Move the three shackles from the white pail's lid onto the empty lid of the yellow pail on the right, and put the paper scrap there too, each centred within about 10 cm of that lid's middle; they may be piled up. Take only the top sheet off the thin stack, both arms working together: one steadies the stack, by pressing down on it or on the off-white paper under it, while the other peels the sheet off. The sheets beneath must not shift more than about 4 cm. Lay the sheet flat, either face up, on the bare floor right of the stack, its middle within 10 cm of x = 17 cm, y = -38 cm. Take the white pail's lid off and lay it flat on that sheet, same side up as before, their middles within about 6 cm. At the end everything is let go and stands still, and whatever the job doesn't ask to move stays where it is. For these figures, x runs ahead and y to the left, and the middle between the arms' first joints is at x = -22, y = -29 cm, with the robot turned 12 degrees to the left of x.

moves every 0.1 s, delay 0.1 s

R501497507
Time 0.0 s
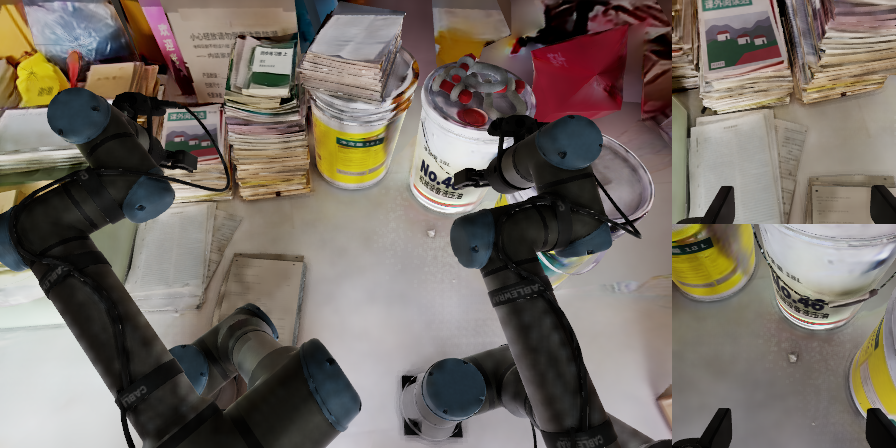C556 R586665389499587548600502499087 L420662396501587550600501496088

R501495513
R503487532
R504483545
R506477560
R506476564500501500500
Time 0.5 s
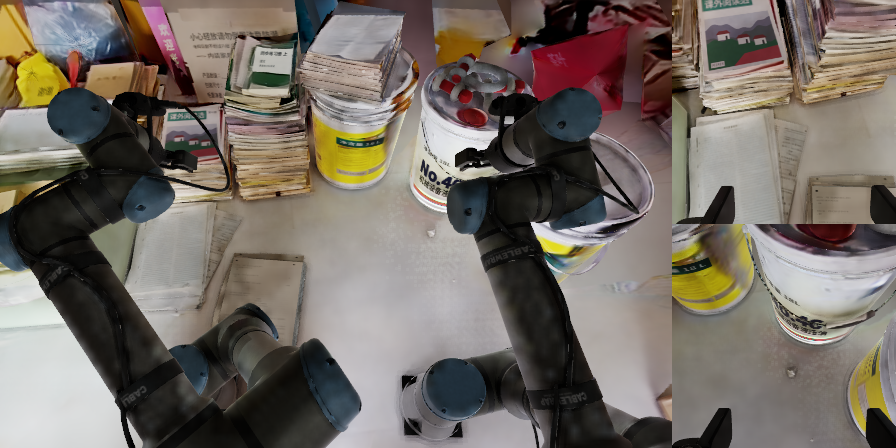C556 R587661401499587548600502499087 L420662396501587550600501496088

R506476568499503500500
R506478568498505500500
R506480567496508501500
R507482566496510501500
R507485565495513501495
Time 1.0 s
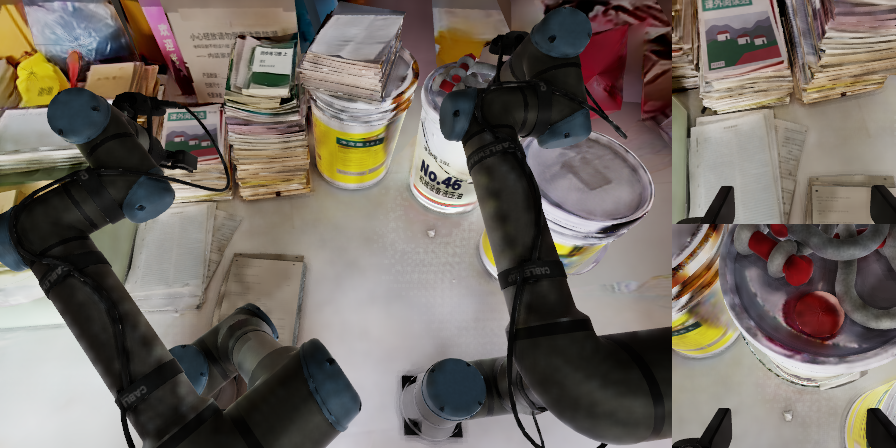C556 R590650431502589546600502492087 L420662396501587550600501496088

R507487564494514501495
R507489562492517501490
R507491560492518501495
R506495552492519501491
R505496547492519501500
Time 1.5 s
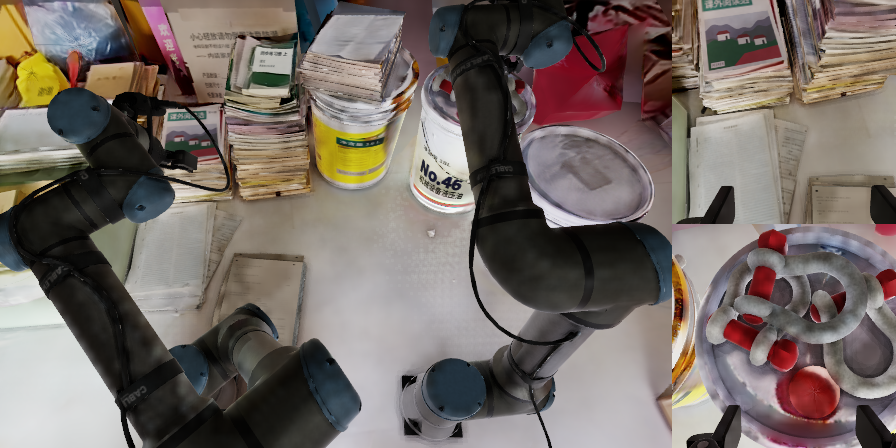C556 R594645460510593535595502467077 L420662396501587550600501496088

R504498533494514501495
R503499523496510500500
R502501509498504500500
R501501504
hold
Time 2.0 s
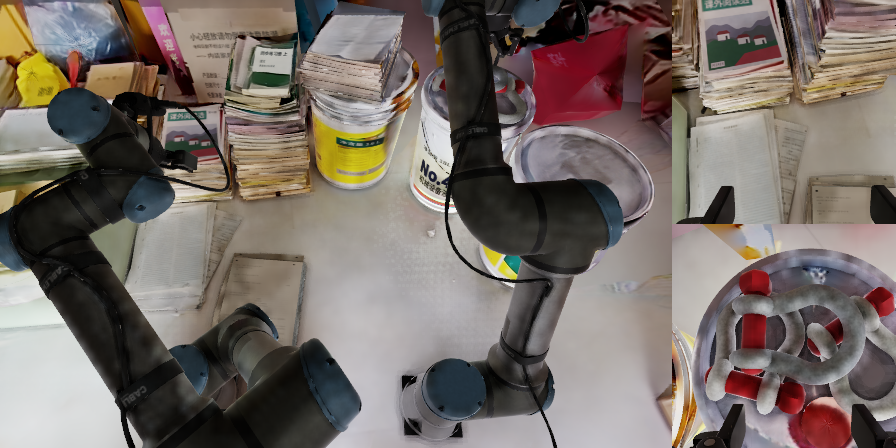C556 R596644472515596525587500451072 L420662396501587550600501496088

hold
hold
hold
R500500504501503502500
R500502508502506503500
R501505520505513507500
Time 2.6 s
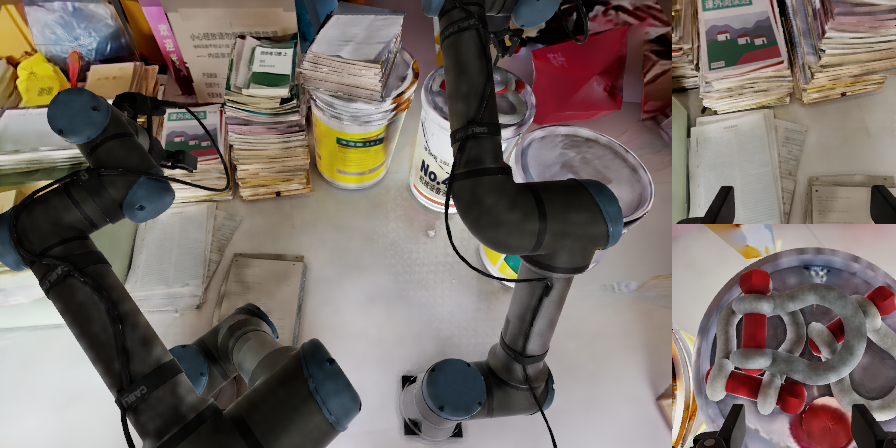C556 R596644472514596526586501450072 L420662396501587550600501496088

R501508528507519510500
R501510537508525514500
R501510539508527514500
R501519537507523512500
R502527533506519510500
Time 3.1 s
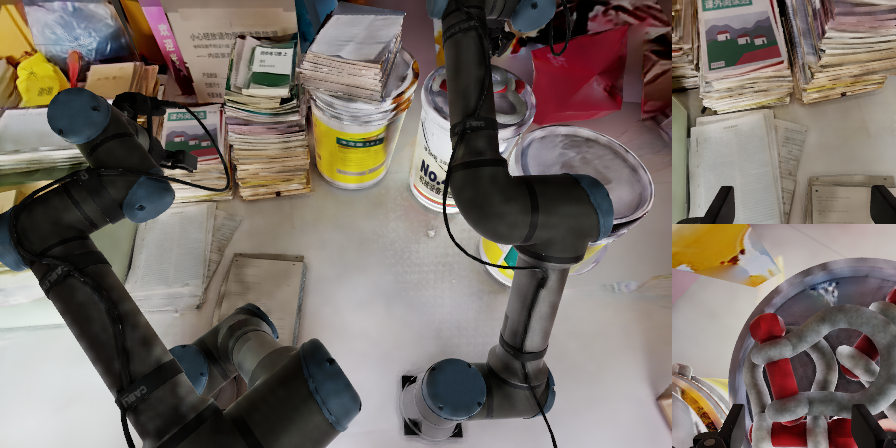C556 R596648486507594533564521426072 L420662396501587550600501496088

R501528522504511506500
R502523515502506503500
R500514506
R500504502
hold
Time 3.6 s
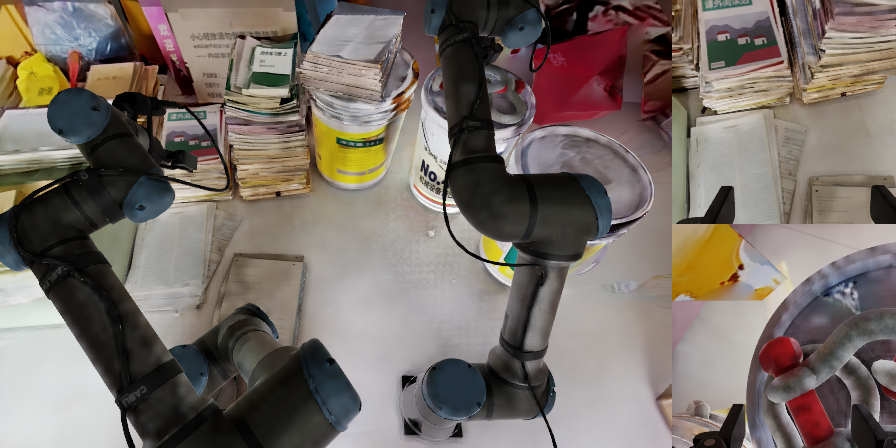C556 R597657494505593537551529419072 L420662396501587550600501496088

hold
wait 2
R500506502500499500500
R500511504500498499500
R500516506
R501517507500498499500
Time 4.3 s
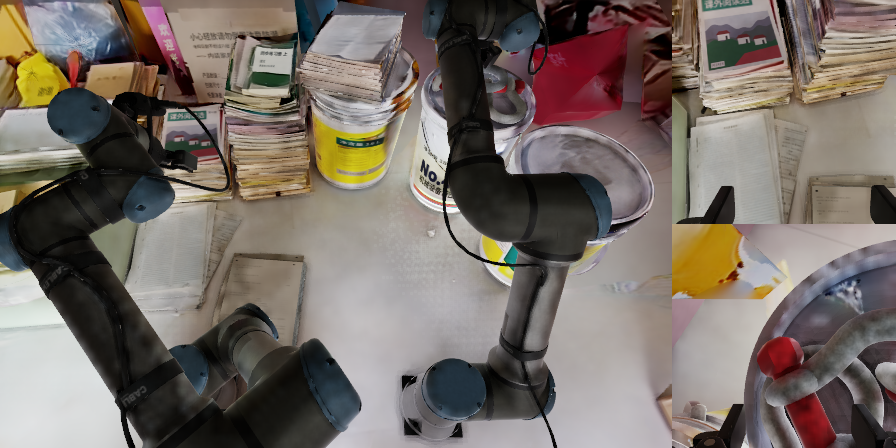C556 R597660495505593537552529420072 L420662396501587550600501496088

R501518508
R501520508
R501518507
R501516506
R501509504500500500460
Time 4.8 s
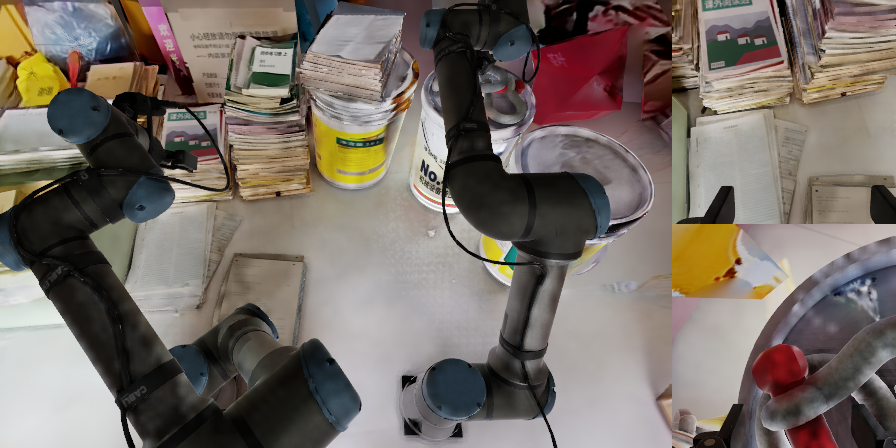C556 R597667498505593537554529421072 L420662396501587550600501496088

R501505502500500500460
R500502500499500500460
R500502500499500500460
R500501500499500500460
R501501500500500500460
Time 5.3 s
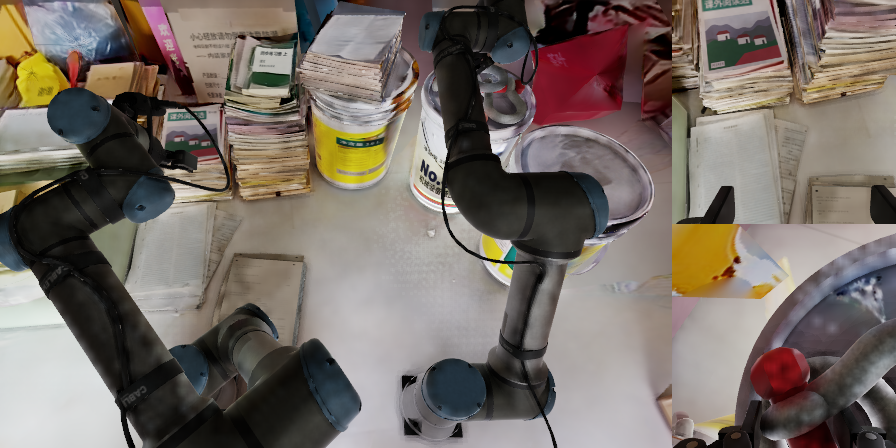C556 R597669499505593537554529421051 L420662396501587550600501496088

R501501500500500500460
hold
R501498499
R500495499
R500490497
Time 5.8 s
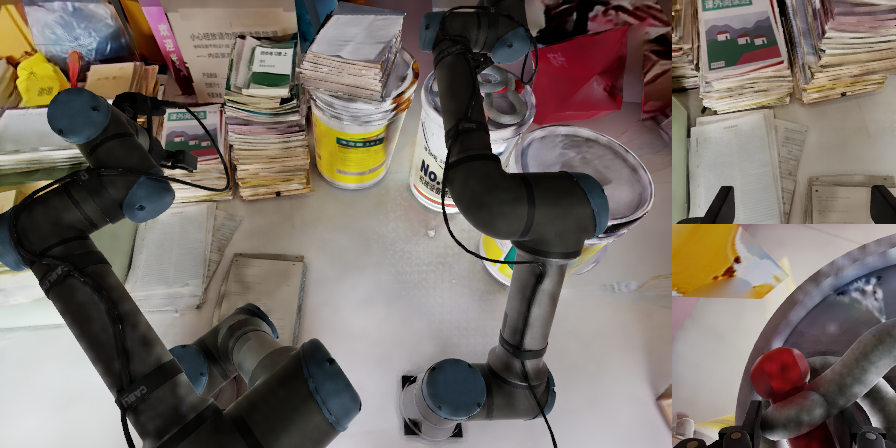C556 R597668499505593537554529421050 L420662396501587550600501496088

R500485497
R500480495501500500460
R499476495501500500460
R499476493501500500460
R499472493
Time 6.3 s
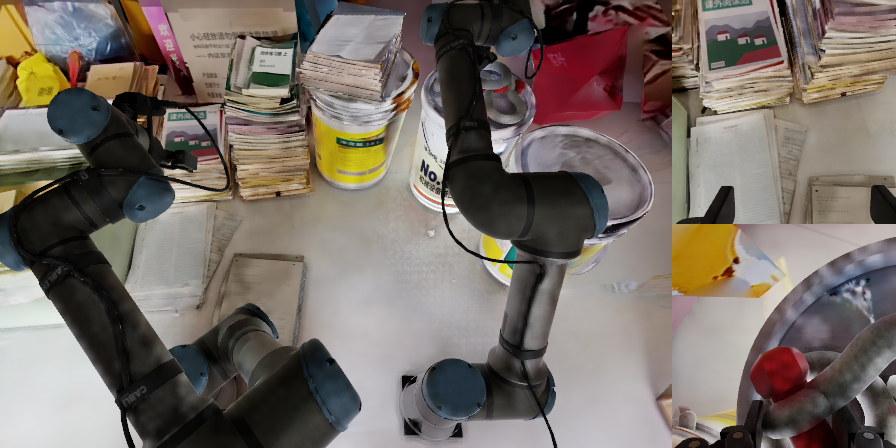C556 R597663497505593536554528420049 L420662396501587550600501496088

R500477491
R502474490502499501490
R507479483501497501490
R512482477501495501490
R519486469501493501490
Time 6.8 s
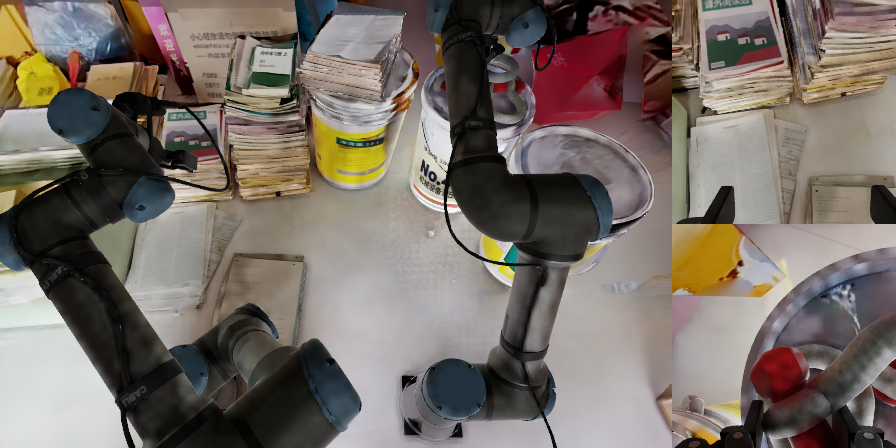C556 R599656492504593536555528421049 L420662396501587550600501496088

R522489466502491502490
R525490463502490502490
R524491463502490502490
R525491462502489502490
R526491460502488503490
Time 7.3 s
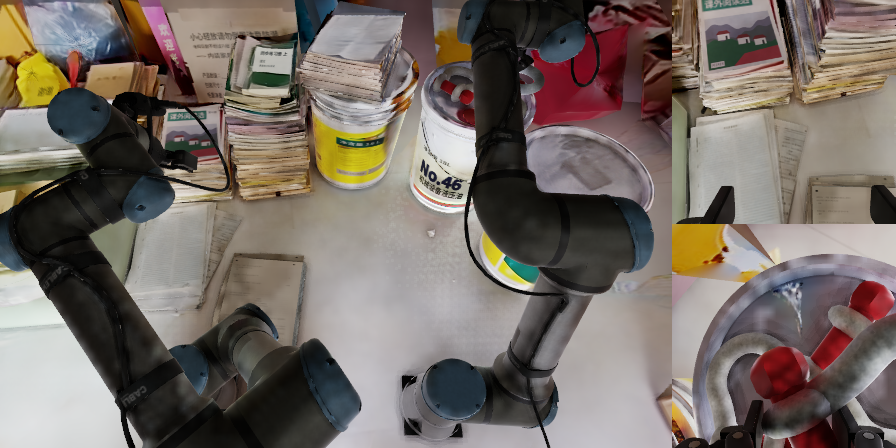C556 R608654476496593536565530430049 L420662396501587550600501496088

R529492456502485503490
R530493453502484503490
R532494452502483503490
R531494452502483503490
R531495452501483503490
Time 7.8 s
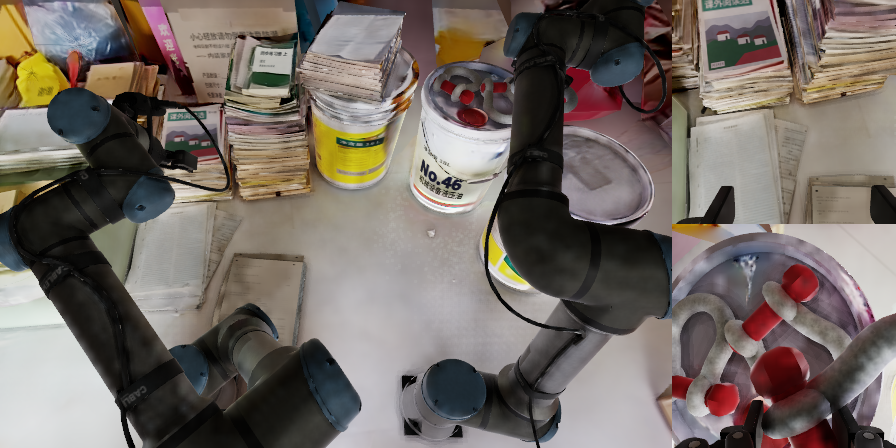C556 R622654455483592535578534448049 L420662396501587550600501496088

R531497451501484503490
R530499453501486503490
R528500456502488503490
R523501464502490502490
R520501469502492501490
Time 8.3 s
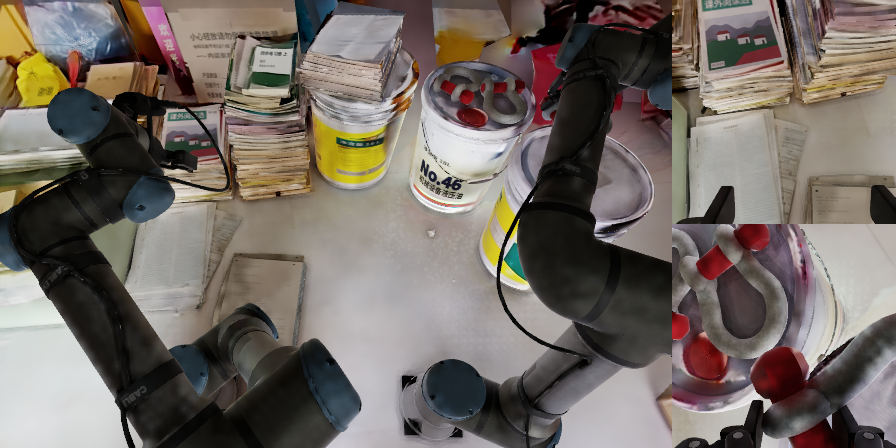C556 R635655434471591530586539467049 L420662396501587550600501496088

R512500480501495500490
R508498486
R502496495
R501495497
R499495499
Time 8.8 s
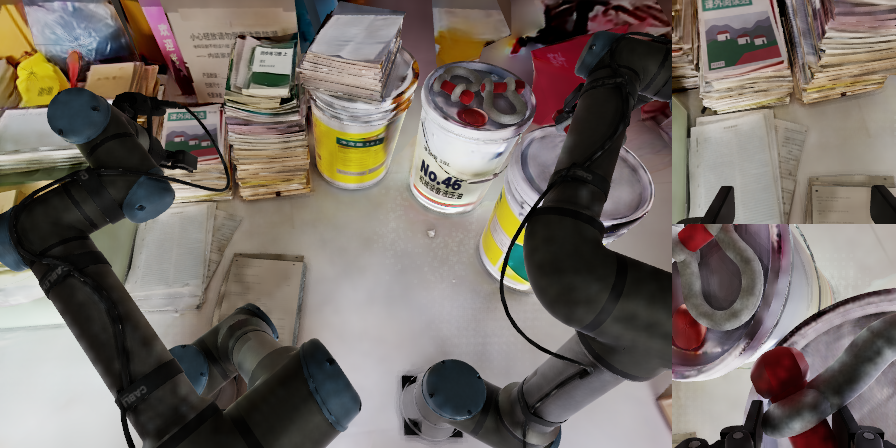C556 R640657427469591529588539472049 L420662396501587550600501496088

R499495499
R499496500
R500498500
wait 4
R500504501
R500508501
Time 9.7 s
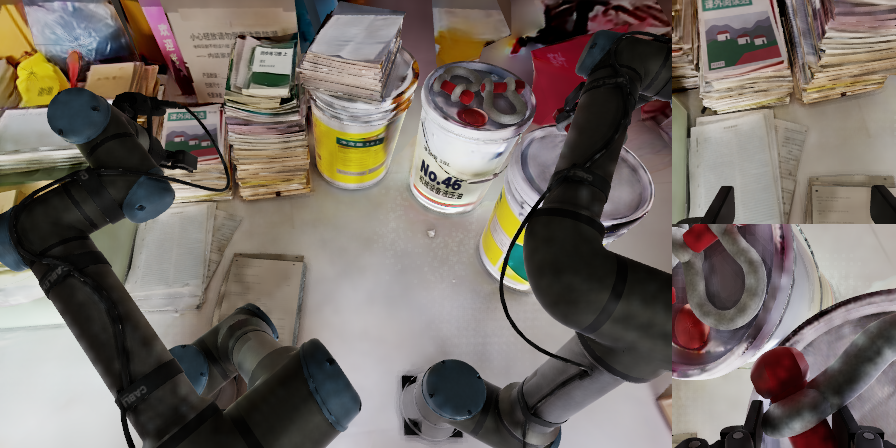C556 R640655426469590529588539472049 L420662396501587550600501496088

R500518500
R500524500
R500527500
R500524500
R499520500
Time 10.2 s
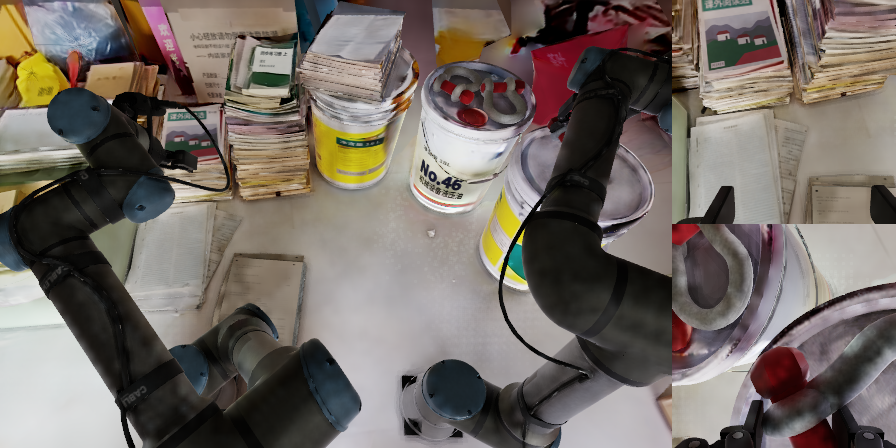C556 R640664427469590530588539472049 L420662396501587550600501496088

R499516499
R500512500
R500511500
R500507500500499501517
R499505499500499501517
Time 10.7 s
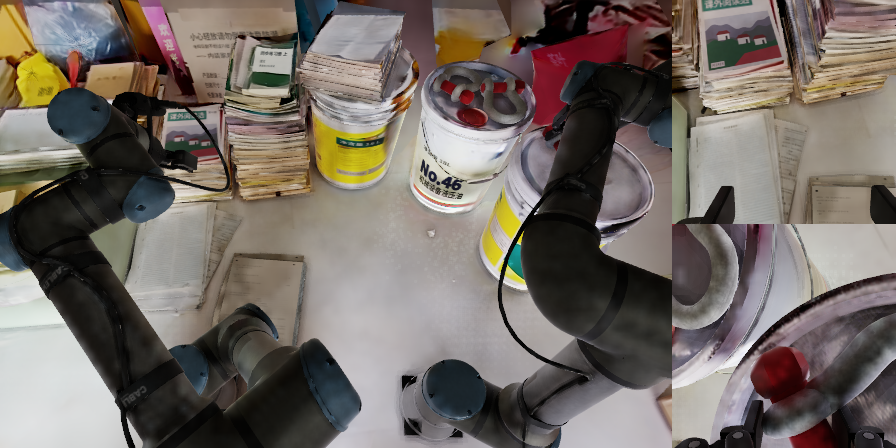C556 R640670427469590530588539472049 L420662396501587550600501496088

R500502500500500501517
R500503500499501500512
R500504499
R500505499
R500504499
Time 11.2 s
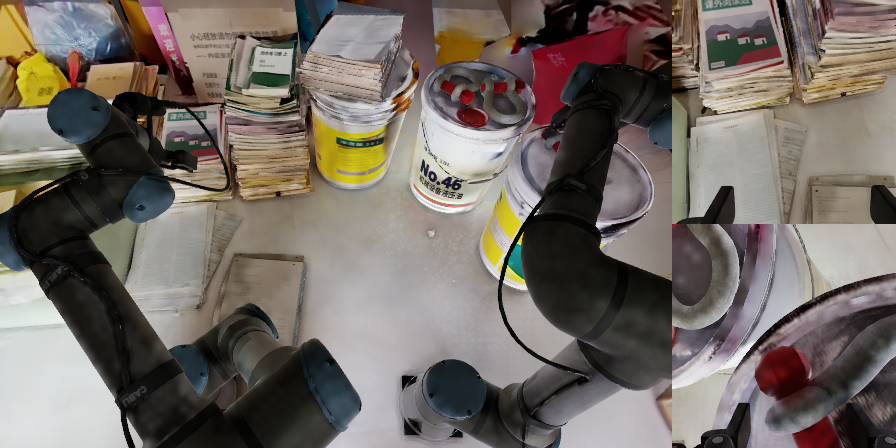C556 R640669427469590530588540473066 L420662396501587550600501496088

R500503500
R500502500
R501494499
R502486498
R502472499500498499500
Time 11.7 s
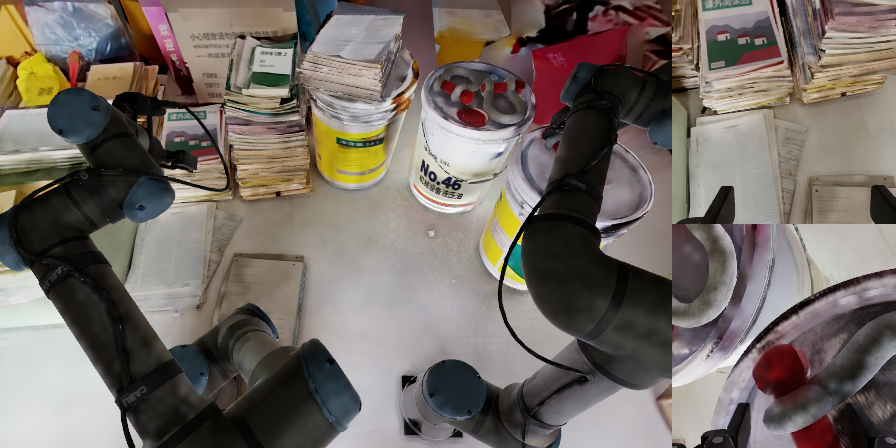C556 R640669426468590529587540472066 L420662396501587550600501496088

R500464500501495498500
R488466511501488495500
R476474521502482493500
R466482530502477491500
R465483531503476491500
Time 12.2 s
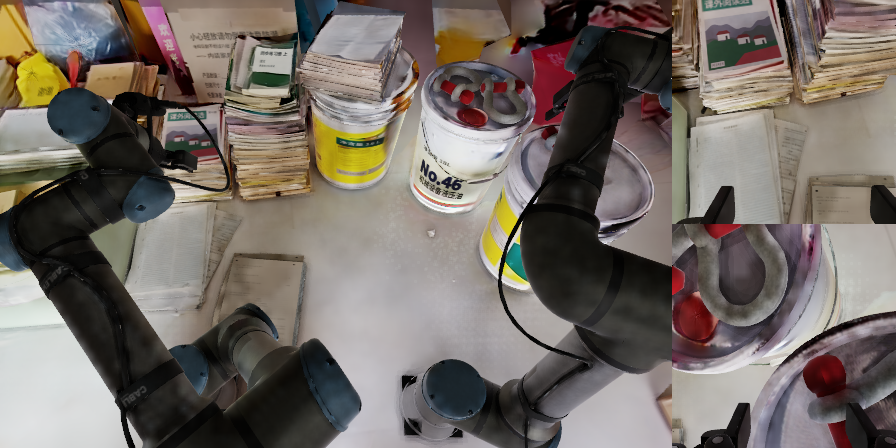C556 R635656431470592526593534488066 L420662396501587550600501496088

R463487532502474490500
R464490532502474489500
R464496531502473489500
R465499531503472489500
R466502530503472489500
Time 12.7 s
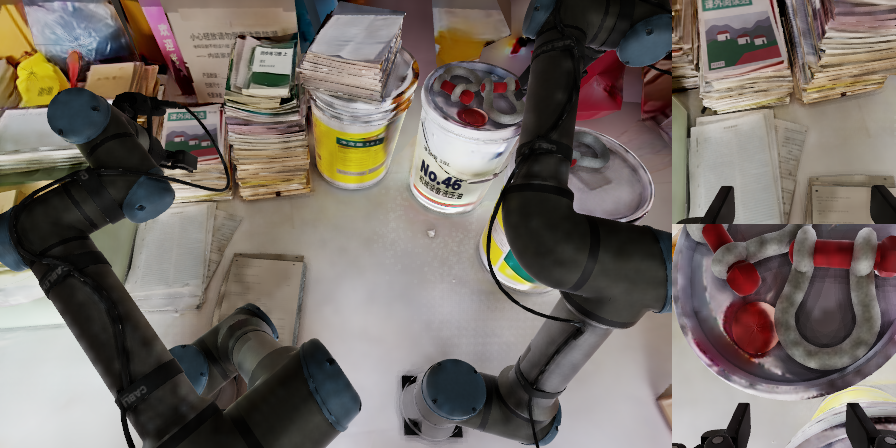C556 R619652446476596517594518528066 L420662396501587550600501496088

R466502530503472489500
R466503529503472489500
R466503530503471489500
R467503530502472489505
R467503530502472489505
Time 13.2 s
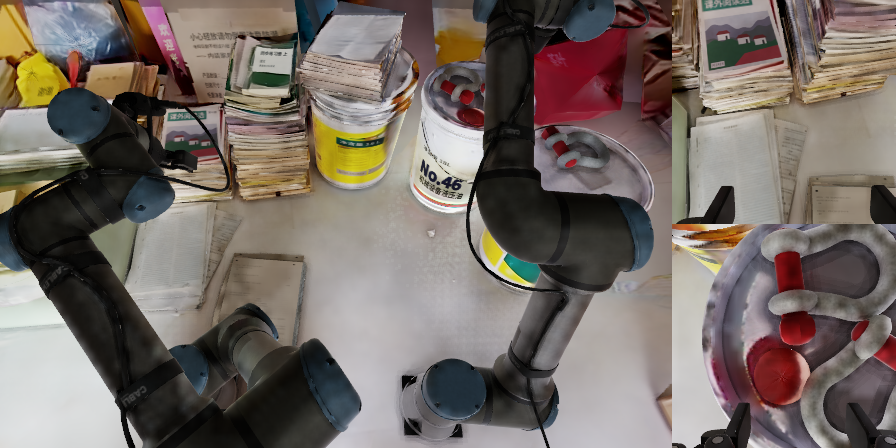C556 R604653459487598513574501567066 L420662396501587550600501496088

R466503530502472489505
R466504530503472489500
R473513526503475490500
R480523521502479491500
R491525512501486494500
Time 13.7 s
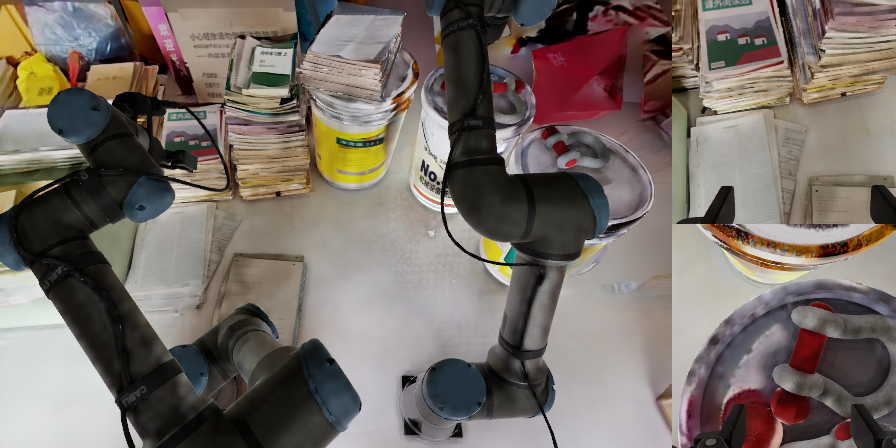C556 R590657473499599513539489591071 L420662396501587550600501496088

R496518506501492497500
R500509501501497499500
R500502500
R500497500
R500498500
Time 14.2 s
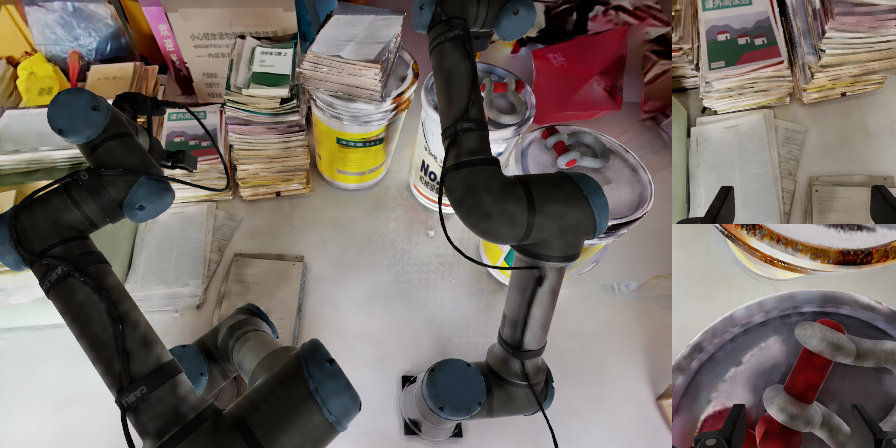C556 R588663475502599513529487595071 L420662396501587550600501496088

R500498500
R500498500
R500498500
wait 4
R500505499
R501511499500498500500
R501518499
R501520501
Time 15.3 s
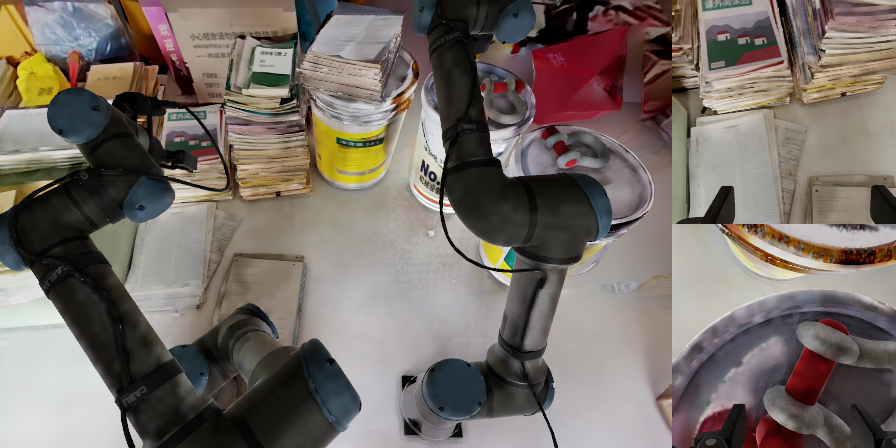C556 R588665475502599514528486595071 L420662396501587550600501496088

R501520502
R501520502
R501518502
R501516501
R501509501500500500460
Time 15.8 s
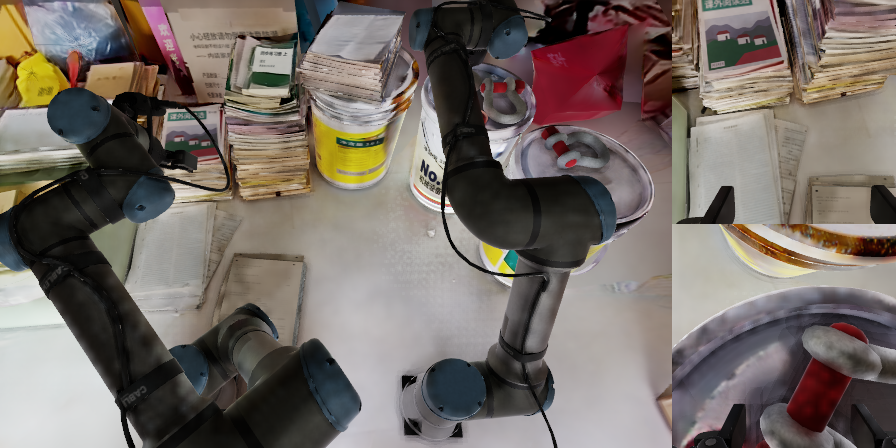C556 R588673476501599514527486595071 L420662396501587550600501496088

R500505500500500500460
R500501500500500500460
R500502500499500500460
R501502500499500500460
R501502500499500500460
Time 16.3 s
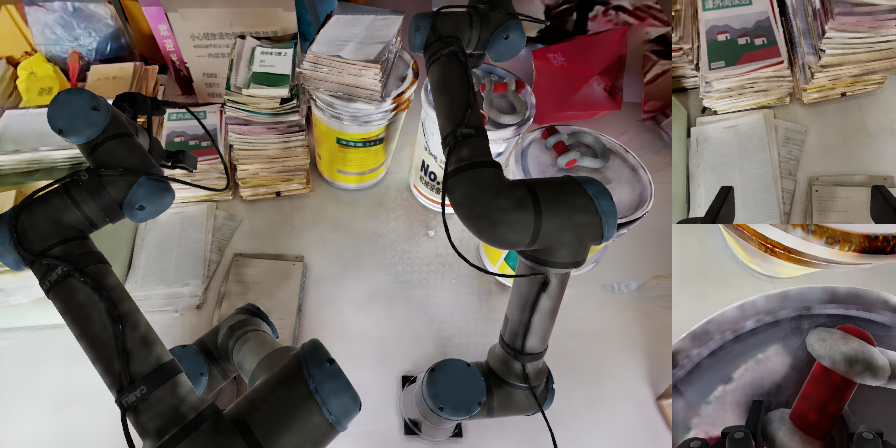C556 R588675476501599514527486595048 L420662396501587550600501496088

R501502500500500500460
hold
hold
R499498500
R498495500
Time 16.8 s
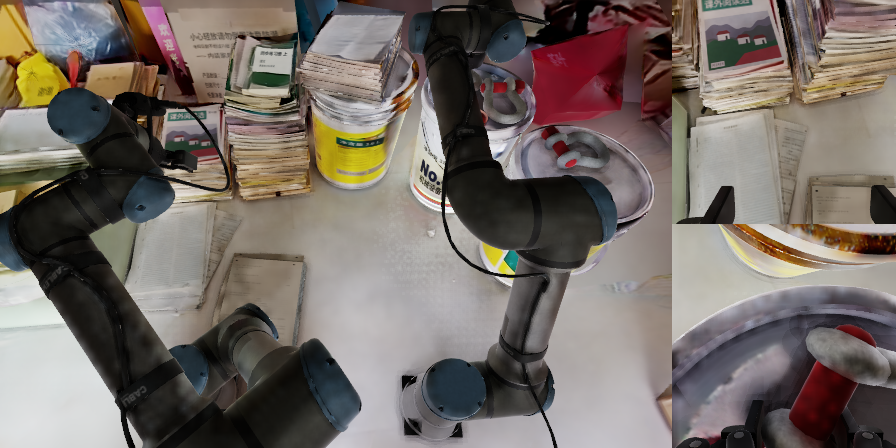C556 R588675476501599514527486595048 L420662396501587550600501496088

R497490498
R496485497
R495480495
R495478493
R495476491
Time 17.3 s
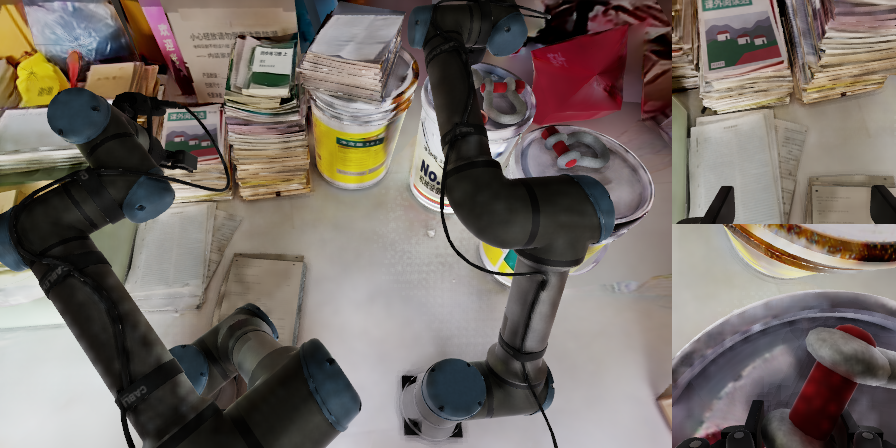C556 R587671475501599513527487595048 L420662396501587550600501496088

R496475490
R497475489
R499476488
R504478483501502500490
R509479480501504500490
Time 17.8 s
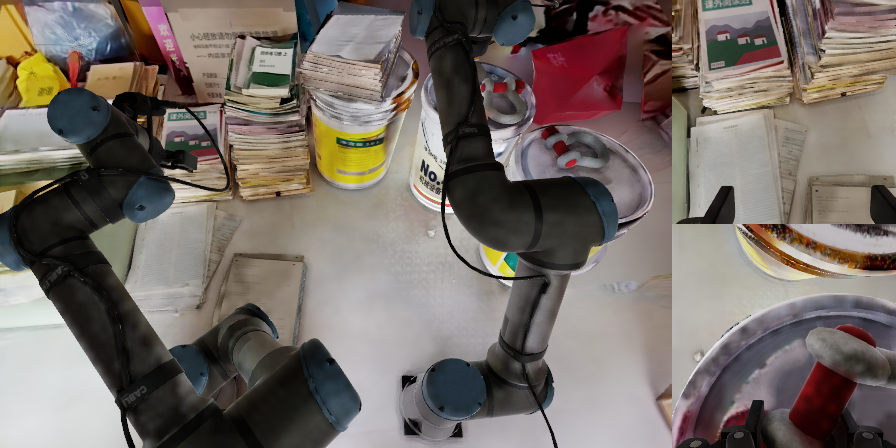C556 R586663470502599513527487595048 L420662396501587550600501496088

R518482472501506500490
R524483468501507500490
R528484463501508499490
R528484464502509499490
R528486463502509499490
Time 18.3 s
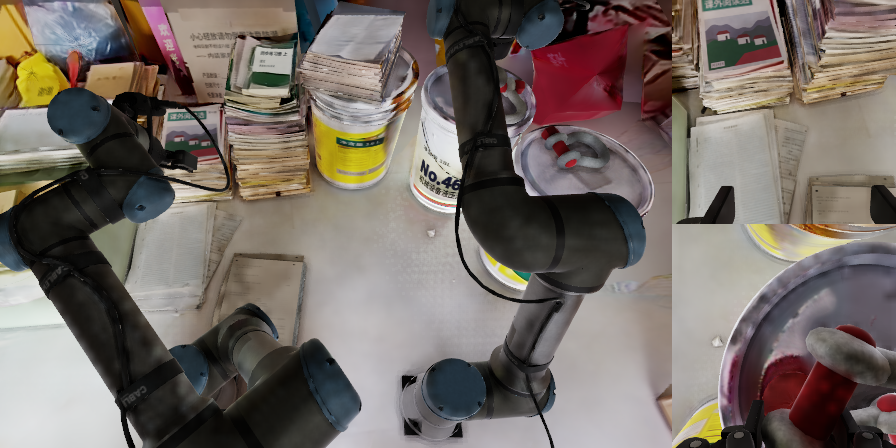C556 R595657456503599512536487592048 L420662396501587550600501496088

R528487464502509500490
R529488462501511500490
R532490459501512500490
R535493454501514499490
R537494452502515499490
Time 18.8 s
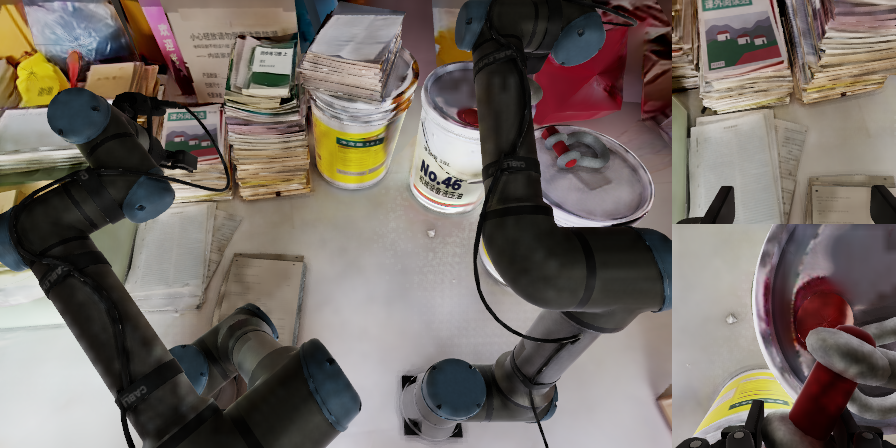C556 R608654438506599512551486585048 L420662396501587550600501496088

R537495451502516499490
R537495451502516499490
R537496451501515499490
R538496452501516499490
R537499452501515499490
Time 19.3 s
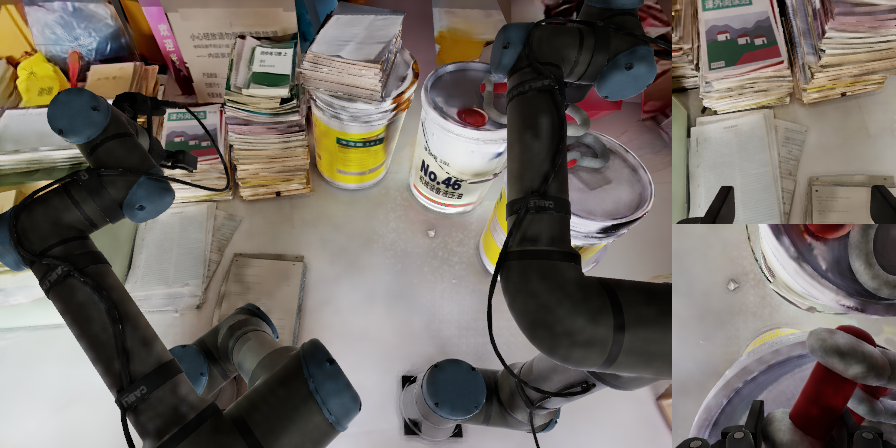C556 R624653416511599511570485570048 L420662396501587550600501496088

R537502452501514499490
R535505454501512499490
R534505456501511499490
R528506463501508499490
R524505469501506499490
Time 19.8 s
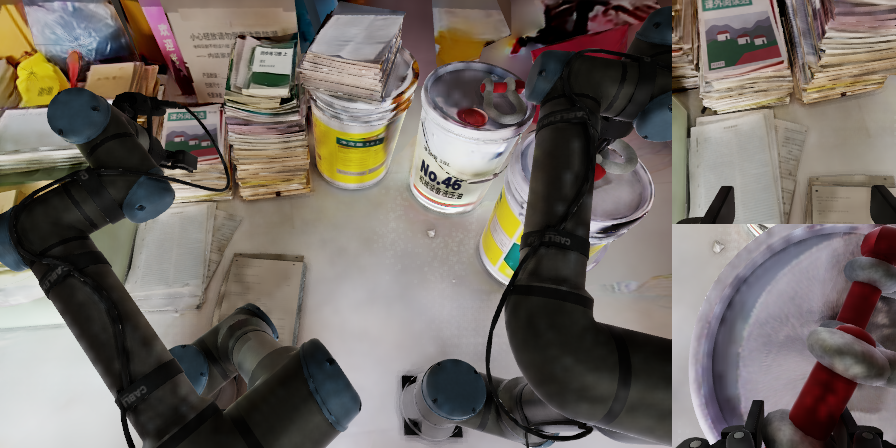C556 R640656394514599508583484554048 L420662396501587550600501496088

R516503480502504499490
R511501486501503499490
R504499495
R502498498
R500497500
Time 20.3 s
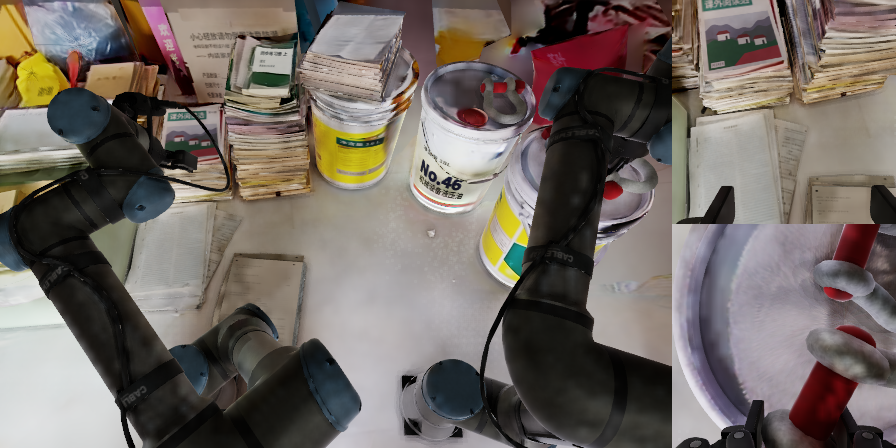C556 R645658387515599508585483550048 L420662396501587550600501496088

R500497500
R500497500
R500497500
R500497500
R500498500
R500498501
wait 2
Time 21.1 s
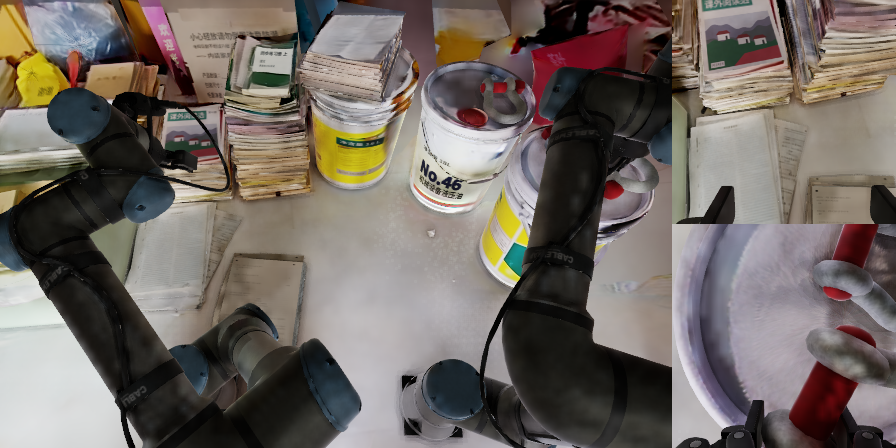C556 R645657387515598509585482550048 L420662396501587550600501496088

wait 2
R500505501
R500510502
R500518504
R500523505
R500525503
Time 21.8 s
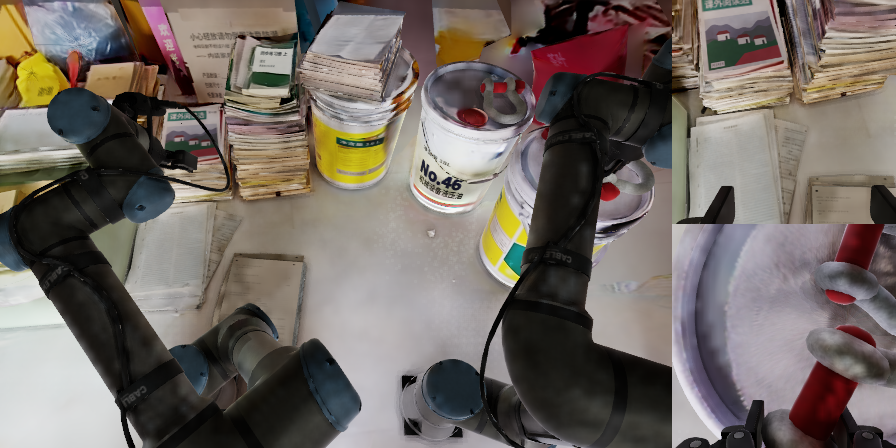C556 R645661388515598509585483550048 L420662396501587550600501496088

R500523502
R500518500
R500515500
R500511500
R500509500
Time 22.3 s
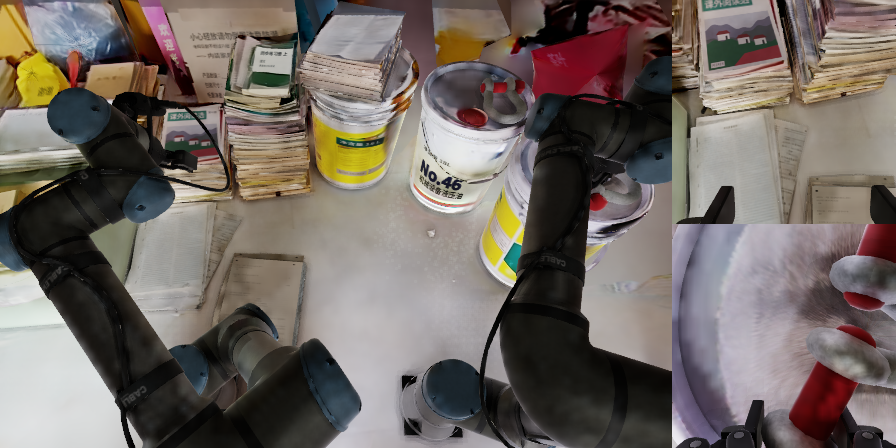C556 R645671388515598508585483550048 L420662396501587550600501496088

R500504500501500500518
R500502499501500500518
R500499500501500500518
R499501499500500501513
R499502499
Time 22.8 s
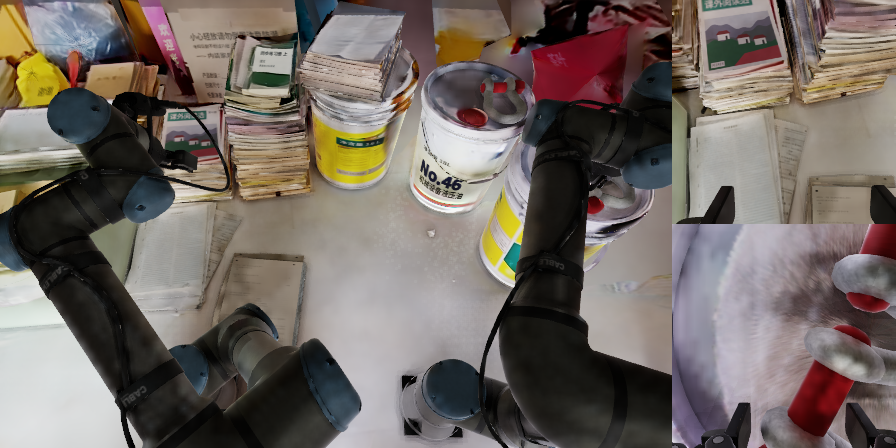C556 R645672389516598510585482549066 L420662396501587550600501496088

R499502499
hold
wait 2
R500494499
R499487499
R497471504
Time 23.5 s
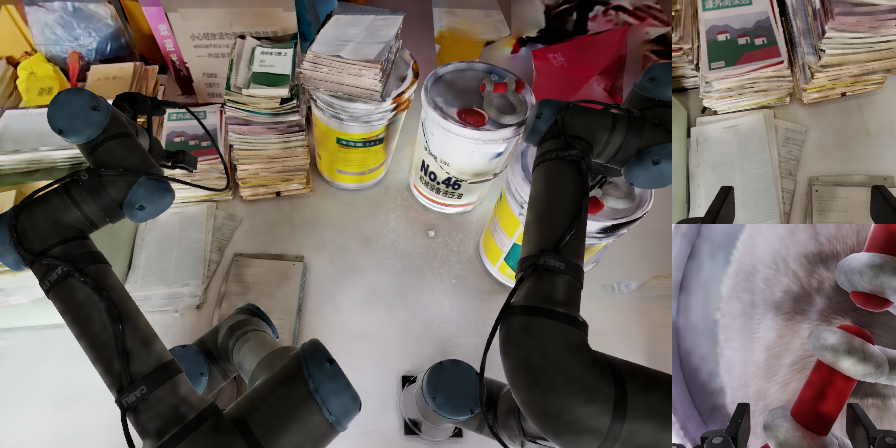C556 R645671388515598509585483550066 L420662396501587550600501496088

R495462509500498500500
R490462528501495499500
R487470544501492499500
R483477559501490499500
R483479562501488499500
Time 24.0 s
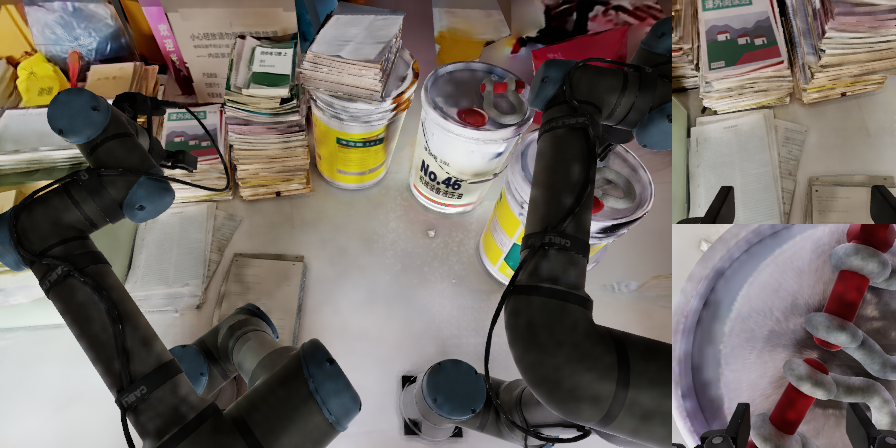C556 R642657399515598511582482555066 L420662396501587550600501496088

R482485564502487499500
R483489565502487499500
R483495565502487499500
R482498566502486499500
R482501565502486499500
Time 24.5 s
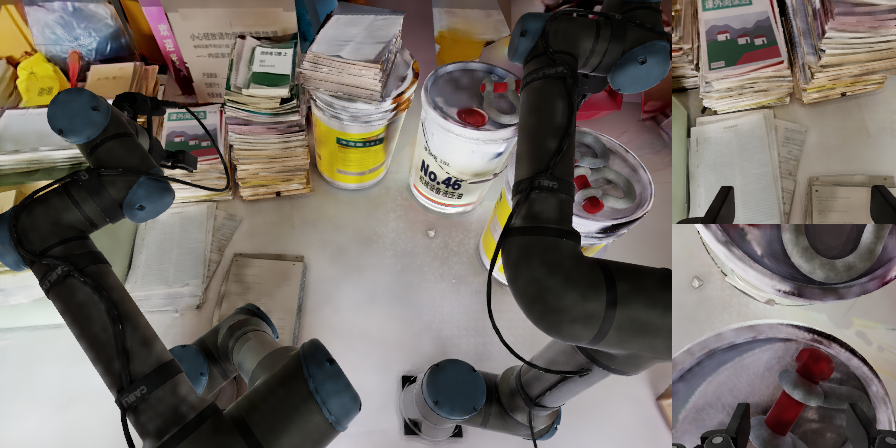C556 R635651428514598516569479570066 L420662396501587550600501496088

R482501566503486499500
R482502565503486499500
R481502565502486499500
R481502565502486499505
R482503565502486499505
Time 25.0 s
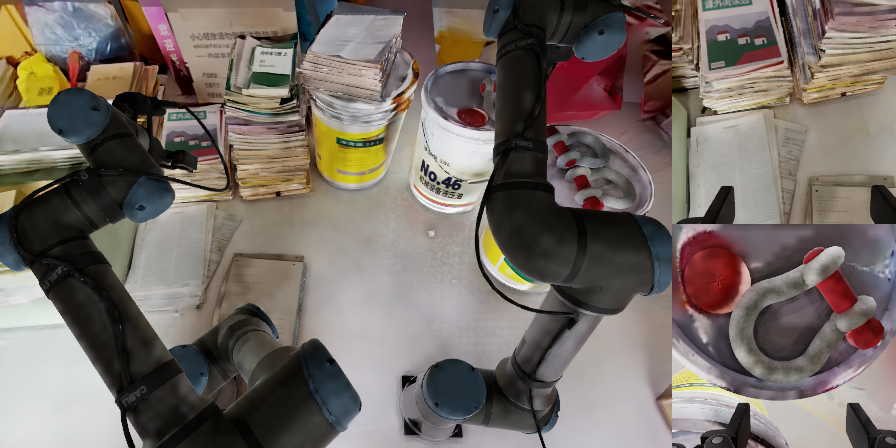C556 R627652458511597522551475582066 L420662396501587550600501496088

R486513555502487500506
R490522545501489500500
R496525526501493500500
R499520515501496499500
R500511504
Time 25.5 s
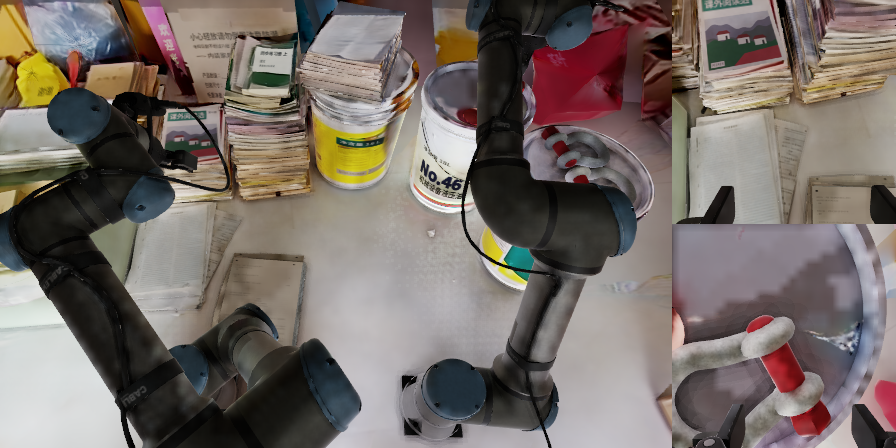C556 R623660479508596526537473589072 L420662396501587550600501496088

R500502501
R499497500
R499497500
R499497500
R500497499
R500498499
hold
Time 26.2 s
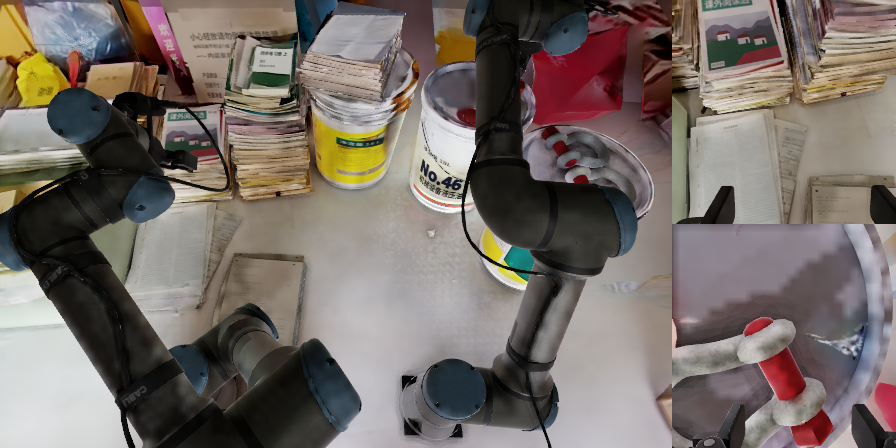C556 R623662480508596526536473589072 L420662396501587550600501496088

hold
hold
R500506502
R501511503
R501516505
R502518505
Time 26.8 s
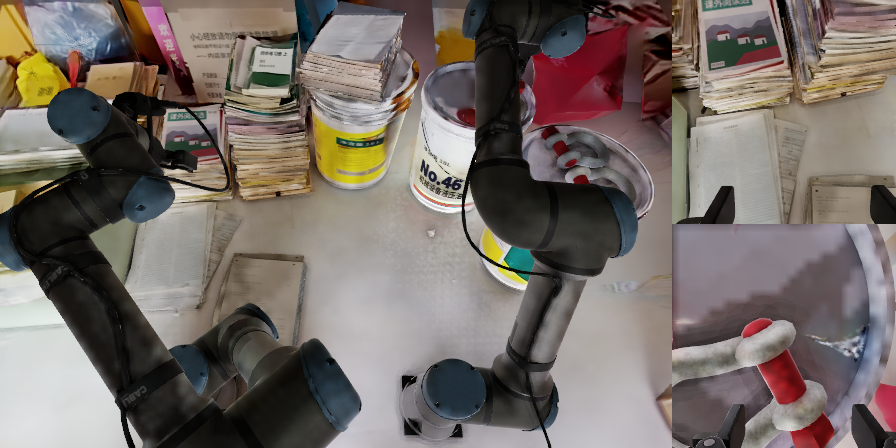C556 R623664480508596526536473589072 L420662396501587550600501496088

R502519505
R502520505
R501516504
R502514504
R501510502500501500460
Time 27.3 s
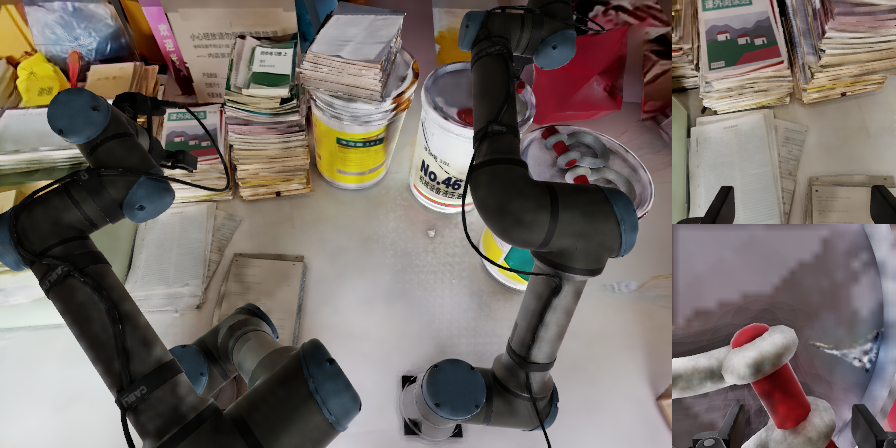C556 R624672482508596527536472589072 L420662396501587550600501496088

R501505501500501501460
R500503500499501501460
R500500500500500500460
R500501500500500500460
R501501501500500500460
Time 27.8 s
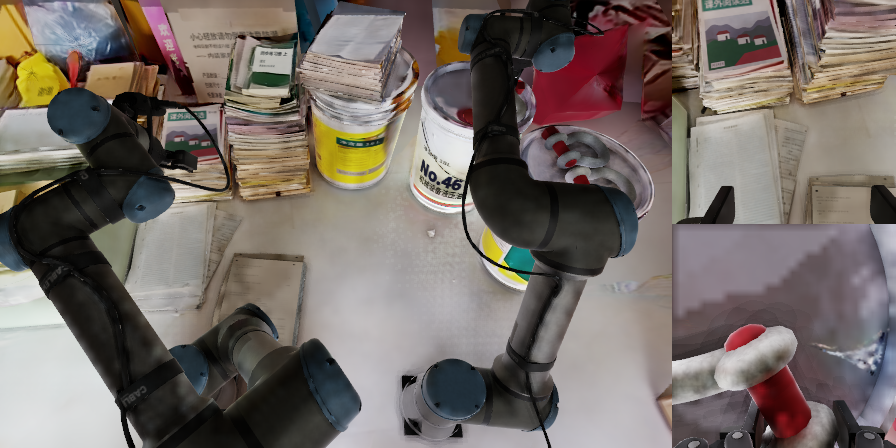C556 R624673483508596526537473589049 L420662396501587550600501496088

R500498500500500500460
R499495500
R497490498
R496485497
R495481495
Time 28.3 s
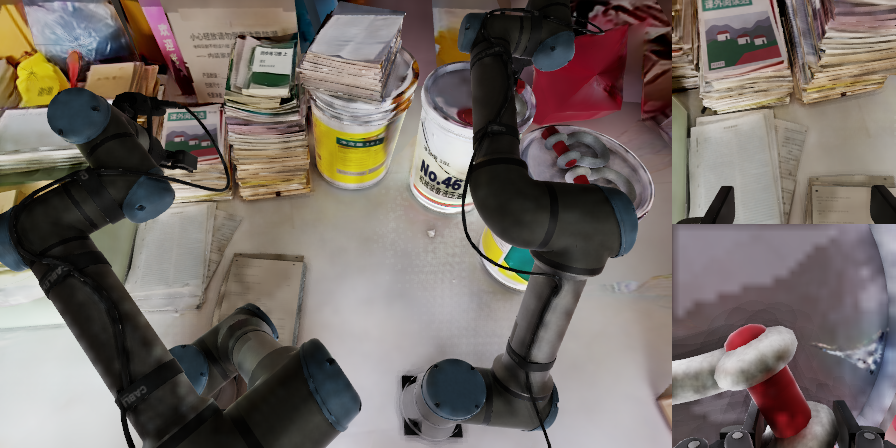C556 R624672482508596526537473589049 L420662396501587550600501496088

R496477492
R495476490
R495475490
R496476490
R498476489
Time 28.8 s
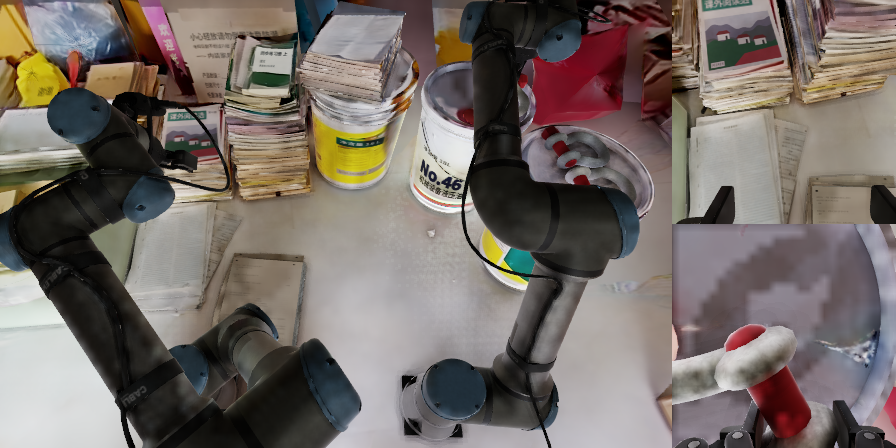C556 R622665479508596526537473589049 L420662396501587550600501496088

R504477486
R508478484500500500490
R520479477
R527479473499499500490
R534482469
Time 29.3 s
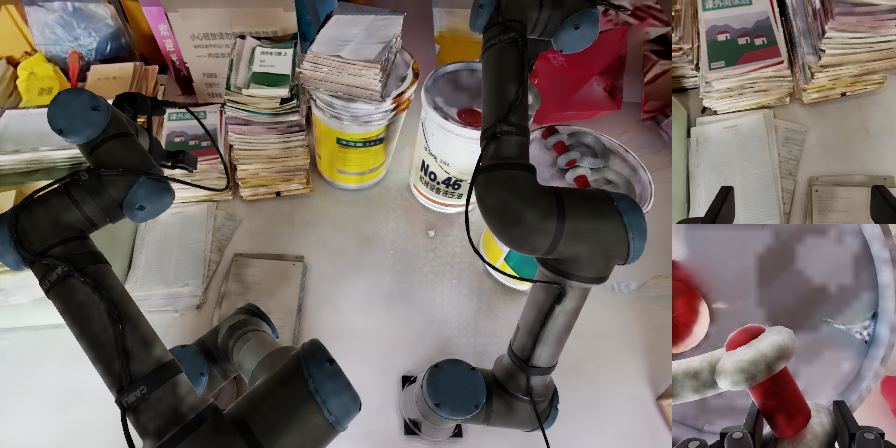C556 R626657472508597525537474589049 L420662396501587550600501496088

R533482469499499500490
R536485465499499500490
R539488463498499499490
R544491458498499499490
R547494456497499499490
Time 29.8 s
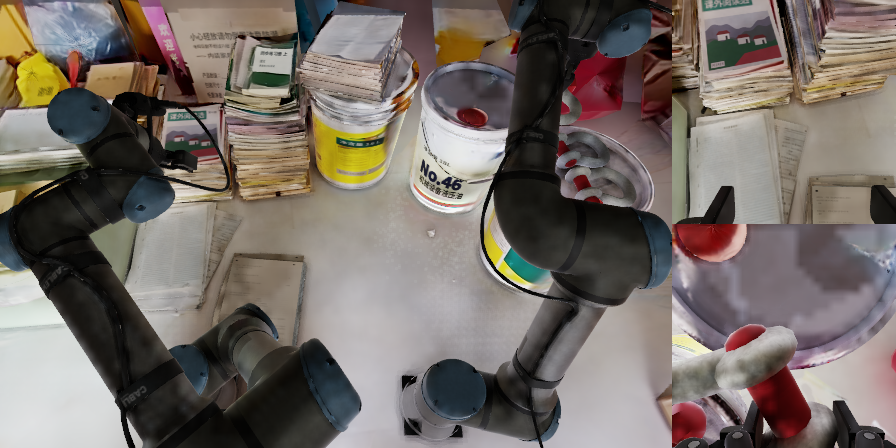C556 R642652456508597521535477591049 L420662396501587550600501496088

R549496454497499500490
R548496455497499500490
R545496457498499499490
R543496459498499499490
R535497466
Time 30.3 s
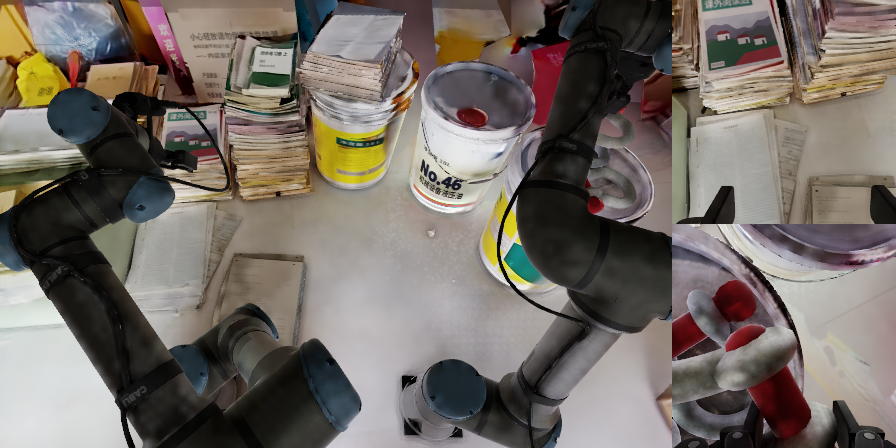C556 R663652436508598516534482593049 L420662396501587550600501496088

R530496471
R519496482500499500490
R514496487
R505496495
R502498498
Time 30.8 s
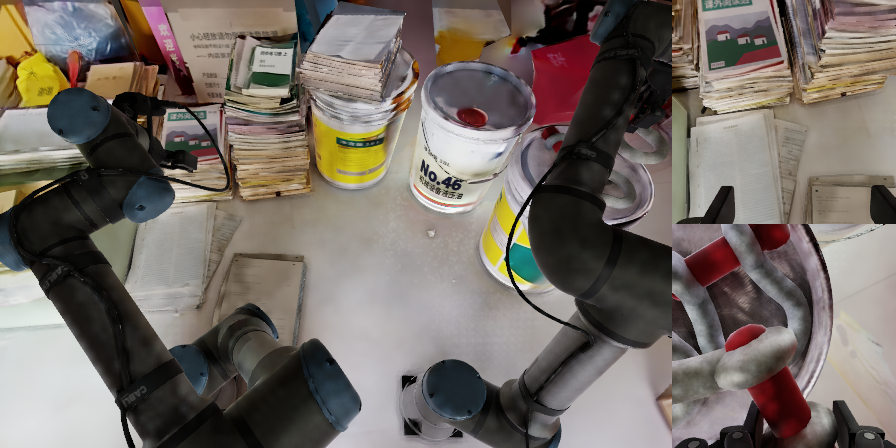C556 R673651425507599514533484593049 L420662396501587550600501496088

R499497500
R499497500
R499497500
R500497500
R500498500
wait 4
R500504500
R500508500
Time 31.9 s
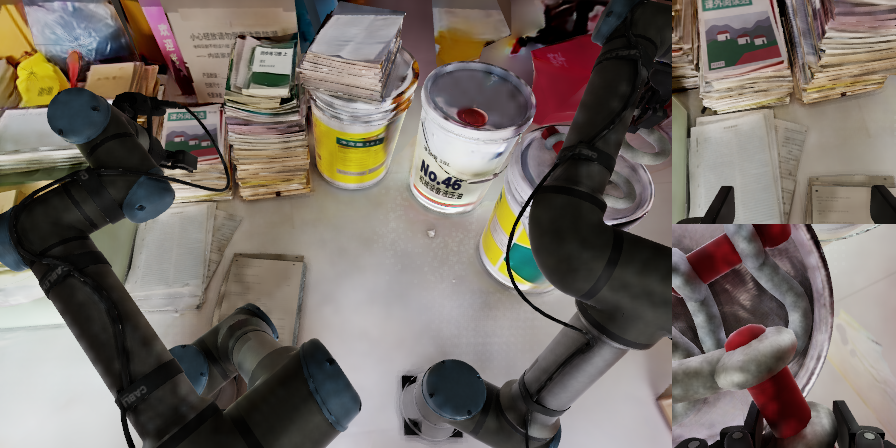C556 R674651425508599515532483593049 L420662396501587550600501496088

R500518500
R500523500
R500526499
R500524499
R500520500
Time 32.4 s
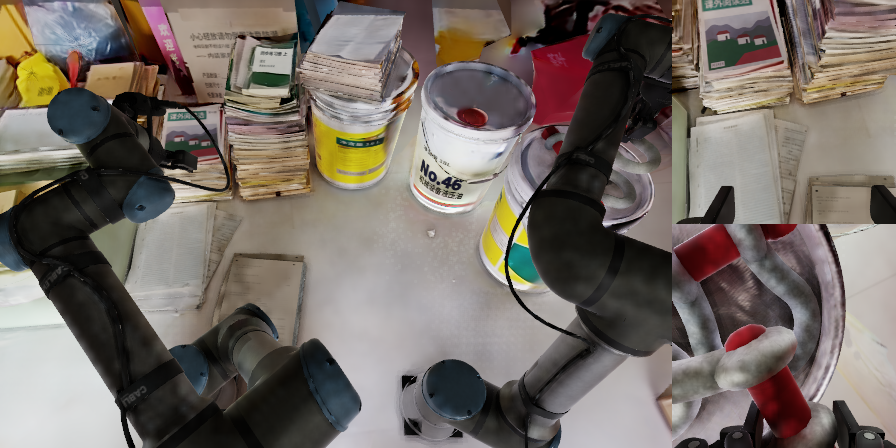C556 R674659425508599515532483593049 L420662396501587550600501496088

R500516500
R500512500
R500510499
R500506500500500500517
R500503500500500500517
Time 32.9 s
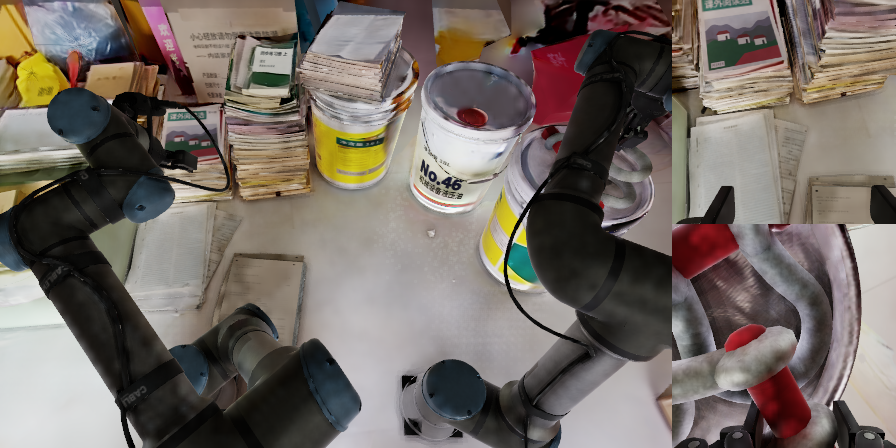C556 R674665425508599515532483593049 L420662396501587550600501496088

R500501500500500500517
R500502499499500500512
R500504499
R500504499
R500504500
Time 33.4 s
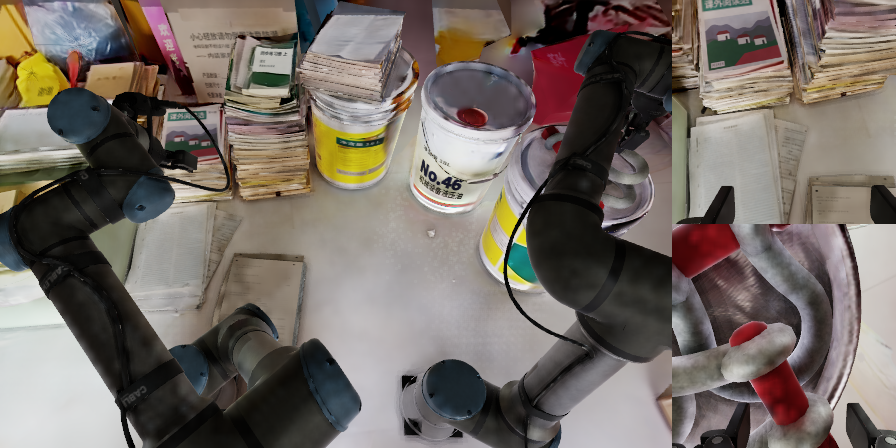C556 R674665425508598515532483593066 L420662396501587550600501496088

R500504500
R500503500
hold
hold
hold
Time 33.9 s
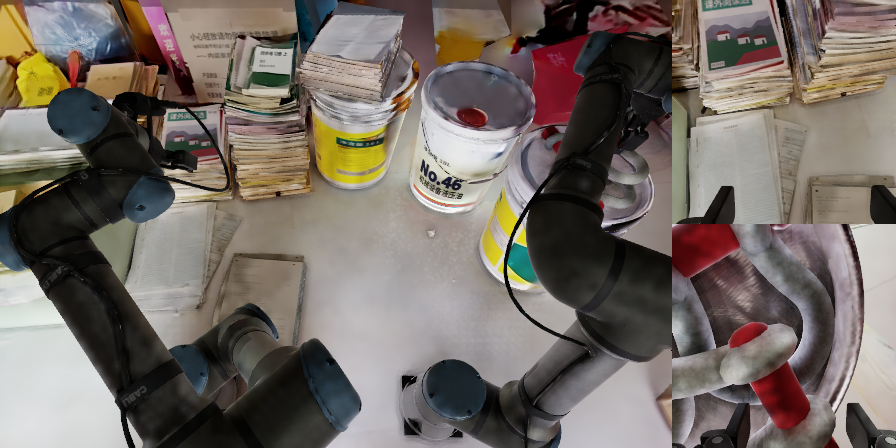C556 R674666425508599515532484593066 L420662396501587550600501496088

R499492500
R499484499
R493471497501502500500
R488464495501504501500
R469469490502509502500
R455477487504514503500
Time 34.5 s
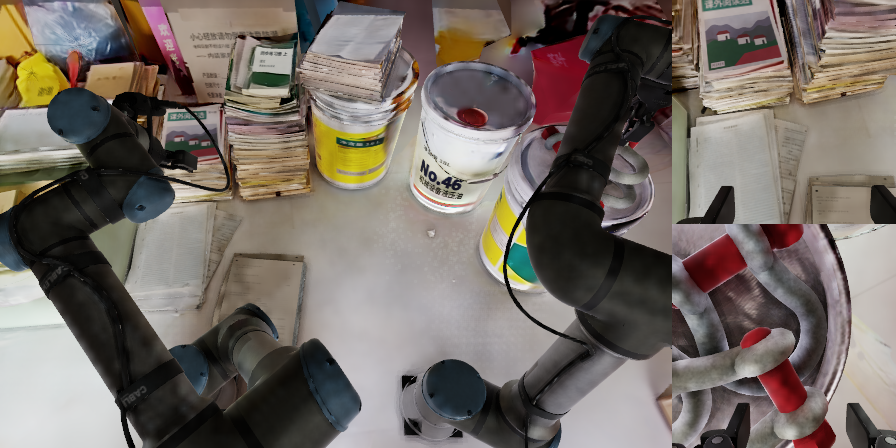C556 R670656424508599515536484592066 L420662396501587550600501496088

R441490484504518504500
R440490484505519504500
R438495484505519504500
R439497483505520504500
R439501484505521504500
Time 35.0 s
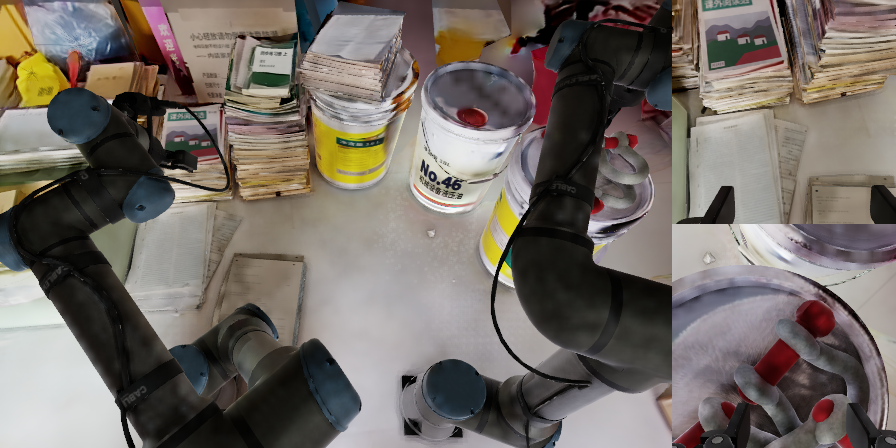C556 R644652417507598519561481577066 L420662396501587550600501496088

R440501483505521505500
R440503484505521505500
R440502484505521505500
R442508485505522504500
R444512486505522505500
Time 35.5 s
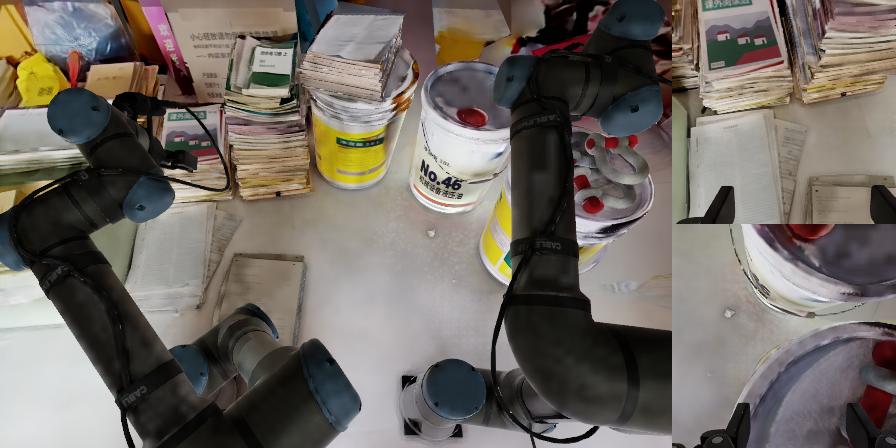C556 R617654411507597524584482551066 L420662396501587550600501496088

R449523489505522505500
R453530491506523505500
R462542495506523505500
R468548497505522505500
R476555500505521505500
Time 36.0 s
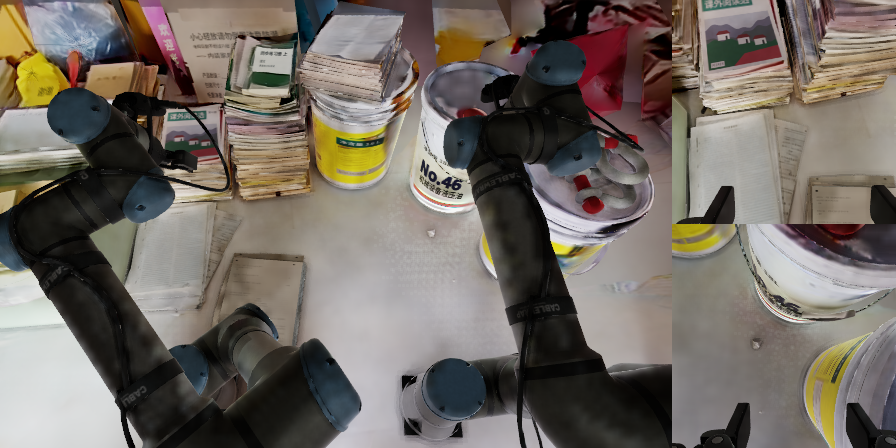C556 R595668407509595529598486517066 L420662396501587550600501496088

R479557501505520505500
R482559502505520505500
R482559503504520505500
R484561504504519504500
R486563506504517504500
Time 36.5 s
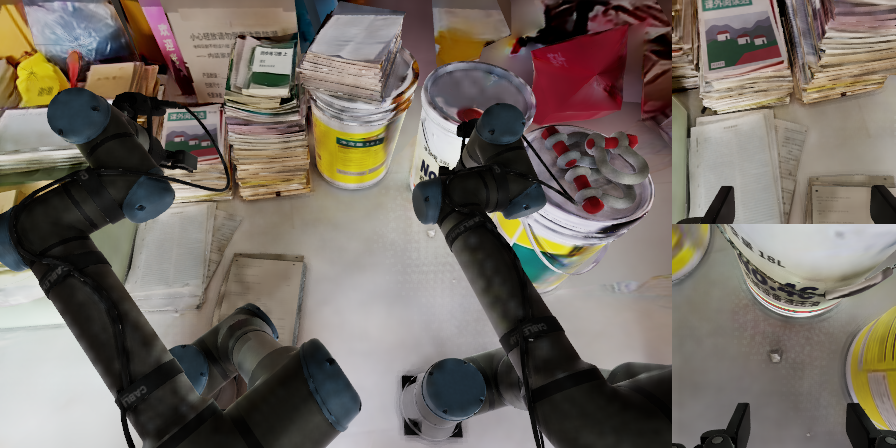C556 R586694408512594532598493484066 L420662396501587550600501496088

R490567509503514503500
R493568512503512503500
R498570516502509502500
R502571517502507501500
R505571519501505501500
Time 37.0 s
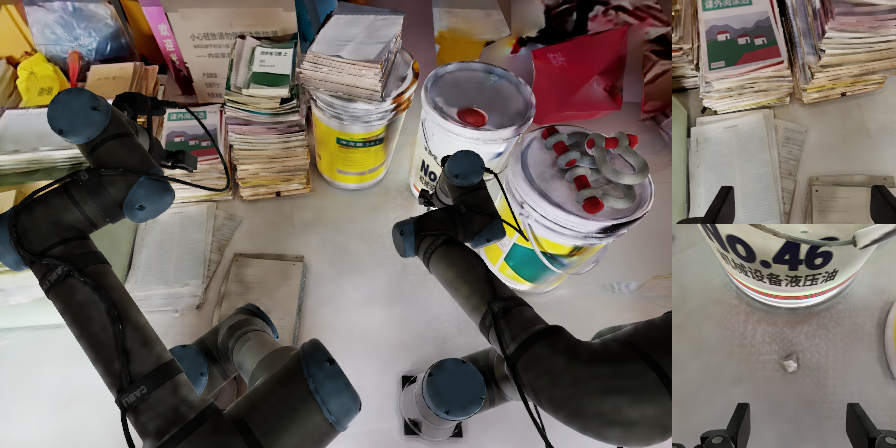C556 R582725414514593534593499464066 L420662396501587550600501496088

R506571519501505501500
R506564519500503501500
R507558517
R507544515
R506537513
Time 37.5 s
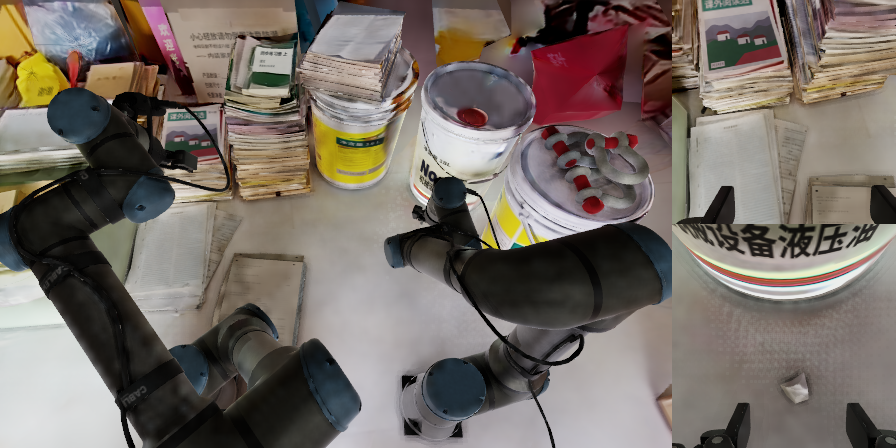C556 R585755422515593534591500460066 L420662396501587550600501496088

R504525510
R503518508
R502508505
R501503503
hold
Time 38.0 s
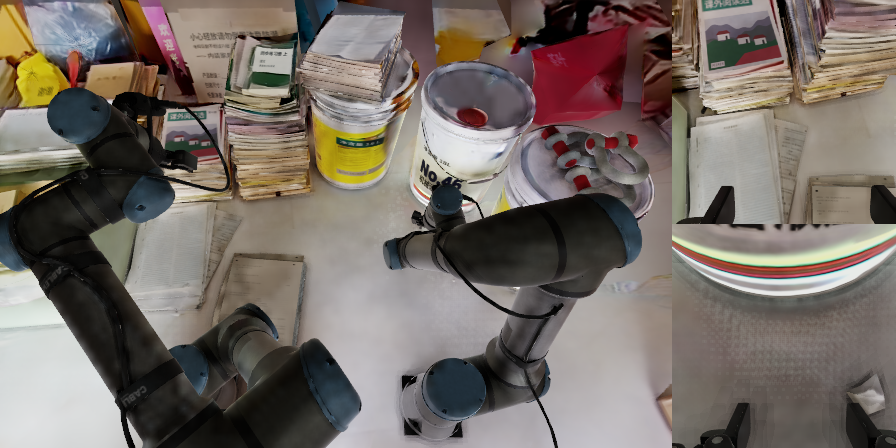C556 R587765425515593533591499460066 L420662396501587550600501496088

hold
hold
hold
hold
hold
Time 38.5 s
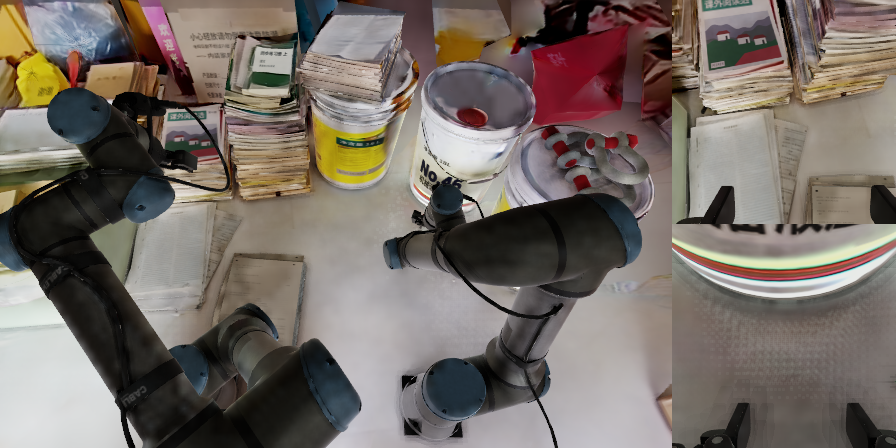C556 R587765426515593534591500460066 L420662396501587550600501496088

R503500499501504499500
R505499499502507499500
R511499497503514497500
R514498497504519496500
R517498496504523495500
R518498496504524495500
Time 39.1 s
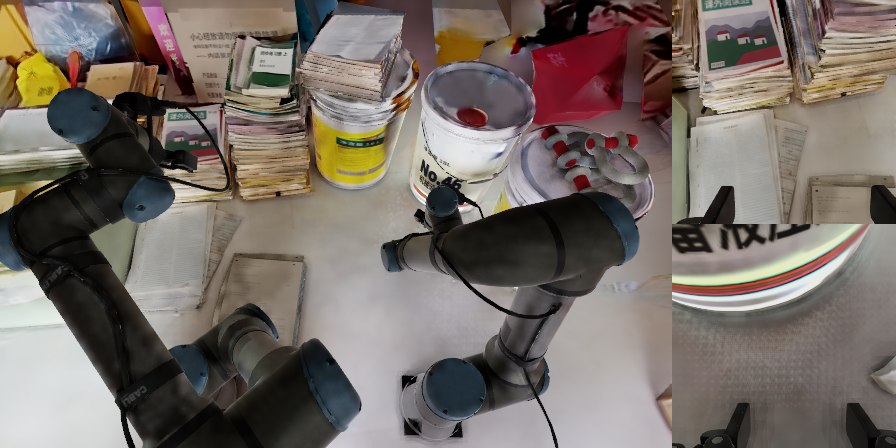C556 R591764425525591534582498443066 L420662396501587550600501496088

R518498495504524495500
R517497496504524494500
R517498496504523494500
R517498497504523494500
R518498496505524495500
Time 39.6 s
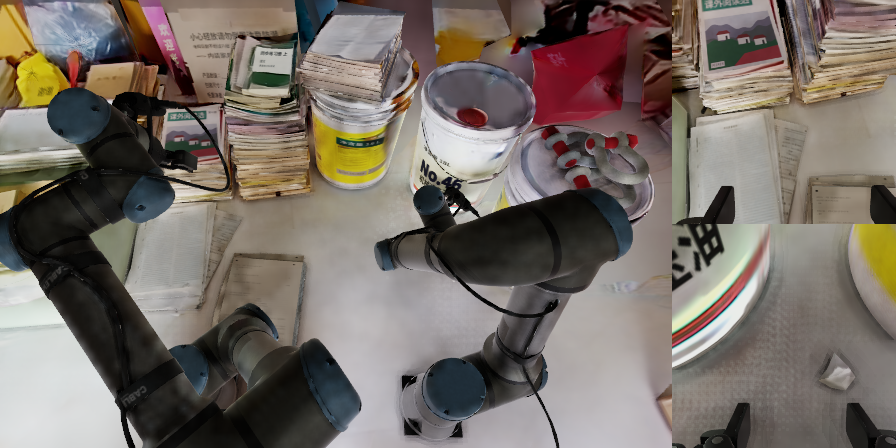C556 R599763423545586526555496417066 L420662396501587550600501496088

R517498496505524495500
R517499496504522495500
R516499496503521495500
R514503498502514497500
R511507499502508498500
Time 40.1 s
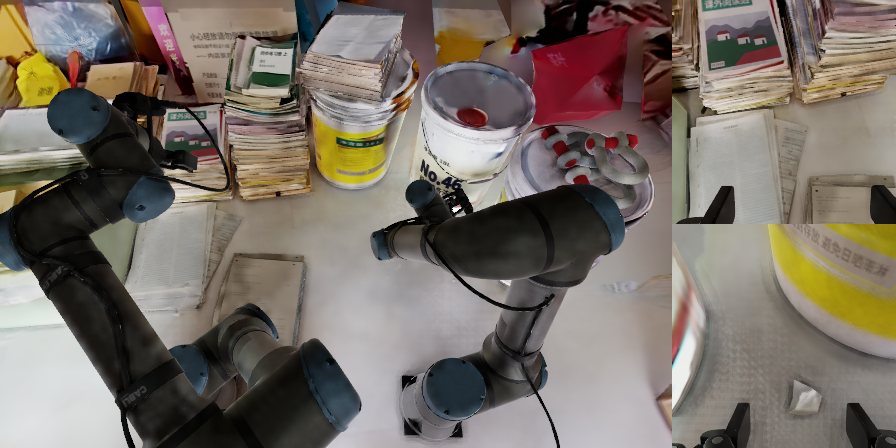C556 R607763421558580513523499403066 L420662396501587550600501496088

R506507500
R503503500
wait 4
R502502500
R503504499
R505505499
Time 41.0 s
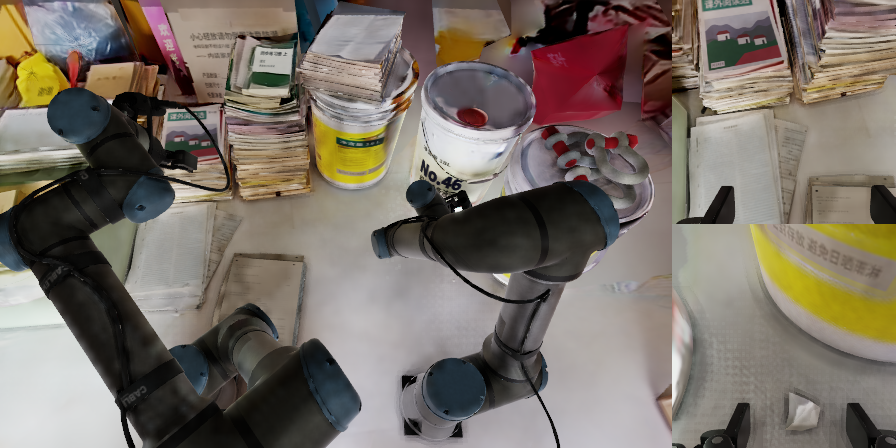C556 R609765421559580511519500402066 L420662396501587550600501496088

R505506499
R506506500
R505505499
R504503499500500500460
R501502499500499500460
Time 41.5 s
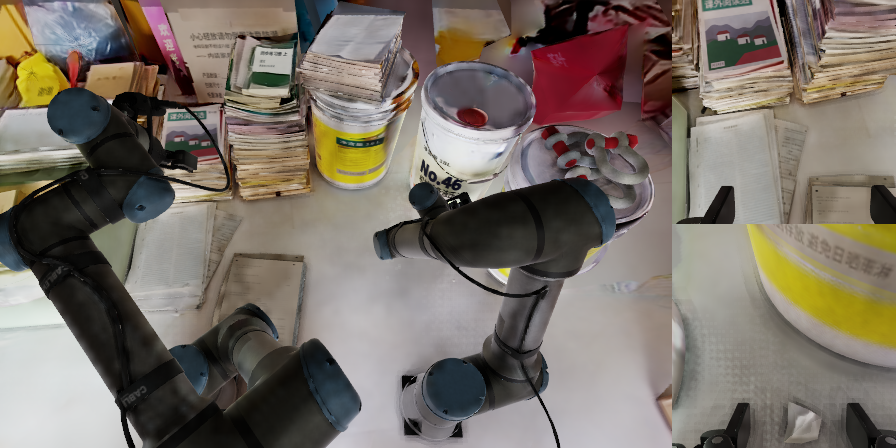C556 R611767421559580511519500402066 L420662396501587550600501496088

R500501499499500500460
R500501499499500500460
R500500499500500500467
R500500500500500500476
R500500499500500500477
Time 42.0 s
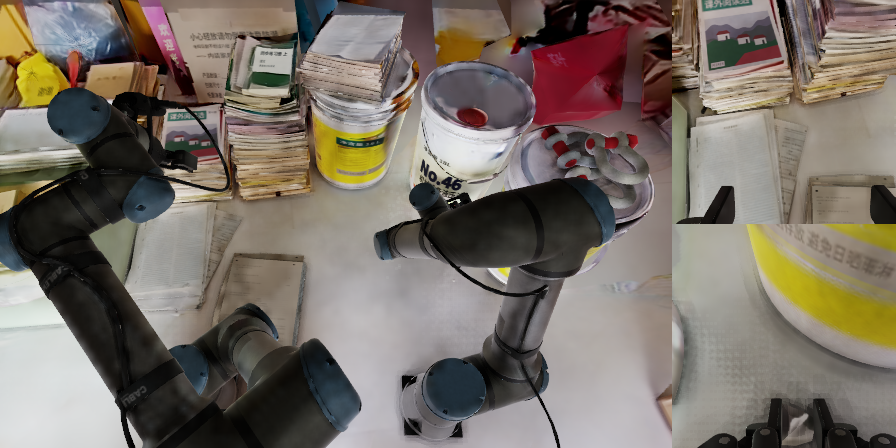C556 R611767421559580512519500402024 L420662396501587550600501496088

R500500499499500500477
hold
R496494499
R493487498
R484470497
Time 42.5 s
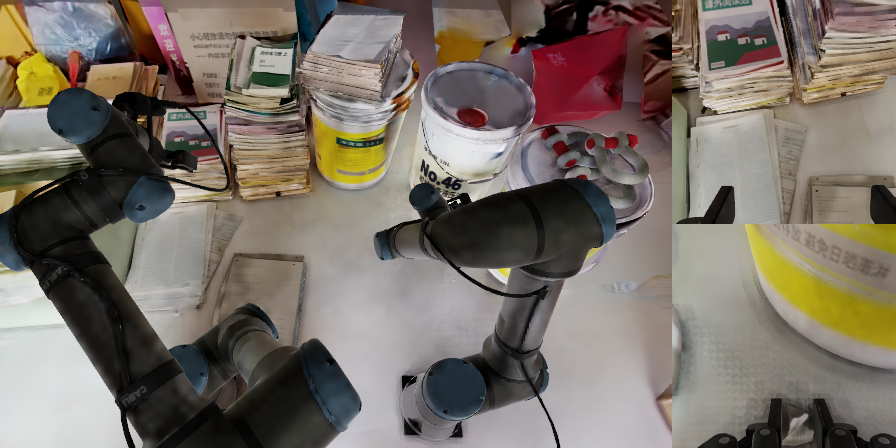C556 R611766420559580511519499402024 L420662396501587550600501496088

R478457496
R472443495
R472438495
R472433495
R472431494501500501490
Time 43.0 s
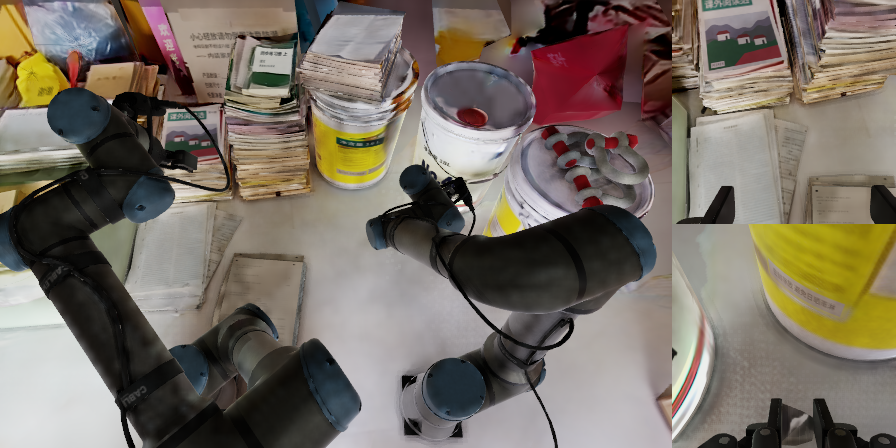C556 R601745418560580511519499402024 L420662396501587550600501496088

R475428494
R479427494500500502490
R488425495
R494424494499499502490
R504425495500499502490
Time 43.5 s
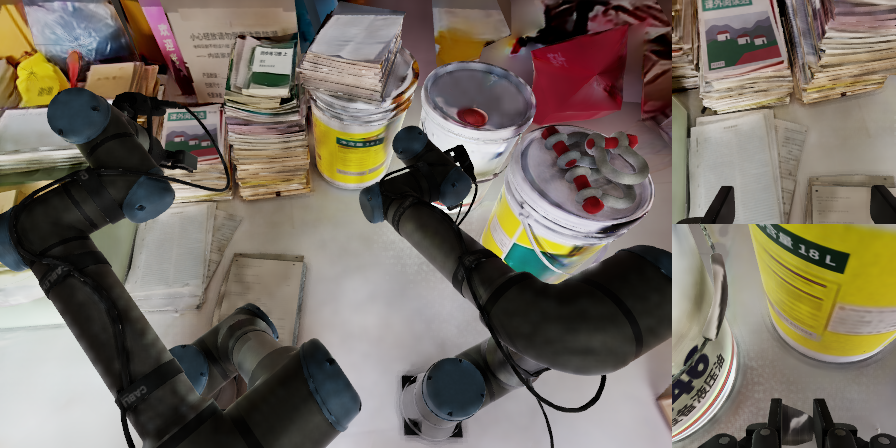C556 R592712416558581511519499402024 L420662396501587550600501496088

R509425495500499503490
R516426496500499503490
R517426495499499503490
R523429494499499504490
R527431492499499504490
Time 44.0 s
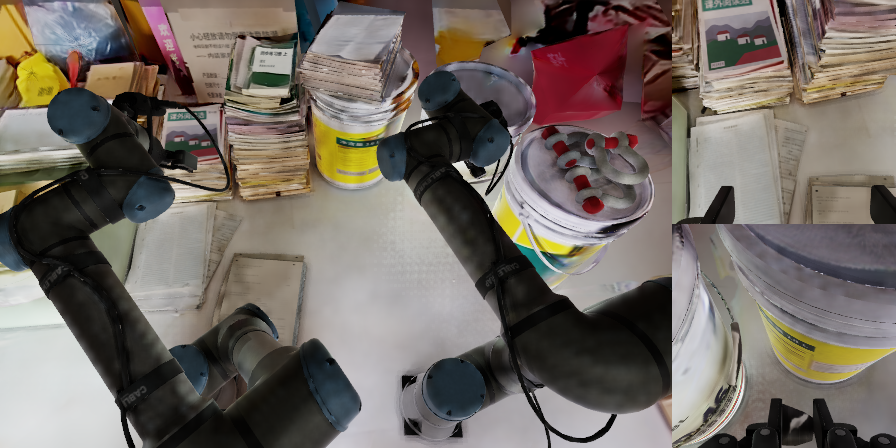C556 R597679414554583511521500402024 L420662396501587550600501496088

R541443487499498506490
R550453482498498507490
R557474478498498508490
R556487479498498508490
R542499484499498506490
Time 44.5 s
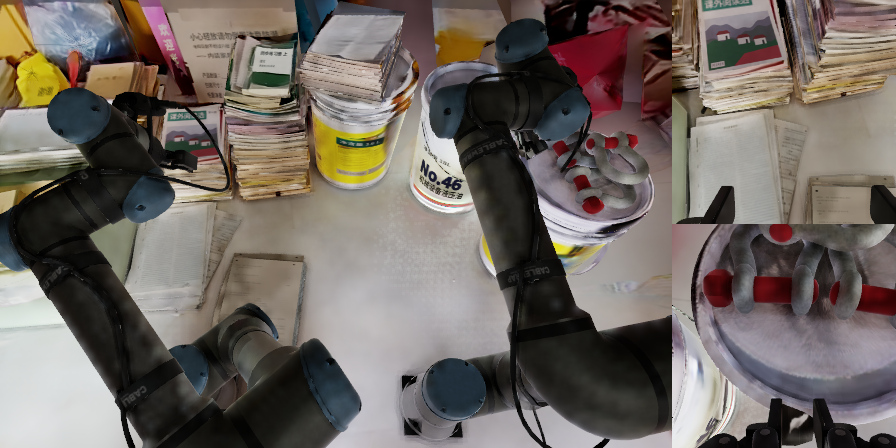C556 R617658407545589511524500403024 L420662396501587550600501496088

R529502488499498504490
R511501494
R505500496
hold
hold
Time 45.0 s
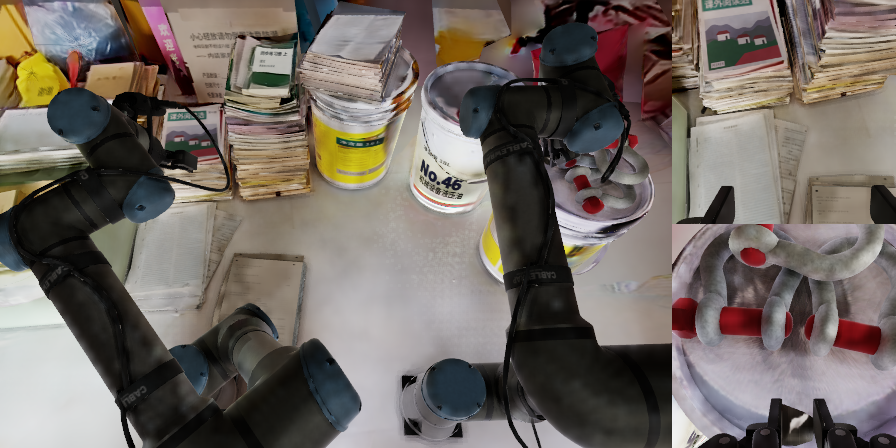C556 R626659403541591511526500403024 L420662396501587550600501496088

R503505500
R506511501
R511524503
R514533504
R514531504
R511524503
R507515502
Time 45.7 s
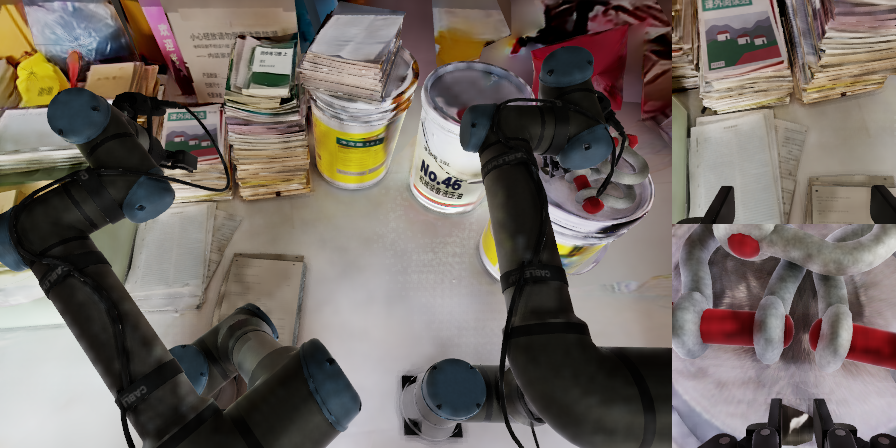C556 R631669404541591511526500403024 L420662396501587550600501496088

R505513501
R503507500500500500519
R501504500499500500519
R500501500499500500519
R500500500500500500511
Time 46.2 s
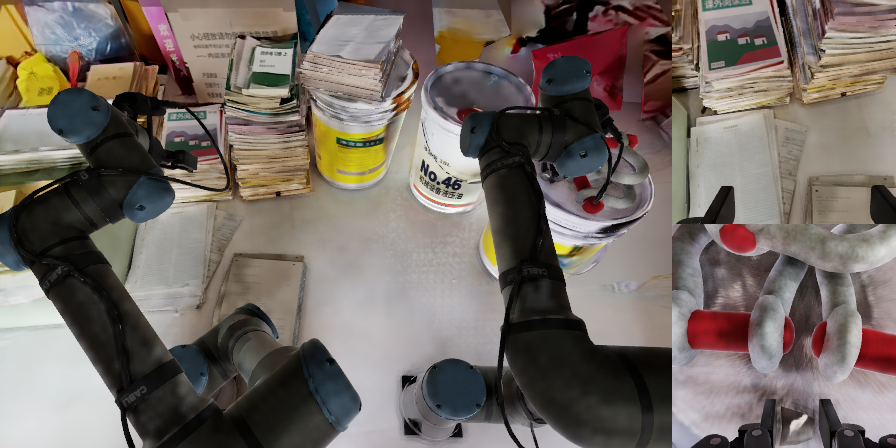C556 R633673405541591511526500403037 L420662396501587550600501496088

hold
hold
R497493498
R494486497
R484472495500499500500
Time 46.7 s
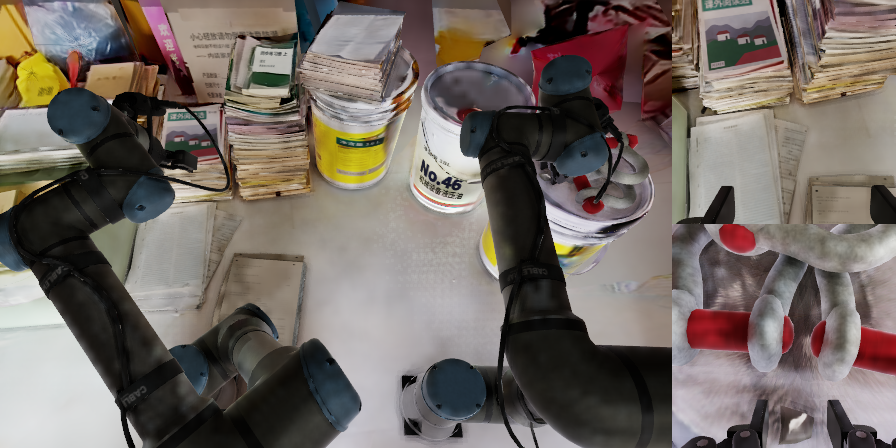C556 R632672405541591511526500403042 L420662396501587550600501496088

R476464493499498500500
R460470488498493502500
R450482485497489503500
R440496481496484504500 L503506500498500500500
R438502480495483504500 L506512500496500501500
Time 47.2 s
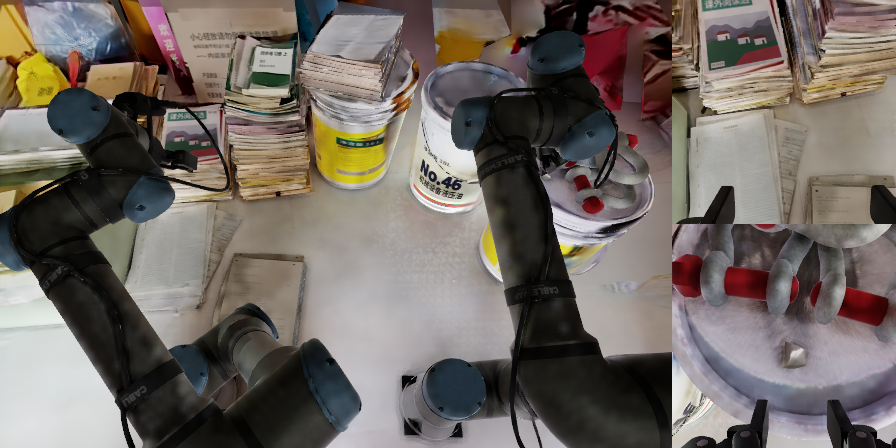C556 R616661400537592512536498407042 L420663396501587549600501496088

R437508479495482504500 L513527501491500502486
R438511480495483504500 L518537502487500502486
R438516480495483504500 L522545502484500502476
R439521480495483504500 L522545502483500502489
R441527480495483504500 L522546502483500503479
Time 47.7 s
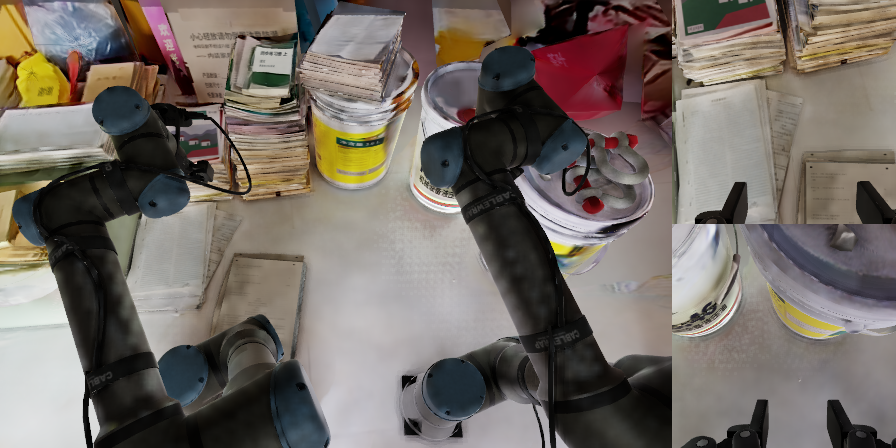C556 R588665392528595514560494420042 L427676396499594534600503496068

R442532481495484504500 L522546502483499503489
R444537482495485504500 L522547501484499503479
R446540482496486503500 L522546501484500503489
R448542482496486503500 L522546501483500502478
R447543483496486503500 L522545501483500502488
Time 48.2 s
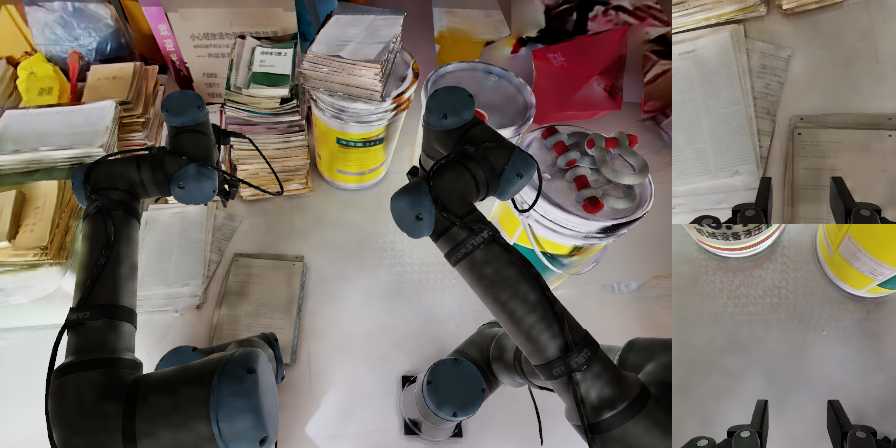C556 R562681384519597512578493438042 L437697397493599508600507495041

R447544483496486504500 L522544501483499503479
R447544483496486504500 L522545501484500503489
R448544483496486503500 L522545502484500503479
R448543483496486503500 L521546503484500502489
R448544483496486503500 L520547504485500503481
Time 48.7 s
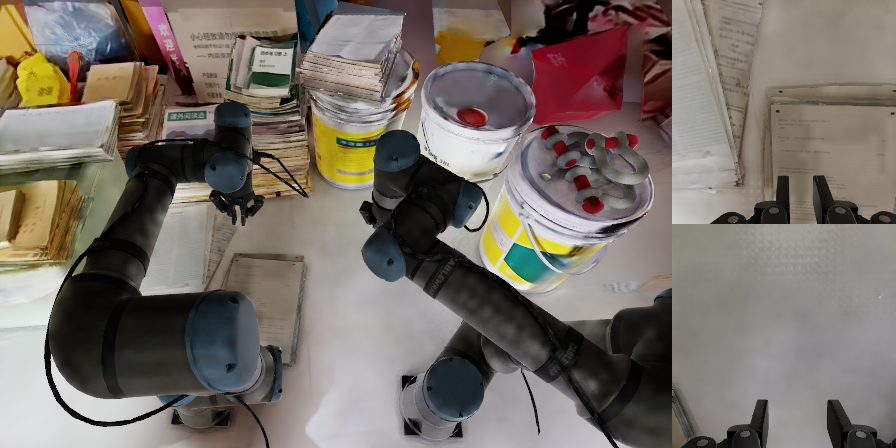C556 R538701377511599509590494457042 L447718397489598482599510493014

R448544482496486504500 L518548504485500503492
R448545482496486503500 L517549505486500503493
R447545482496487503500 L516549506486500502500
R447546483496488502500 L515549506487500502500
R447546482496489502500 L514548506487500502500
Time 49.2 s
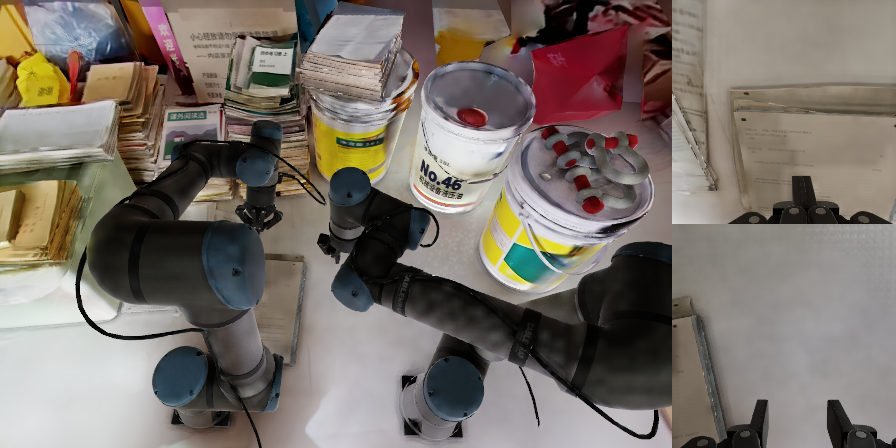C556 R514721369504600505597497477042 L455740399484591460599513490000

R447548482497490502500 L510537504490499501500
R447548482497492502500 L507527503493499501500
R450546483498494502500 L503512502
R454544484498495501500 L502505501
R467532488499496501500
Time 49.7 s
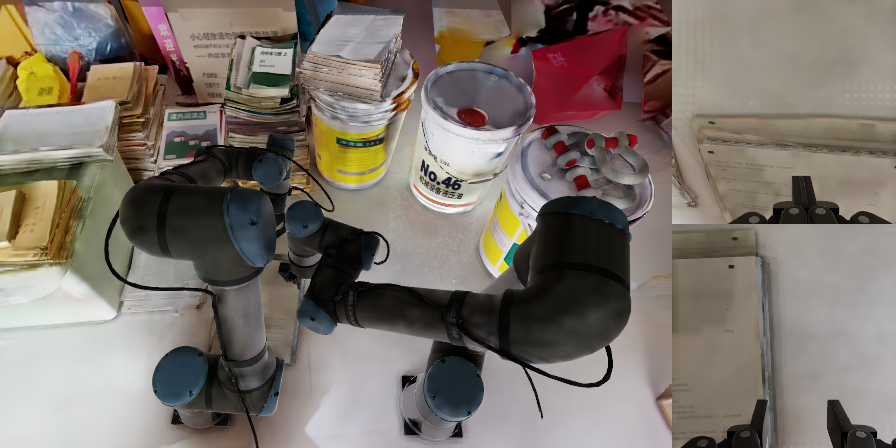C556 R490742362500600501600500491042 L459754401483585450599514490000

R478522492
R490509497
R496505499
hold
hold
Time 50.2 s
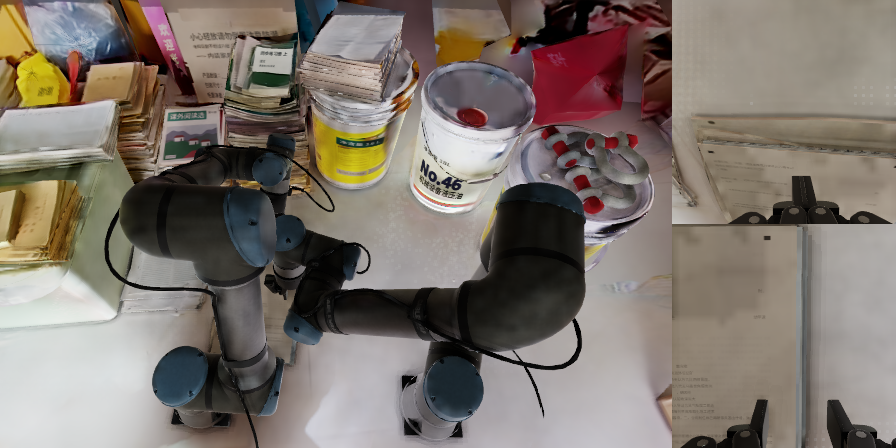C556 R482749360500600500600500493042 L459754401483585450599514490000

hold
L500506500
L500511499
L500521497
L500526495
L500525496
L500520497
L500514498
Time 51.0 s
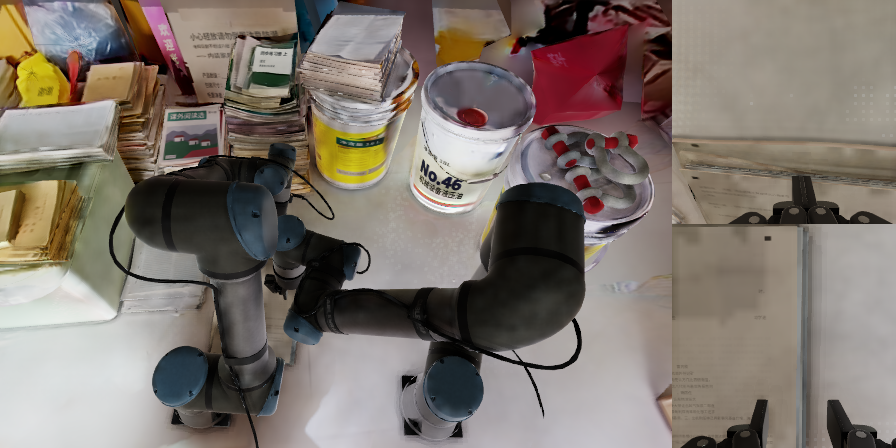C556 R482749360500600500600500493042 L459762400483585450599514490000

L500513498
L500509499
L500506499
L500503499
L500503499
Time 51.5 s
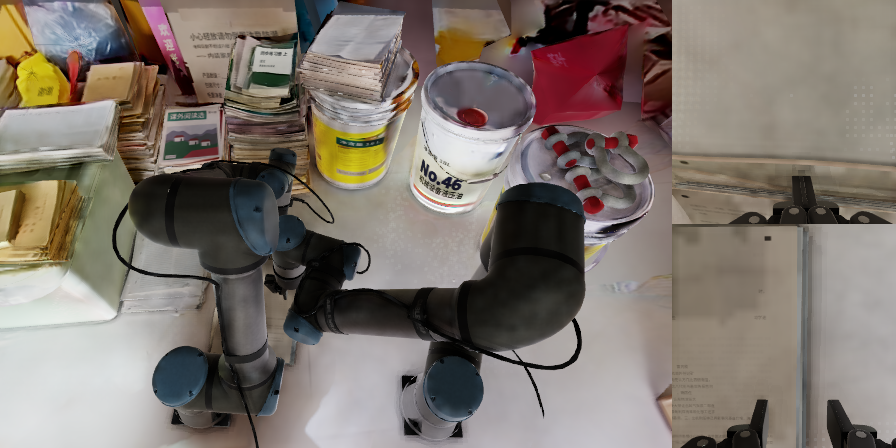C556 R482749360500600500600500493042 L459766399483585450599514490000

L500502499
hold
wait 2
R500506498 L500501500
R500512497
R500523495
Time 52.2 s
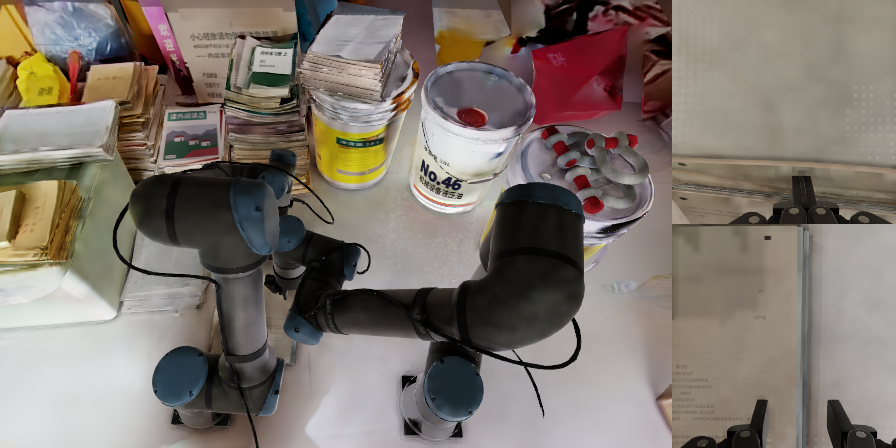C556 R482750360500600500600500493042 L459766399483585450599514490000

R500529494
R500528494
R500521496
R500515498
R500513499
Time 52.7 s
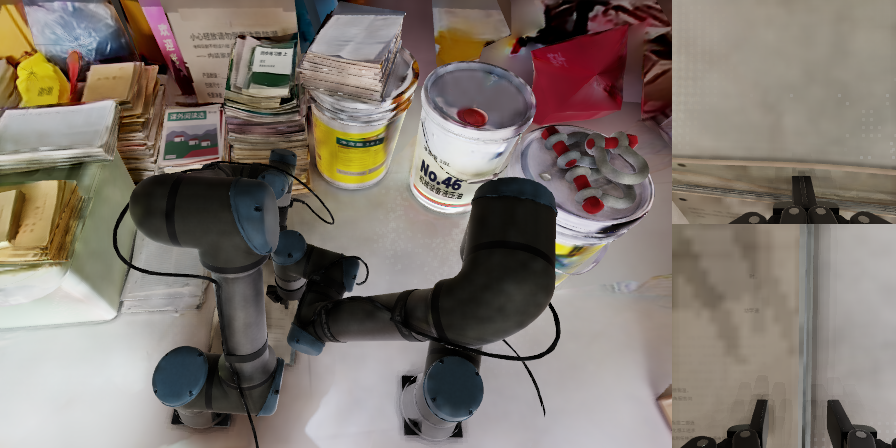C556 R482761358500600500600500493042 L459767399483585450599514490000

R500507499
R499503500
hold
hold
hold
hold
L500501500
hold
hold
hold
hold
hold
hold
hold
L500501500
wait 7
R500500500500500500460
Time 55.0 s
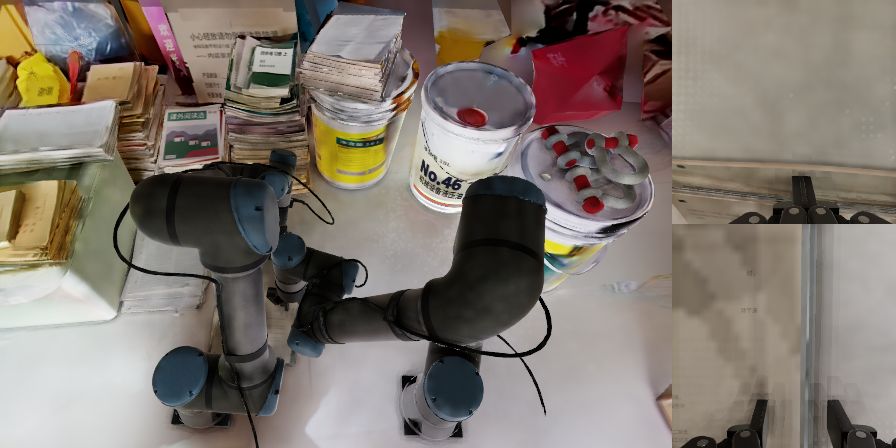C556 R482764358500600500600500493042 L459767399483585450599514490000

R500500500500500500460
R500500500500500500460
R500500500500500500475
R500500500500500500491
R500500500500500500492
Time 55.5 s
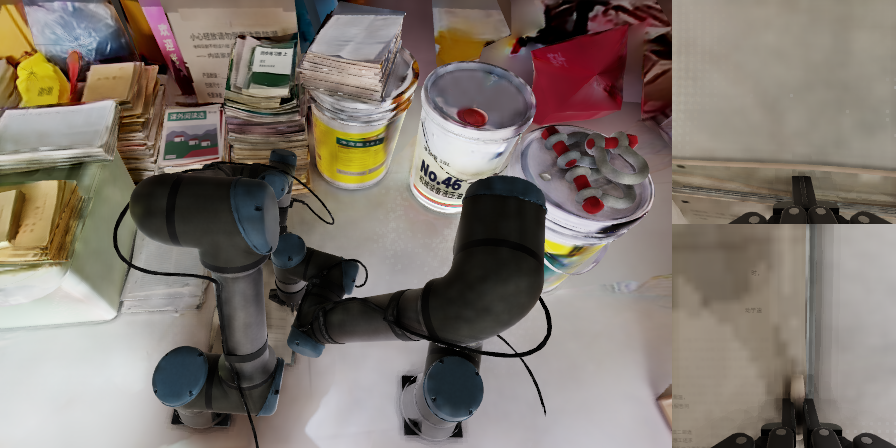C556 R482764358500600500600500493008 L459767399483585450599514490000

R500500500500500500492
R500500500500500500492
R501493500
R502486500
R505474500
R508467500
R518464502
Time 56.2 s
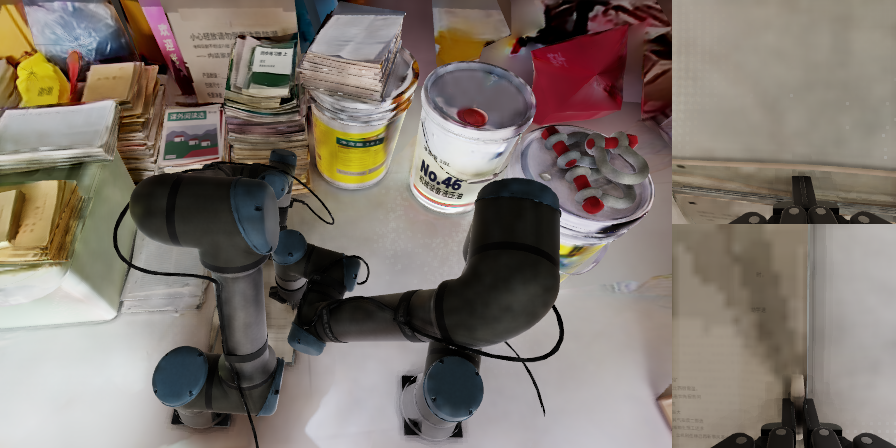C556 R483758357500600500600500493008 L459767399483585450599514490000

R525467504
R540474506
R549480507
R556485508
R555486508
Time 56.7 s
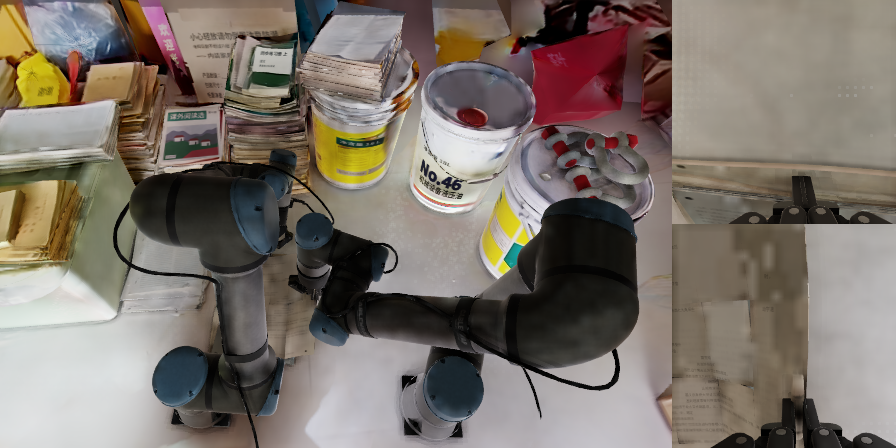C556 R498745359500600500600500493008 L459767399483585450599514490000

R554487508
R552487508
R540490506
R528493504
R513498501
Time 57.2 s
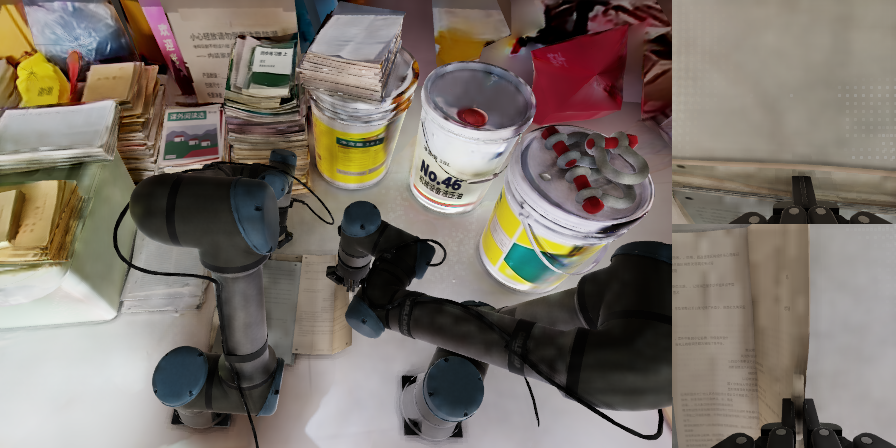C556 R520739362500600500600500493008 L459767399483585450599514490000

R506500500
hold
hold
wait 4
R506502505
R511505510
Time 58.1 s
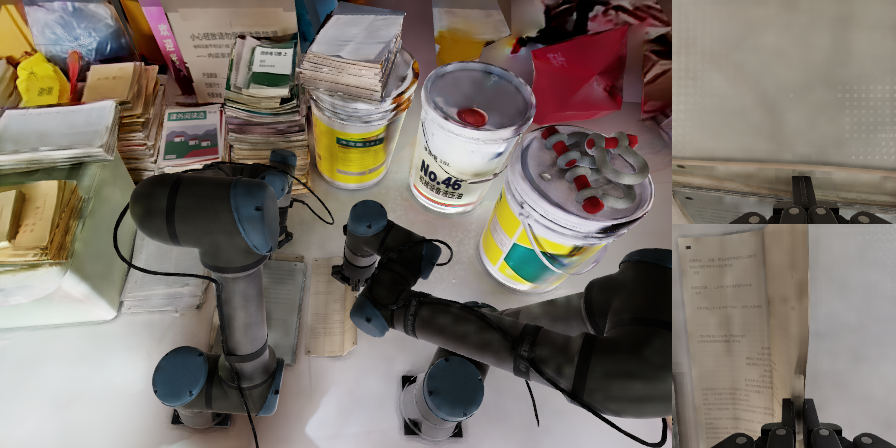C556 R522739362500600500600500493008 L459767399483585450599514490000

R527512523
R538517532
R551521542 L500495500
R553522545 L500489500
R553524541 L499478500501501499514
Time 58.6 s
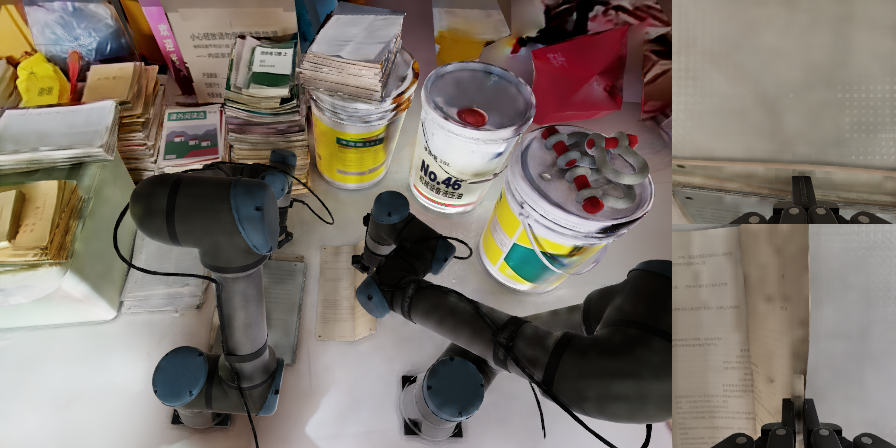C556 R538745375500600500600500493008 L459766399483585450599514490000

R549524536 L498472501503501499500
R542524523 L493468500505502498522
R537524514 L490469499507502498510
R532525504 L487469498508503497527
R532527501 L488470498509503496519
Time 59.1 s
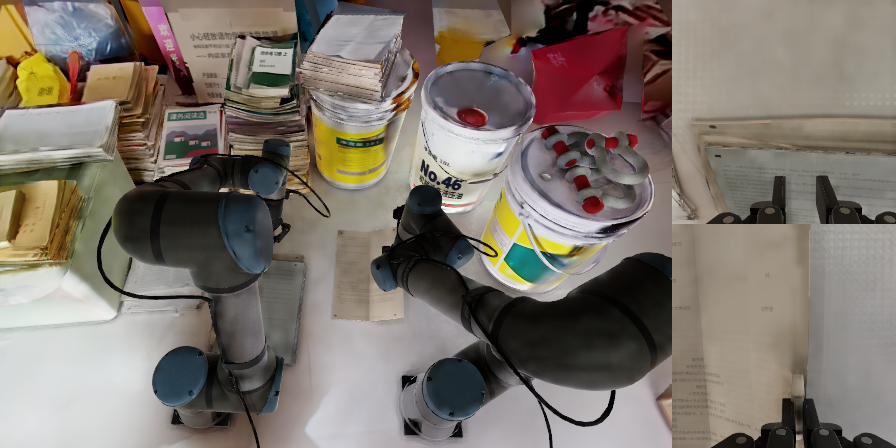C556 R558756386500600500600500493008 L456754399484588455599512488024

R528524499 L487470498509503496536
R525521499 L487470498509502496523
R518515500 L487470498509502497537
R514512500 L487471498508503497525
R507506500500500500527 L490476498507503497527
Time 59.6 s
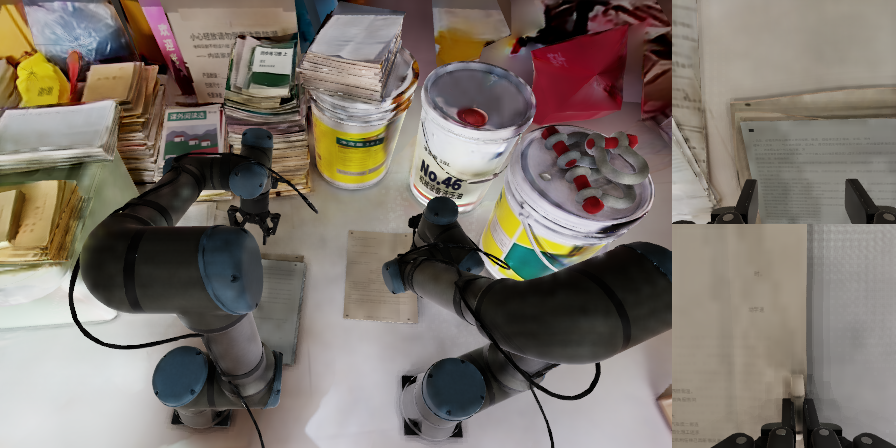C556 R569765386500600500600500493008 L451741398488594468599508485066

R504503499500500500527 L492481499505502497517
R501501500500500500527 L496490499503500499509
R501500500500500500515 L498496500
hold
hold
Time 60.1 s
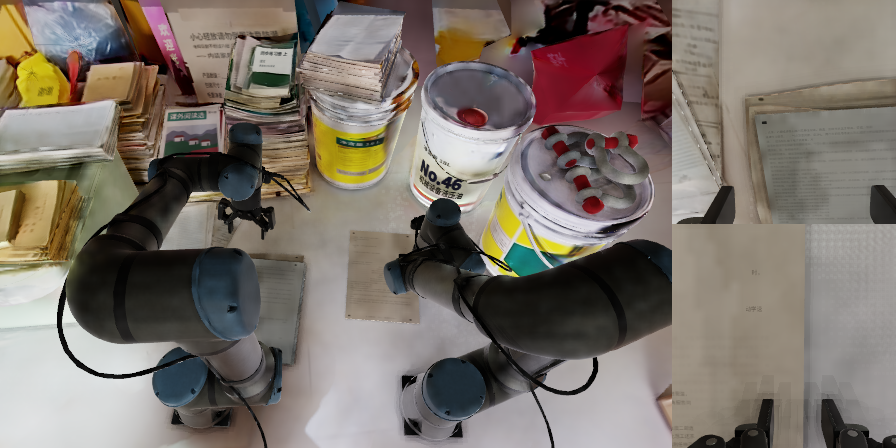C556 R570766386500600500600500493035 L448735397490596474598506484088

hold
R500493500
R500486501
R500469504500498500500
R500458507500497500500
R500445515501492500500
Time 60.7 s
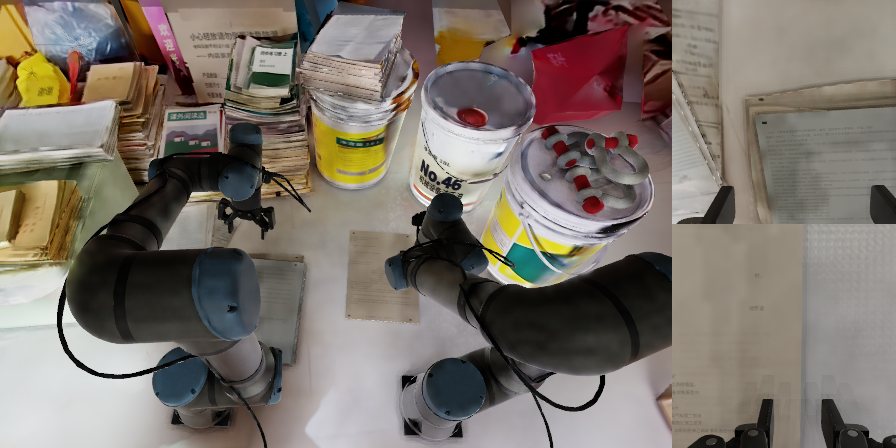C556 R570759386500600499600500495035 L448735397490596474598506484088

R501442521501488500500
R502439527501485500500
R502440527500485500500
R502440528500485500500
R502440527500484500500
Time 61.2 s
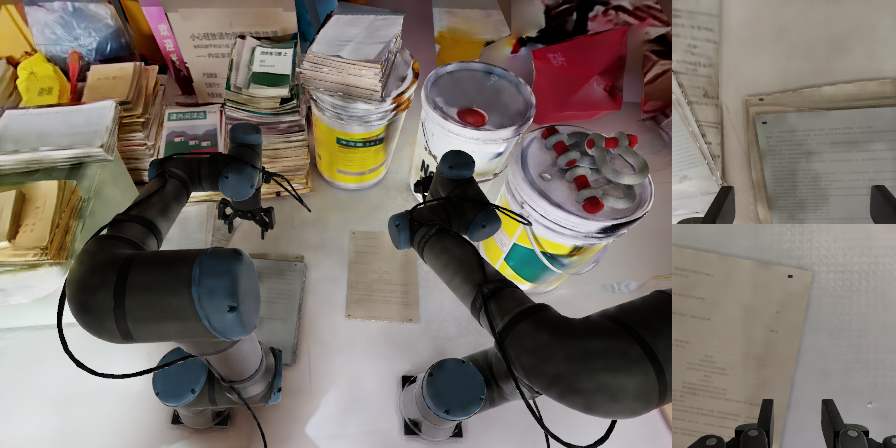C556 R571733396500600500599500514035 L448735397490596474598506484088

R502440527500484500500
R502441527500484500500
R502441527500484500500
R502441527500484500500
R502441528500485499500
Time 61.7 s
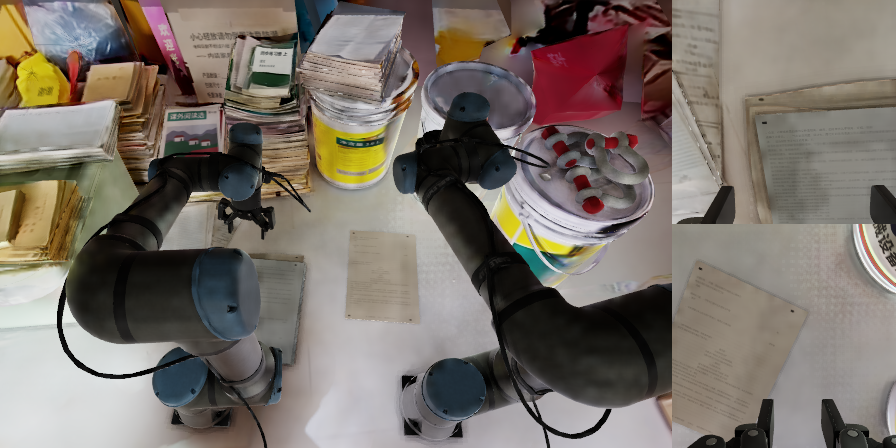C556 R572706408499600500592500539035 L448735397490596474598506484088

R502442528500485499500
R504443532500486500500
R505444535500486500500
R507446540500487500500
R508449543500487500500
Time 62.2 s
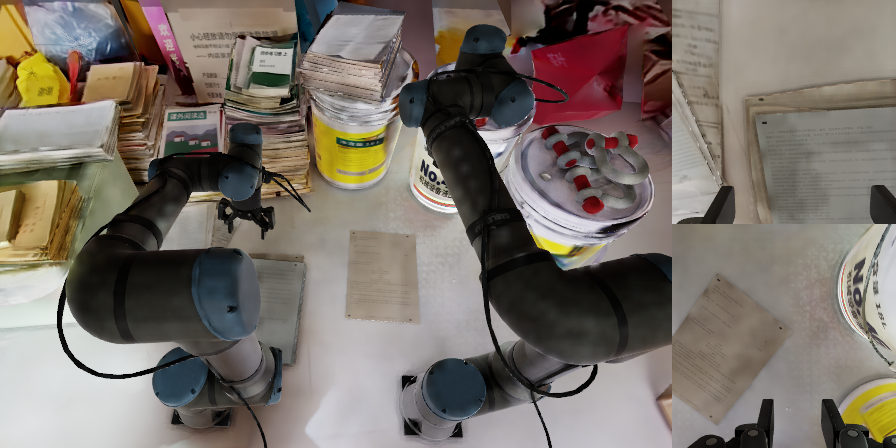C556 R574679423500600500581500559035 L448735397490596474598506484088

R510454547500489500500
R511458549500490500500
R511478549500493500507
R511496547500495500507
R508511534500498500510
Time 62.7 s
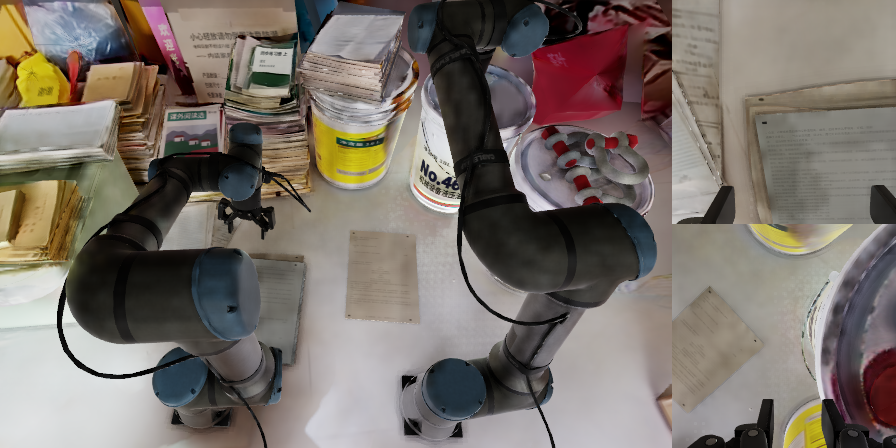C556 R579661444500600500571500571038 L448735397490596474598506484088

R505512523
R503509510
R501504505
hold
hold
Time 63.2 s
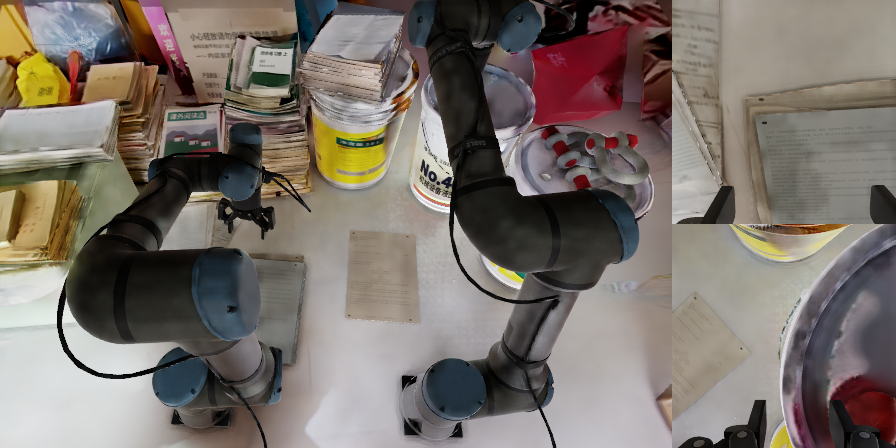C556 R581665451500600500570500572045 L448735397490596474598506484088

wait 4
R500506500
R499511500
R499516499
R499515499
R500516499
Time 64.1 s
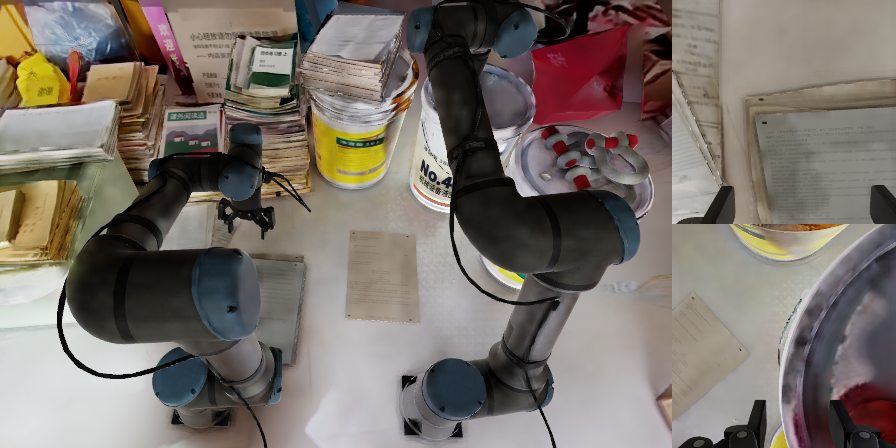C556 R581669452500600500570500572045 L448735397490596474598506484088

R500516499
R500514499
R500512499
R500506500500499500460
R500502499500499500460
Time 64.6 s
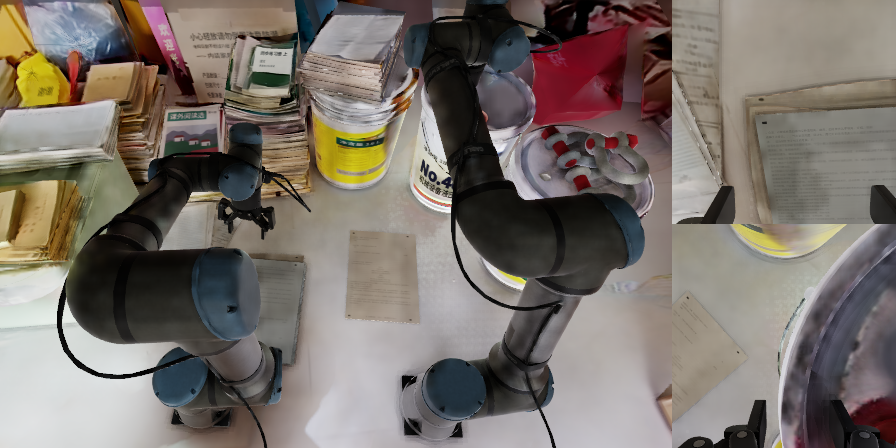C556 R581676452500600500570500572044 L448735397490596474598506484088

R500499500500500500460
R500500499500500500473
R500500500500500500483
R500500500500500500483
R500500500500500500483
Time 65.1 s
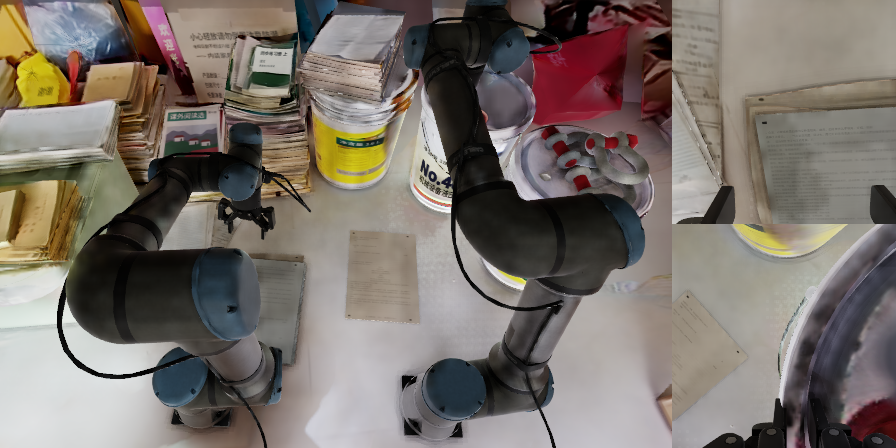C556 R581676451500600500569500572018 L448735397490596474598506484088

R500496500
R500492500
R500484500
R500479501
R496472497
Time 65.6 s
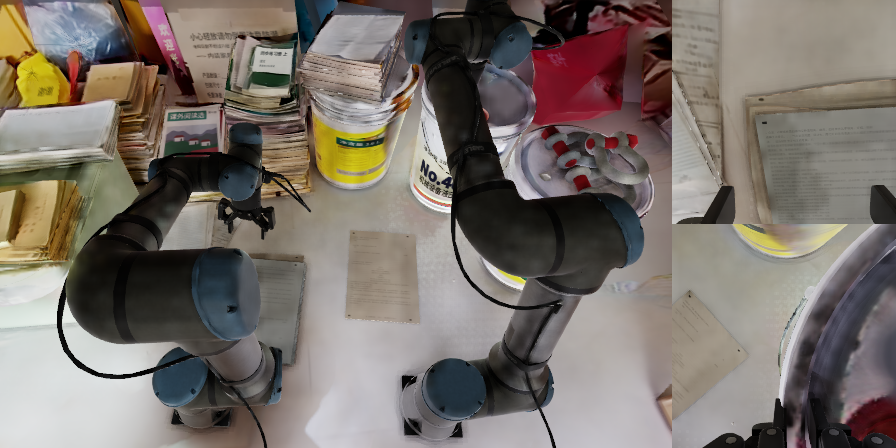C556 R581673451500600500569500572017 L448735397490596474598506484088

R493468493
R479477478
R468489466
R456498452501500499490
R453497449
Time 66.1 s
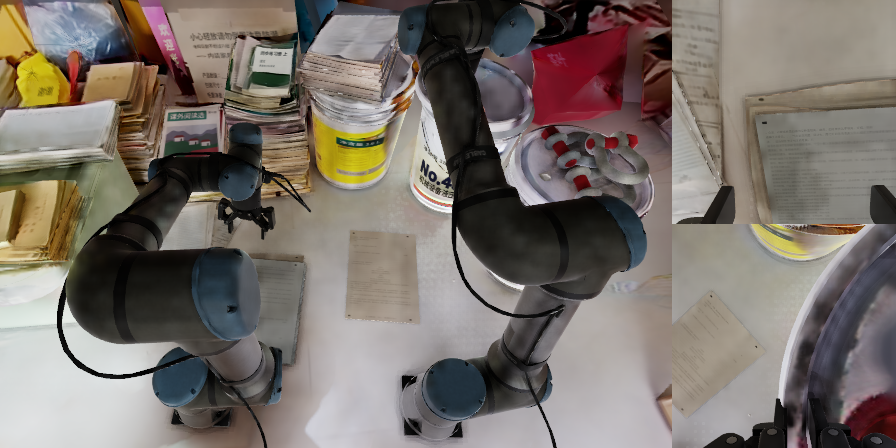C556 R573664443500600500569500572017 L448735397490596474598506484088

R452499445
R453500444501500499490
R457502441
R460503439
R465505436501501500490
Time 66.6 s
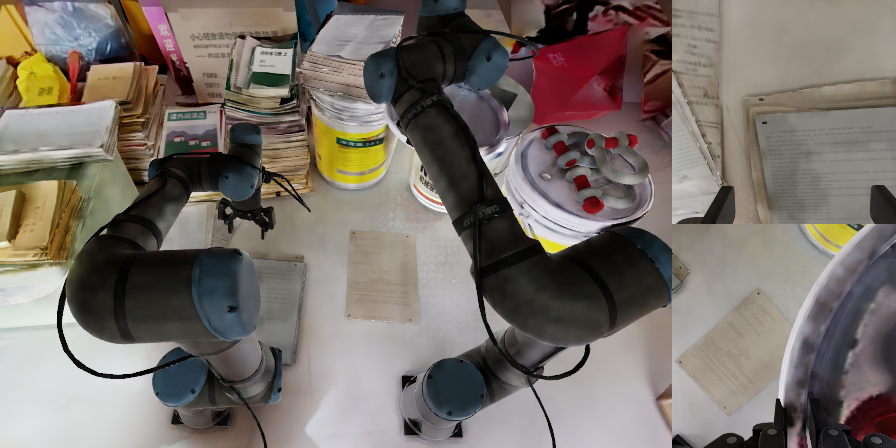C556 R551664418502600501569498572017 L448735397490596474598506484088

R467506434
R470508433
R471509433501500500490
R473518436
R474526439
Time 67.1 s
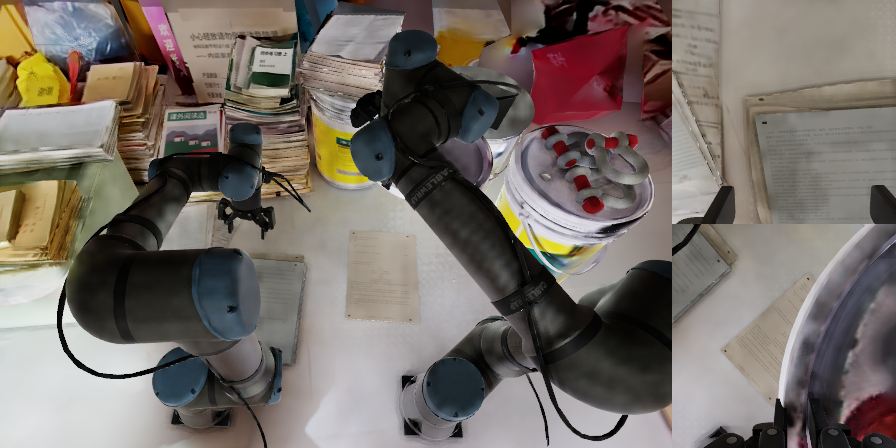C556 R536668388502600502570497572017 L448735397490596474598506484088

R479544453501500499490
R483556463
R489568479
R491570486
R493572491
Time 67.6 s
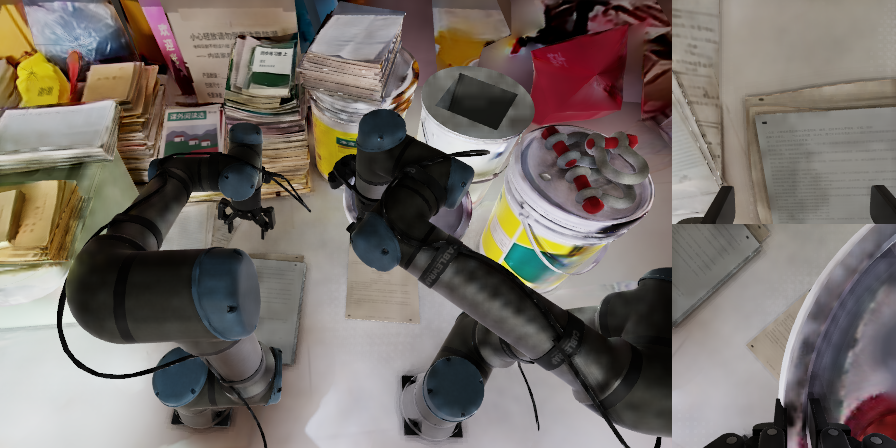C556 R527691370503600503569496572017 L448735397490596474598506484088

R493572490
R494572490
R493572490
R493572491
R493572491
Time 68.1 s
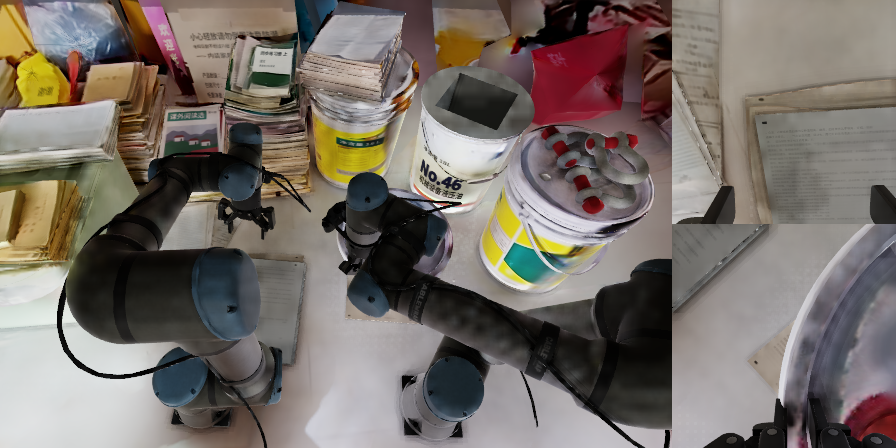C556 R524724366503600503570496572017 L448735397490596474598506484088

R494567491
R494563491
R496545494
R497531496
R499512498
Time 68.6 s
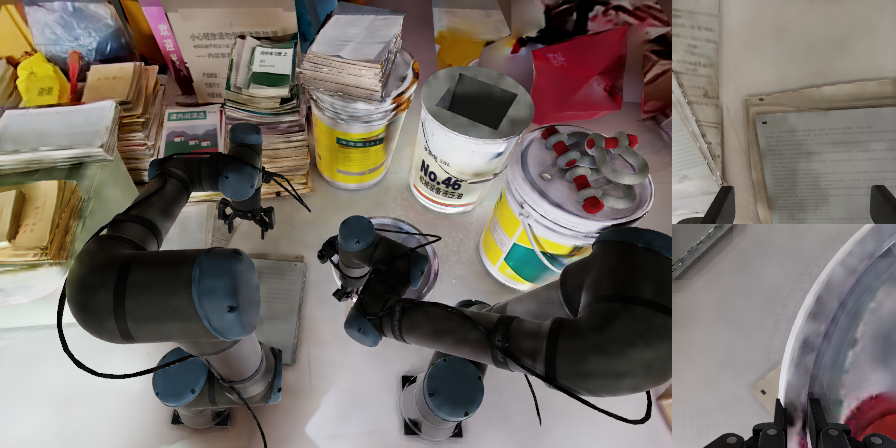C556 R521751363503600503570496572017 L448735397490596474598506484088

R499506499
hold
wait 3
R500506500
R500511500
R501522500
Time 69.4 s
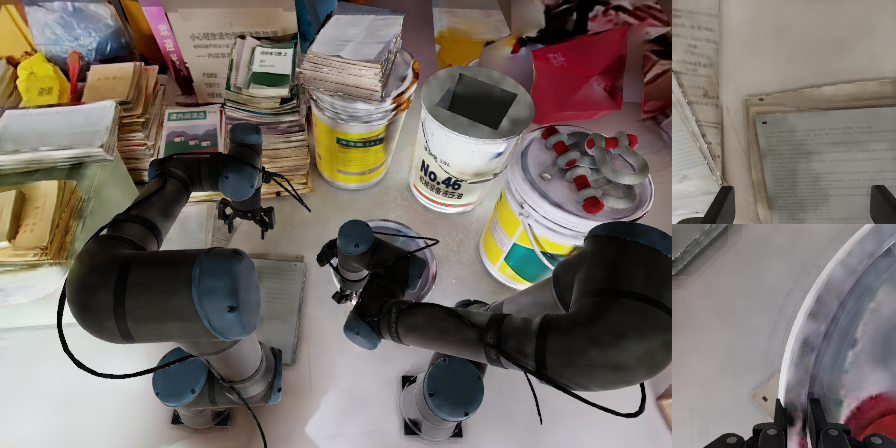C556 R521754363503600503570496572017 L448735397490596474598506484088

R501527500
R501525499
R500517499
R500511500
R500510500
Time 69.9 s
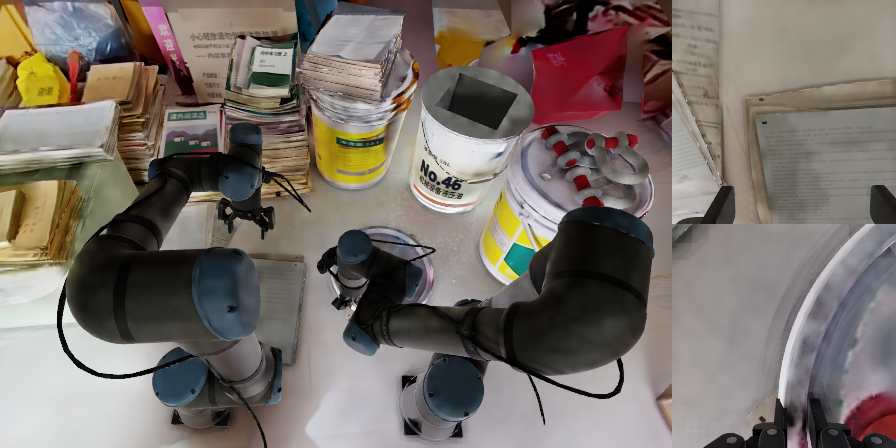C556 R521763363503600503570496572017 L448735397490596474598506484088

R501507500500500500528
R501503500500500500528
R501501500500500500528
R500500500500500500518
R500500500500500500506
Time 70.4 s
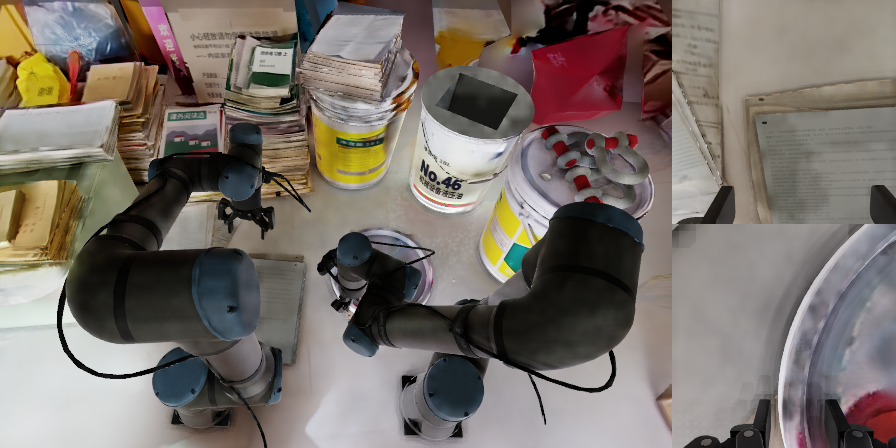C556 R521765363503600503570496572042 L448735397490596474598506484088

hold
hold
hold
R500495500
R500489500
R500473498
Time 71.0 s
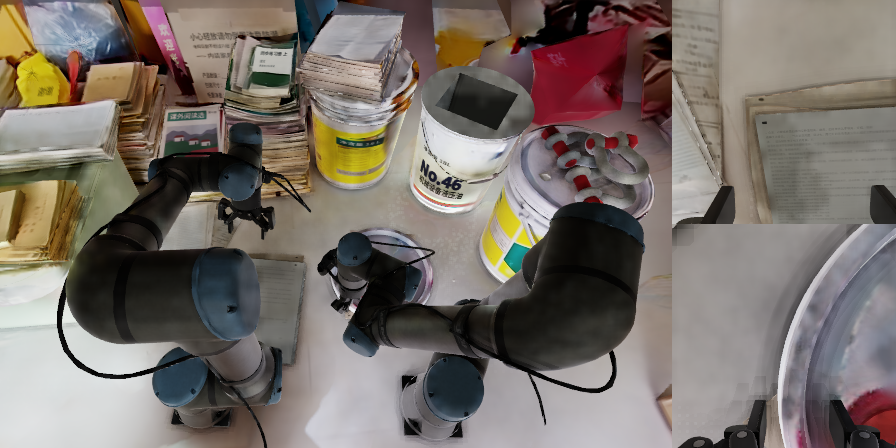C556 R521765362503600503570496572045 L448735397490596474598506484088

R500463497
R500450491500500501522
R500445486500500500522
R500445483500500500536
R500450484500500500523
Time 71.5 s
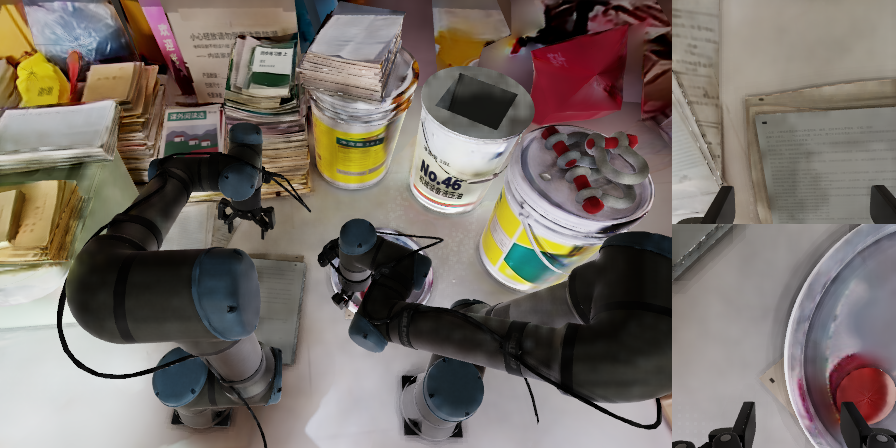C556 R521746359503600503570496572064 L448735397490596474598506484088

R500465489500500501520
R500476492500500501511
R500490497500500500505
R499495498
hold
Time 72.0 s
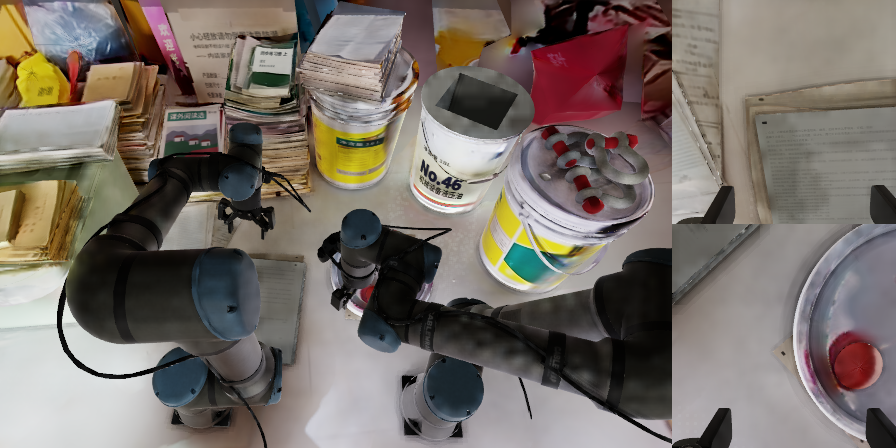C556 R522733355503600503570496572087 L448735397490596474598506484088

hold
hold
hold
hold
hold
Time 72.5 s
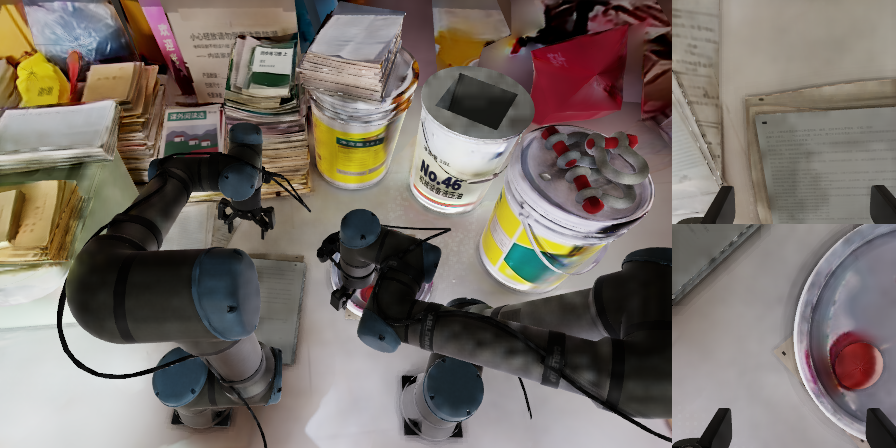C556 R521733355503600503570496572087 L448735397490596474598506484088

hold
hold
hold
hold
hold
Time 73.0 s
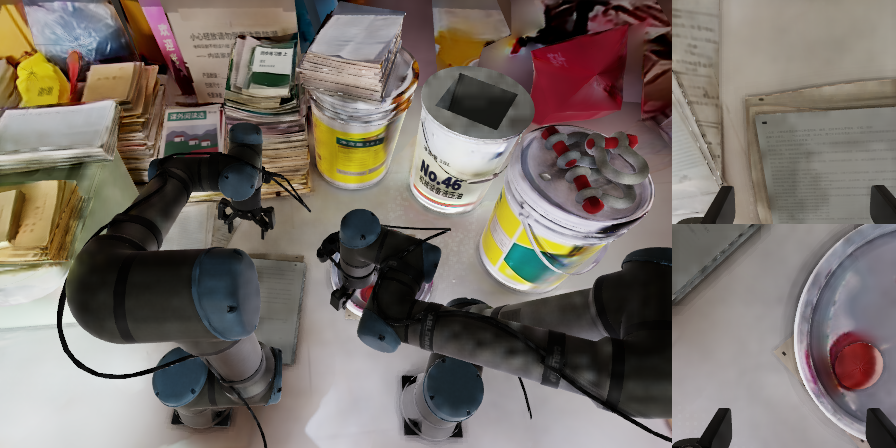C556 R521733355503600503570496572087 L448735397490596474598506484088

hold
hold
hold
hold
hold
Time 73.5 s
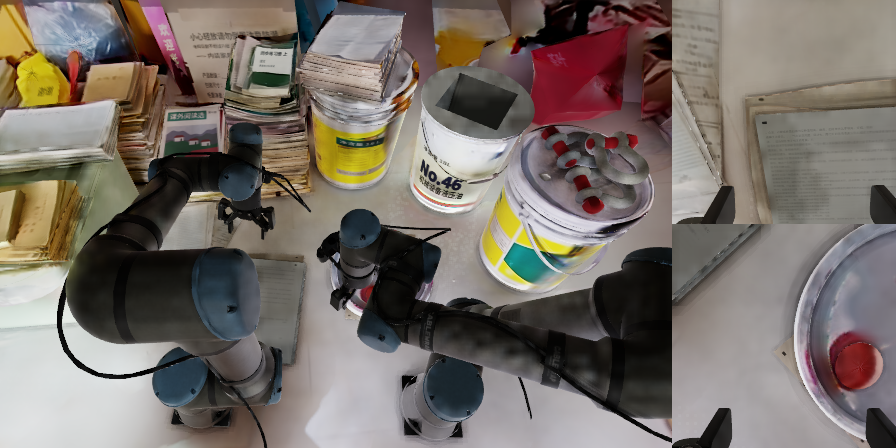C556 R521733355503600503570496572087 L448735397490596474598506484088

done
